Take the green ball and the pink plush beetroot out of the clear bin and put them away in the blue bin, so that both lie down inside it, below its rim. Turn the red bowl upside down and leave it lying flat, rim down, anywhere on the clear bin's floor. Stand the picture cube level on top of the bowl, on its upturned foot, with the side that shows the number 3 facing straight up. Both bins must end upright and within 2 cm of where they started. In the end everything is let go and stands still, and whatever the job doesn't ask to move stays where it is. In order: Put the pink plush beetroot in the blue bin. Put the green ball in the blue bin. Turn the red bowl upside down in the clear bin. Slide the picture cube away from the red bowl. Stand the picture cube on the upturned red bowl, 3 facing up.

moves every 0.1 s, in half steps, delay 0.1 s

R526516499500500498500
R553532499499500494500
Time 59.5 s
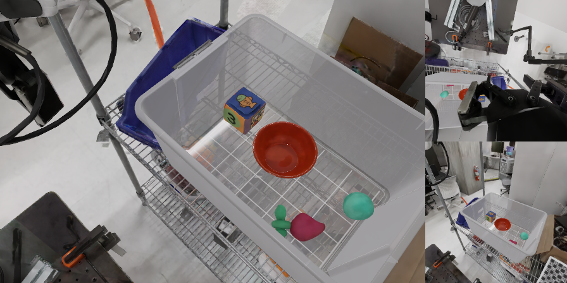C561 R439594315483598507417482554088e391522207

R577546496500502490500
R570542496501500492500
R574544495501500492500
R579542496500498490500
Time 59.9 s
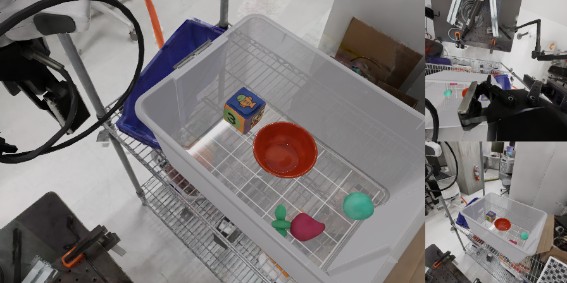C561 R447599315486599507418485555088e393522209

R589546496500498488500
R570536496501498492500
R574540495499498492500
R579542496500498490500
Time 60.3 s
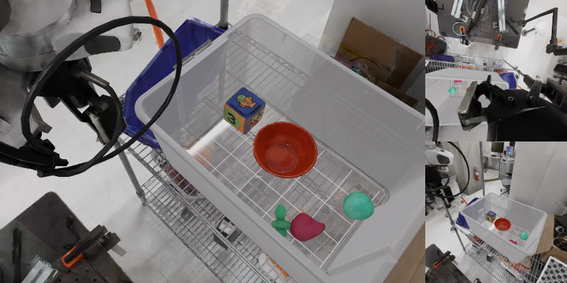C561 R458606315490599507418488556088e396521213

R589546496500498488500
R570538496500498490500
R575538497499498492500
R581538498498498490500
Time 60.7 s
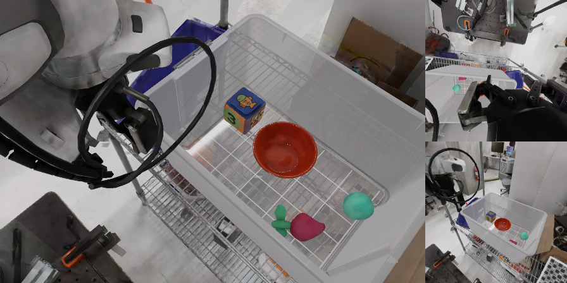C561 R467611314494600506418492556088e399521216

R591540500498498490500
R577532500499498492500
R582530506499498492500
R589526510498498490500
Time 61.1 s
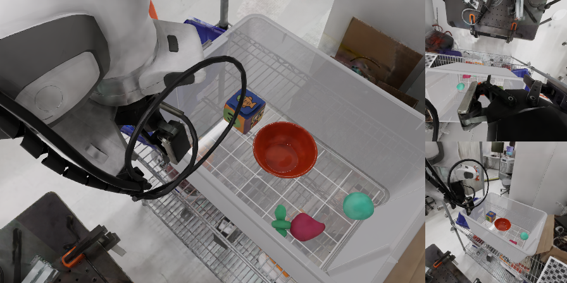C561 R478618313498600506418495557088e404522221

R600528513498498490500
R583520512499498492500
R588520513499498492500
R594520516499498492500
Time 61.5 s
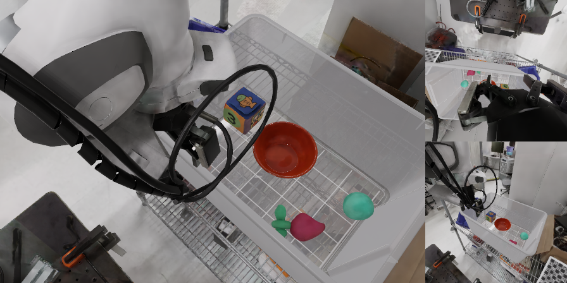C561 R487622314501600505418498557088e409522225

R605520518499498492500
R588516515497498494500
R593516518497498494500
R597516521497498492500
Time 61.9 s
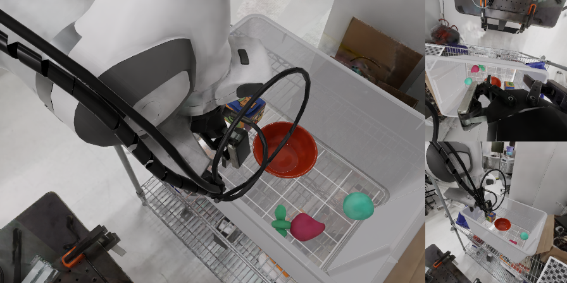C561 R499626316504600504418501558088e416524231

R608516523497498492500
R589512521497498494500
R593514522497498494500
R598514523497496492500
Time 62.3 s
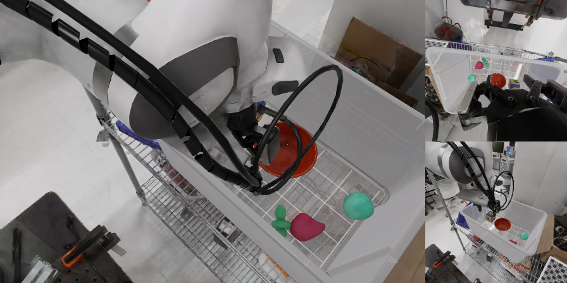C561 R510628318507600503419503558088e423528237

R608514523497496492500
R591510520497496494500
R595512520497498494500
R599514521495498495500
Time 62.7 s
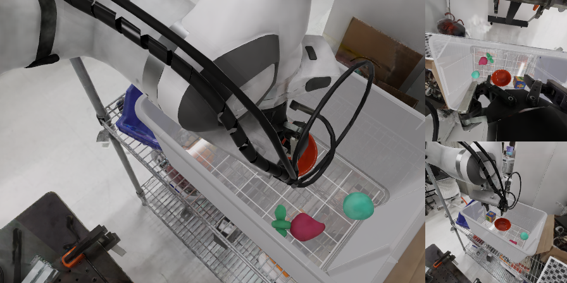C561 R522631320509600503419506558088e430532242

R603514520495498493500
R603514520495498495500
R595514518495498495500
R582510516495498497500
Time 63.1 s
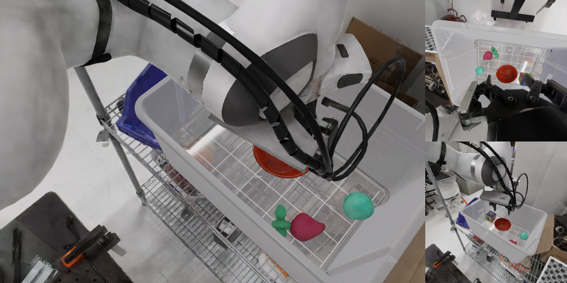C561 R532633323512599502419509559088e436536246

R559504510494498499500
R550502507494498499500
R546500506496496499500
R543498504496496499500
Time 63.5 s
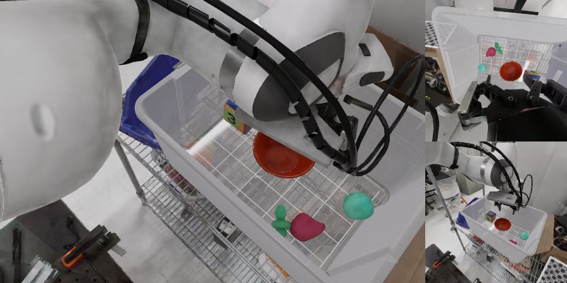C561 R540635325513599501420510559088e441541250

R541500501
R532498498
R530498499
R528498499496498499500
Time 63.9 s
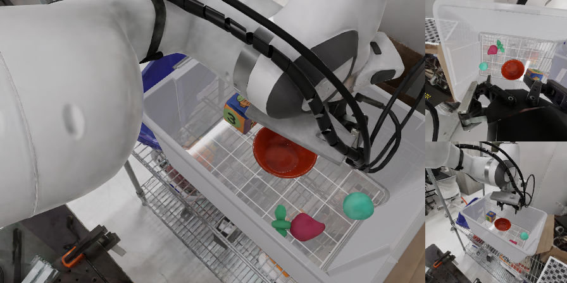C561 R544635325514599501420510558088e443544251

R531498501
R531500501
R526498497
R522498496
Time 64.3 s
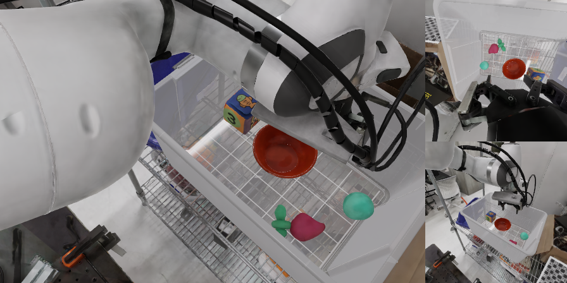C561 R546636326514599501420511559088e445545252

R517496495
R513496496
R513494494
R511494494
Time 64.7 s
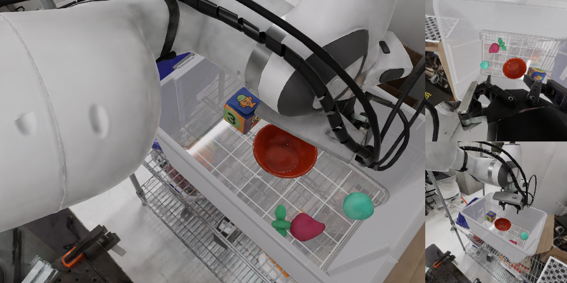C561 R547636326514599501420511559088e445546253

R511496496
R508498497
R504500499
hold
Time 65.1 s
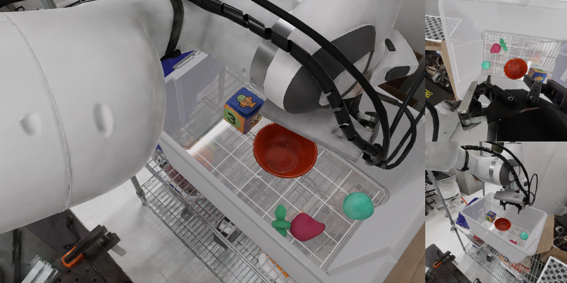C561 R548635325514599499419512558088e446547253

hold
hold
hold
R502528489498508502500
R504556479499518506500
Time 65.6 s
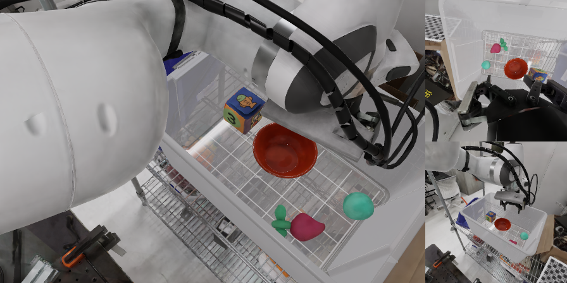C561 R549636325514599499419512558088e447548253

R507580470497526509500
R508596468498530511492
R509600470500534512492
R510596474502534512495
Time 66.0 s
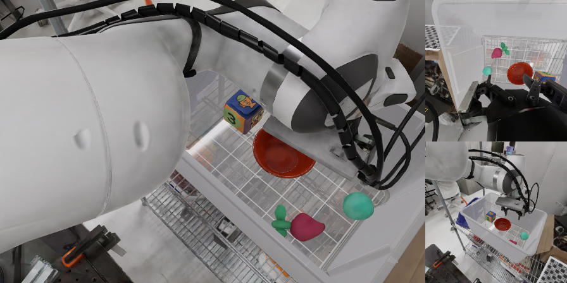C561 R550648319509599494425511565080e450552255

R512592477504536509500
R513590479504536509500
R513590481504536509500
R515592483502536510495
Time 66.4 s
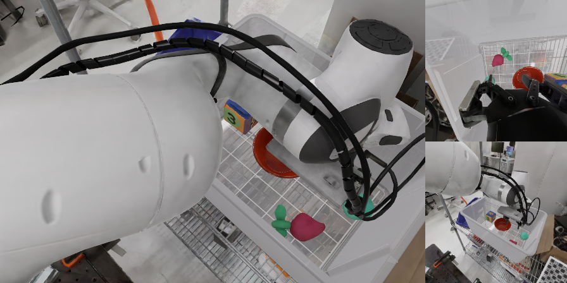C561 R551660314503600492433508574081e454557256

R515592483501536508495
R514580487501532508500
R512572490501530506500
R511560492501528506500
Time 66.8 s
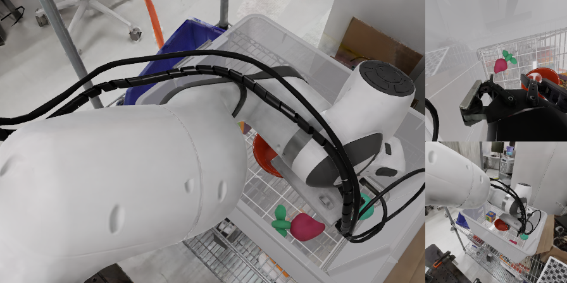C561 R552675309497599490444507583076e459565257

R509550494501526506500
R508540497501524506500
R506532497503520504500
R504526499503518504500
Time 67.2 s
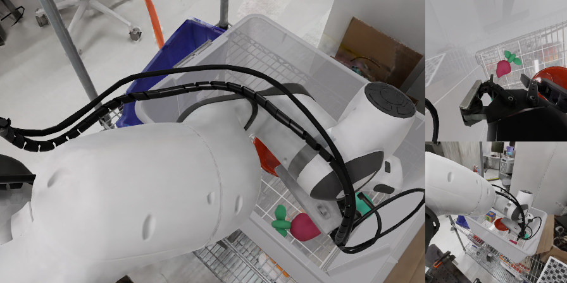C561 R554682307494599489451507587076e462570258

R502522502503516504500
R501514504503514504500
R501514504503514504500
R500514502502514502500
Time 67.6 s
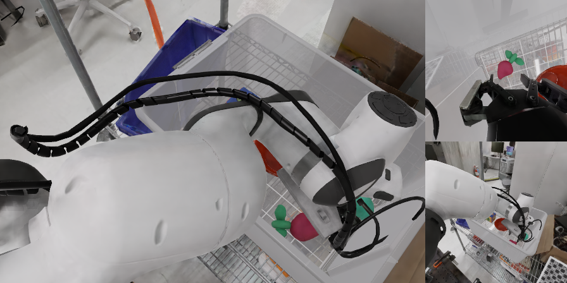C561 R554685306492599489453506588076e463573258

R500516502502514502500
R500516502502514502500
R501512504502512502500
R501506504502512502500
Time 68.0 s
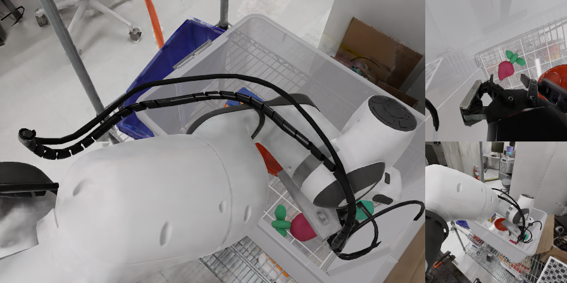C561 R554687306492599488455507589076e463574258

R499502506502510502500
R499500506502510502500
R497500507504510501500
R497500507504510501500
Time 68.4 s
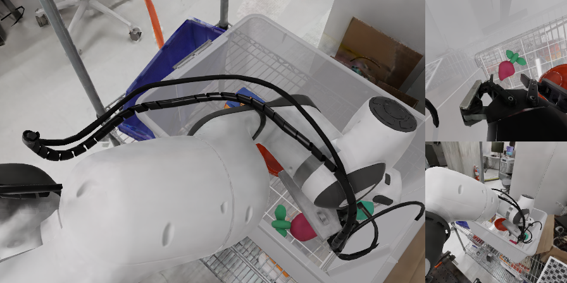C561 R555687306492599488456507589076e464575258

R499500504502508502500
hold
hold
hold
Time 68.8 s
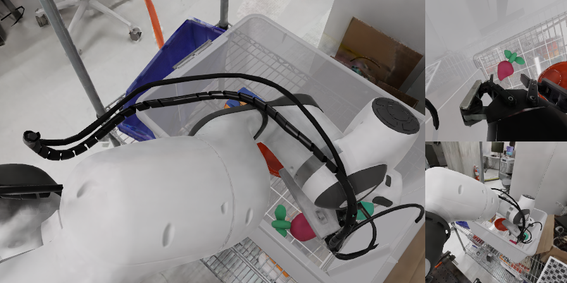C561 R554687306491599490459505591076e464575258

hold
hold
R496526499
R493552497
R491568496
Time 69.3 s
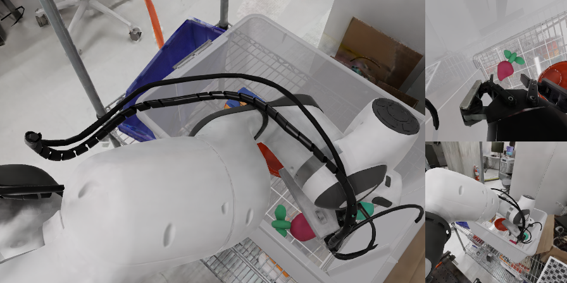C561 R554689306490599490460505591076e464577259

R495574497
R498566500
R500554502
R503540504
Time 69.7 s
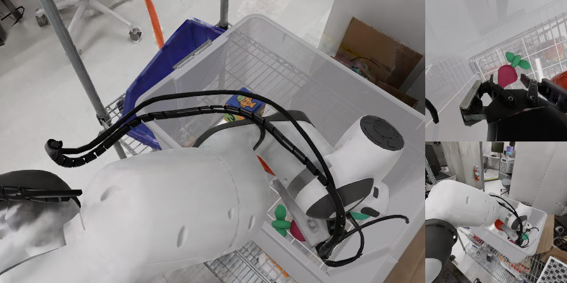C561 R552698305489599489460506591076e465580259

R505532505
R505518507
R507510507
R507504507
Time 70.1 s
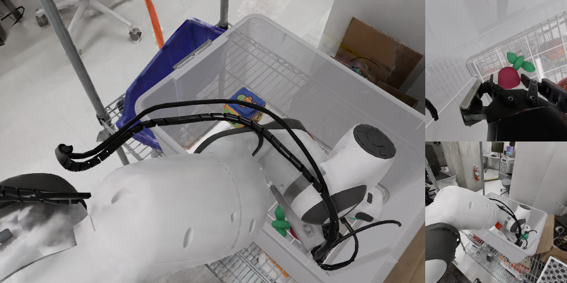C561 R552703304489599489460506591076e466583260

R507502507
R505502507503500495460
R505504507503500495460
R503504504504500497460
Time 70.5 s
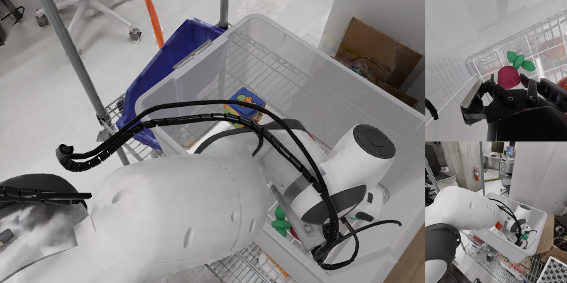C561 R552703305490599489460506591067e466583260

R498504502502500500460
R496502501502500500460
R494502501500500500460
R496454501500500500460
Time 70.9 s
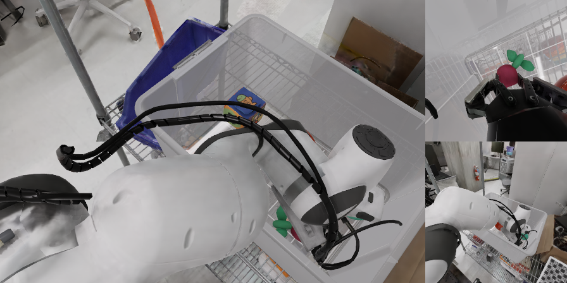C561 R553703305491599490460506591051e466583260

R496406503500500502460
R492362510500502500490
R482330513500504502490
R475362507
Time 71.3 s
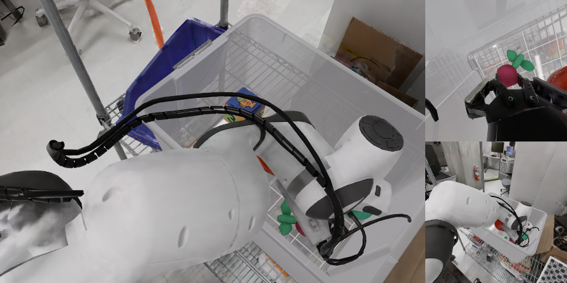C561 R555695307493599492460505592051e465579259

R448376526500514502490
R427390544502524500490
R408392563502534498490
R398384575504538497490
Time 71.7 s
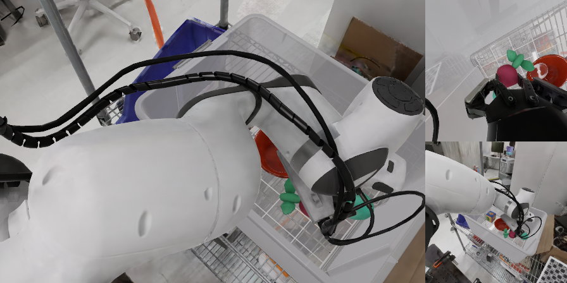C561 R552677313494600495468503595051e460568258

R398380577505540495490
R399378573505540493490
R403384570507540493490
R405390570507540493490
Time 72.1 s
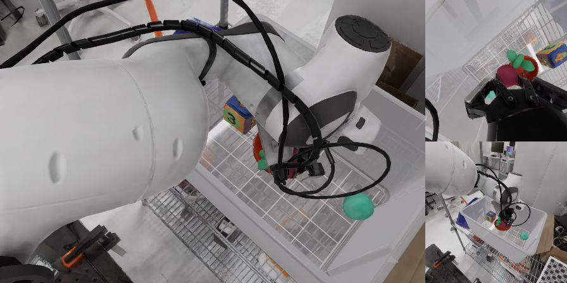C561 R540661329496600500486499599051e451558260

R413408560505536493490
R422424551505532495490
R431436545503528495490
R452454525502522498490
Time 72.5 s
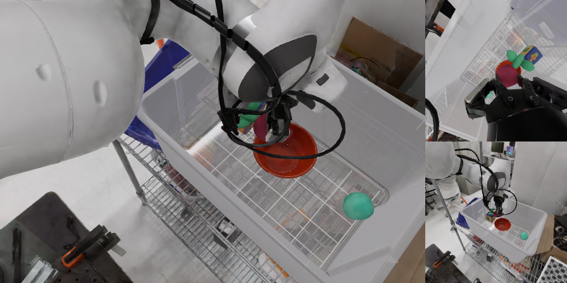C561 R526647343500600505505495600051e442550261

R454458527502520498490
R451458533503520495490
R443454545505522495490
R451458535504518497490
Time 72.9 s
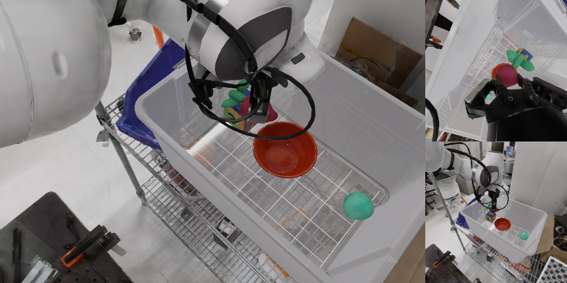C561 R520643350502600508515492599051e438548262

R447458536504518497490
R448458538504518497490
R443456547504520497490
R453464535502516498490
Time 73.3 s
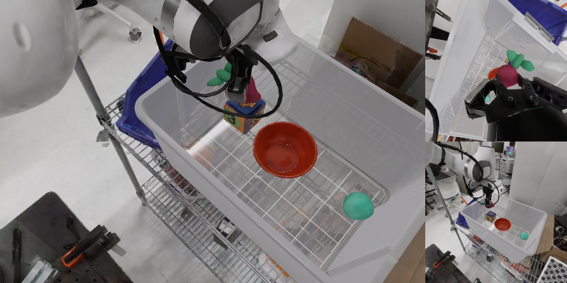C561 R513639359504599510524489597051e434546263

R452462539501516496490
R453458545503518495490
R451454554503520493490
R461460542501516496490
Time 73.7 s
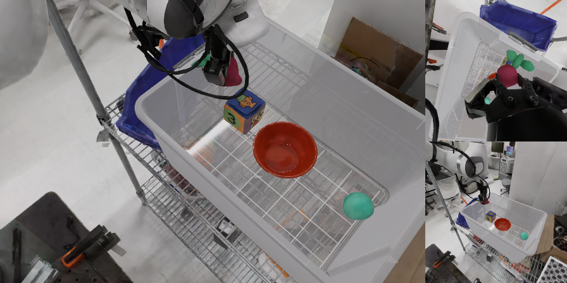C561 R505635367505599513532486594051e430545265

R461458544501516494490
R461458546501518494490
R460456550501520494490
R469460542501516492490
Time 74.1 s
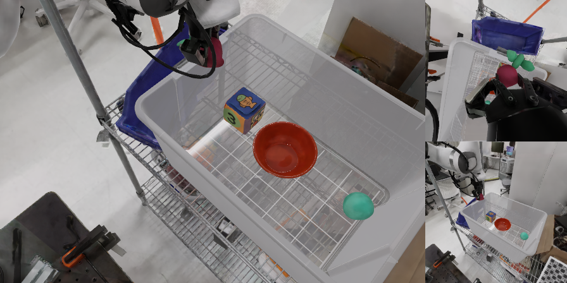C561 R497631375507599516540483590051e427545266

R472466537499514492490
R479470532499512492490
R485474527497512494490
R490478524497510494490
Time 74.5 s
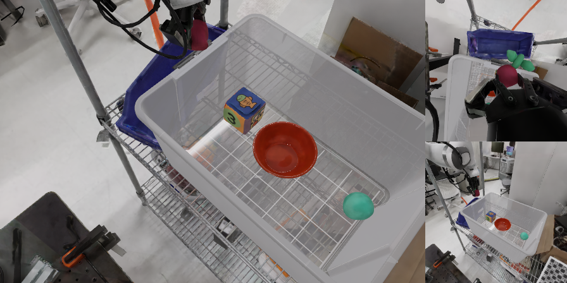C561 R491627382509598518545480587050e425545268

R494482521497508494490
R497484515495508493490
R498486513495506493490
R498486513495506493490
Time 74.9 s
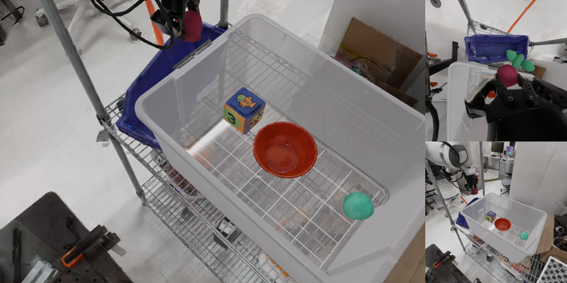C561 R489625385510598519548479585050e423546269

R498486511495506495490
R498486511495506495490
R501488506493504495490
R505490503493502495490
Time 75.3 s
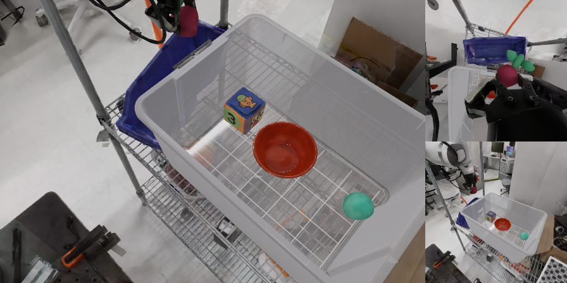C561 R487624387511597520550478584050e423546269

R508492499493502495490
R508492497493502495490
R507492495493502495490
R507490495493500495490
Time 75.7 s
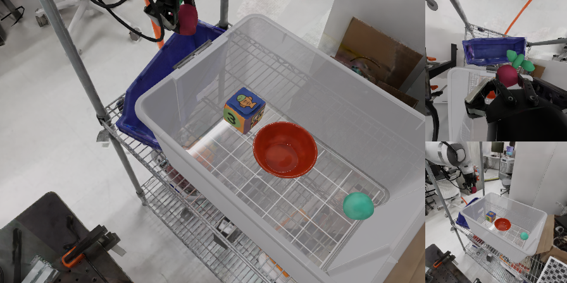C561 R487624388511597519550478583050e423547270

R506492497493500495490
R504494497
hold
hold
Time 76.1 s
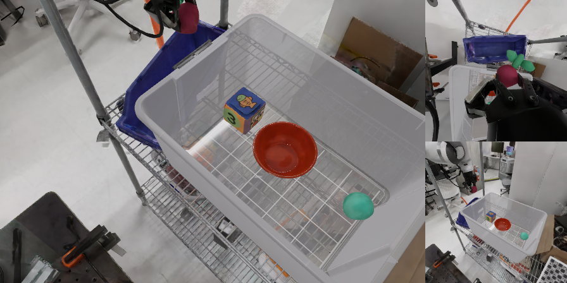C561 R488623387513598516550479584050e422547271

hold
hold
hold
hold
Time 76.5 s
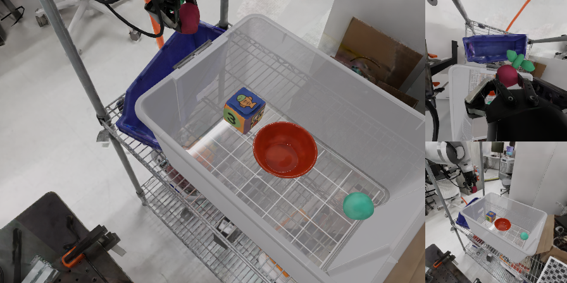C561 R488623387514598516550479584050e422548271

hold
R490484514504514509490
R483468529507528517490
R476454545510540525490
R473448556513546528490
R476456561514548530490
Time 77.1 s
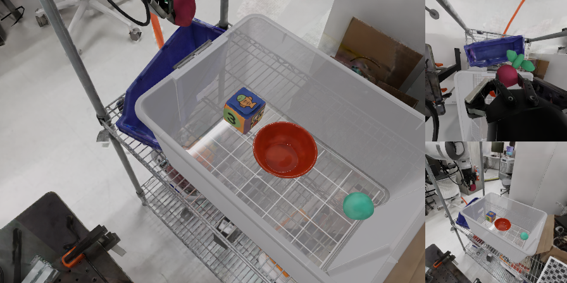C561 R485617390509598517565482574050e423550273

R479468563514548530490
R485512562511546527490
R487550561510546521490
R493560550507534515490
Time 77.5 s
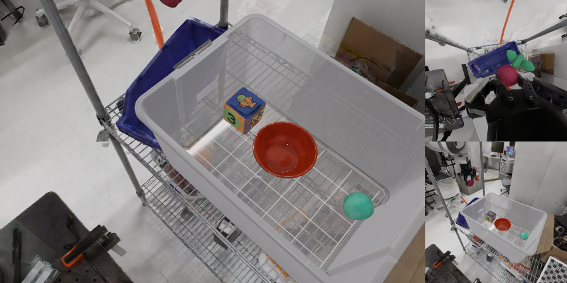C561 R481615397502598520582487556050e425556277

R496576537504524509490
R500580533505516505490
R499586529505514503490
R498570523504510501490
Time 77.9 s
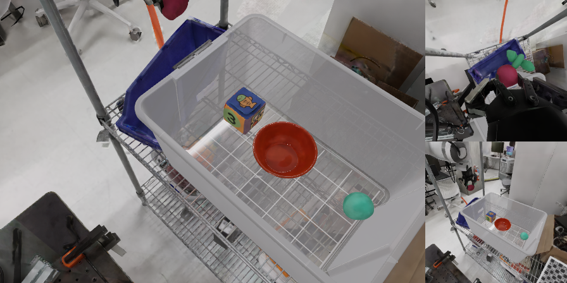C561 R481626400501598518587490548050e426561280

R499574516502508500490
R500580512502506500490
R502588510502506498490
R503576508502506498490
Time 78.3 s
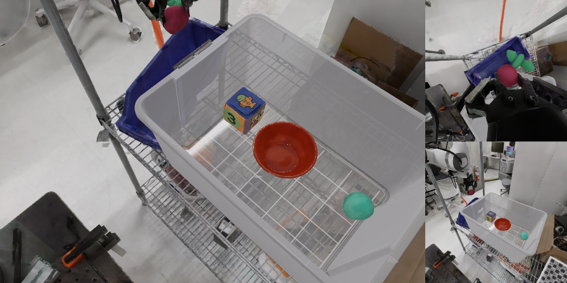C561 R481639402502599516589490545050e426567283

R503580506499506496490
R505582505499506496490
R505590505499506494490
R507574505501506496490
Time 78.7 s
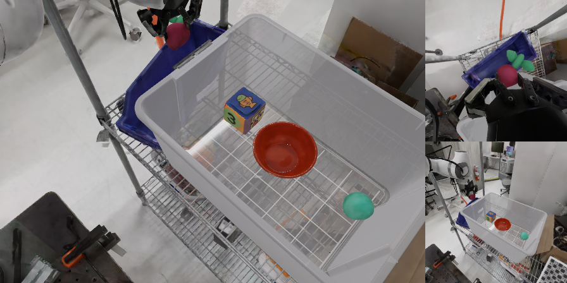C561 R481651402504599514589490544050e426571286

R507578505501506494490
R507582503501506494490
R507584503499506494490
R502592502
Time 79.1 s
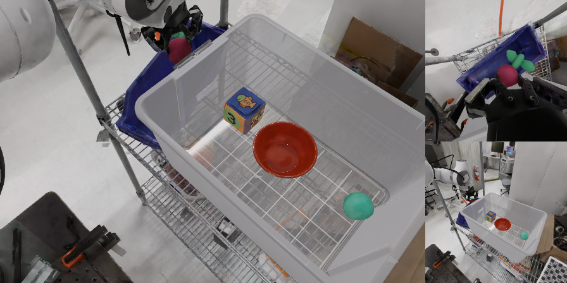C561 R481664402506599512590489542050e425577288

R503596504
R505572505
R503574508
R501576508
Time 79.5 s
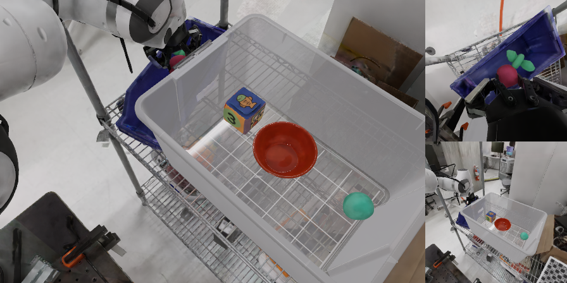C561 R480677402507599510590489542050e425582290

R502558510506502499490
R500568510506502499490
R498574513506502501490
R499574514506502501490
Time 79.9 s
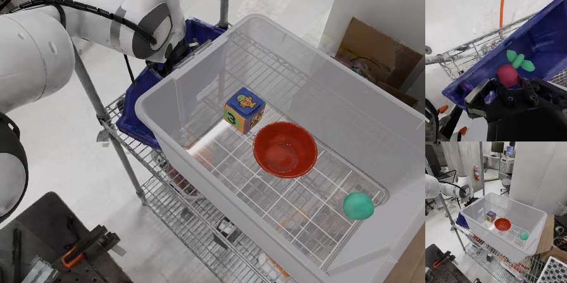C561 R480687401508599510590489542050e425588291

R499574514508502501490
R497562517509502503490
R497550517509502503490
R497530519509502503490
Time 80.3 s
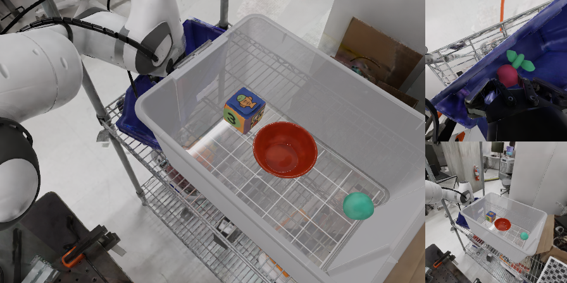C561 R479697401509599509590488542050e425593292

R499514518509502504490
R499504518509504504490
R499498516509504504490
R500498514507504505490
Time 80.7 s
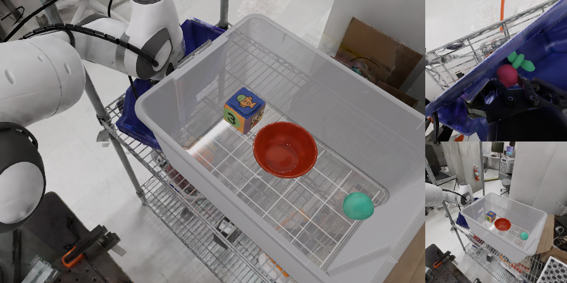C561 R479699401509599510590487542050e425596292

R500500512507502505490
R500502510507502505517
R501502506505502503517
R501502504502500502517
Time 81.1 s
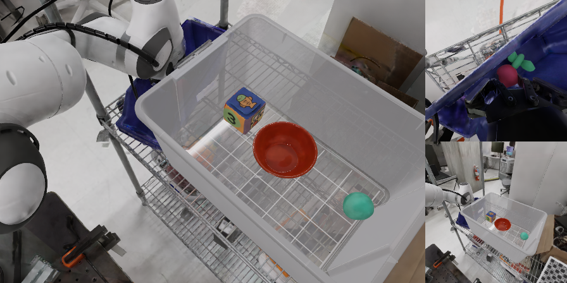C561 R479699403508599512590487541054e426596292

R500500502502500502509
R500478502
R502456500
R504436497
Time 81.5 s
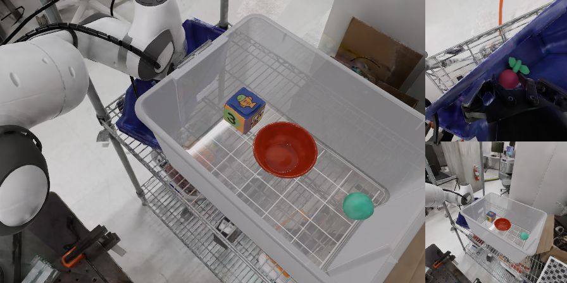C561 R480698404508599514591487540067e426595292

R503422493
R502414487
R498414478492498501500
R497416472490498502500
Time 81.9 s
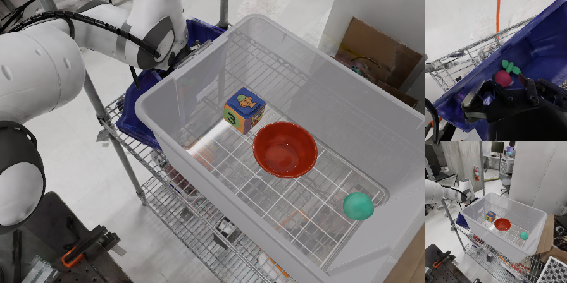C561 R481688407508598517591486539067e426592291

R498418468490496502500
R500416465490496500500
R504414463490496500500
R504412463490498500500
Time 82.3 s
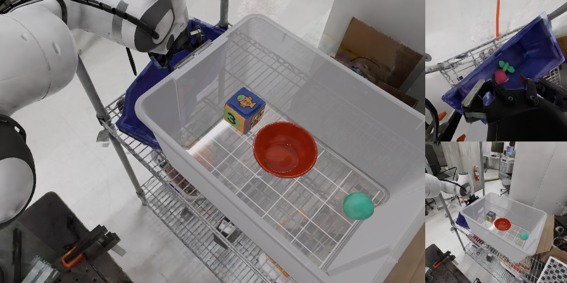C561 R481678408508598517591486539067e426587291

R503412461490498500500
R501436461490498500500
R499460462490496500500
R497482462489496498500
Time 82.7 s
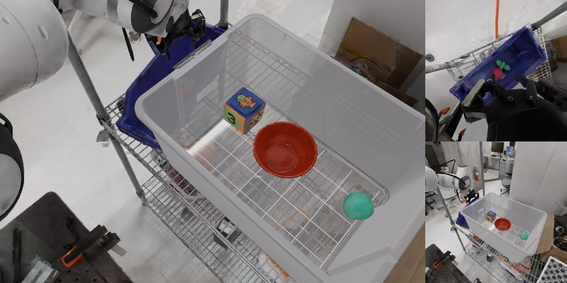C561 R482667408507598518591486539067e426582289

R497496462489496498500
R498498464489496498500
R498494466489496498500
R498494468489498498500
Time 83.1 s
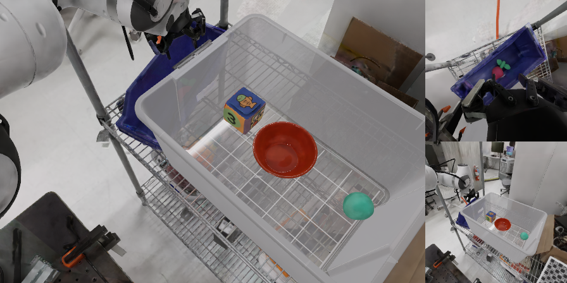C561 R482666407507598517591487540067e426580289

R497498472491500497500
R496506478494500499500
R497512484
R499512492
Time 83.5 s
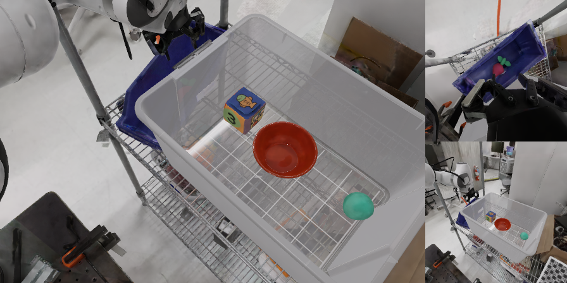C561 R482664403508599514590487541067e425577288

R502508500
R503502506
R503498508
R503498508
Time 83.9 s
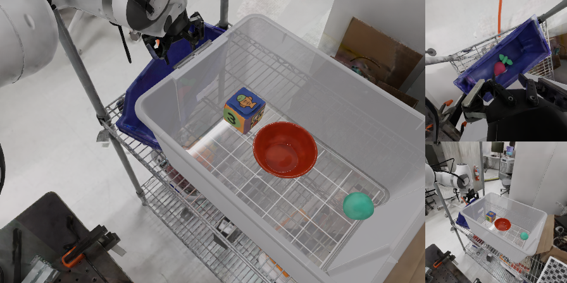C561 R481665402507599512591488541067e425576288

R503498508
R503498508
R503498508
R501500508
R501500506
R501500506
R501502504
R501502504
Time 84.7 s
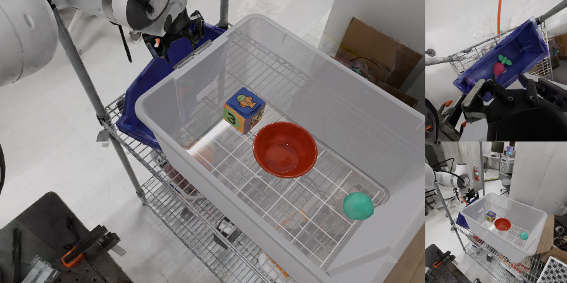C561 R482665402508599513590487541067e425576288

R500504502
R500504502
R504456499500498502500
R509408496501496504500
R514366489501494506500
R518338476500494510500
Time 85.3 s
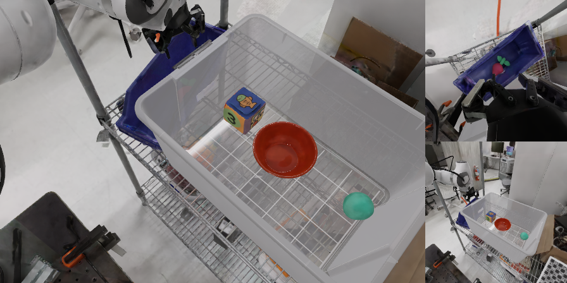C561 R482659404508599514590487541067e425575287

R539342454497492507500
R555358435496488503500
R564406426494488499508
R569446421493488495508
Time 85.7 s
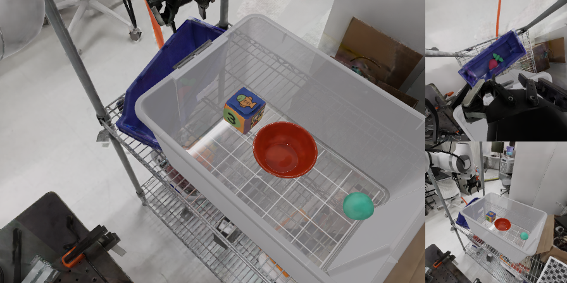C561 R491634399507598516588486546069e428568283

R564476417491490494505
R543496431491492496500
R541502432491492496500
R547504431493492493500
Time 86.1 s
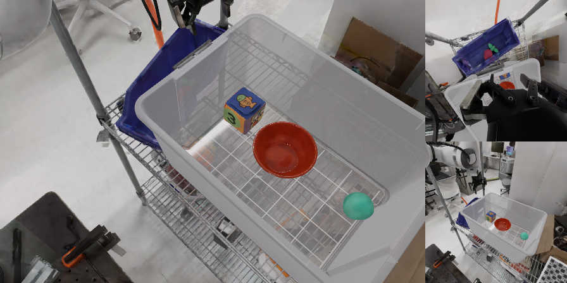C561 R501631390510599513585485550075e431563280

R555504423492492491500
R545502433495494493500
R545506431495494495508
R546508429495492493508
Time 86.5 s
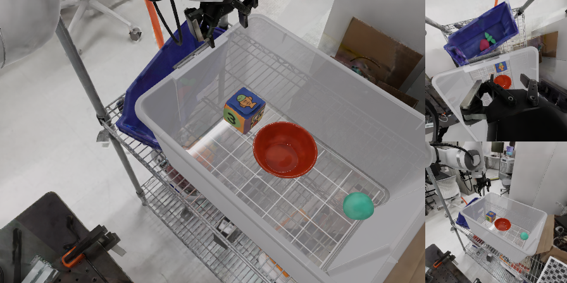C561 R510632383514598511583482552076e432561278

R555512421495492493505
R541510434495494495500
R543516431495494495500
R543520431495492495500
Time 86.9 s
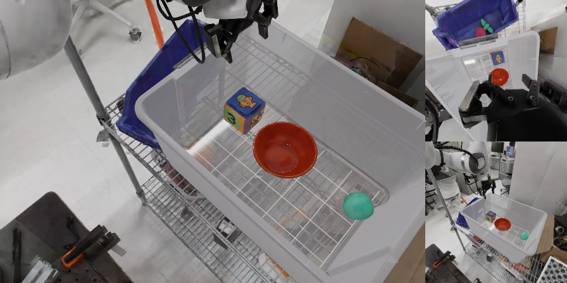C561 R520634375519598509581479556082e433558275

R550526426495492493500
R537522436495492497500
R539528434495494497500
R539532434495492497500
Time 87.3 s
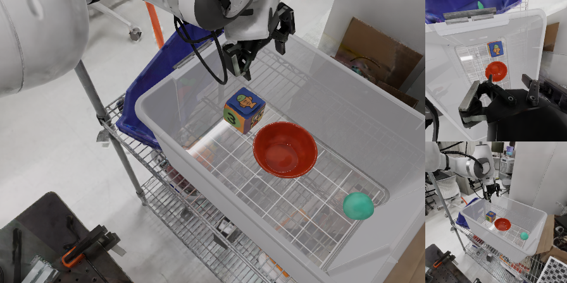C561 R528638368522597508578478558082e435558274

R547538431495492495500
R534530441497494496500
R536536441498494498500
R536540441498494498500
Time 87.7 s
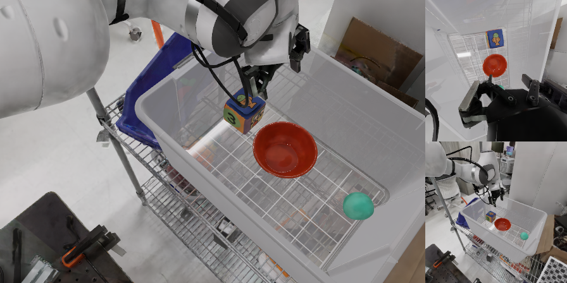C561 R536644360525597507576477561082e437558272

R544548437495492497500
R533542447498494498500
R538548449497494496500
R541552448497494496500
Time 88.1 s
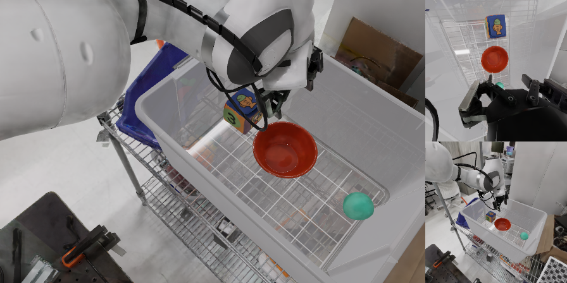C561 R542649353526596506574476563082e439558271

R547558445495494497500
R538550453498494498500
R542550452498494498500
R544552451497494496500
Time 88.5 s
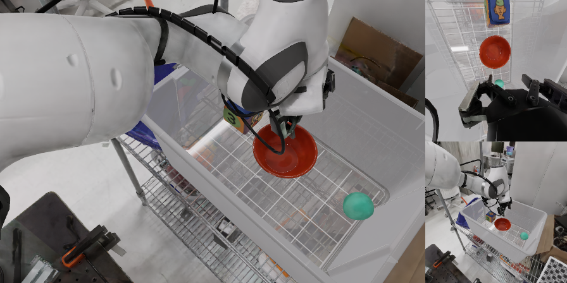C561 R549656346528596505572476565082e443560270

R548556449497494496500
R537548459498494498500
R539552456498494498500
R543552456500494498500
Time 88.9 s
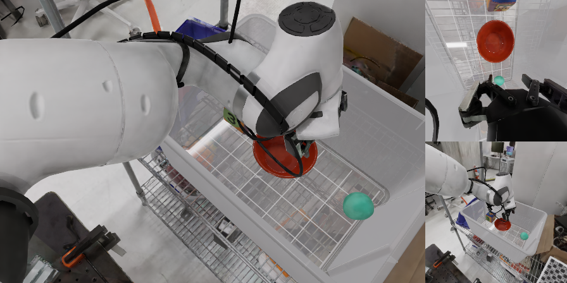C561 R557663338530595503570476568082e447564269

R550556452500494498500
R540548462
R542552462500494500500
R547552465500492498500
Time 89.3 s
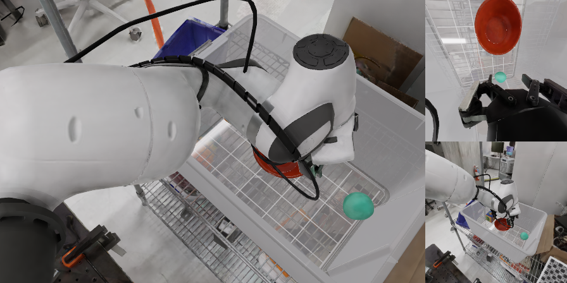C561 R564669331531595502568476569082e450567269

R554556464502492498500
R542544474502494498500
R542546474
R539542479502494500500
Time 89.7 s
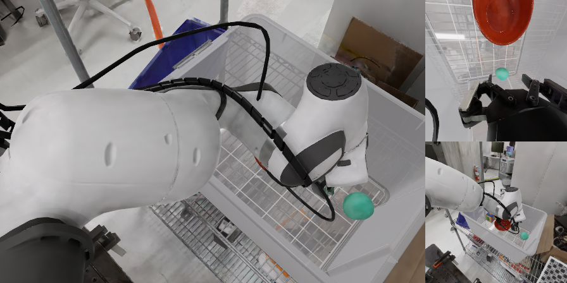C561 R571677323533594501566476572082e455572267

R537538481
R536536483
R532532486504496499500
R527528491
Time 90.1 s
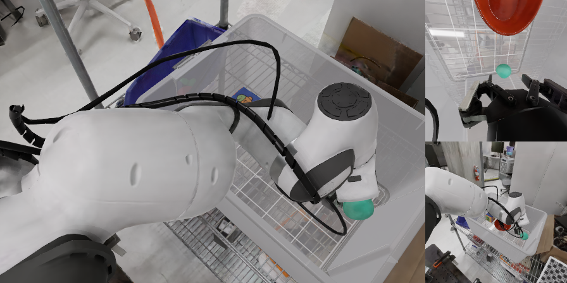C561 R575681319534594501564476573082e458576266

R520524496
R516520499504496501500
R514518501
R514516500
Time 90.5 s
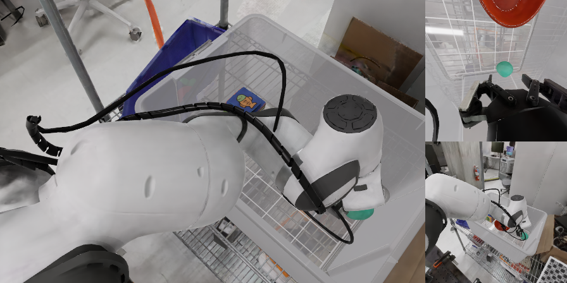C561 R578684317535594501563476574082e460579265

R514518498504498501500
R514518498
R511514502
R507512505
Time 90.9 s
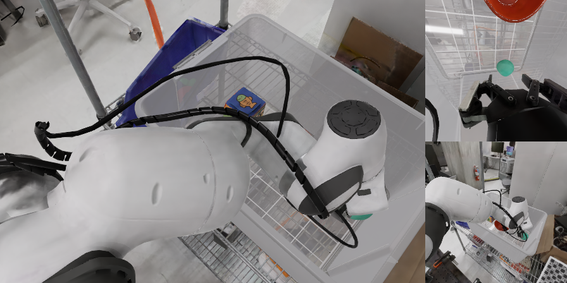C561 R580685316535594501563476574082e461580265

R503508508
R501506508
R501506508
R501506508
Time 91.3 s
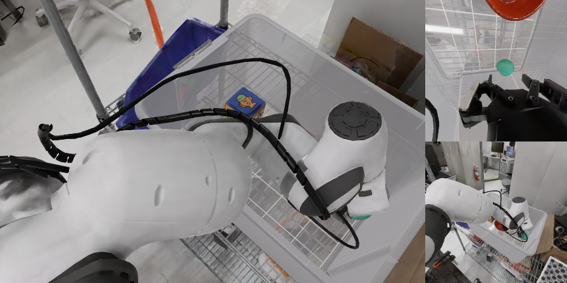C561 R581686316535594501563476574082e461581265

R501506506
R502504502
R500504502
hold
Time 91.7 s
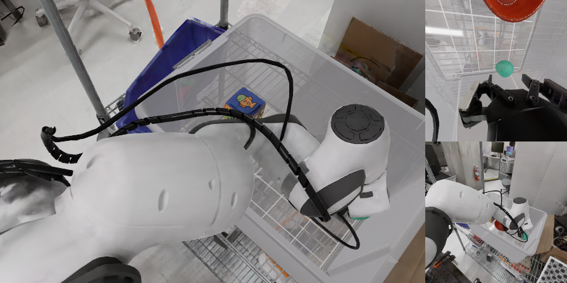C561 R581686316534594503563475574082e462582264

hold
hold
hold
hold
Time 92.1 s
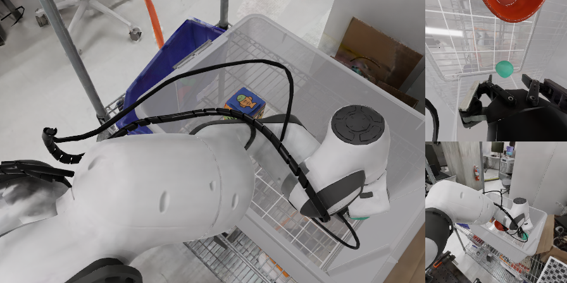C561 R581687317534594503563475574082e462583264

hold
R506524501
R513548504
R519564505
R523570506
R525562506
R525550506
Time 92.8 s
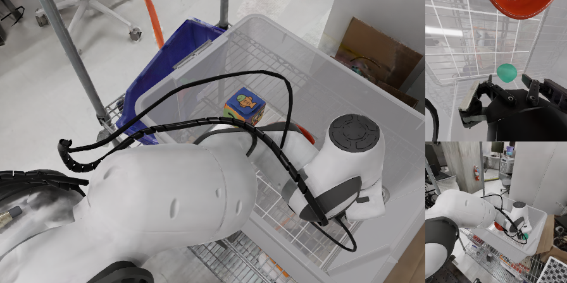C561 R582696317534594503562476574082e464590264

R523538506
R519530507
R513518506
R509510504
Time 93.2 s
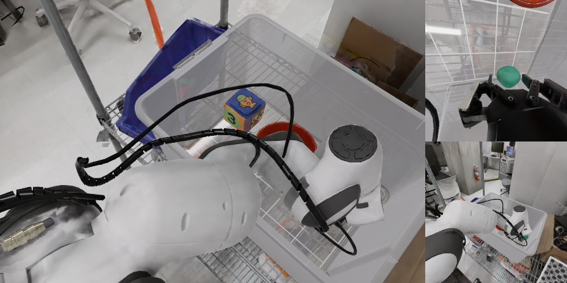C561 R585701317535594503562474575082e466597264

R503504504
hold
R498500500498502502460
R498500498498502502460
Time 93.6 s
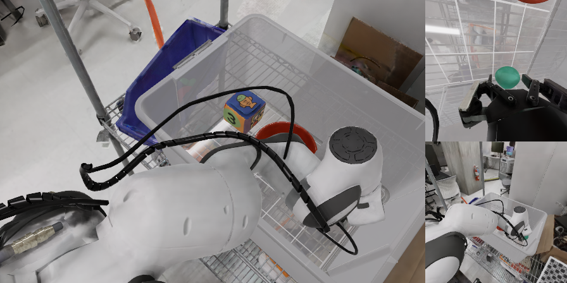C561 R586702318535593504561474575078e466600263

R498500498498502502460
R500502498498502502460
R500502498498502500460
R500502498500502500460
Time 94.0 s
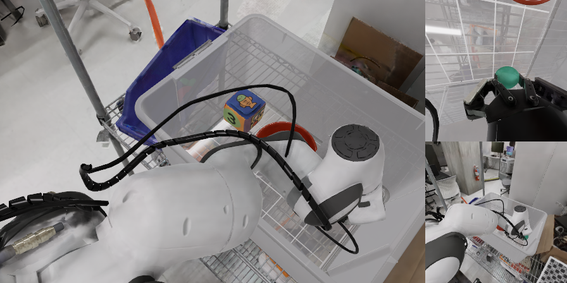C561 R586702318534594503562475575056e466600263

R494456499500502500460
R489408498500502498460
R476366502
R458338503498502502490
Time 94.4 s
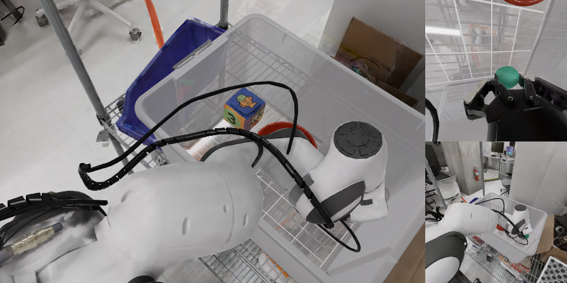C561 R587695319536593504562473574056e465595263

R418348517499504506490
R387366526500506510490
R362390535500508512490
R351406539500510514490
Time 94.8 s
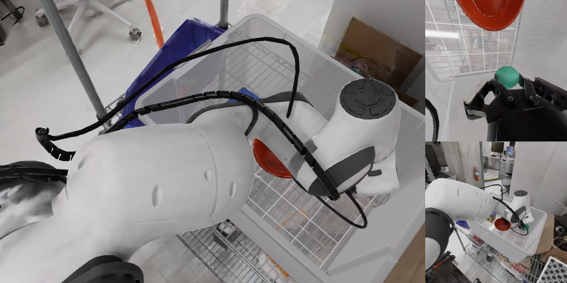C561 R581676326535594507563471572056e461581265

R350414537500510514490
R352414535502510514490
R368422526502510512490
R383430517502510510490
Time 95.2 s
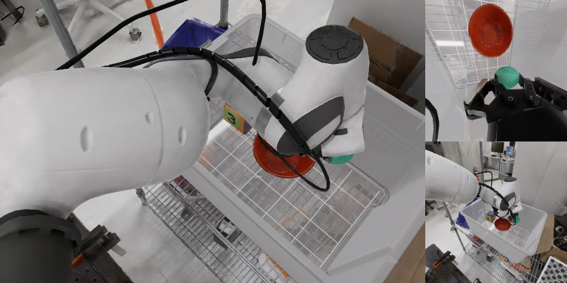C561 R561663340529595508567473569056e450567268

R394438511502508510490
R422456496501508508490
R424460497501506506490
R421460504501508506490
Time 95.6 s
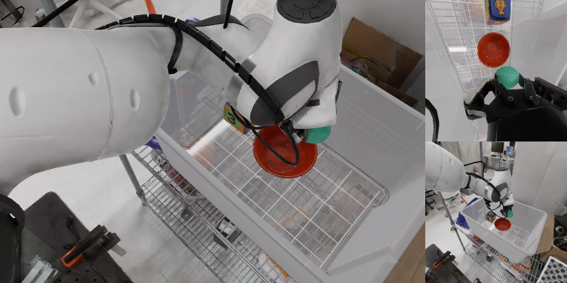C561 R551655345526596510570474567056e444559268

R413454514501508508490
R424460507501506506490
R423458510501506506490
R423458510501506506490
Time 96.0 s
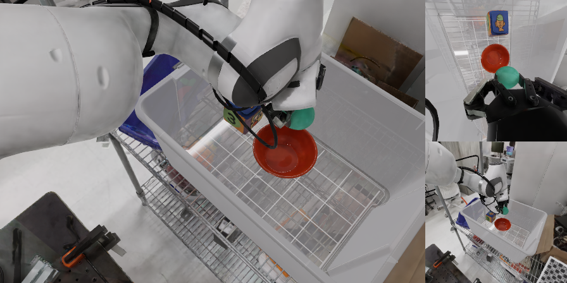C561 R542650351524596511572475565056e440556269

R415456515501506506490
R428464507501506504490
R427464511501506504490
R425464511499506506490
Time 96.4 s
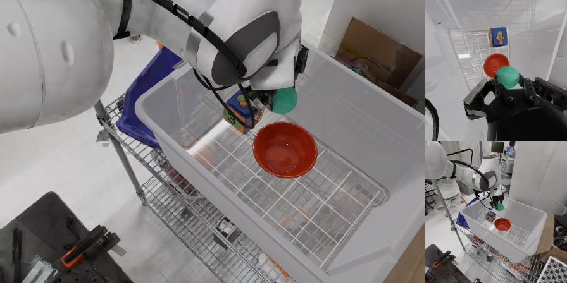C561 R533645358522597512573475563056e436553269

R418462519499506506490
R433466510499506504490
R431464514501506504490
R432462516501506504490
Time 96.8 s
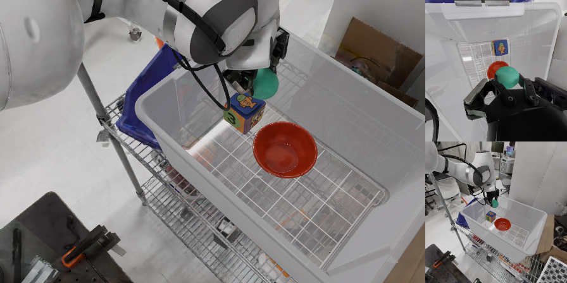C561 R523641364520597513575477562056e432551269

R425460524501506504490
R438466515
R436464519501504504490
R435462524501506504490
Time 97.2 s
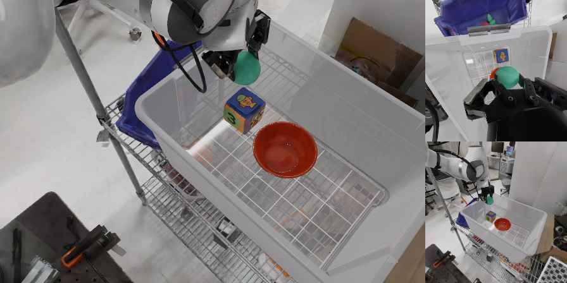C561 R515638369518597514576477561056e429549269

R428458529501506504490
R441464521
R437464525501504504490
R436462528501506504490
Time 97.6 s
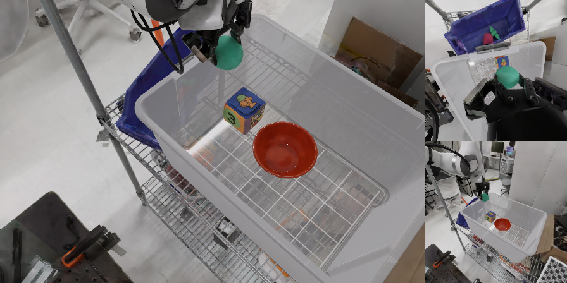C561 R507633375517597515578478559056e426549270

R432460530501506504490
R441466525501504504490
R447468522
R456474516500504502490
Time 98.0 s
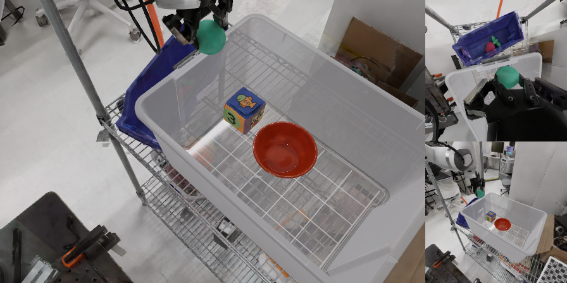C561 R497628382515598516579479558056e423548271

R462476513
R465480510500504502490
R469482508
R474486505
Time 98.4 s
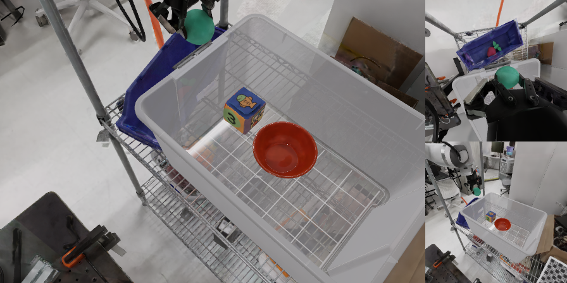C561 R492626385514598517580479557056e422548272

R478488504500504502490
R480490502
R480490504
R478490504
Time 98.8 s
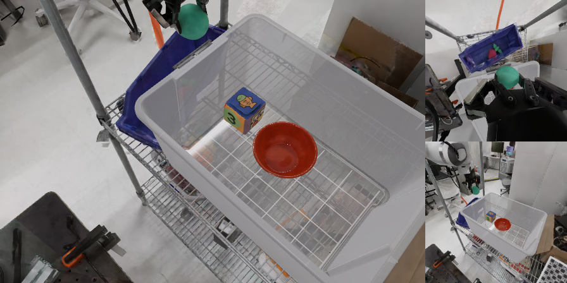C561 R490624387513598517580479556056e421549272

R482492501
R487494498
R491498496
R495498495
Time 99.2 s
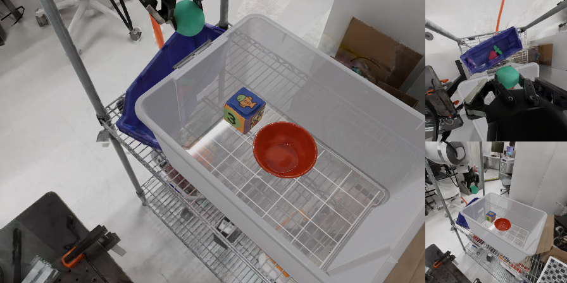C561 R488623388513598517580479556056e421549272

R495500493
R495500495
R495500495
R495498495
R497498494
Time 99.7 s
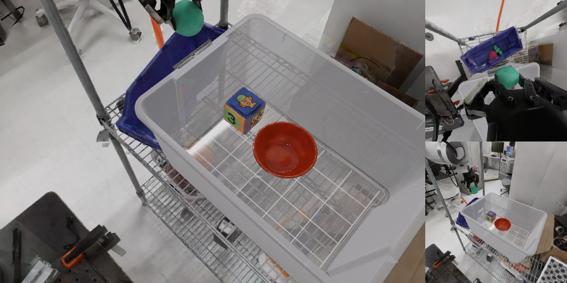C561 R488623388513598517581480555056e421549272

R501498494
R503498491
R503498491
R501498494
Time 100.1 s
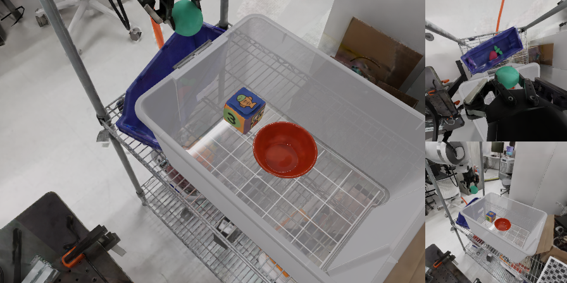C561 R488623388513598517581480555056e421548272

R499498494
R497500494
R497500494
R497500496
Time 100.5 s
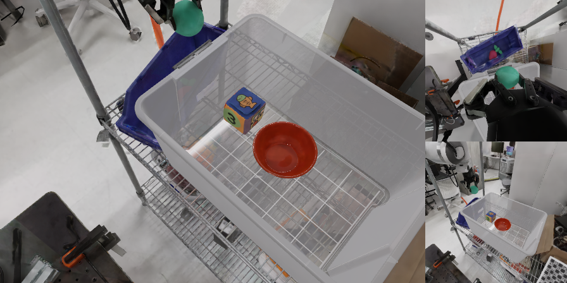C561 R488623387513598516581480555056e421548272

hold
hold
hold
hold
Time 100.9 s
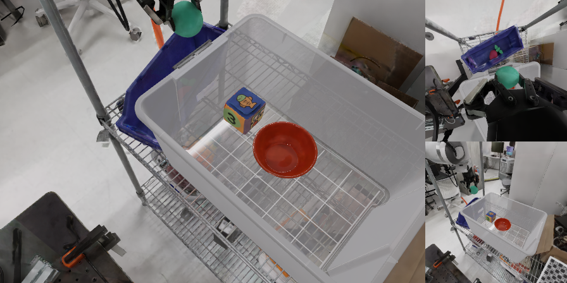C561 R488623387513598516581480555056e420548272

hold
R473488499496500513490
R444476496493502528490
R439472499493502530490
R426462505495502538490
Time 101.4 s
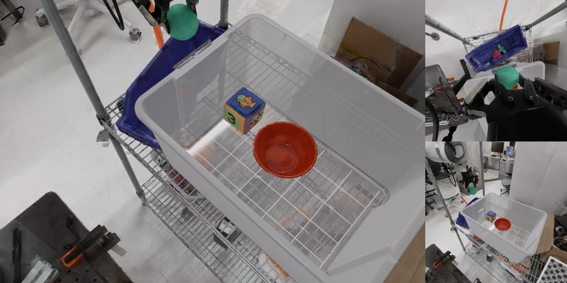C561 R483622384506599512582488555056e420548272

R420460506493502542490
R435468510495502538490
R433470512493502540490
R428476515492504544490
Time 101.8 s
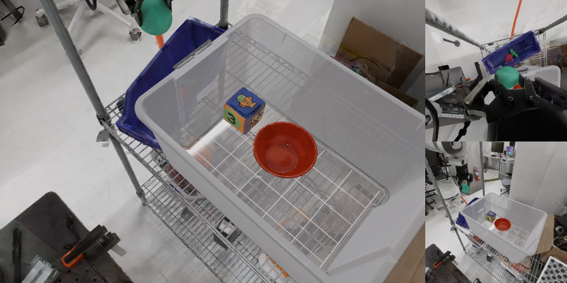C561 R471616382490599506584505555056e422548272

R443488520495504538490
R447518524492504534490
R447548524488506533490
R456552524488506526490
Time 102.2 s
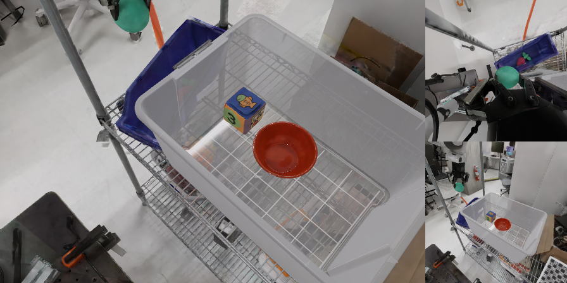C561 R461615380474596500583522552056e424552274

R479570528491506516490
R499582531493504505490
R511590528494504501490
R513572528
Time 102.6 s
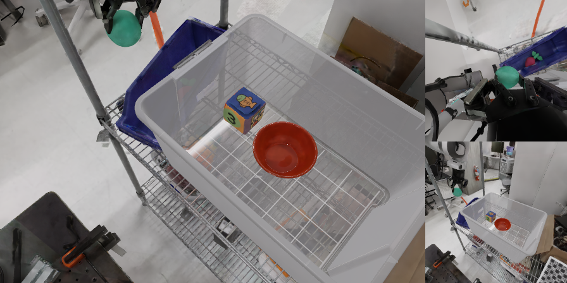C561 R458625381469595495582529549056e425557277

R520576531499504494490
R526580532498504488490
R532590533497504484490
R526574530498502486490
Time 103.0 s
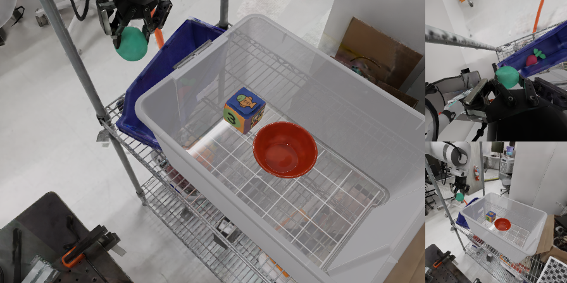C561 R459636382472596492584529546056e426561280

R528580530498502486490
R532584529497502484490
R536594528497504482490
R531578527500502486490
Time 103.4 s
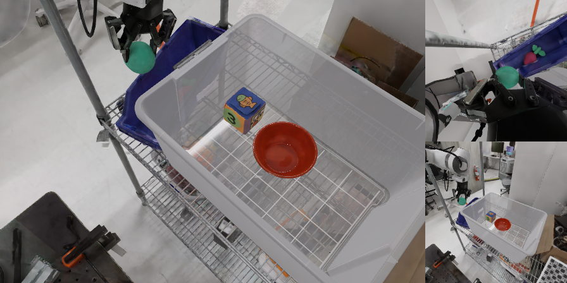C561 R462647382478597489586525544056e425566283

R529584527500502486490
R529586527500502486490
R531596527498502486490
R527604524500502488490
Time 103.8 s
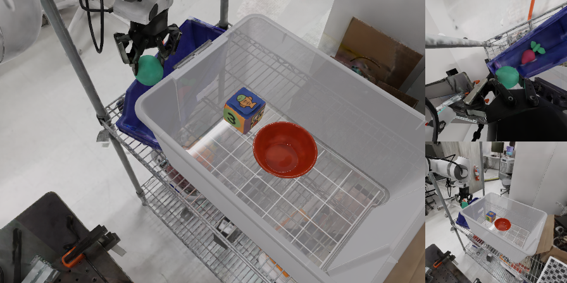C561 R464658383484598486588521543056e425571286

R523612524500502490490
R518602521501502494490
R513600518
R511600518
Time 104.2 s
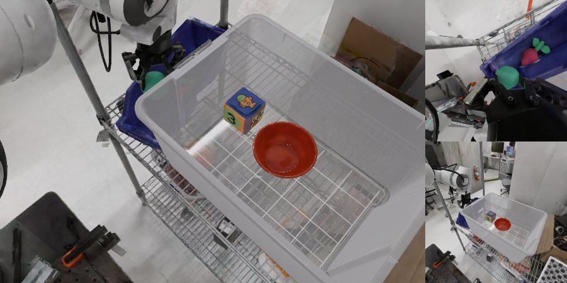C561 R466674383487598484589518542056e425578289

R512590520
R507592519
R505594519
R504588522506500499490
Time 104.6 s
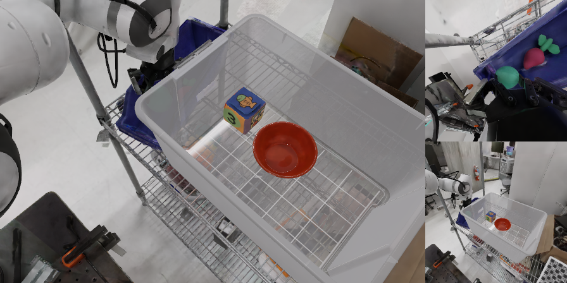C561 R467686382488598483589518541056e425583290

R502582522506500501490
R502570522506500501490
R502560524507500503490
R500542524507500503490
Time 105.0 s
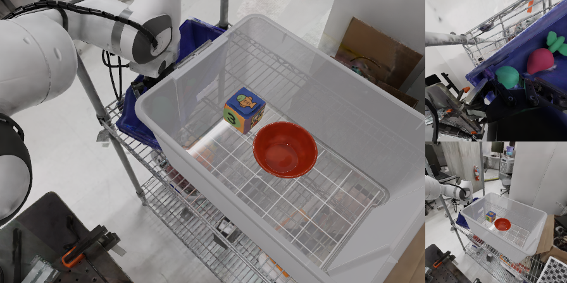C561 R467695382490598483589517542056e425588291

R501530526507500503490
R501520526507500503490
R502516524507500503490
R502514522507502505490
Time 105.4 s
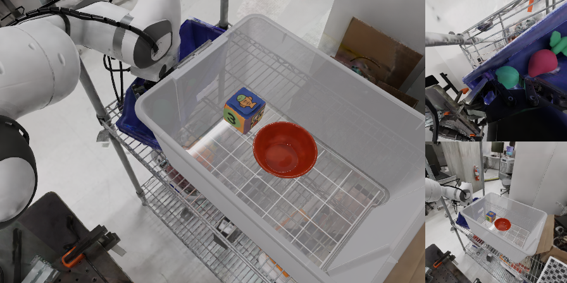C561 R467697383490598483589516542056e426590292

R502516520507502505490
R502514520507502505519
R501508518507502503519
R503500516505500503519
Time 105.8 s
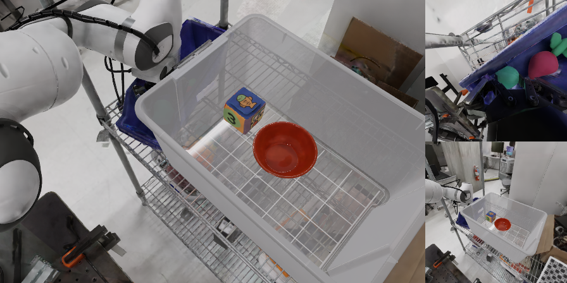C561 R467700384489598485589516542063e426592292

R500494510504500501511
R499472506
R498454502
R498436498
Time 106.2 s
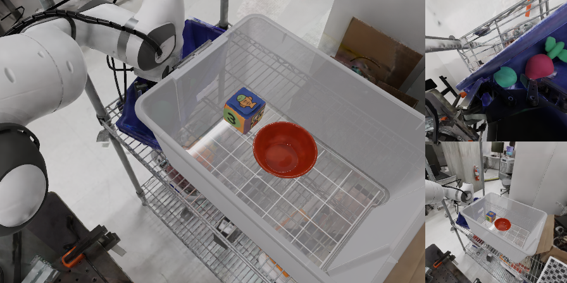C561 R468699386489599487590516542075e427593292

R497422492
R496414487
R495412481494498503500
R496414478492498501500
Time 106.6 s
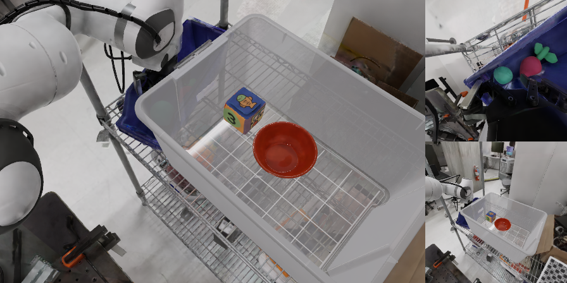C561 R468690389489599490590514542075e427590291

R496418476492498501500
R498416476492498499500
R500412476492498499500
R502406475492500499500
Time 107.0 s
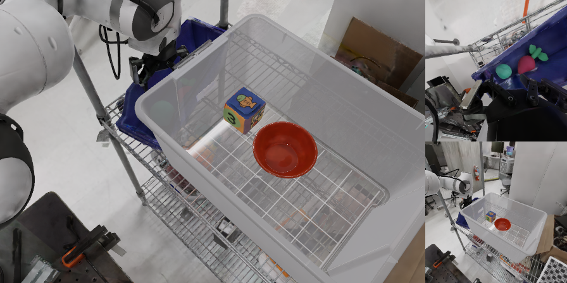C561 R467678389487599490589516542075e427585290

R504400475491500497500
R506424475491500497500
R504452475491500496500
R503476473491500496500
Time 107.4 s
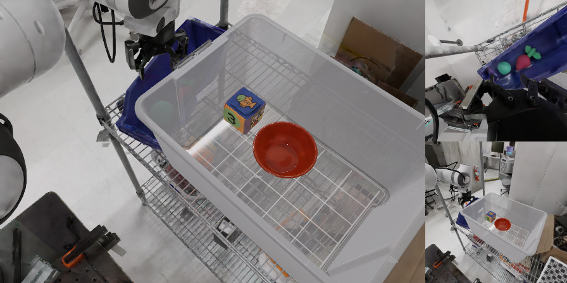C561 R467667390486599490589517543075e427582289

R503492473491500496500
R503494473491500496500
R503494473491500496500
R502494477493500495500
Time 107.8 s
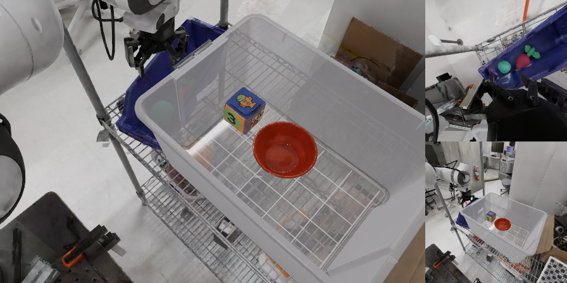C561 R468666389487598488589517543075e427581289

R499494482495500497500
R496494487
R494494491
R495496497
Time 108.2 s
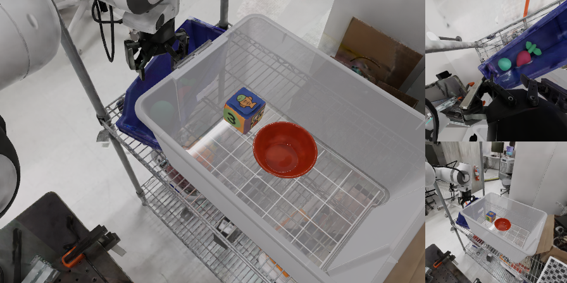C561 R468666387488598486589517543075e426579289

hold
hold
R503504504
R503504506
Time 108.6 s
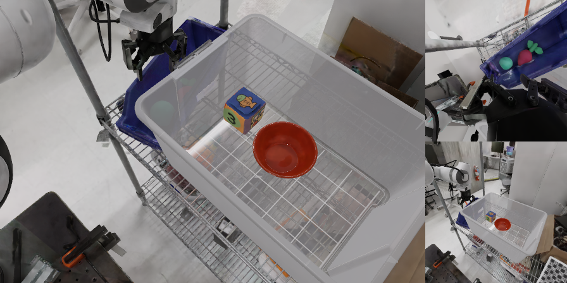C561 R467665386488598486589517542075e426578288

R503502508
R503502506
R503500506
R501500504
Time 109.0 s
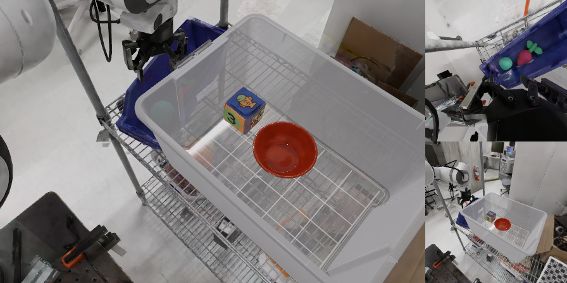C561 R468665386488598486589516542075e426578288

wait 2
R500462502505490505500
R501424504512478508500
R500390502518468511500
R501368496521462517500
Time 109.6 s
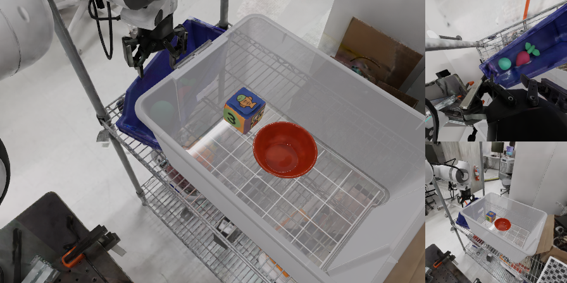C561 R469659388489599489586515549075e426574287

R507366482522458518500
R513374469520456521500
R534396453520452519492
R550416440519452517492
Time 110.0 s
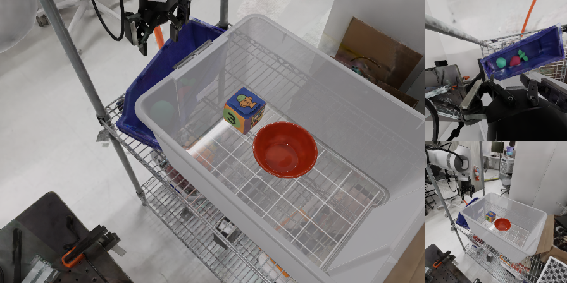C561 R473641387487599497576512564073e427566283

R559446435519456513488
R561466434516460511493
R557480441516464509495
R556492447516468507494
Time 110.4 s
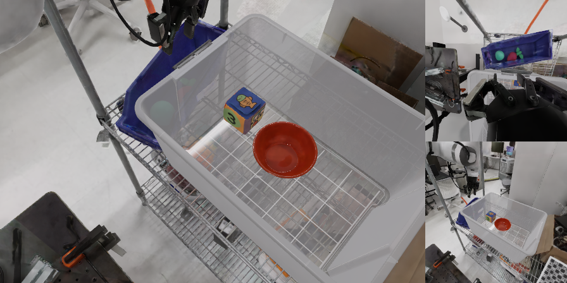C561 R486632377485599502559508580060e432558275

R558498449515470505493
R560500451515472503500
R562504450517472503494
R564508450517470503494
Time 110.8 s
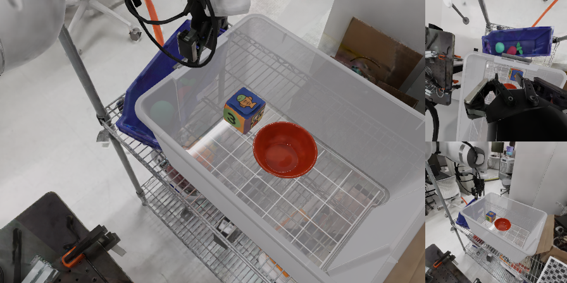C561 R498632369486599505549503587051e435555271

R564512450517470503500
R563520452518468501500
R561526455518468501500
R559530457520468500500
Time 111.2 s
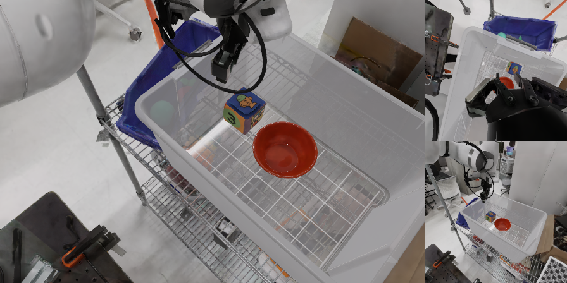C561 R509634362487599508538497593047e439554268

R556538460520468500494
R554546462520466500494
R553550464520466500500
R551558468520466498500
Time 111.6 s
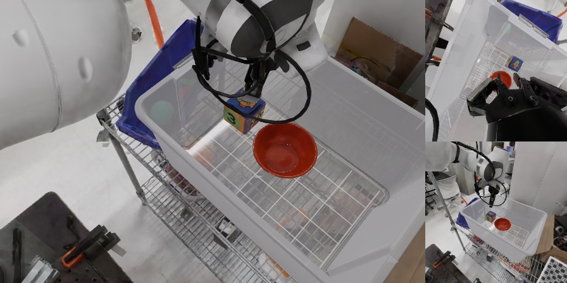C561 R520642354487598514521489597041e443554264

R552564472520466498500
R553572476520466498500
R553576478522466498500
R555580480522466498500
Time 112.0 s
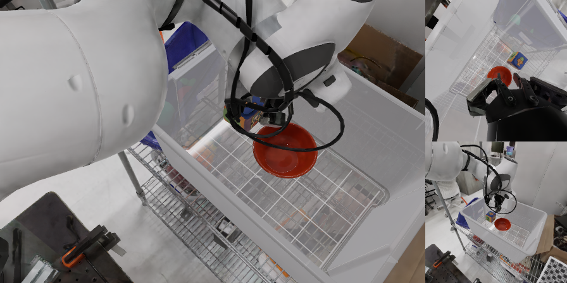C561 R528651348487597519505482598041e448556261

R557580480522466496500
R558578482522468496500
R558578482522468496500
R558576484522468496500
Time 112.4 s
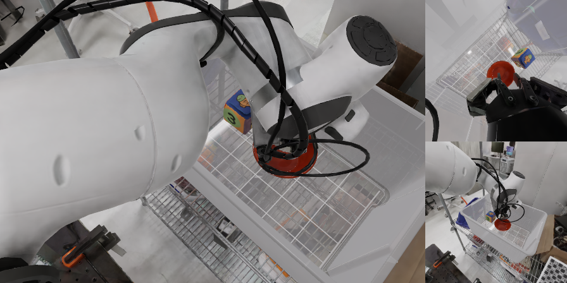C561 R536662343486596524490474596041e454561260

R560574485522468496500
R565574488524468496500
R564566495522470496500
R562562497522472496500
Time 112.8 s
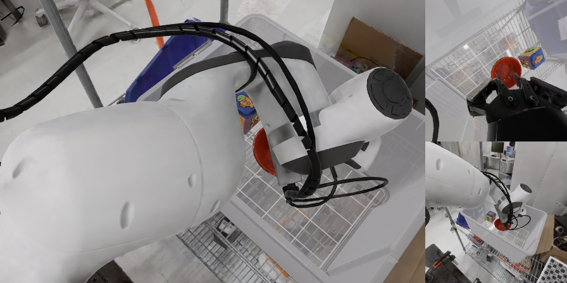C561 R542672338484595528477469592041e459566258

R557554500520476496500
R550546505518480497500
R544538506516482497500
R538532509516484499500
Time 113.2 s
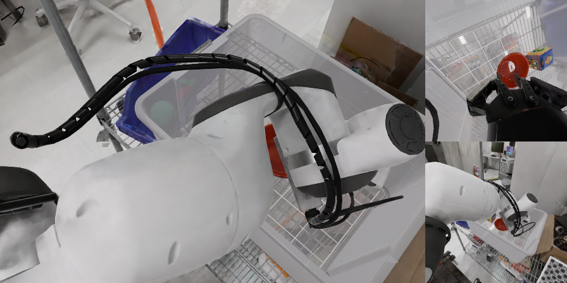C561 R549681334483593531465465587041e465574256

R532526510514488500500
R528520509513490502500
R524518508513490502500
R521516506513490502500
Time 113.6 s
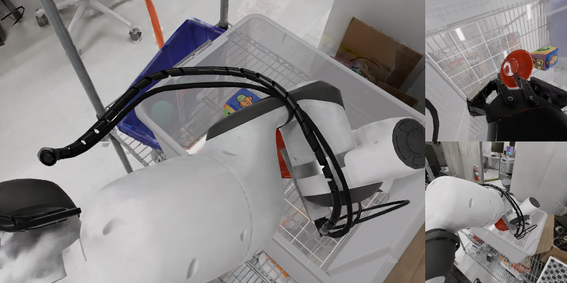C561 R552684334483593533461463584041e467579255

R521514504511490502500
R519516505511490502500
R517510505511492502500
R514508508509494504500
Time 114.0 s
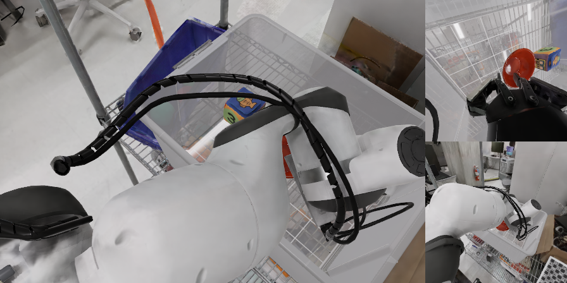C561 R554686333483592534458462582041e468581255

R510504508509496504500
R508502509509496504500
R508500509507496503500
R506500509507496503500
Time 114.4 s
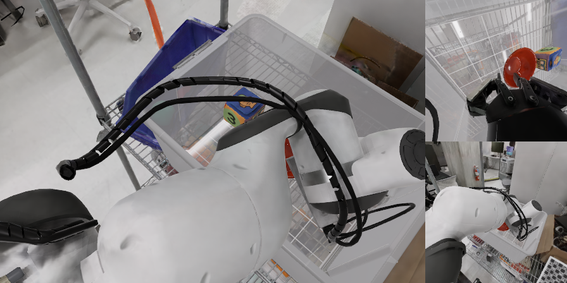C561 R554686333482592534457461582041e469583254

R507500507507498503500
R507500507
R507498503
R505498503
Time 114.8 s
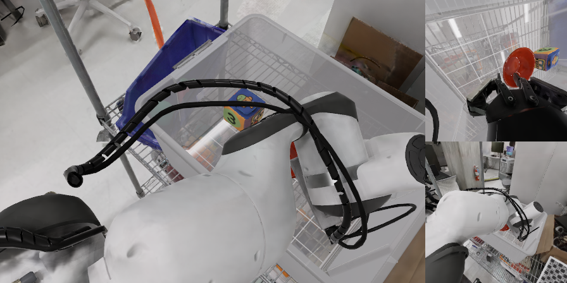C561 R555687334480591537457458580041e470585254

hold
hold
hold
hold
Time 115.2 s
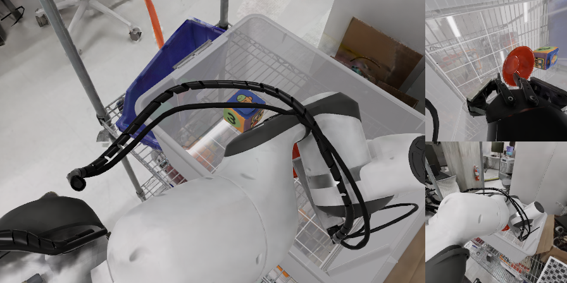C561 R555686335480591538457457579041e470586254

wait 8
R499500496
R499500496
R499500496
R499500496
R496524501
R495546505
R492558512
R495564517
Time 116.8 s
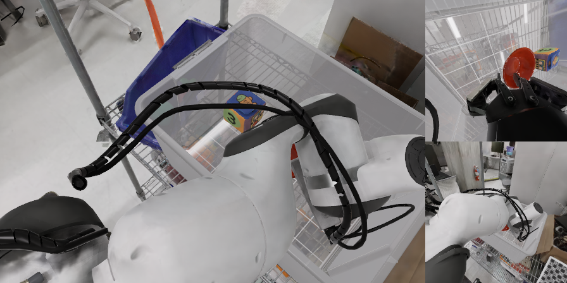C561 R553690335479591537457458580041e470587254

R500556520
R506546523
R512526520
R517512517503502495500
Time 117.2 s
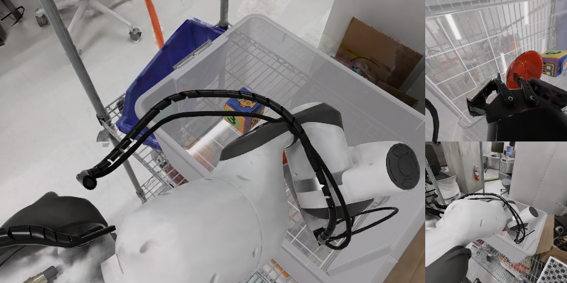C561 R551697336478591536457458580041e470590255

R521504515503502495500
R521502513
R518502511503502495460
R516504511503502495460
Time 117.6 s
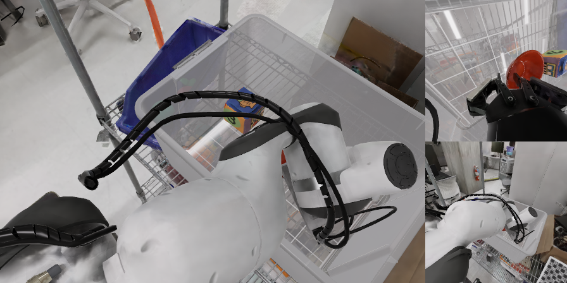C561 R551698336479591536457458580037e470592256

R514506510502502498464
R510506508502502498474
R505504507502500500484
R501502504500500500493
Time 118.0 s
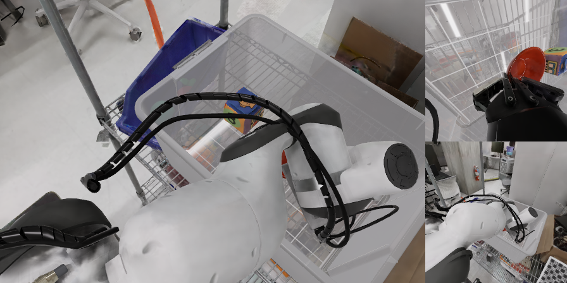C561 R553698337480591537456458580008e470594256

R505468495500500500493
R508434486500500500493
R506402479
R503376469
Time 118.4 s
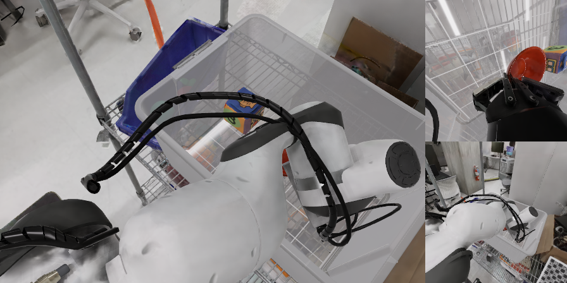C561 R555696338482591538456458580008e470593256

R485362460
R467360451497500507493
R459398452496498509493
R456434457496498509493
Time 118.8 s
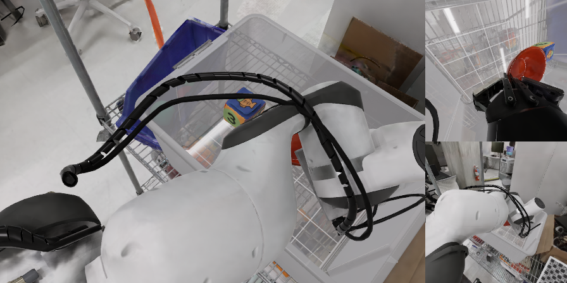C561 R558677337484591539456458579008e469584254

R459468465496498509493
R462488470495498507493
R467492473495498507493
R471488475497498507493
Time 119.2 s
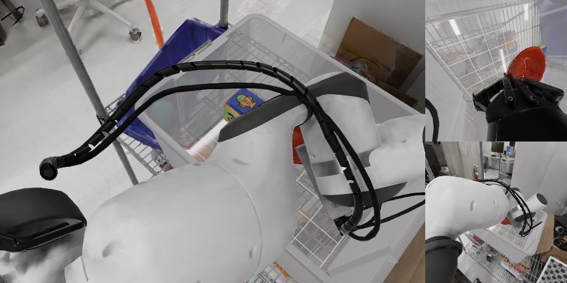C561 R556675335483591538456458579008e468578253

R476484478
R476488480
R477498484
R480510489
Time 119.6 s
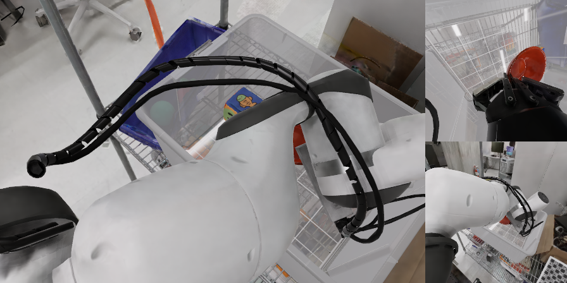C561 R555671333481591537457458580008e468575252

R487516496
R494514501
R501508504
R505502507
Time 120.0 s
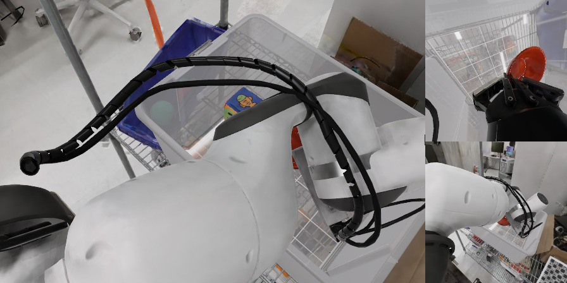C561 R552673331479591536457458580008e467573251

R507500507
R507500507
R507500507
R509500506
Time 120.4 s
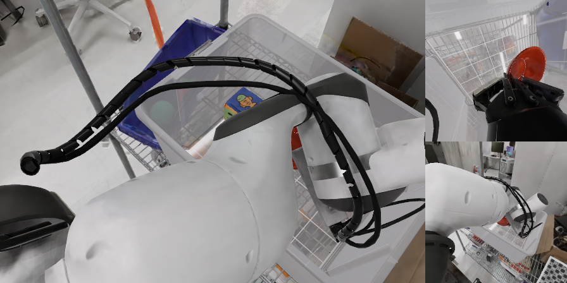C561 R552673332479591537457458580008e467573251

R509500506
R507502507
R507502505
R505504505
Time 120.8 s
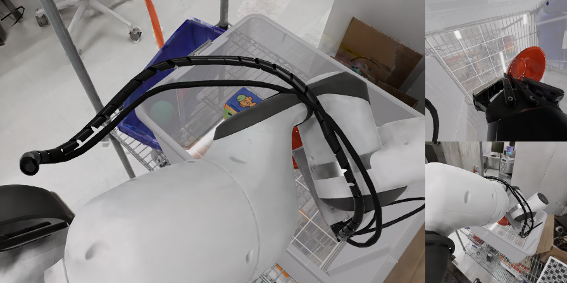C561 R552673332480591537456458580008e467573251

R505506503
R503506504
R500504502
R500502502
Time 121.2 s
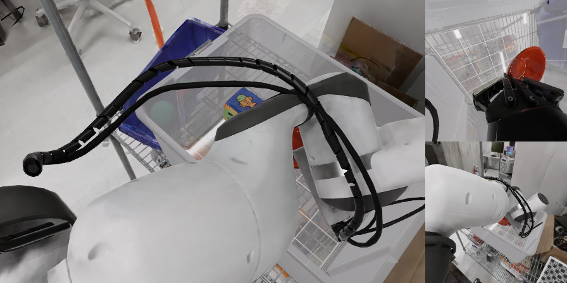C561 R553673332480591537456458580008e467574252

hold
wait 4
R484488501496514509493
R470476503493526519493
R456464504491536530493
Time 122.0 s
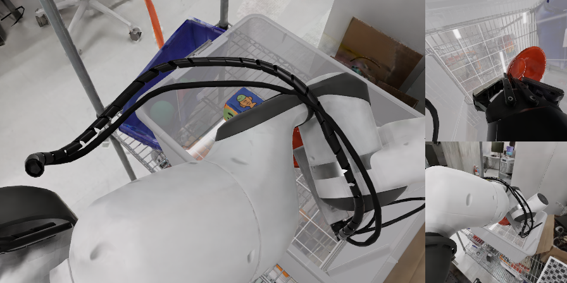C561 R553673333480590538461457581008e467574252

R443452502488540537493
R439444499487540539493
R438442497487542539493
R436444495485542541493
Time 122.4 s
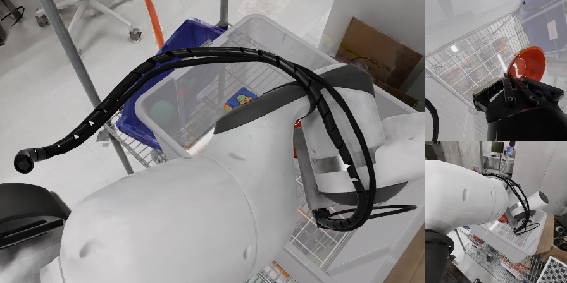C561 R547668336472587540485455588008e467572252

R435448491483542542493
R435452489481540542493
R435454487481540542493
R437456487479540542493
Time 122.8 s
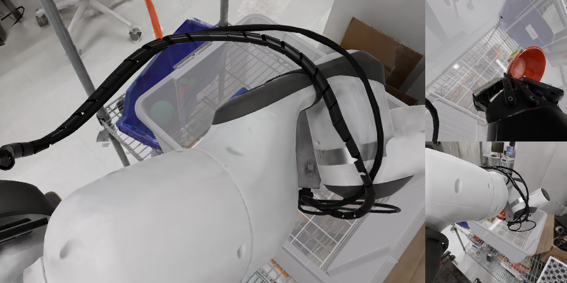C561 R541662337465584542508458590008e466570251

R439458487477540543493
R439460489475538543493
R441460490475538543493
R444462492475536543493
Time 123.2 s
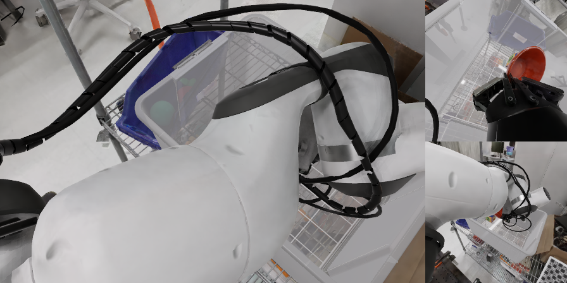C561 R534657339455578543535471589008e465569251

R448462493475536543493
R450462493473536543493
R452462494473534543493
R455462496473534543493
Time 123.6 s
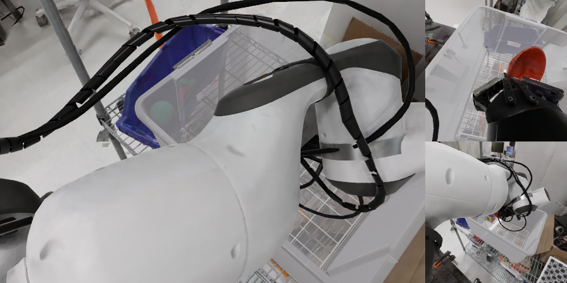C561 R528653340447572545554488583008e465568251

R457464498472532546493
R459466499472532546493
R462470501472532546493
R464476502472532546493
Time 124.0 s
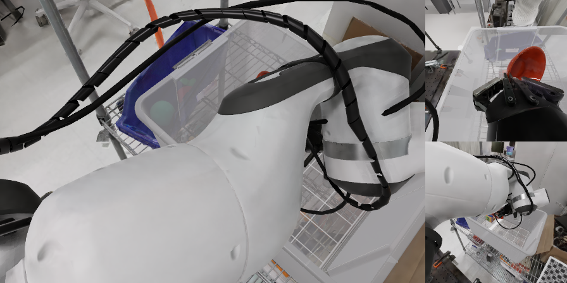C561 R523649341441566546565506575008e465568251

R466480502472530546493
R466484502472530548493
R468486502472528548493
R468490502470528548493
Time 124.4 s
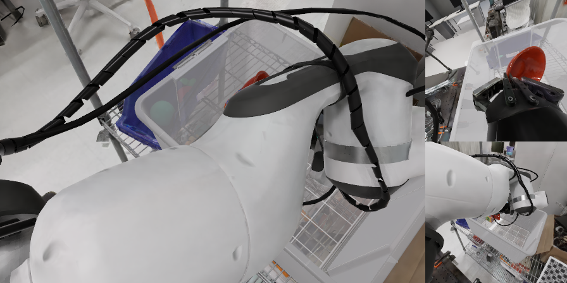C561 R517647343434558548572532561008e466569251

R468492502470528548493
R468494504470526548493
R468496504470524548493
R466502504468522550493
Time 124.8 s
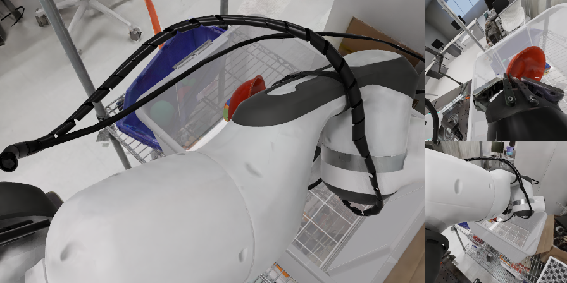C561 R513646345429549551571554546008e466572251

R466506504468522550493
R468510506468520550493
R468514506468520550493
R467518508467516553493
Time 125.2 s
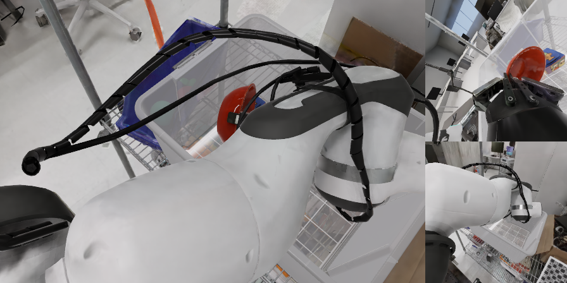C561 R509649346425540552561574530008e468575252

R467522510467514553493
R470526512467512553493
R472528511469512552493
R472530511469512552493
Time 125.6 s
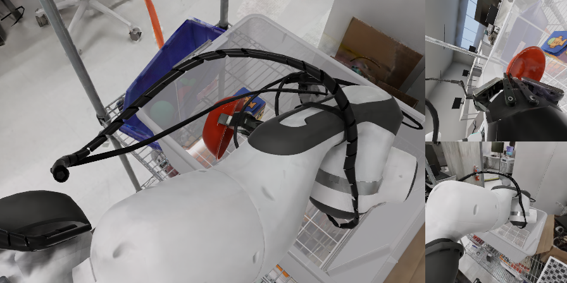C561 R505653348421531553546588516008e469580253

R473530511469512552493
R475538510470510550493
R477546508472510548493
R485550505478506536493
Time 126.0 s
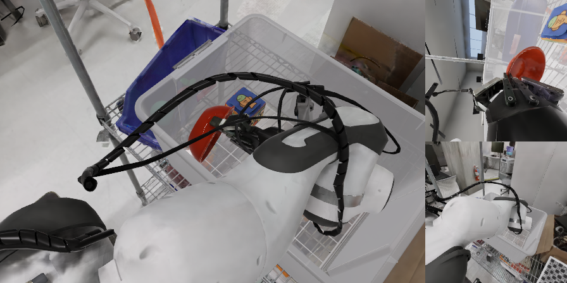C561 R500661351419520555523597499008e471589254

R492550499487504527493
R497540496493500518493
R501530496496498513493
R502512498496498509493
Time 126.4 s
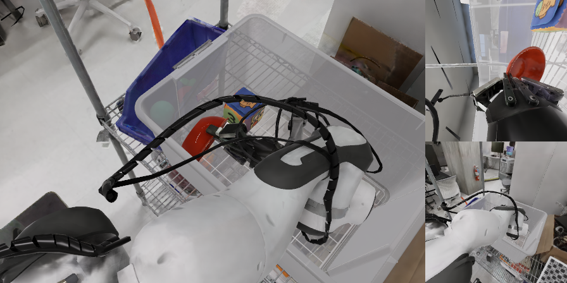C561 R499669351419516556515599494008e471596254

R502500498495498507493
R505506493494498503514
R510510490492498501500
R521518482489498496505
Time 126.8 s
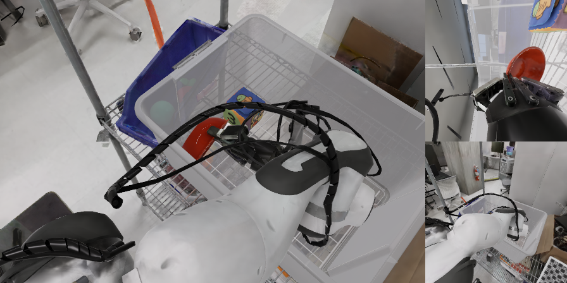C561 R500670351419515556514599495018e472600254

R528526473484498489495
R534534465478498482494
R538542463473498476500
R530544464471498473513
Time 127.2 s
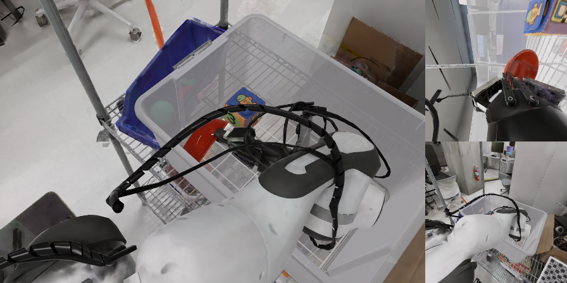C561 R504672349420520557519598492015e472600254

R521542470468496469511
R510544476466496468525
R500536480468496467517
R496540478470496469532
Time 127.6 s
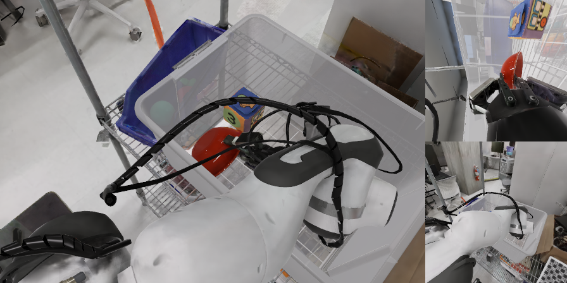C561 R510678347425539554534592481039e471597255

R495544472472496470522
R494550467475496474525
R496554464478498478515
R495554462480498481521
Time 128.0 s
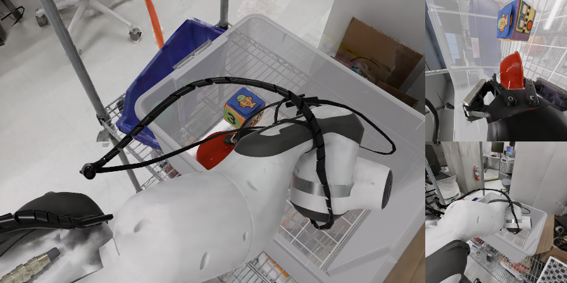C561 R511685348431553549545585472068e468593259

R498554464480496481514
R500552464483496483512
R502550465483496483500
R509538462482496479505
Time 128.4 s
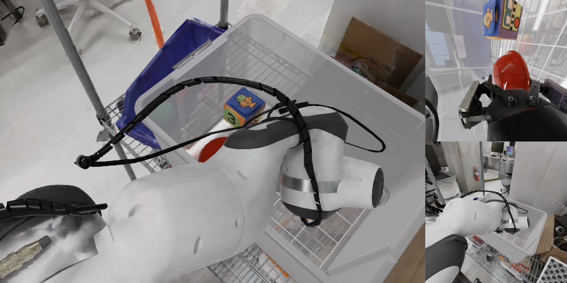C561 R512694346436561546552579467088e467592261

R517528458477496476500
R521484456475496472500
R522440455474496468500
R519398456474498470500
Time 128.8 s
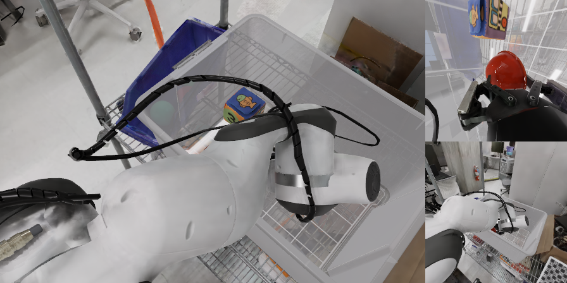C561 R516697343443571541560570462088e465590263

R514372455475500472500
R500398455478502482500
R488438457484504491500
R480478459487504498500
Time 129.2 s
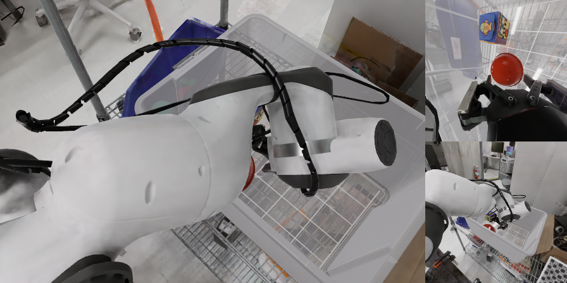C561 R521680343453581535570558459088e460577264

R481502461488504500500
R485510464490502500500
R488504470490502500500
R488496476492502501500
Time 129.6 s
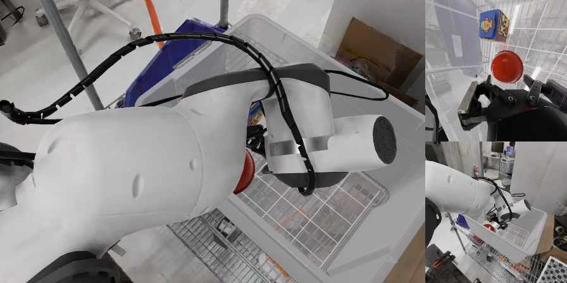C561 R520682340454582533570557457088e458573264

R489494484494502501500
R490494490
R495498495
hold
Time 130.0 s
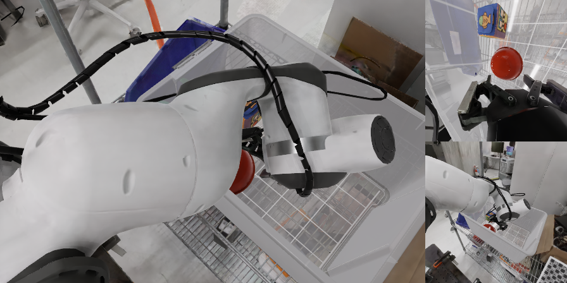C561 R519680338454583532570556455088e457571264

R500504500
R502506502
R503504504
R505502503
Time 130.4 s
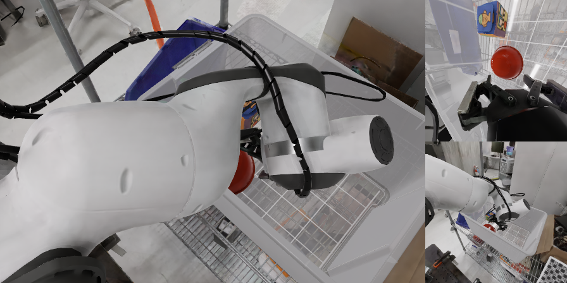C561 R519680337454583531569556455088e457570264

R505502503
R503502504
R503502504
R503502504
R503502504
R503502504
R503502504
R503502504
R503502504
R503502504
R503502504
R502504502
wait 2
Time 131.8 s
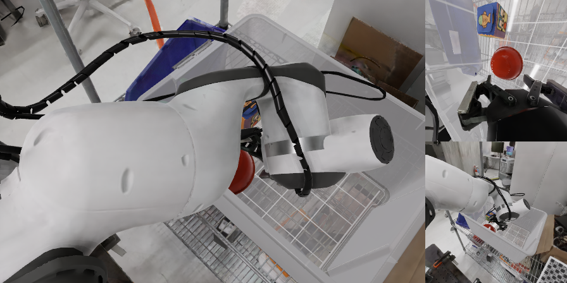C561 R519681338454583531570556455088e457570264

hold
hold
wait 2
R501492516507488493500
R502486534511476484500
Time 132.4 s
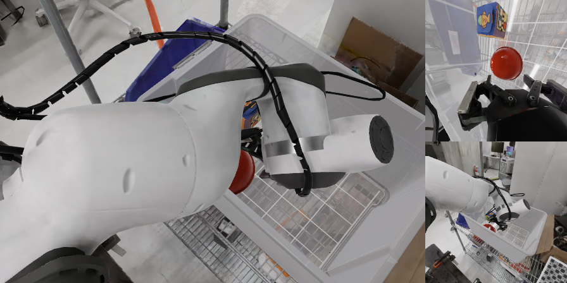C561 R519681338454583531570556455088e457571264

R503482548516464477500
R502482557517458473500
R502484559517454471500
R504486558517454469500
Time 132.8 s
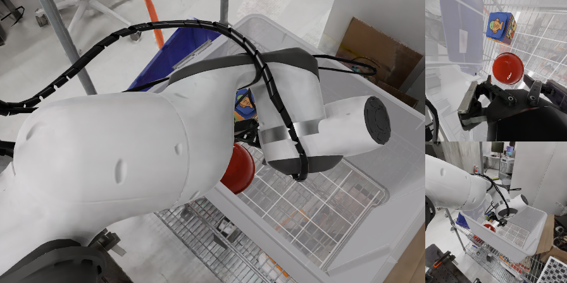C561 R520678344457585531581551471088e456571265

R506488556517454469500
R506490556517454469500
R506492556517454469500
R508492554517454469500
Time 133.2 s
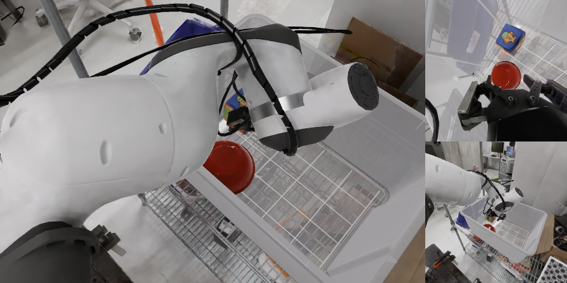C561 R520674354464588530592539496088e454572268

R508494554517454469500
R508496554515452469500
R507500552515452469500
R507502552515452469500
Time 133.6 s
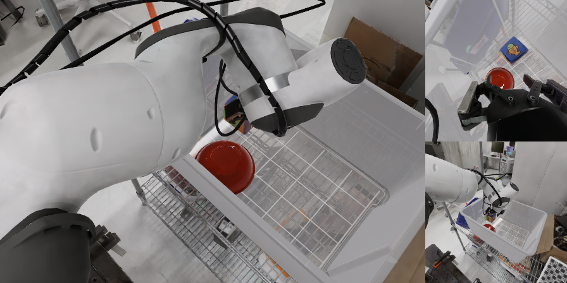C561 R521673362471591530595524520088e453573270

R507506550513452469500
R507508550513452469500
R506512548511452470500
R506516548511454470500
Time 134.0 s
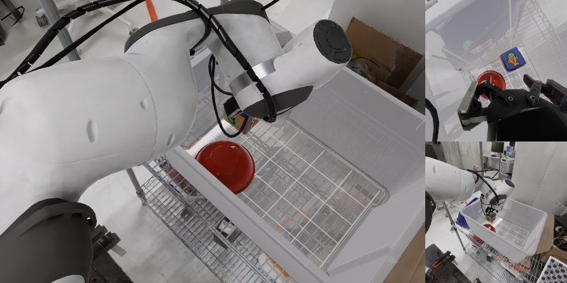C561 R521673369477592530590509542088e452575272

R504514534508466476500
R505514530506468479500
R505512526507470481500
R505510526505470481500
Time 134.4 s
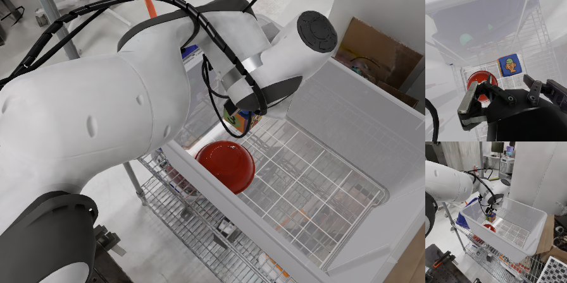C561 R522674373482593531583498556088e451578274

R504510522505476483500
R502510522503476485500
R502510522503476485500
R502510524505476485500
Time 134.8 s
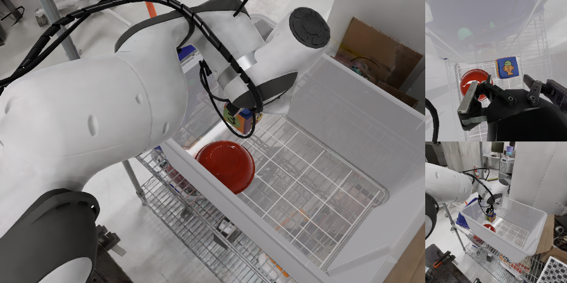C561 R522675376484594531576491565088e451579275

R502510522505478485500
R501508516502484489500
R500506510501490492500
R499504508501492494500
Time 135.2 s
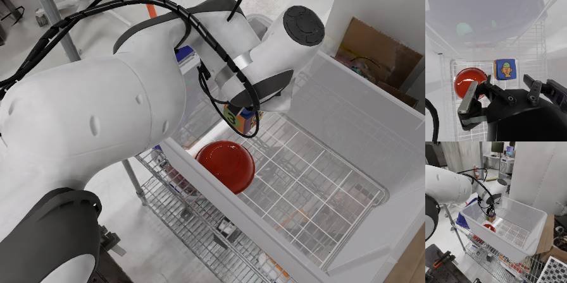C561 R523676378486594531571487569088e450581275

R499502506501494496500
R499504504499494496500
R499504504
R499502504
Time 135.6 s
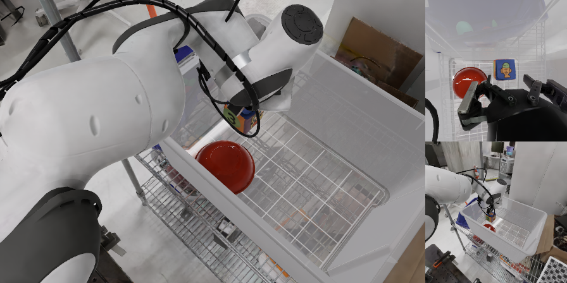C561 R523676378487594531569486571088e450581276

hold
hold
hold
hold
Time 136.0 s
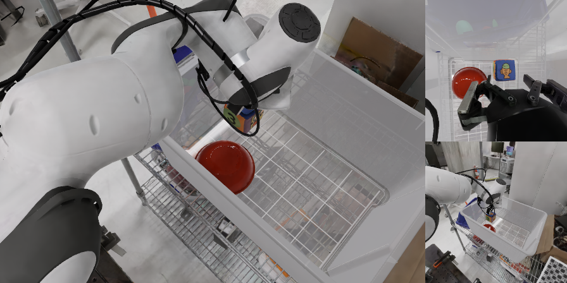C561 R523676379488594531568485572088e450582276

hold
R497522505
R492544510
R491566516
R492578522
R494574523
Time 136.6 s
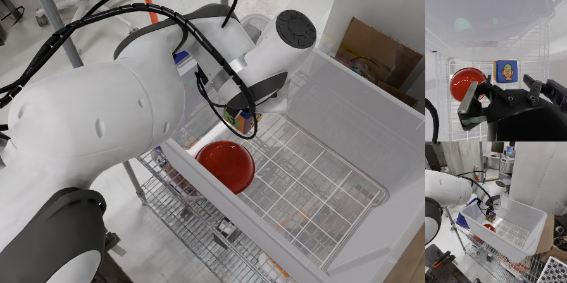C561 R521682380487594531568486572088e450585277

R498568523
R500552522
R502542520
R503524518
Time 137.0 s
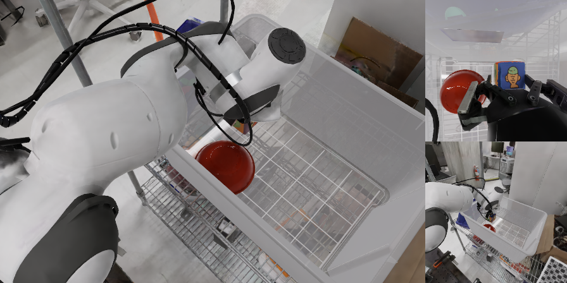C561 R520693382487594530567486573088e451594278

R502512512
R499506508
R498506502
R496506501
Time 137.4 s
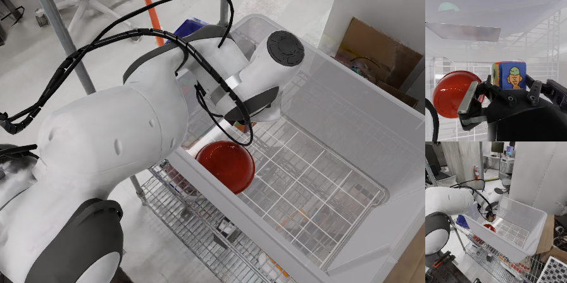C561 R521693384488594531567484573088e451598279

R496506499
R496506499498502502460
R496504499498502502460
R495506497498500502460
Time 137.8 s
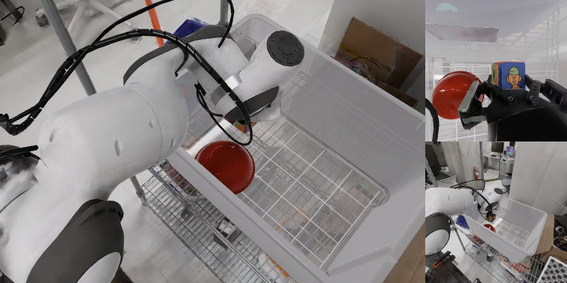C561 R522693384489594532568484572074e451598279

R491514494498500502460
R490518492496500503460
R490518492496500503460
R515494469496510503460
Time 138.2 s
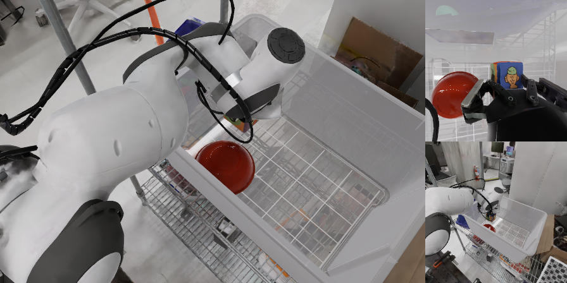C561 R522692385489594532568484571069e451598278

R540468448496520501490
R563466430496530501490
R579466417496536499490
R577472417498538498490
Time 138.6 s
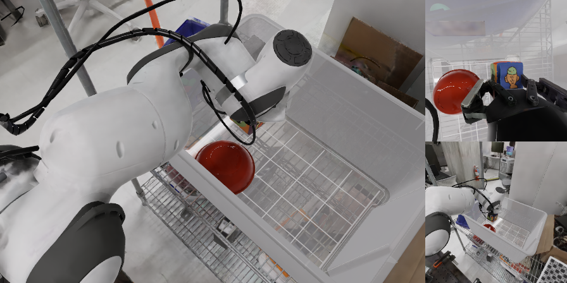C561 R529690379493594532576484564069e453596277

R569474423498544500490
R562474426500550500490
R551474432500556500490
R541474434502558502490
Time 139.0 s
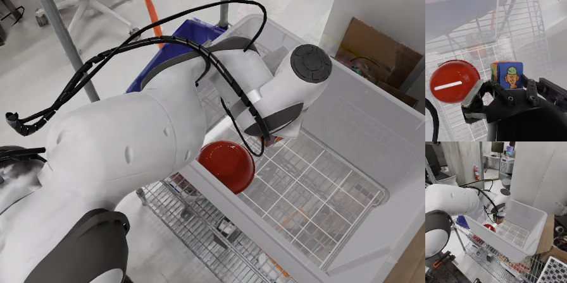C561 R541690370502595532588483545069e454592275

R529476436502560502490
R522476439502560502490
R514478441500560502490
R508478442500560502490
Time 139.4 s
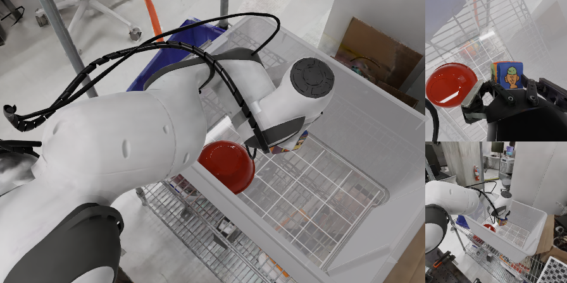C561 R547690364510594531597483518069e453588275

R506478442502560502490
R506478442502560502490
R506478440502562502490
R506478440502562502490
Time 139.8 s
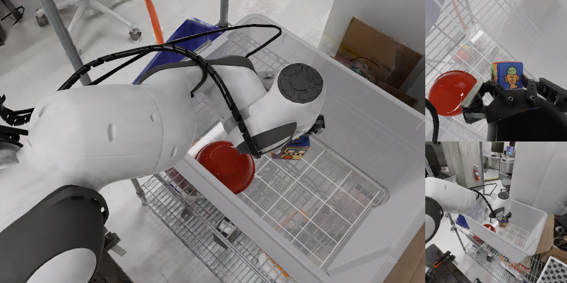C561 R549691359518594527598484490069e450585277

R506488442504558501490
R504498444504552501490
R502508453502536502490
R499518460502522502490
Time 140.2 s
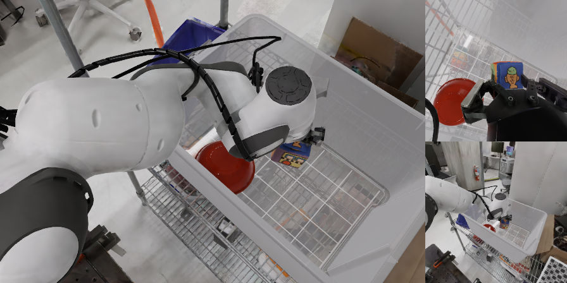C561 R551692355524594524593484467069e447584279

R498516464500514502490
R498514468500510502490
R498512468500508500490
R498512468498506500490
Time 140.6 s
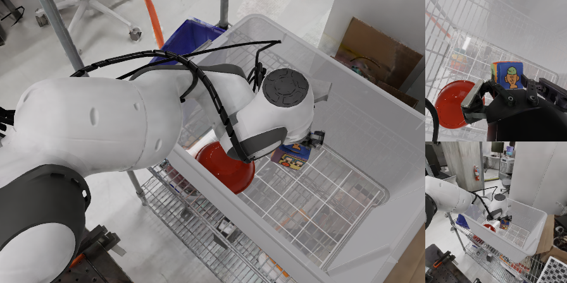C561 R551692355525594524592485464069e447584279

R498512468498506500490
R498512468498506500490
R498512468498506500520
R498512468498506500520
R498512468498506500520
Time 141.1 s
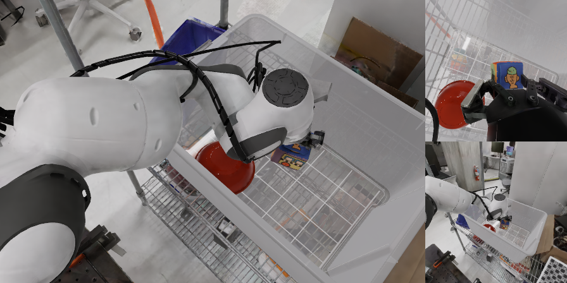C561 R551692355525594523592485464073e446584280

R499508470500506500512
R495466472
R486428478
R474394480
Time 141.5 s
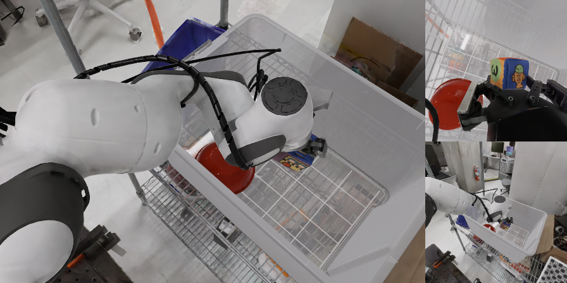C561 R551693350527594521591483461089e445582280

R469366483
R469388487
R472422489501498506500
R476458488499496506500
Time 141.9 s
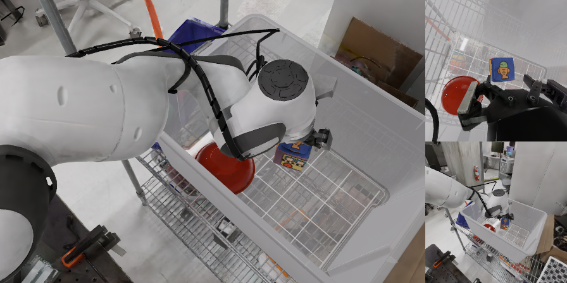C561 R550681350528593522590483460089e442574279

R482478489499496504500
R486486492
R489482496
R492478499
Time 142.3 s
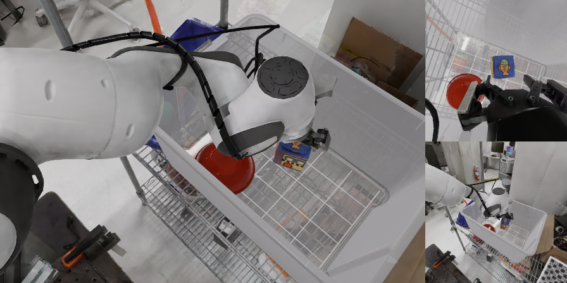C561 R548679348527594522590484459089e441571278

R494480501
R496486499
R498494498
hold
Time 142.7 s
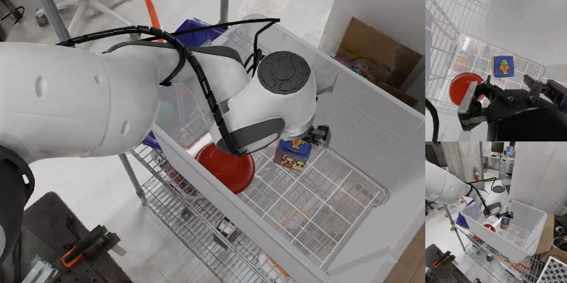C561 R547676348526594523591484461089e440569277

R500506500
R500508502
R503506504
R503504506
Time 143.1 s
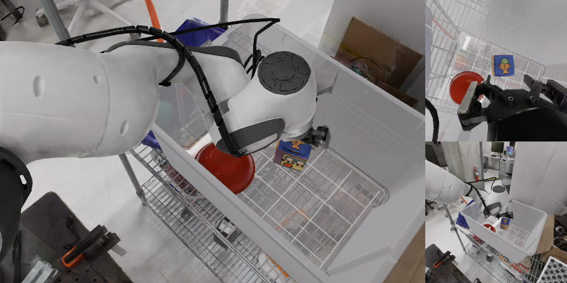C561 R547676348525594522591485462089e440568277

R505502505
R505502503
R507502503
R507502503
R507502503
R507502503
R507502503
R507500503
R507500505
R505500505
R505502503
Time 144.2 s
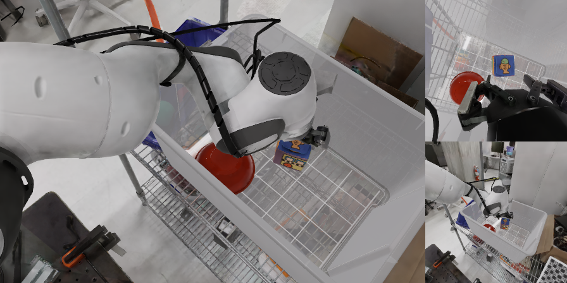C561 R547676348525594523591485461089e440568277

R502502502
hold
hold
hold
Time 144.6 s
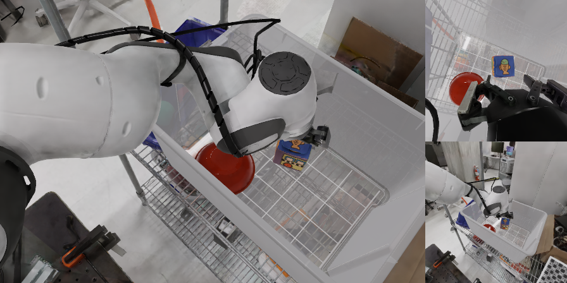C561 R548677348526594523591484462089e440569277

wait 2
R498498502491486497500
R499498504485474495500
R497498507478462492500
R494498509474456492500
R494498509472452493500
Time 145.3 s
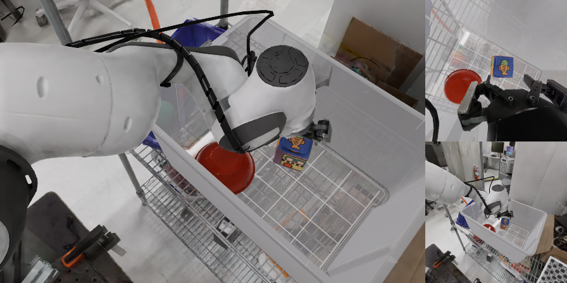C561 R548676349527594520594478474089e441569278

R491498508472452493500
R493498507470452491500
R493498505470452491500
R493500505470452491500
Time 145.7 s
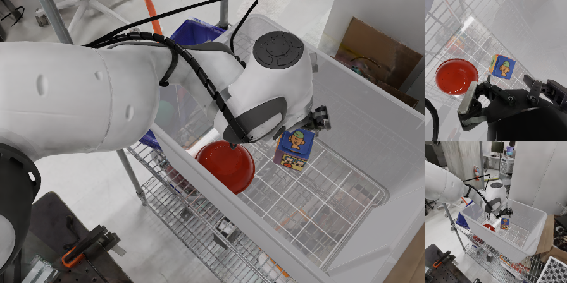C561 R548676351528595514596472499089e441571278

R493498505468452492500
R494500503468452492500
R494498503468452492500
R496500503468452492500
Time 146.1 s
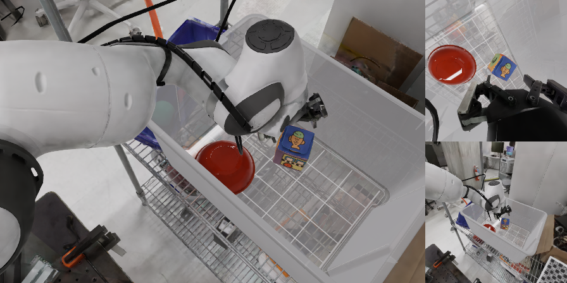C561 R547675353531595508590468529089e440573279

R496500501466452492500
R496502501466452492500
R496502501466452492500
R496504503464452494500
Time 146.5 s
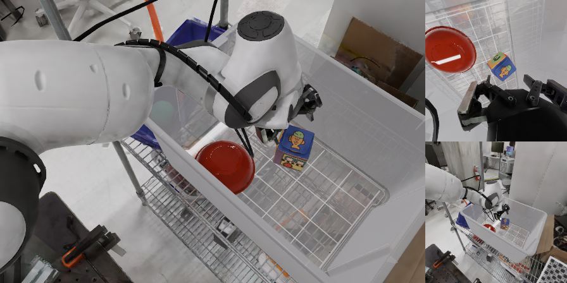C561 R547676354534594503579470553089e440575280

R496506503464452494500
R496508503464452494500
R496510503465452496500
R494512503463452496500
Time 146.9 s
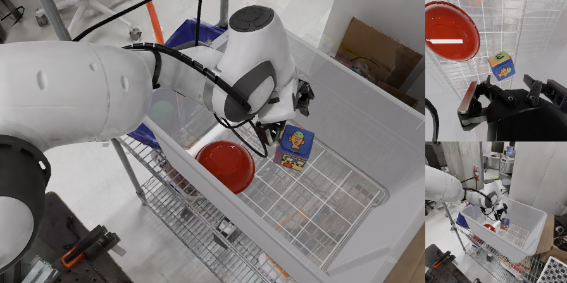C561 R547677355536593499565476572089e440577281

R494512503463452496500
R495512505463452496500
R495512507463452498500
R495508505471466499500
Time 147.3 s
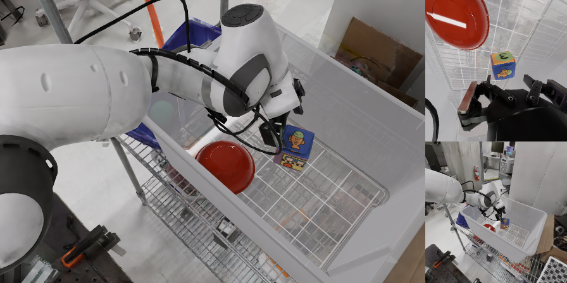C561 R547679356540591492543489590089e440581283

R494504503482480499500
R494500499488490500500
R493496497490494502500
R493496495492496501500
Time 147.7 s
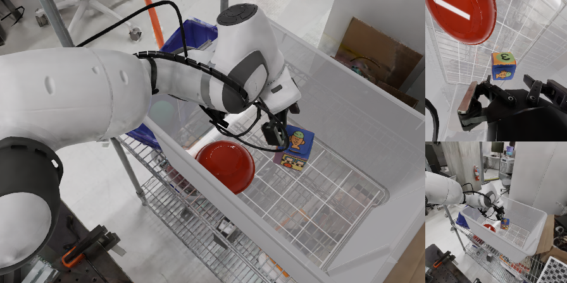C561 R547680357541591491536493593089e440583283

R493496495492496501500
R495496497494498501500
R497498496
hold
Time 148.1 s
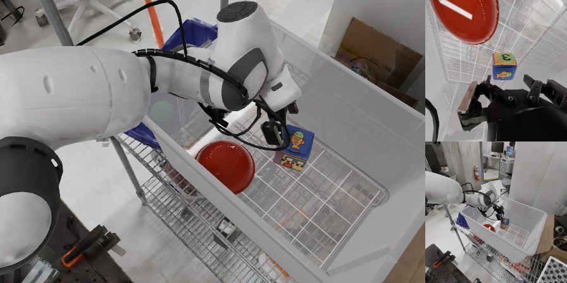C561 R546680357540591489535496594089e440583283

hold
hold
hold
hold
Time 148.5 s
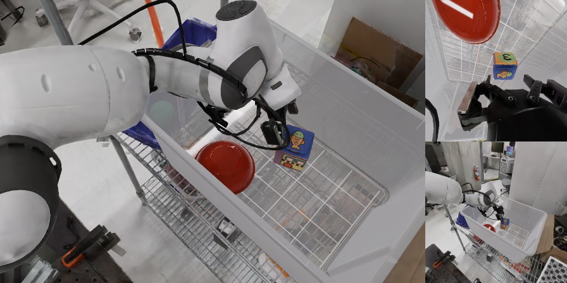C561 R546680356541591488535497594089e440584284

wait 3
R504522497
R509544492500504500500
R517564491
R523576494
R528576499506504499500
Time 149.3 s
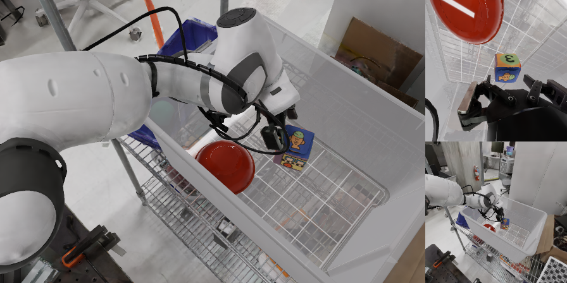C561 R547686354540590486534500594089e441588284

R529570503508504499500
R526558508508504499500
R522548510508504501500
R517532513510504500500
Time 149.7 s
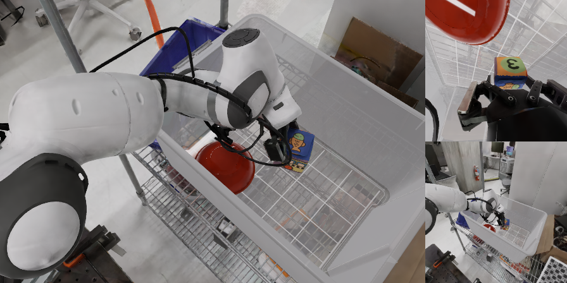C561 R550695353541590485534500594089e444595284

R513518514510504500500
R508508513508504501500
R504502513508504501500
R504502509509504503500
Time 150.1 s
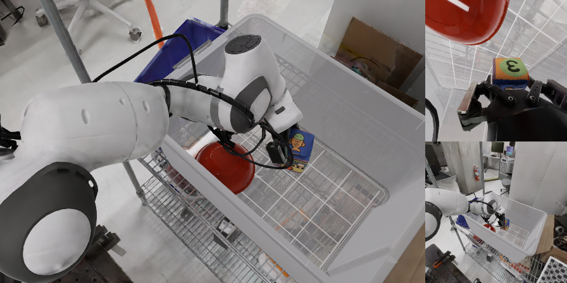C561 R551697353542590485534500594089e445598283

R503504508509506503500
R503506506507504503460
R503506504506502501460
R500504502504502501460
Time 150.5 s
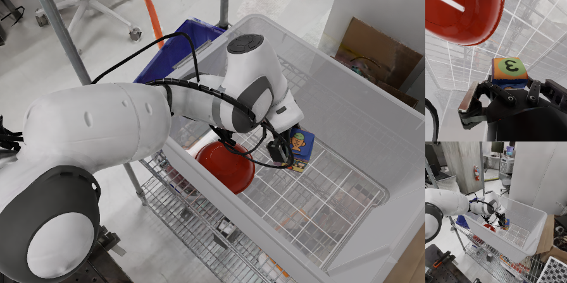C561 R552697354541590487536497593075e446599283

R498504502502500500460
R496504501500500500460
R496504501500500500460
R496464501500500500460
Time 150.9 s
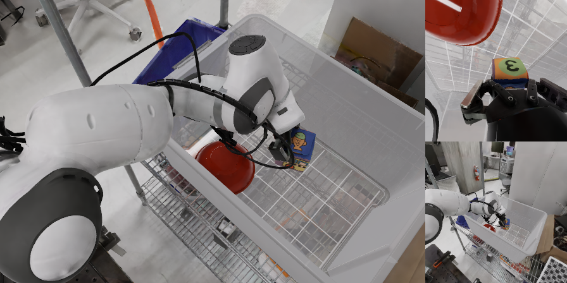C561 R552697354540591488536497593072e446599282

R496426501
R481392497503500508490
R468366490507500517490
R443366478511500528490
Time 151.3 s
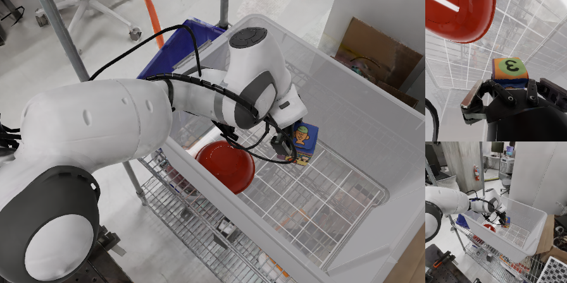C561 R553688357541591491537492593072e446593282

R421376467513500538490
R407392460514498544490
R400404455517498548490
R417434458511496537490
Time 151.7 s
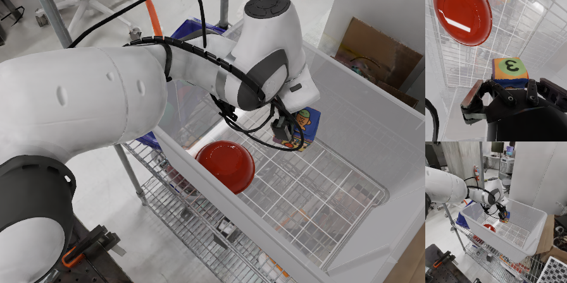C561 R546672357526597500540489591072e445578279

R436458463504494524490
R454480468499494514490
R461494473496494511490
R469498475496494509490
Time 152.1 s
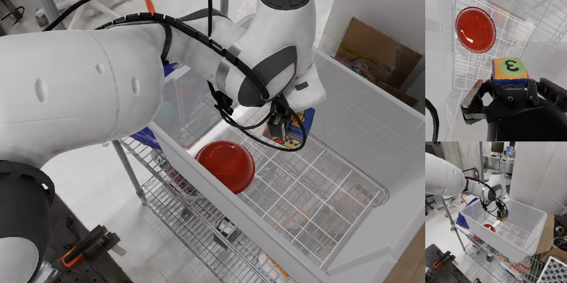C561 R542668355518598504541489591072e445570275

R475494476495496507490
R480490477495496505490
R483492483
R488496488
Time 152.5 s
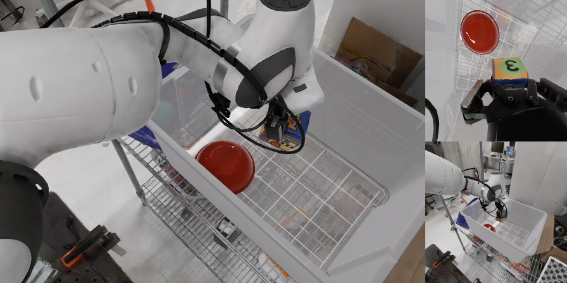C561 R539667353516599503539491592072e444568274

R493502495
R500506498
R504506499
R506504501
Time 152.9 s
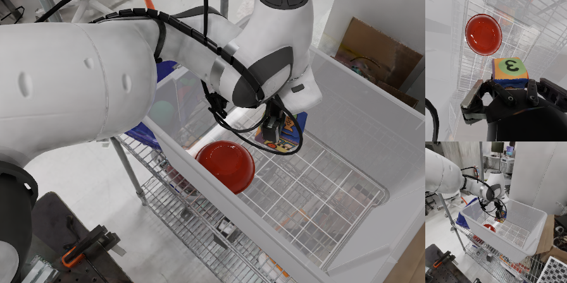C561 R538667352515599502539492592072e443566274

R509502503
R509500503
R509500503
R509500503
R509500503
R507500503
R507502505
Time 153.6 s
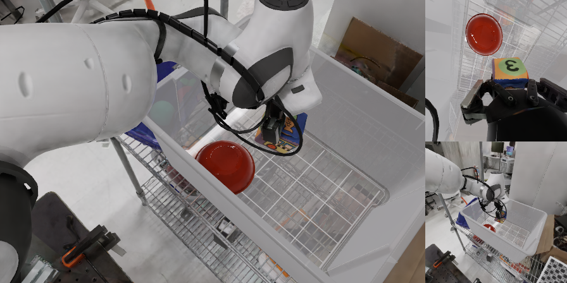C561 R538667351515599502539493592072e443566274

R505502505
R505502505
R505504503
R505504503
R504504501
R504502501
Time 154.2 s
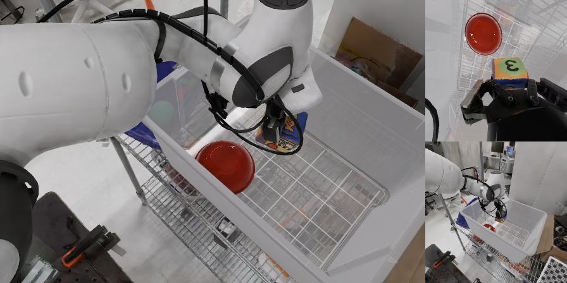C561 R538667352515599502539492592072e443566274

hold
hold
hold
hold
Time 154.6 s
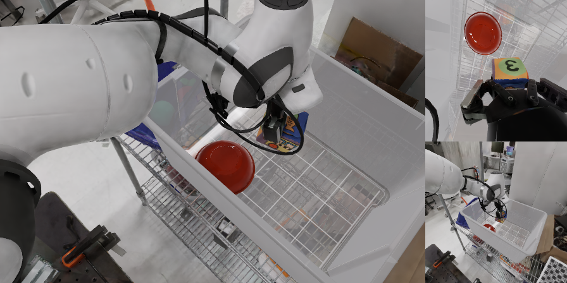C561 R539667352515599502539492592072e444567274

hold
R485492497509504515490
R472484493515504528490
R458476491522506541490
R449466487527504550490
R441456488530500554490
R437452489530500554490
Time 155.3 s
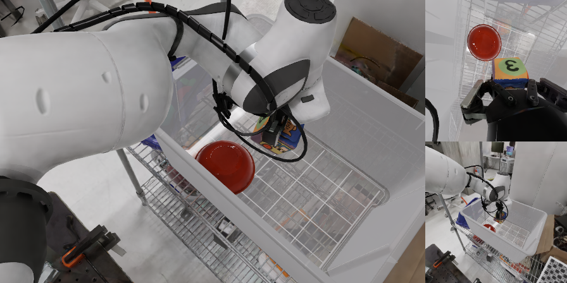C561 R536667351501600509545491589072e447566271

R433452492530498554490
R430454496530498554490
R431460498532498553490
R431464498532498553490
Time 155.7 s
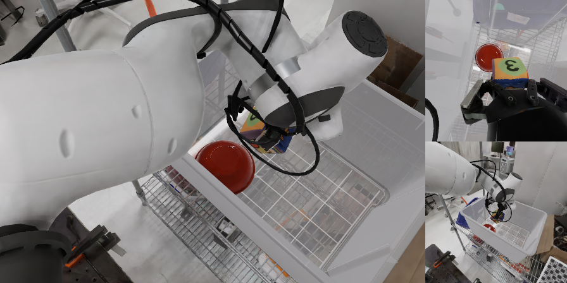C561 R528662348475594523550492586072e453564264

R433472498532500551490
R435478499532500551490
R437494499532500551490
R437508501532500551490
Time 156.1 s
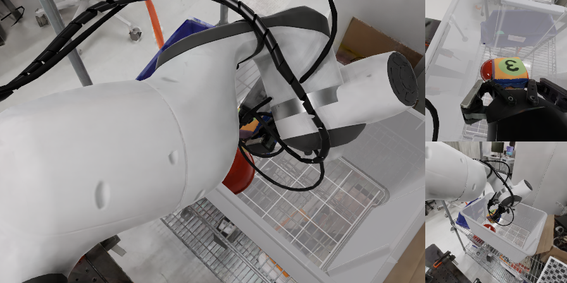C561 R521660346454582535554494584072e458566259

R438530503532500551490
R438546505532500551490
R442558506530498552490
R449560509528498546490
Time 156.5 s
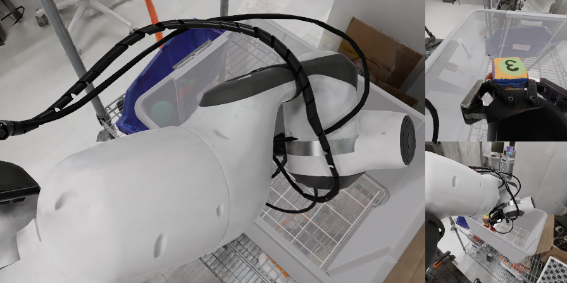C561 R512668345437564544556498583072e464573256

R466542512525498536490
R478534516521500525490
R489522516517500515490
R491514518514498510490
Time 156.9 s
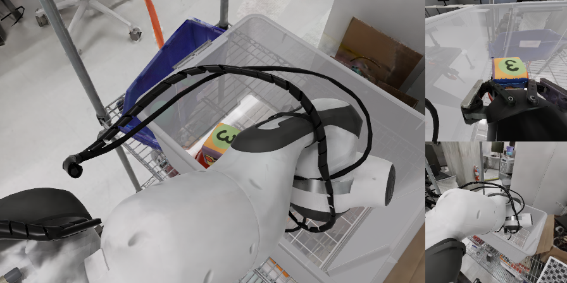C561 R508678344429552548557501583071e469583254

R493508518512498508490
R495504515511498506490
R496500513511498506490
R496498511511498504490
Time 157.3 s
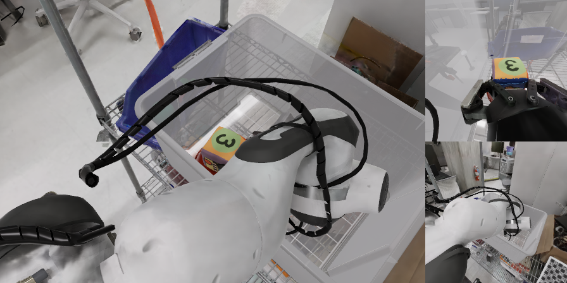C561 R508683345428550548556501583071e470588255

R496498511511498504490
R496500511509500504490
R496506511509500504490
R496504511509500504490
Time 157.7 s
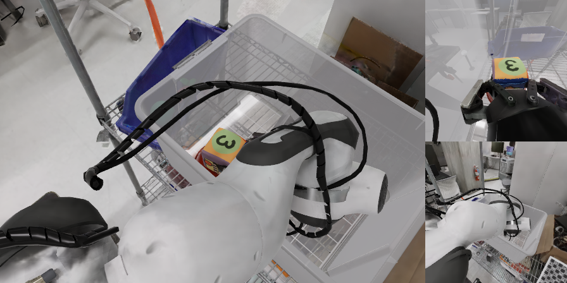C561 R508684345428550548556501583071e470590255

R496504511509500504490
R494502511509500503490
R494502511509500503490
R494502511509500503490
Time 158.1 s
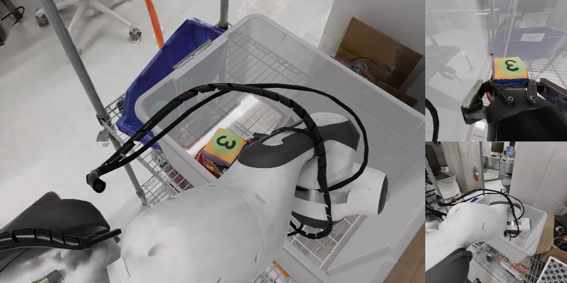C561 R508684345428549549556501583071e471591255

R494502511509500503490
R496502509507500503490
R497504505
R496502503
R496502503
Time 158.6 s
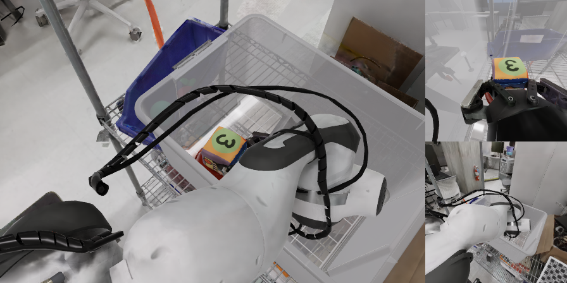C561 R508684346427547550556500583071e471592255

R496502503
R498502502502500500518
R498502502502500500518
R498502502502500500518
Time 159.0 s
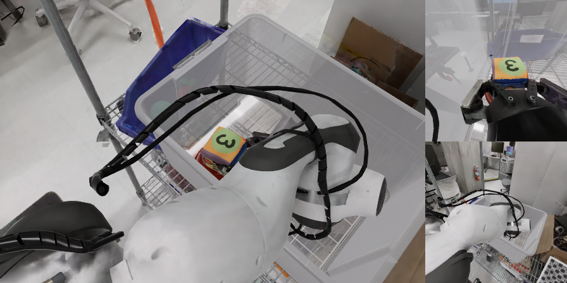C561 R507685346427547550556500583079e471592255

R498500502502500500510
R508470501
R514442498
R523416490
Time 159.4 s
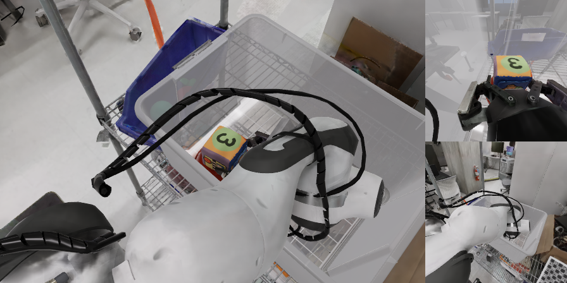C561 R508685346427547550556498583089e471592254

R523398482498500498500
R537382467490500492500
R549372455483500485500
R557370441476500478500
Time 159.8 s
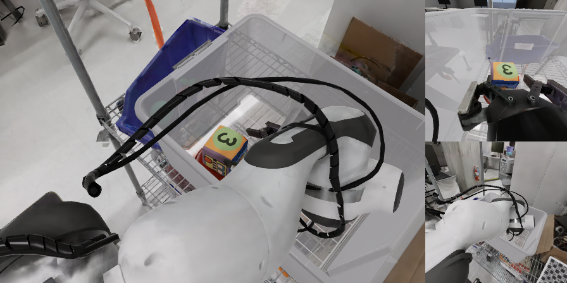C561 R515673345430550551556494582089e471586253

R561370432471500473500
R536404443474500482500
R513442457480498491500
R490476469484498499500
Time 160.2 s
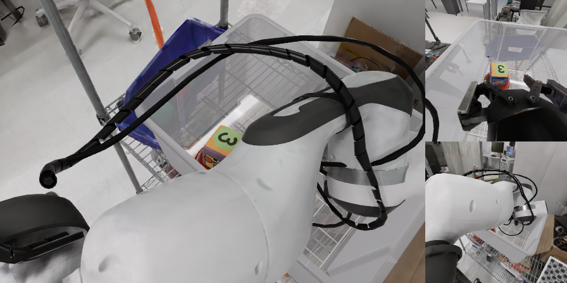C561 R525656340437562548556493582089e469577251

R482500477486498502500
R482504479488500502500
R484500480488500502500
R487494484490500502500
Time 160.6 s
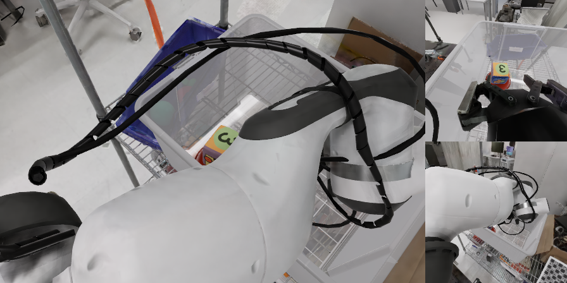C561 R524658338437563546556496583089e468576251

R490488488494500501500
R494486491
R497490494
R497496496
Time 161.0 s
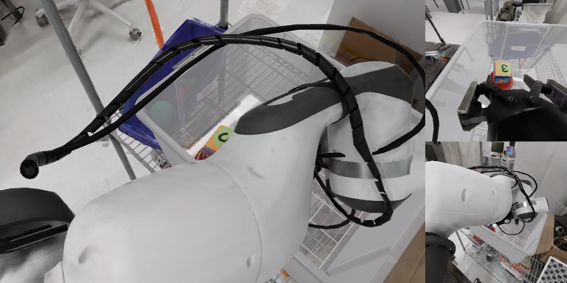C561 R522656337437564544556499583089e468574251

hold
R500504502
R502504502
R503502504
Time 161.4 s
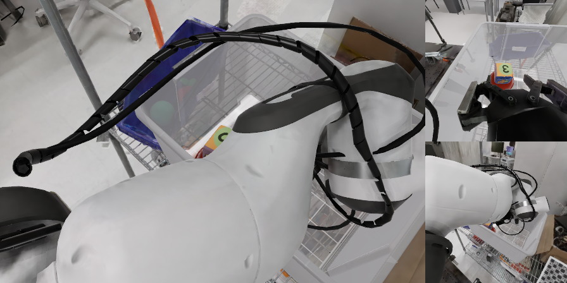C561 R522656336436564543556500583089e467573251

R505502503
R505502503
R505502503
R505502503
R505502503
R505502503
R505502503
R505502503
R505502503
R505502503
R503502504
R503502504
R503502504
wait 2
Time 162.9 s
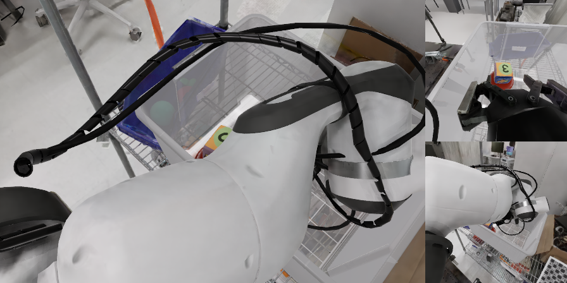C561 R522656336437564544556499583089e467573251

hold
hold
hold
hold
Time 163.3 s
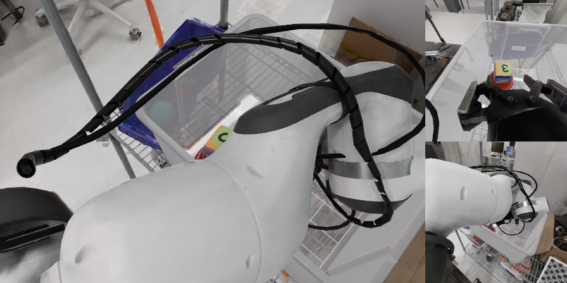C561 R522657337437564544556499583089e467574251

hold
hold
hold
hold
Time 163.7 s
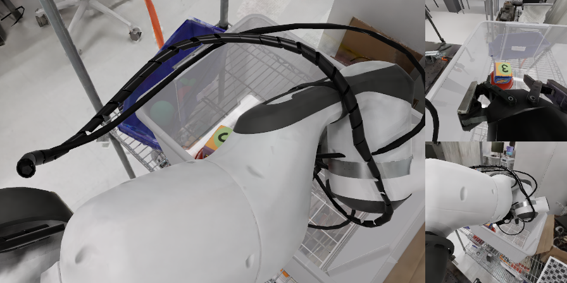C561 R522657337437564544556499583089e467574251

done
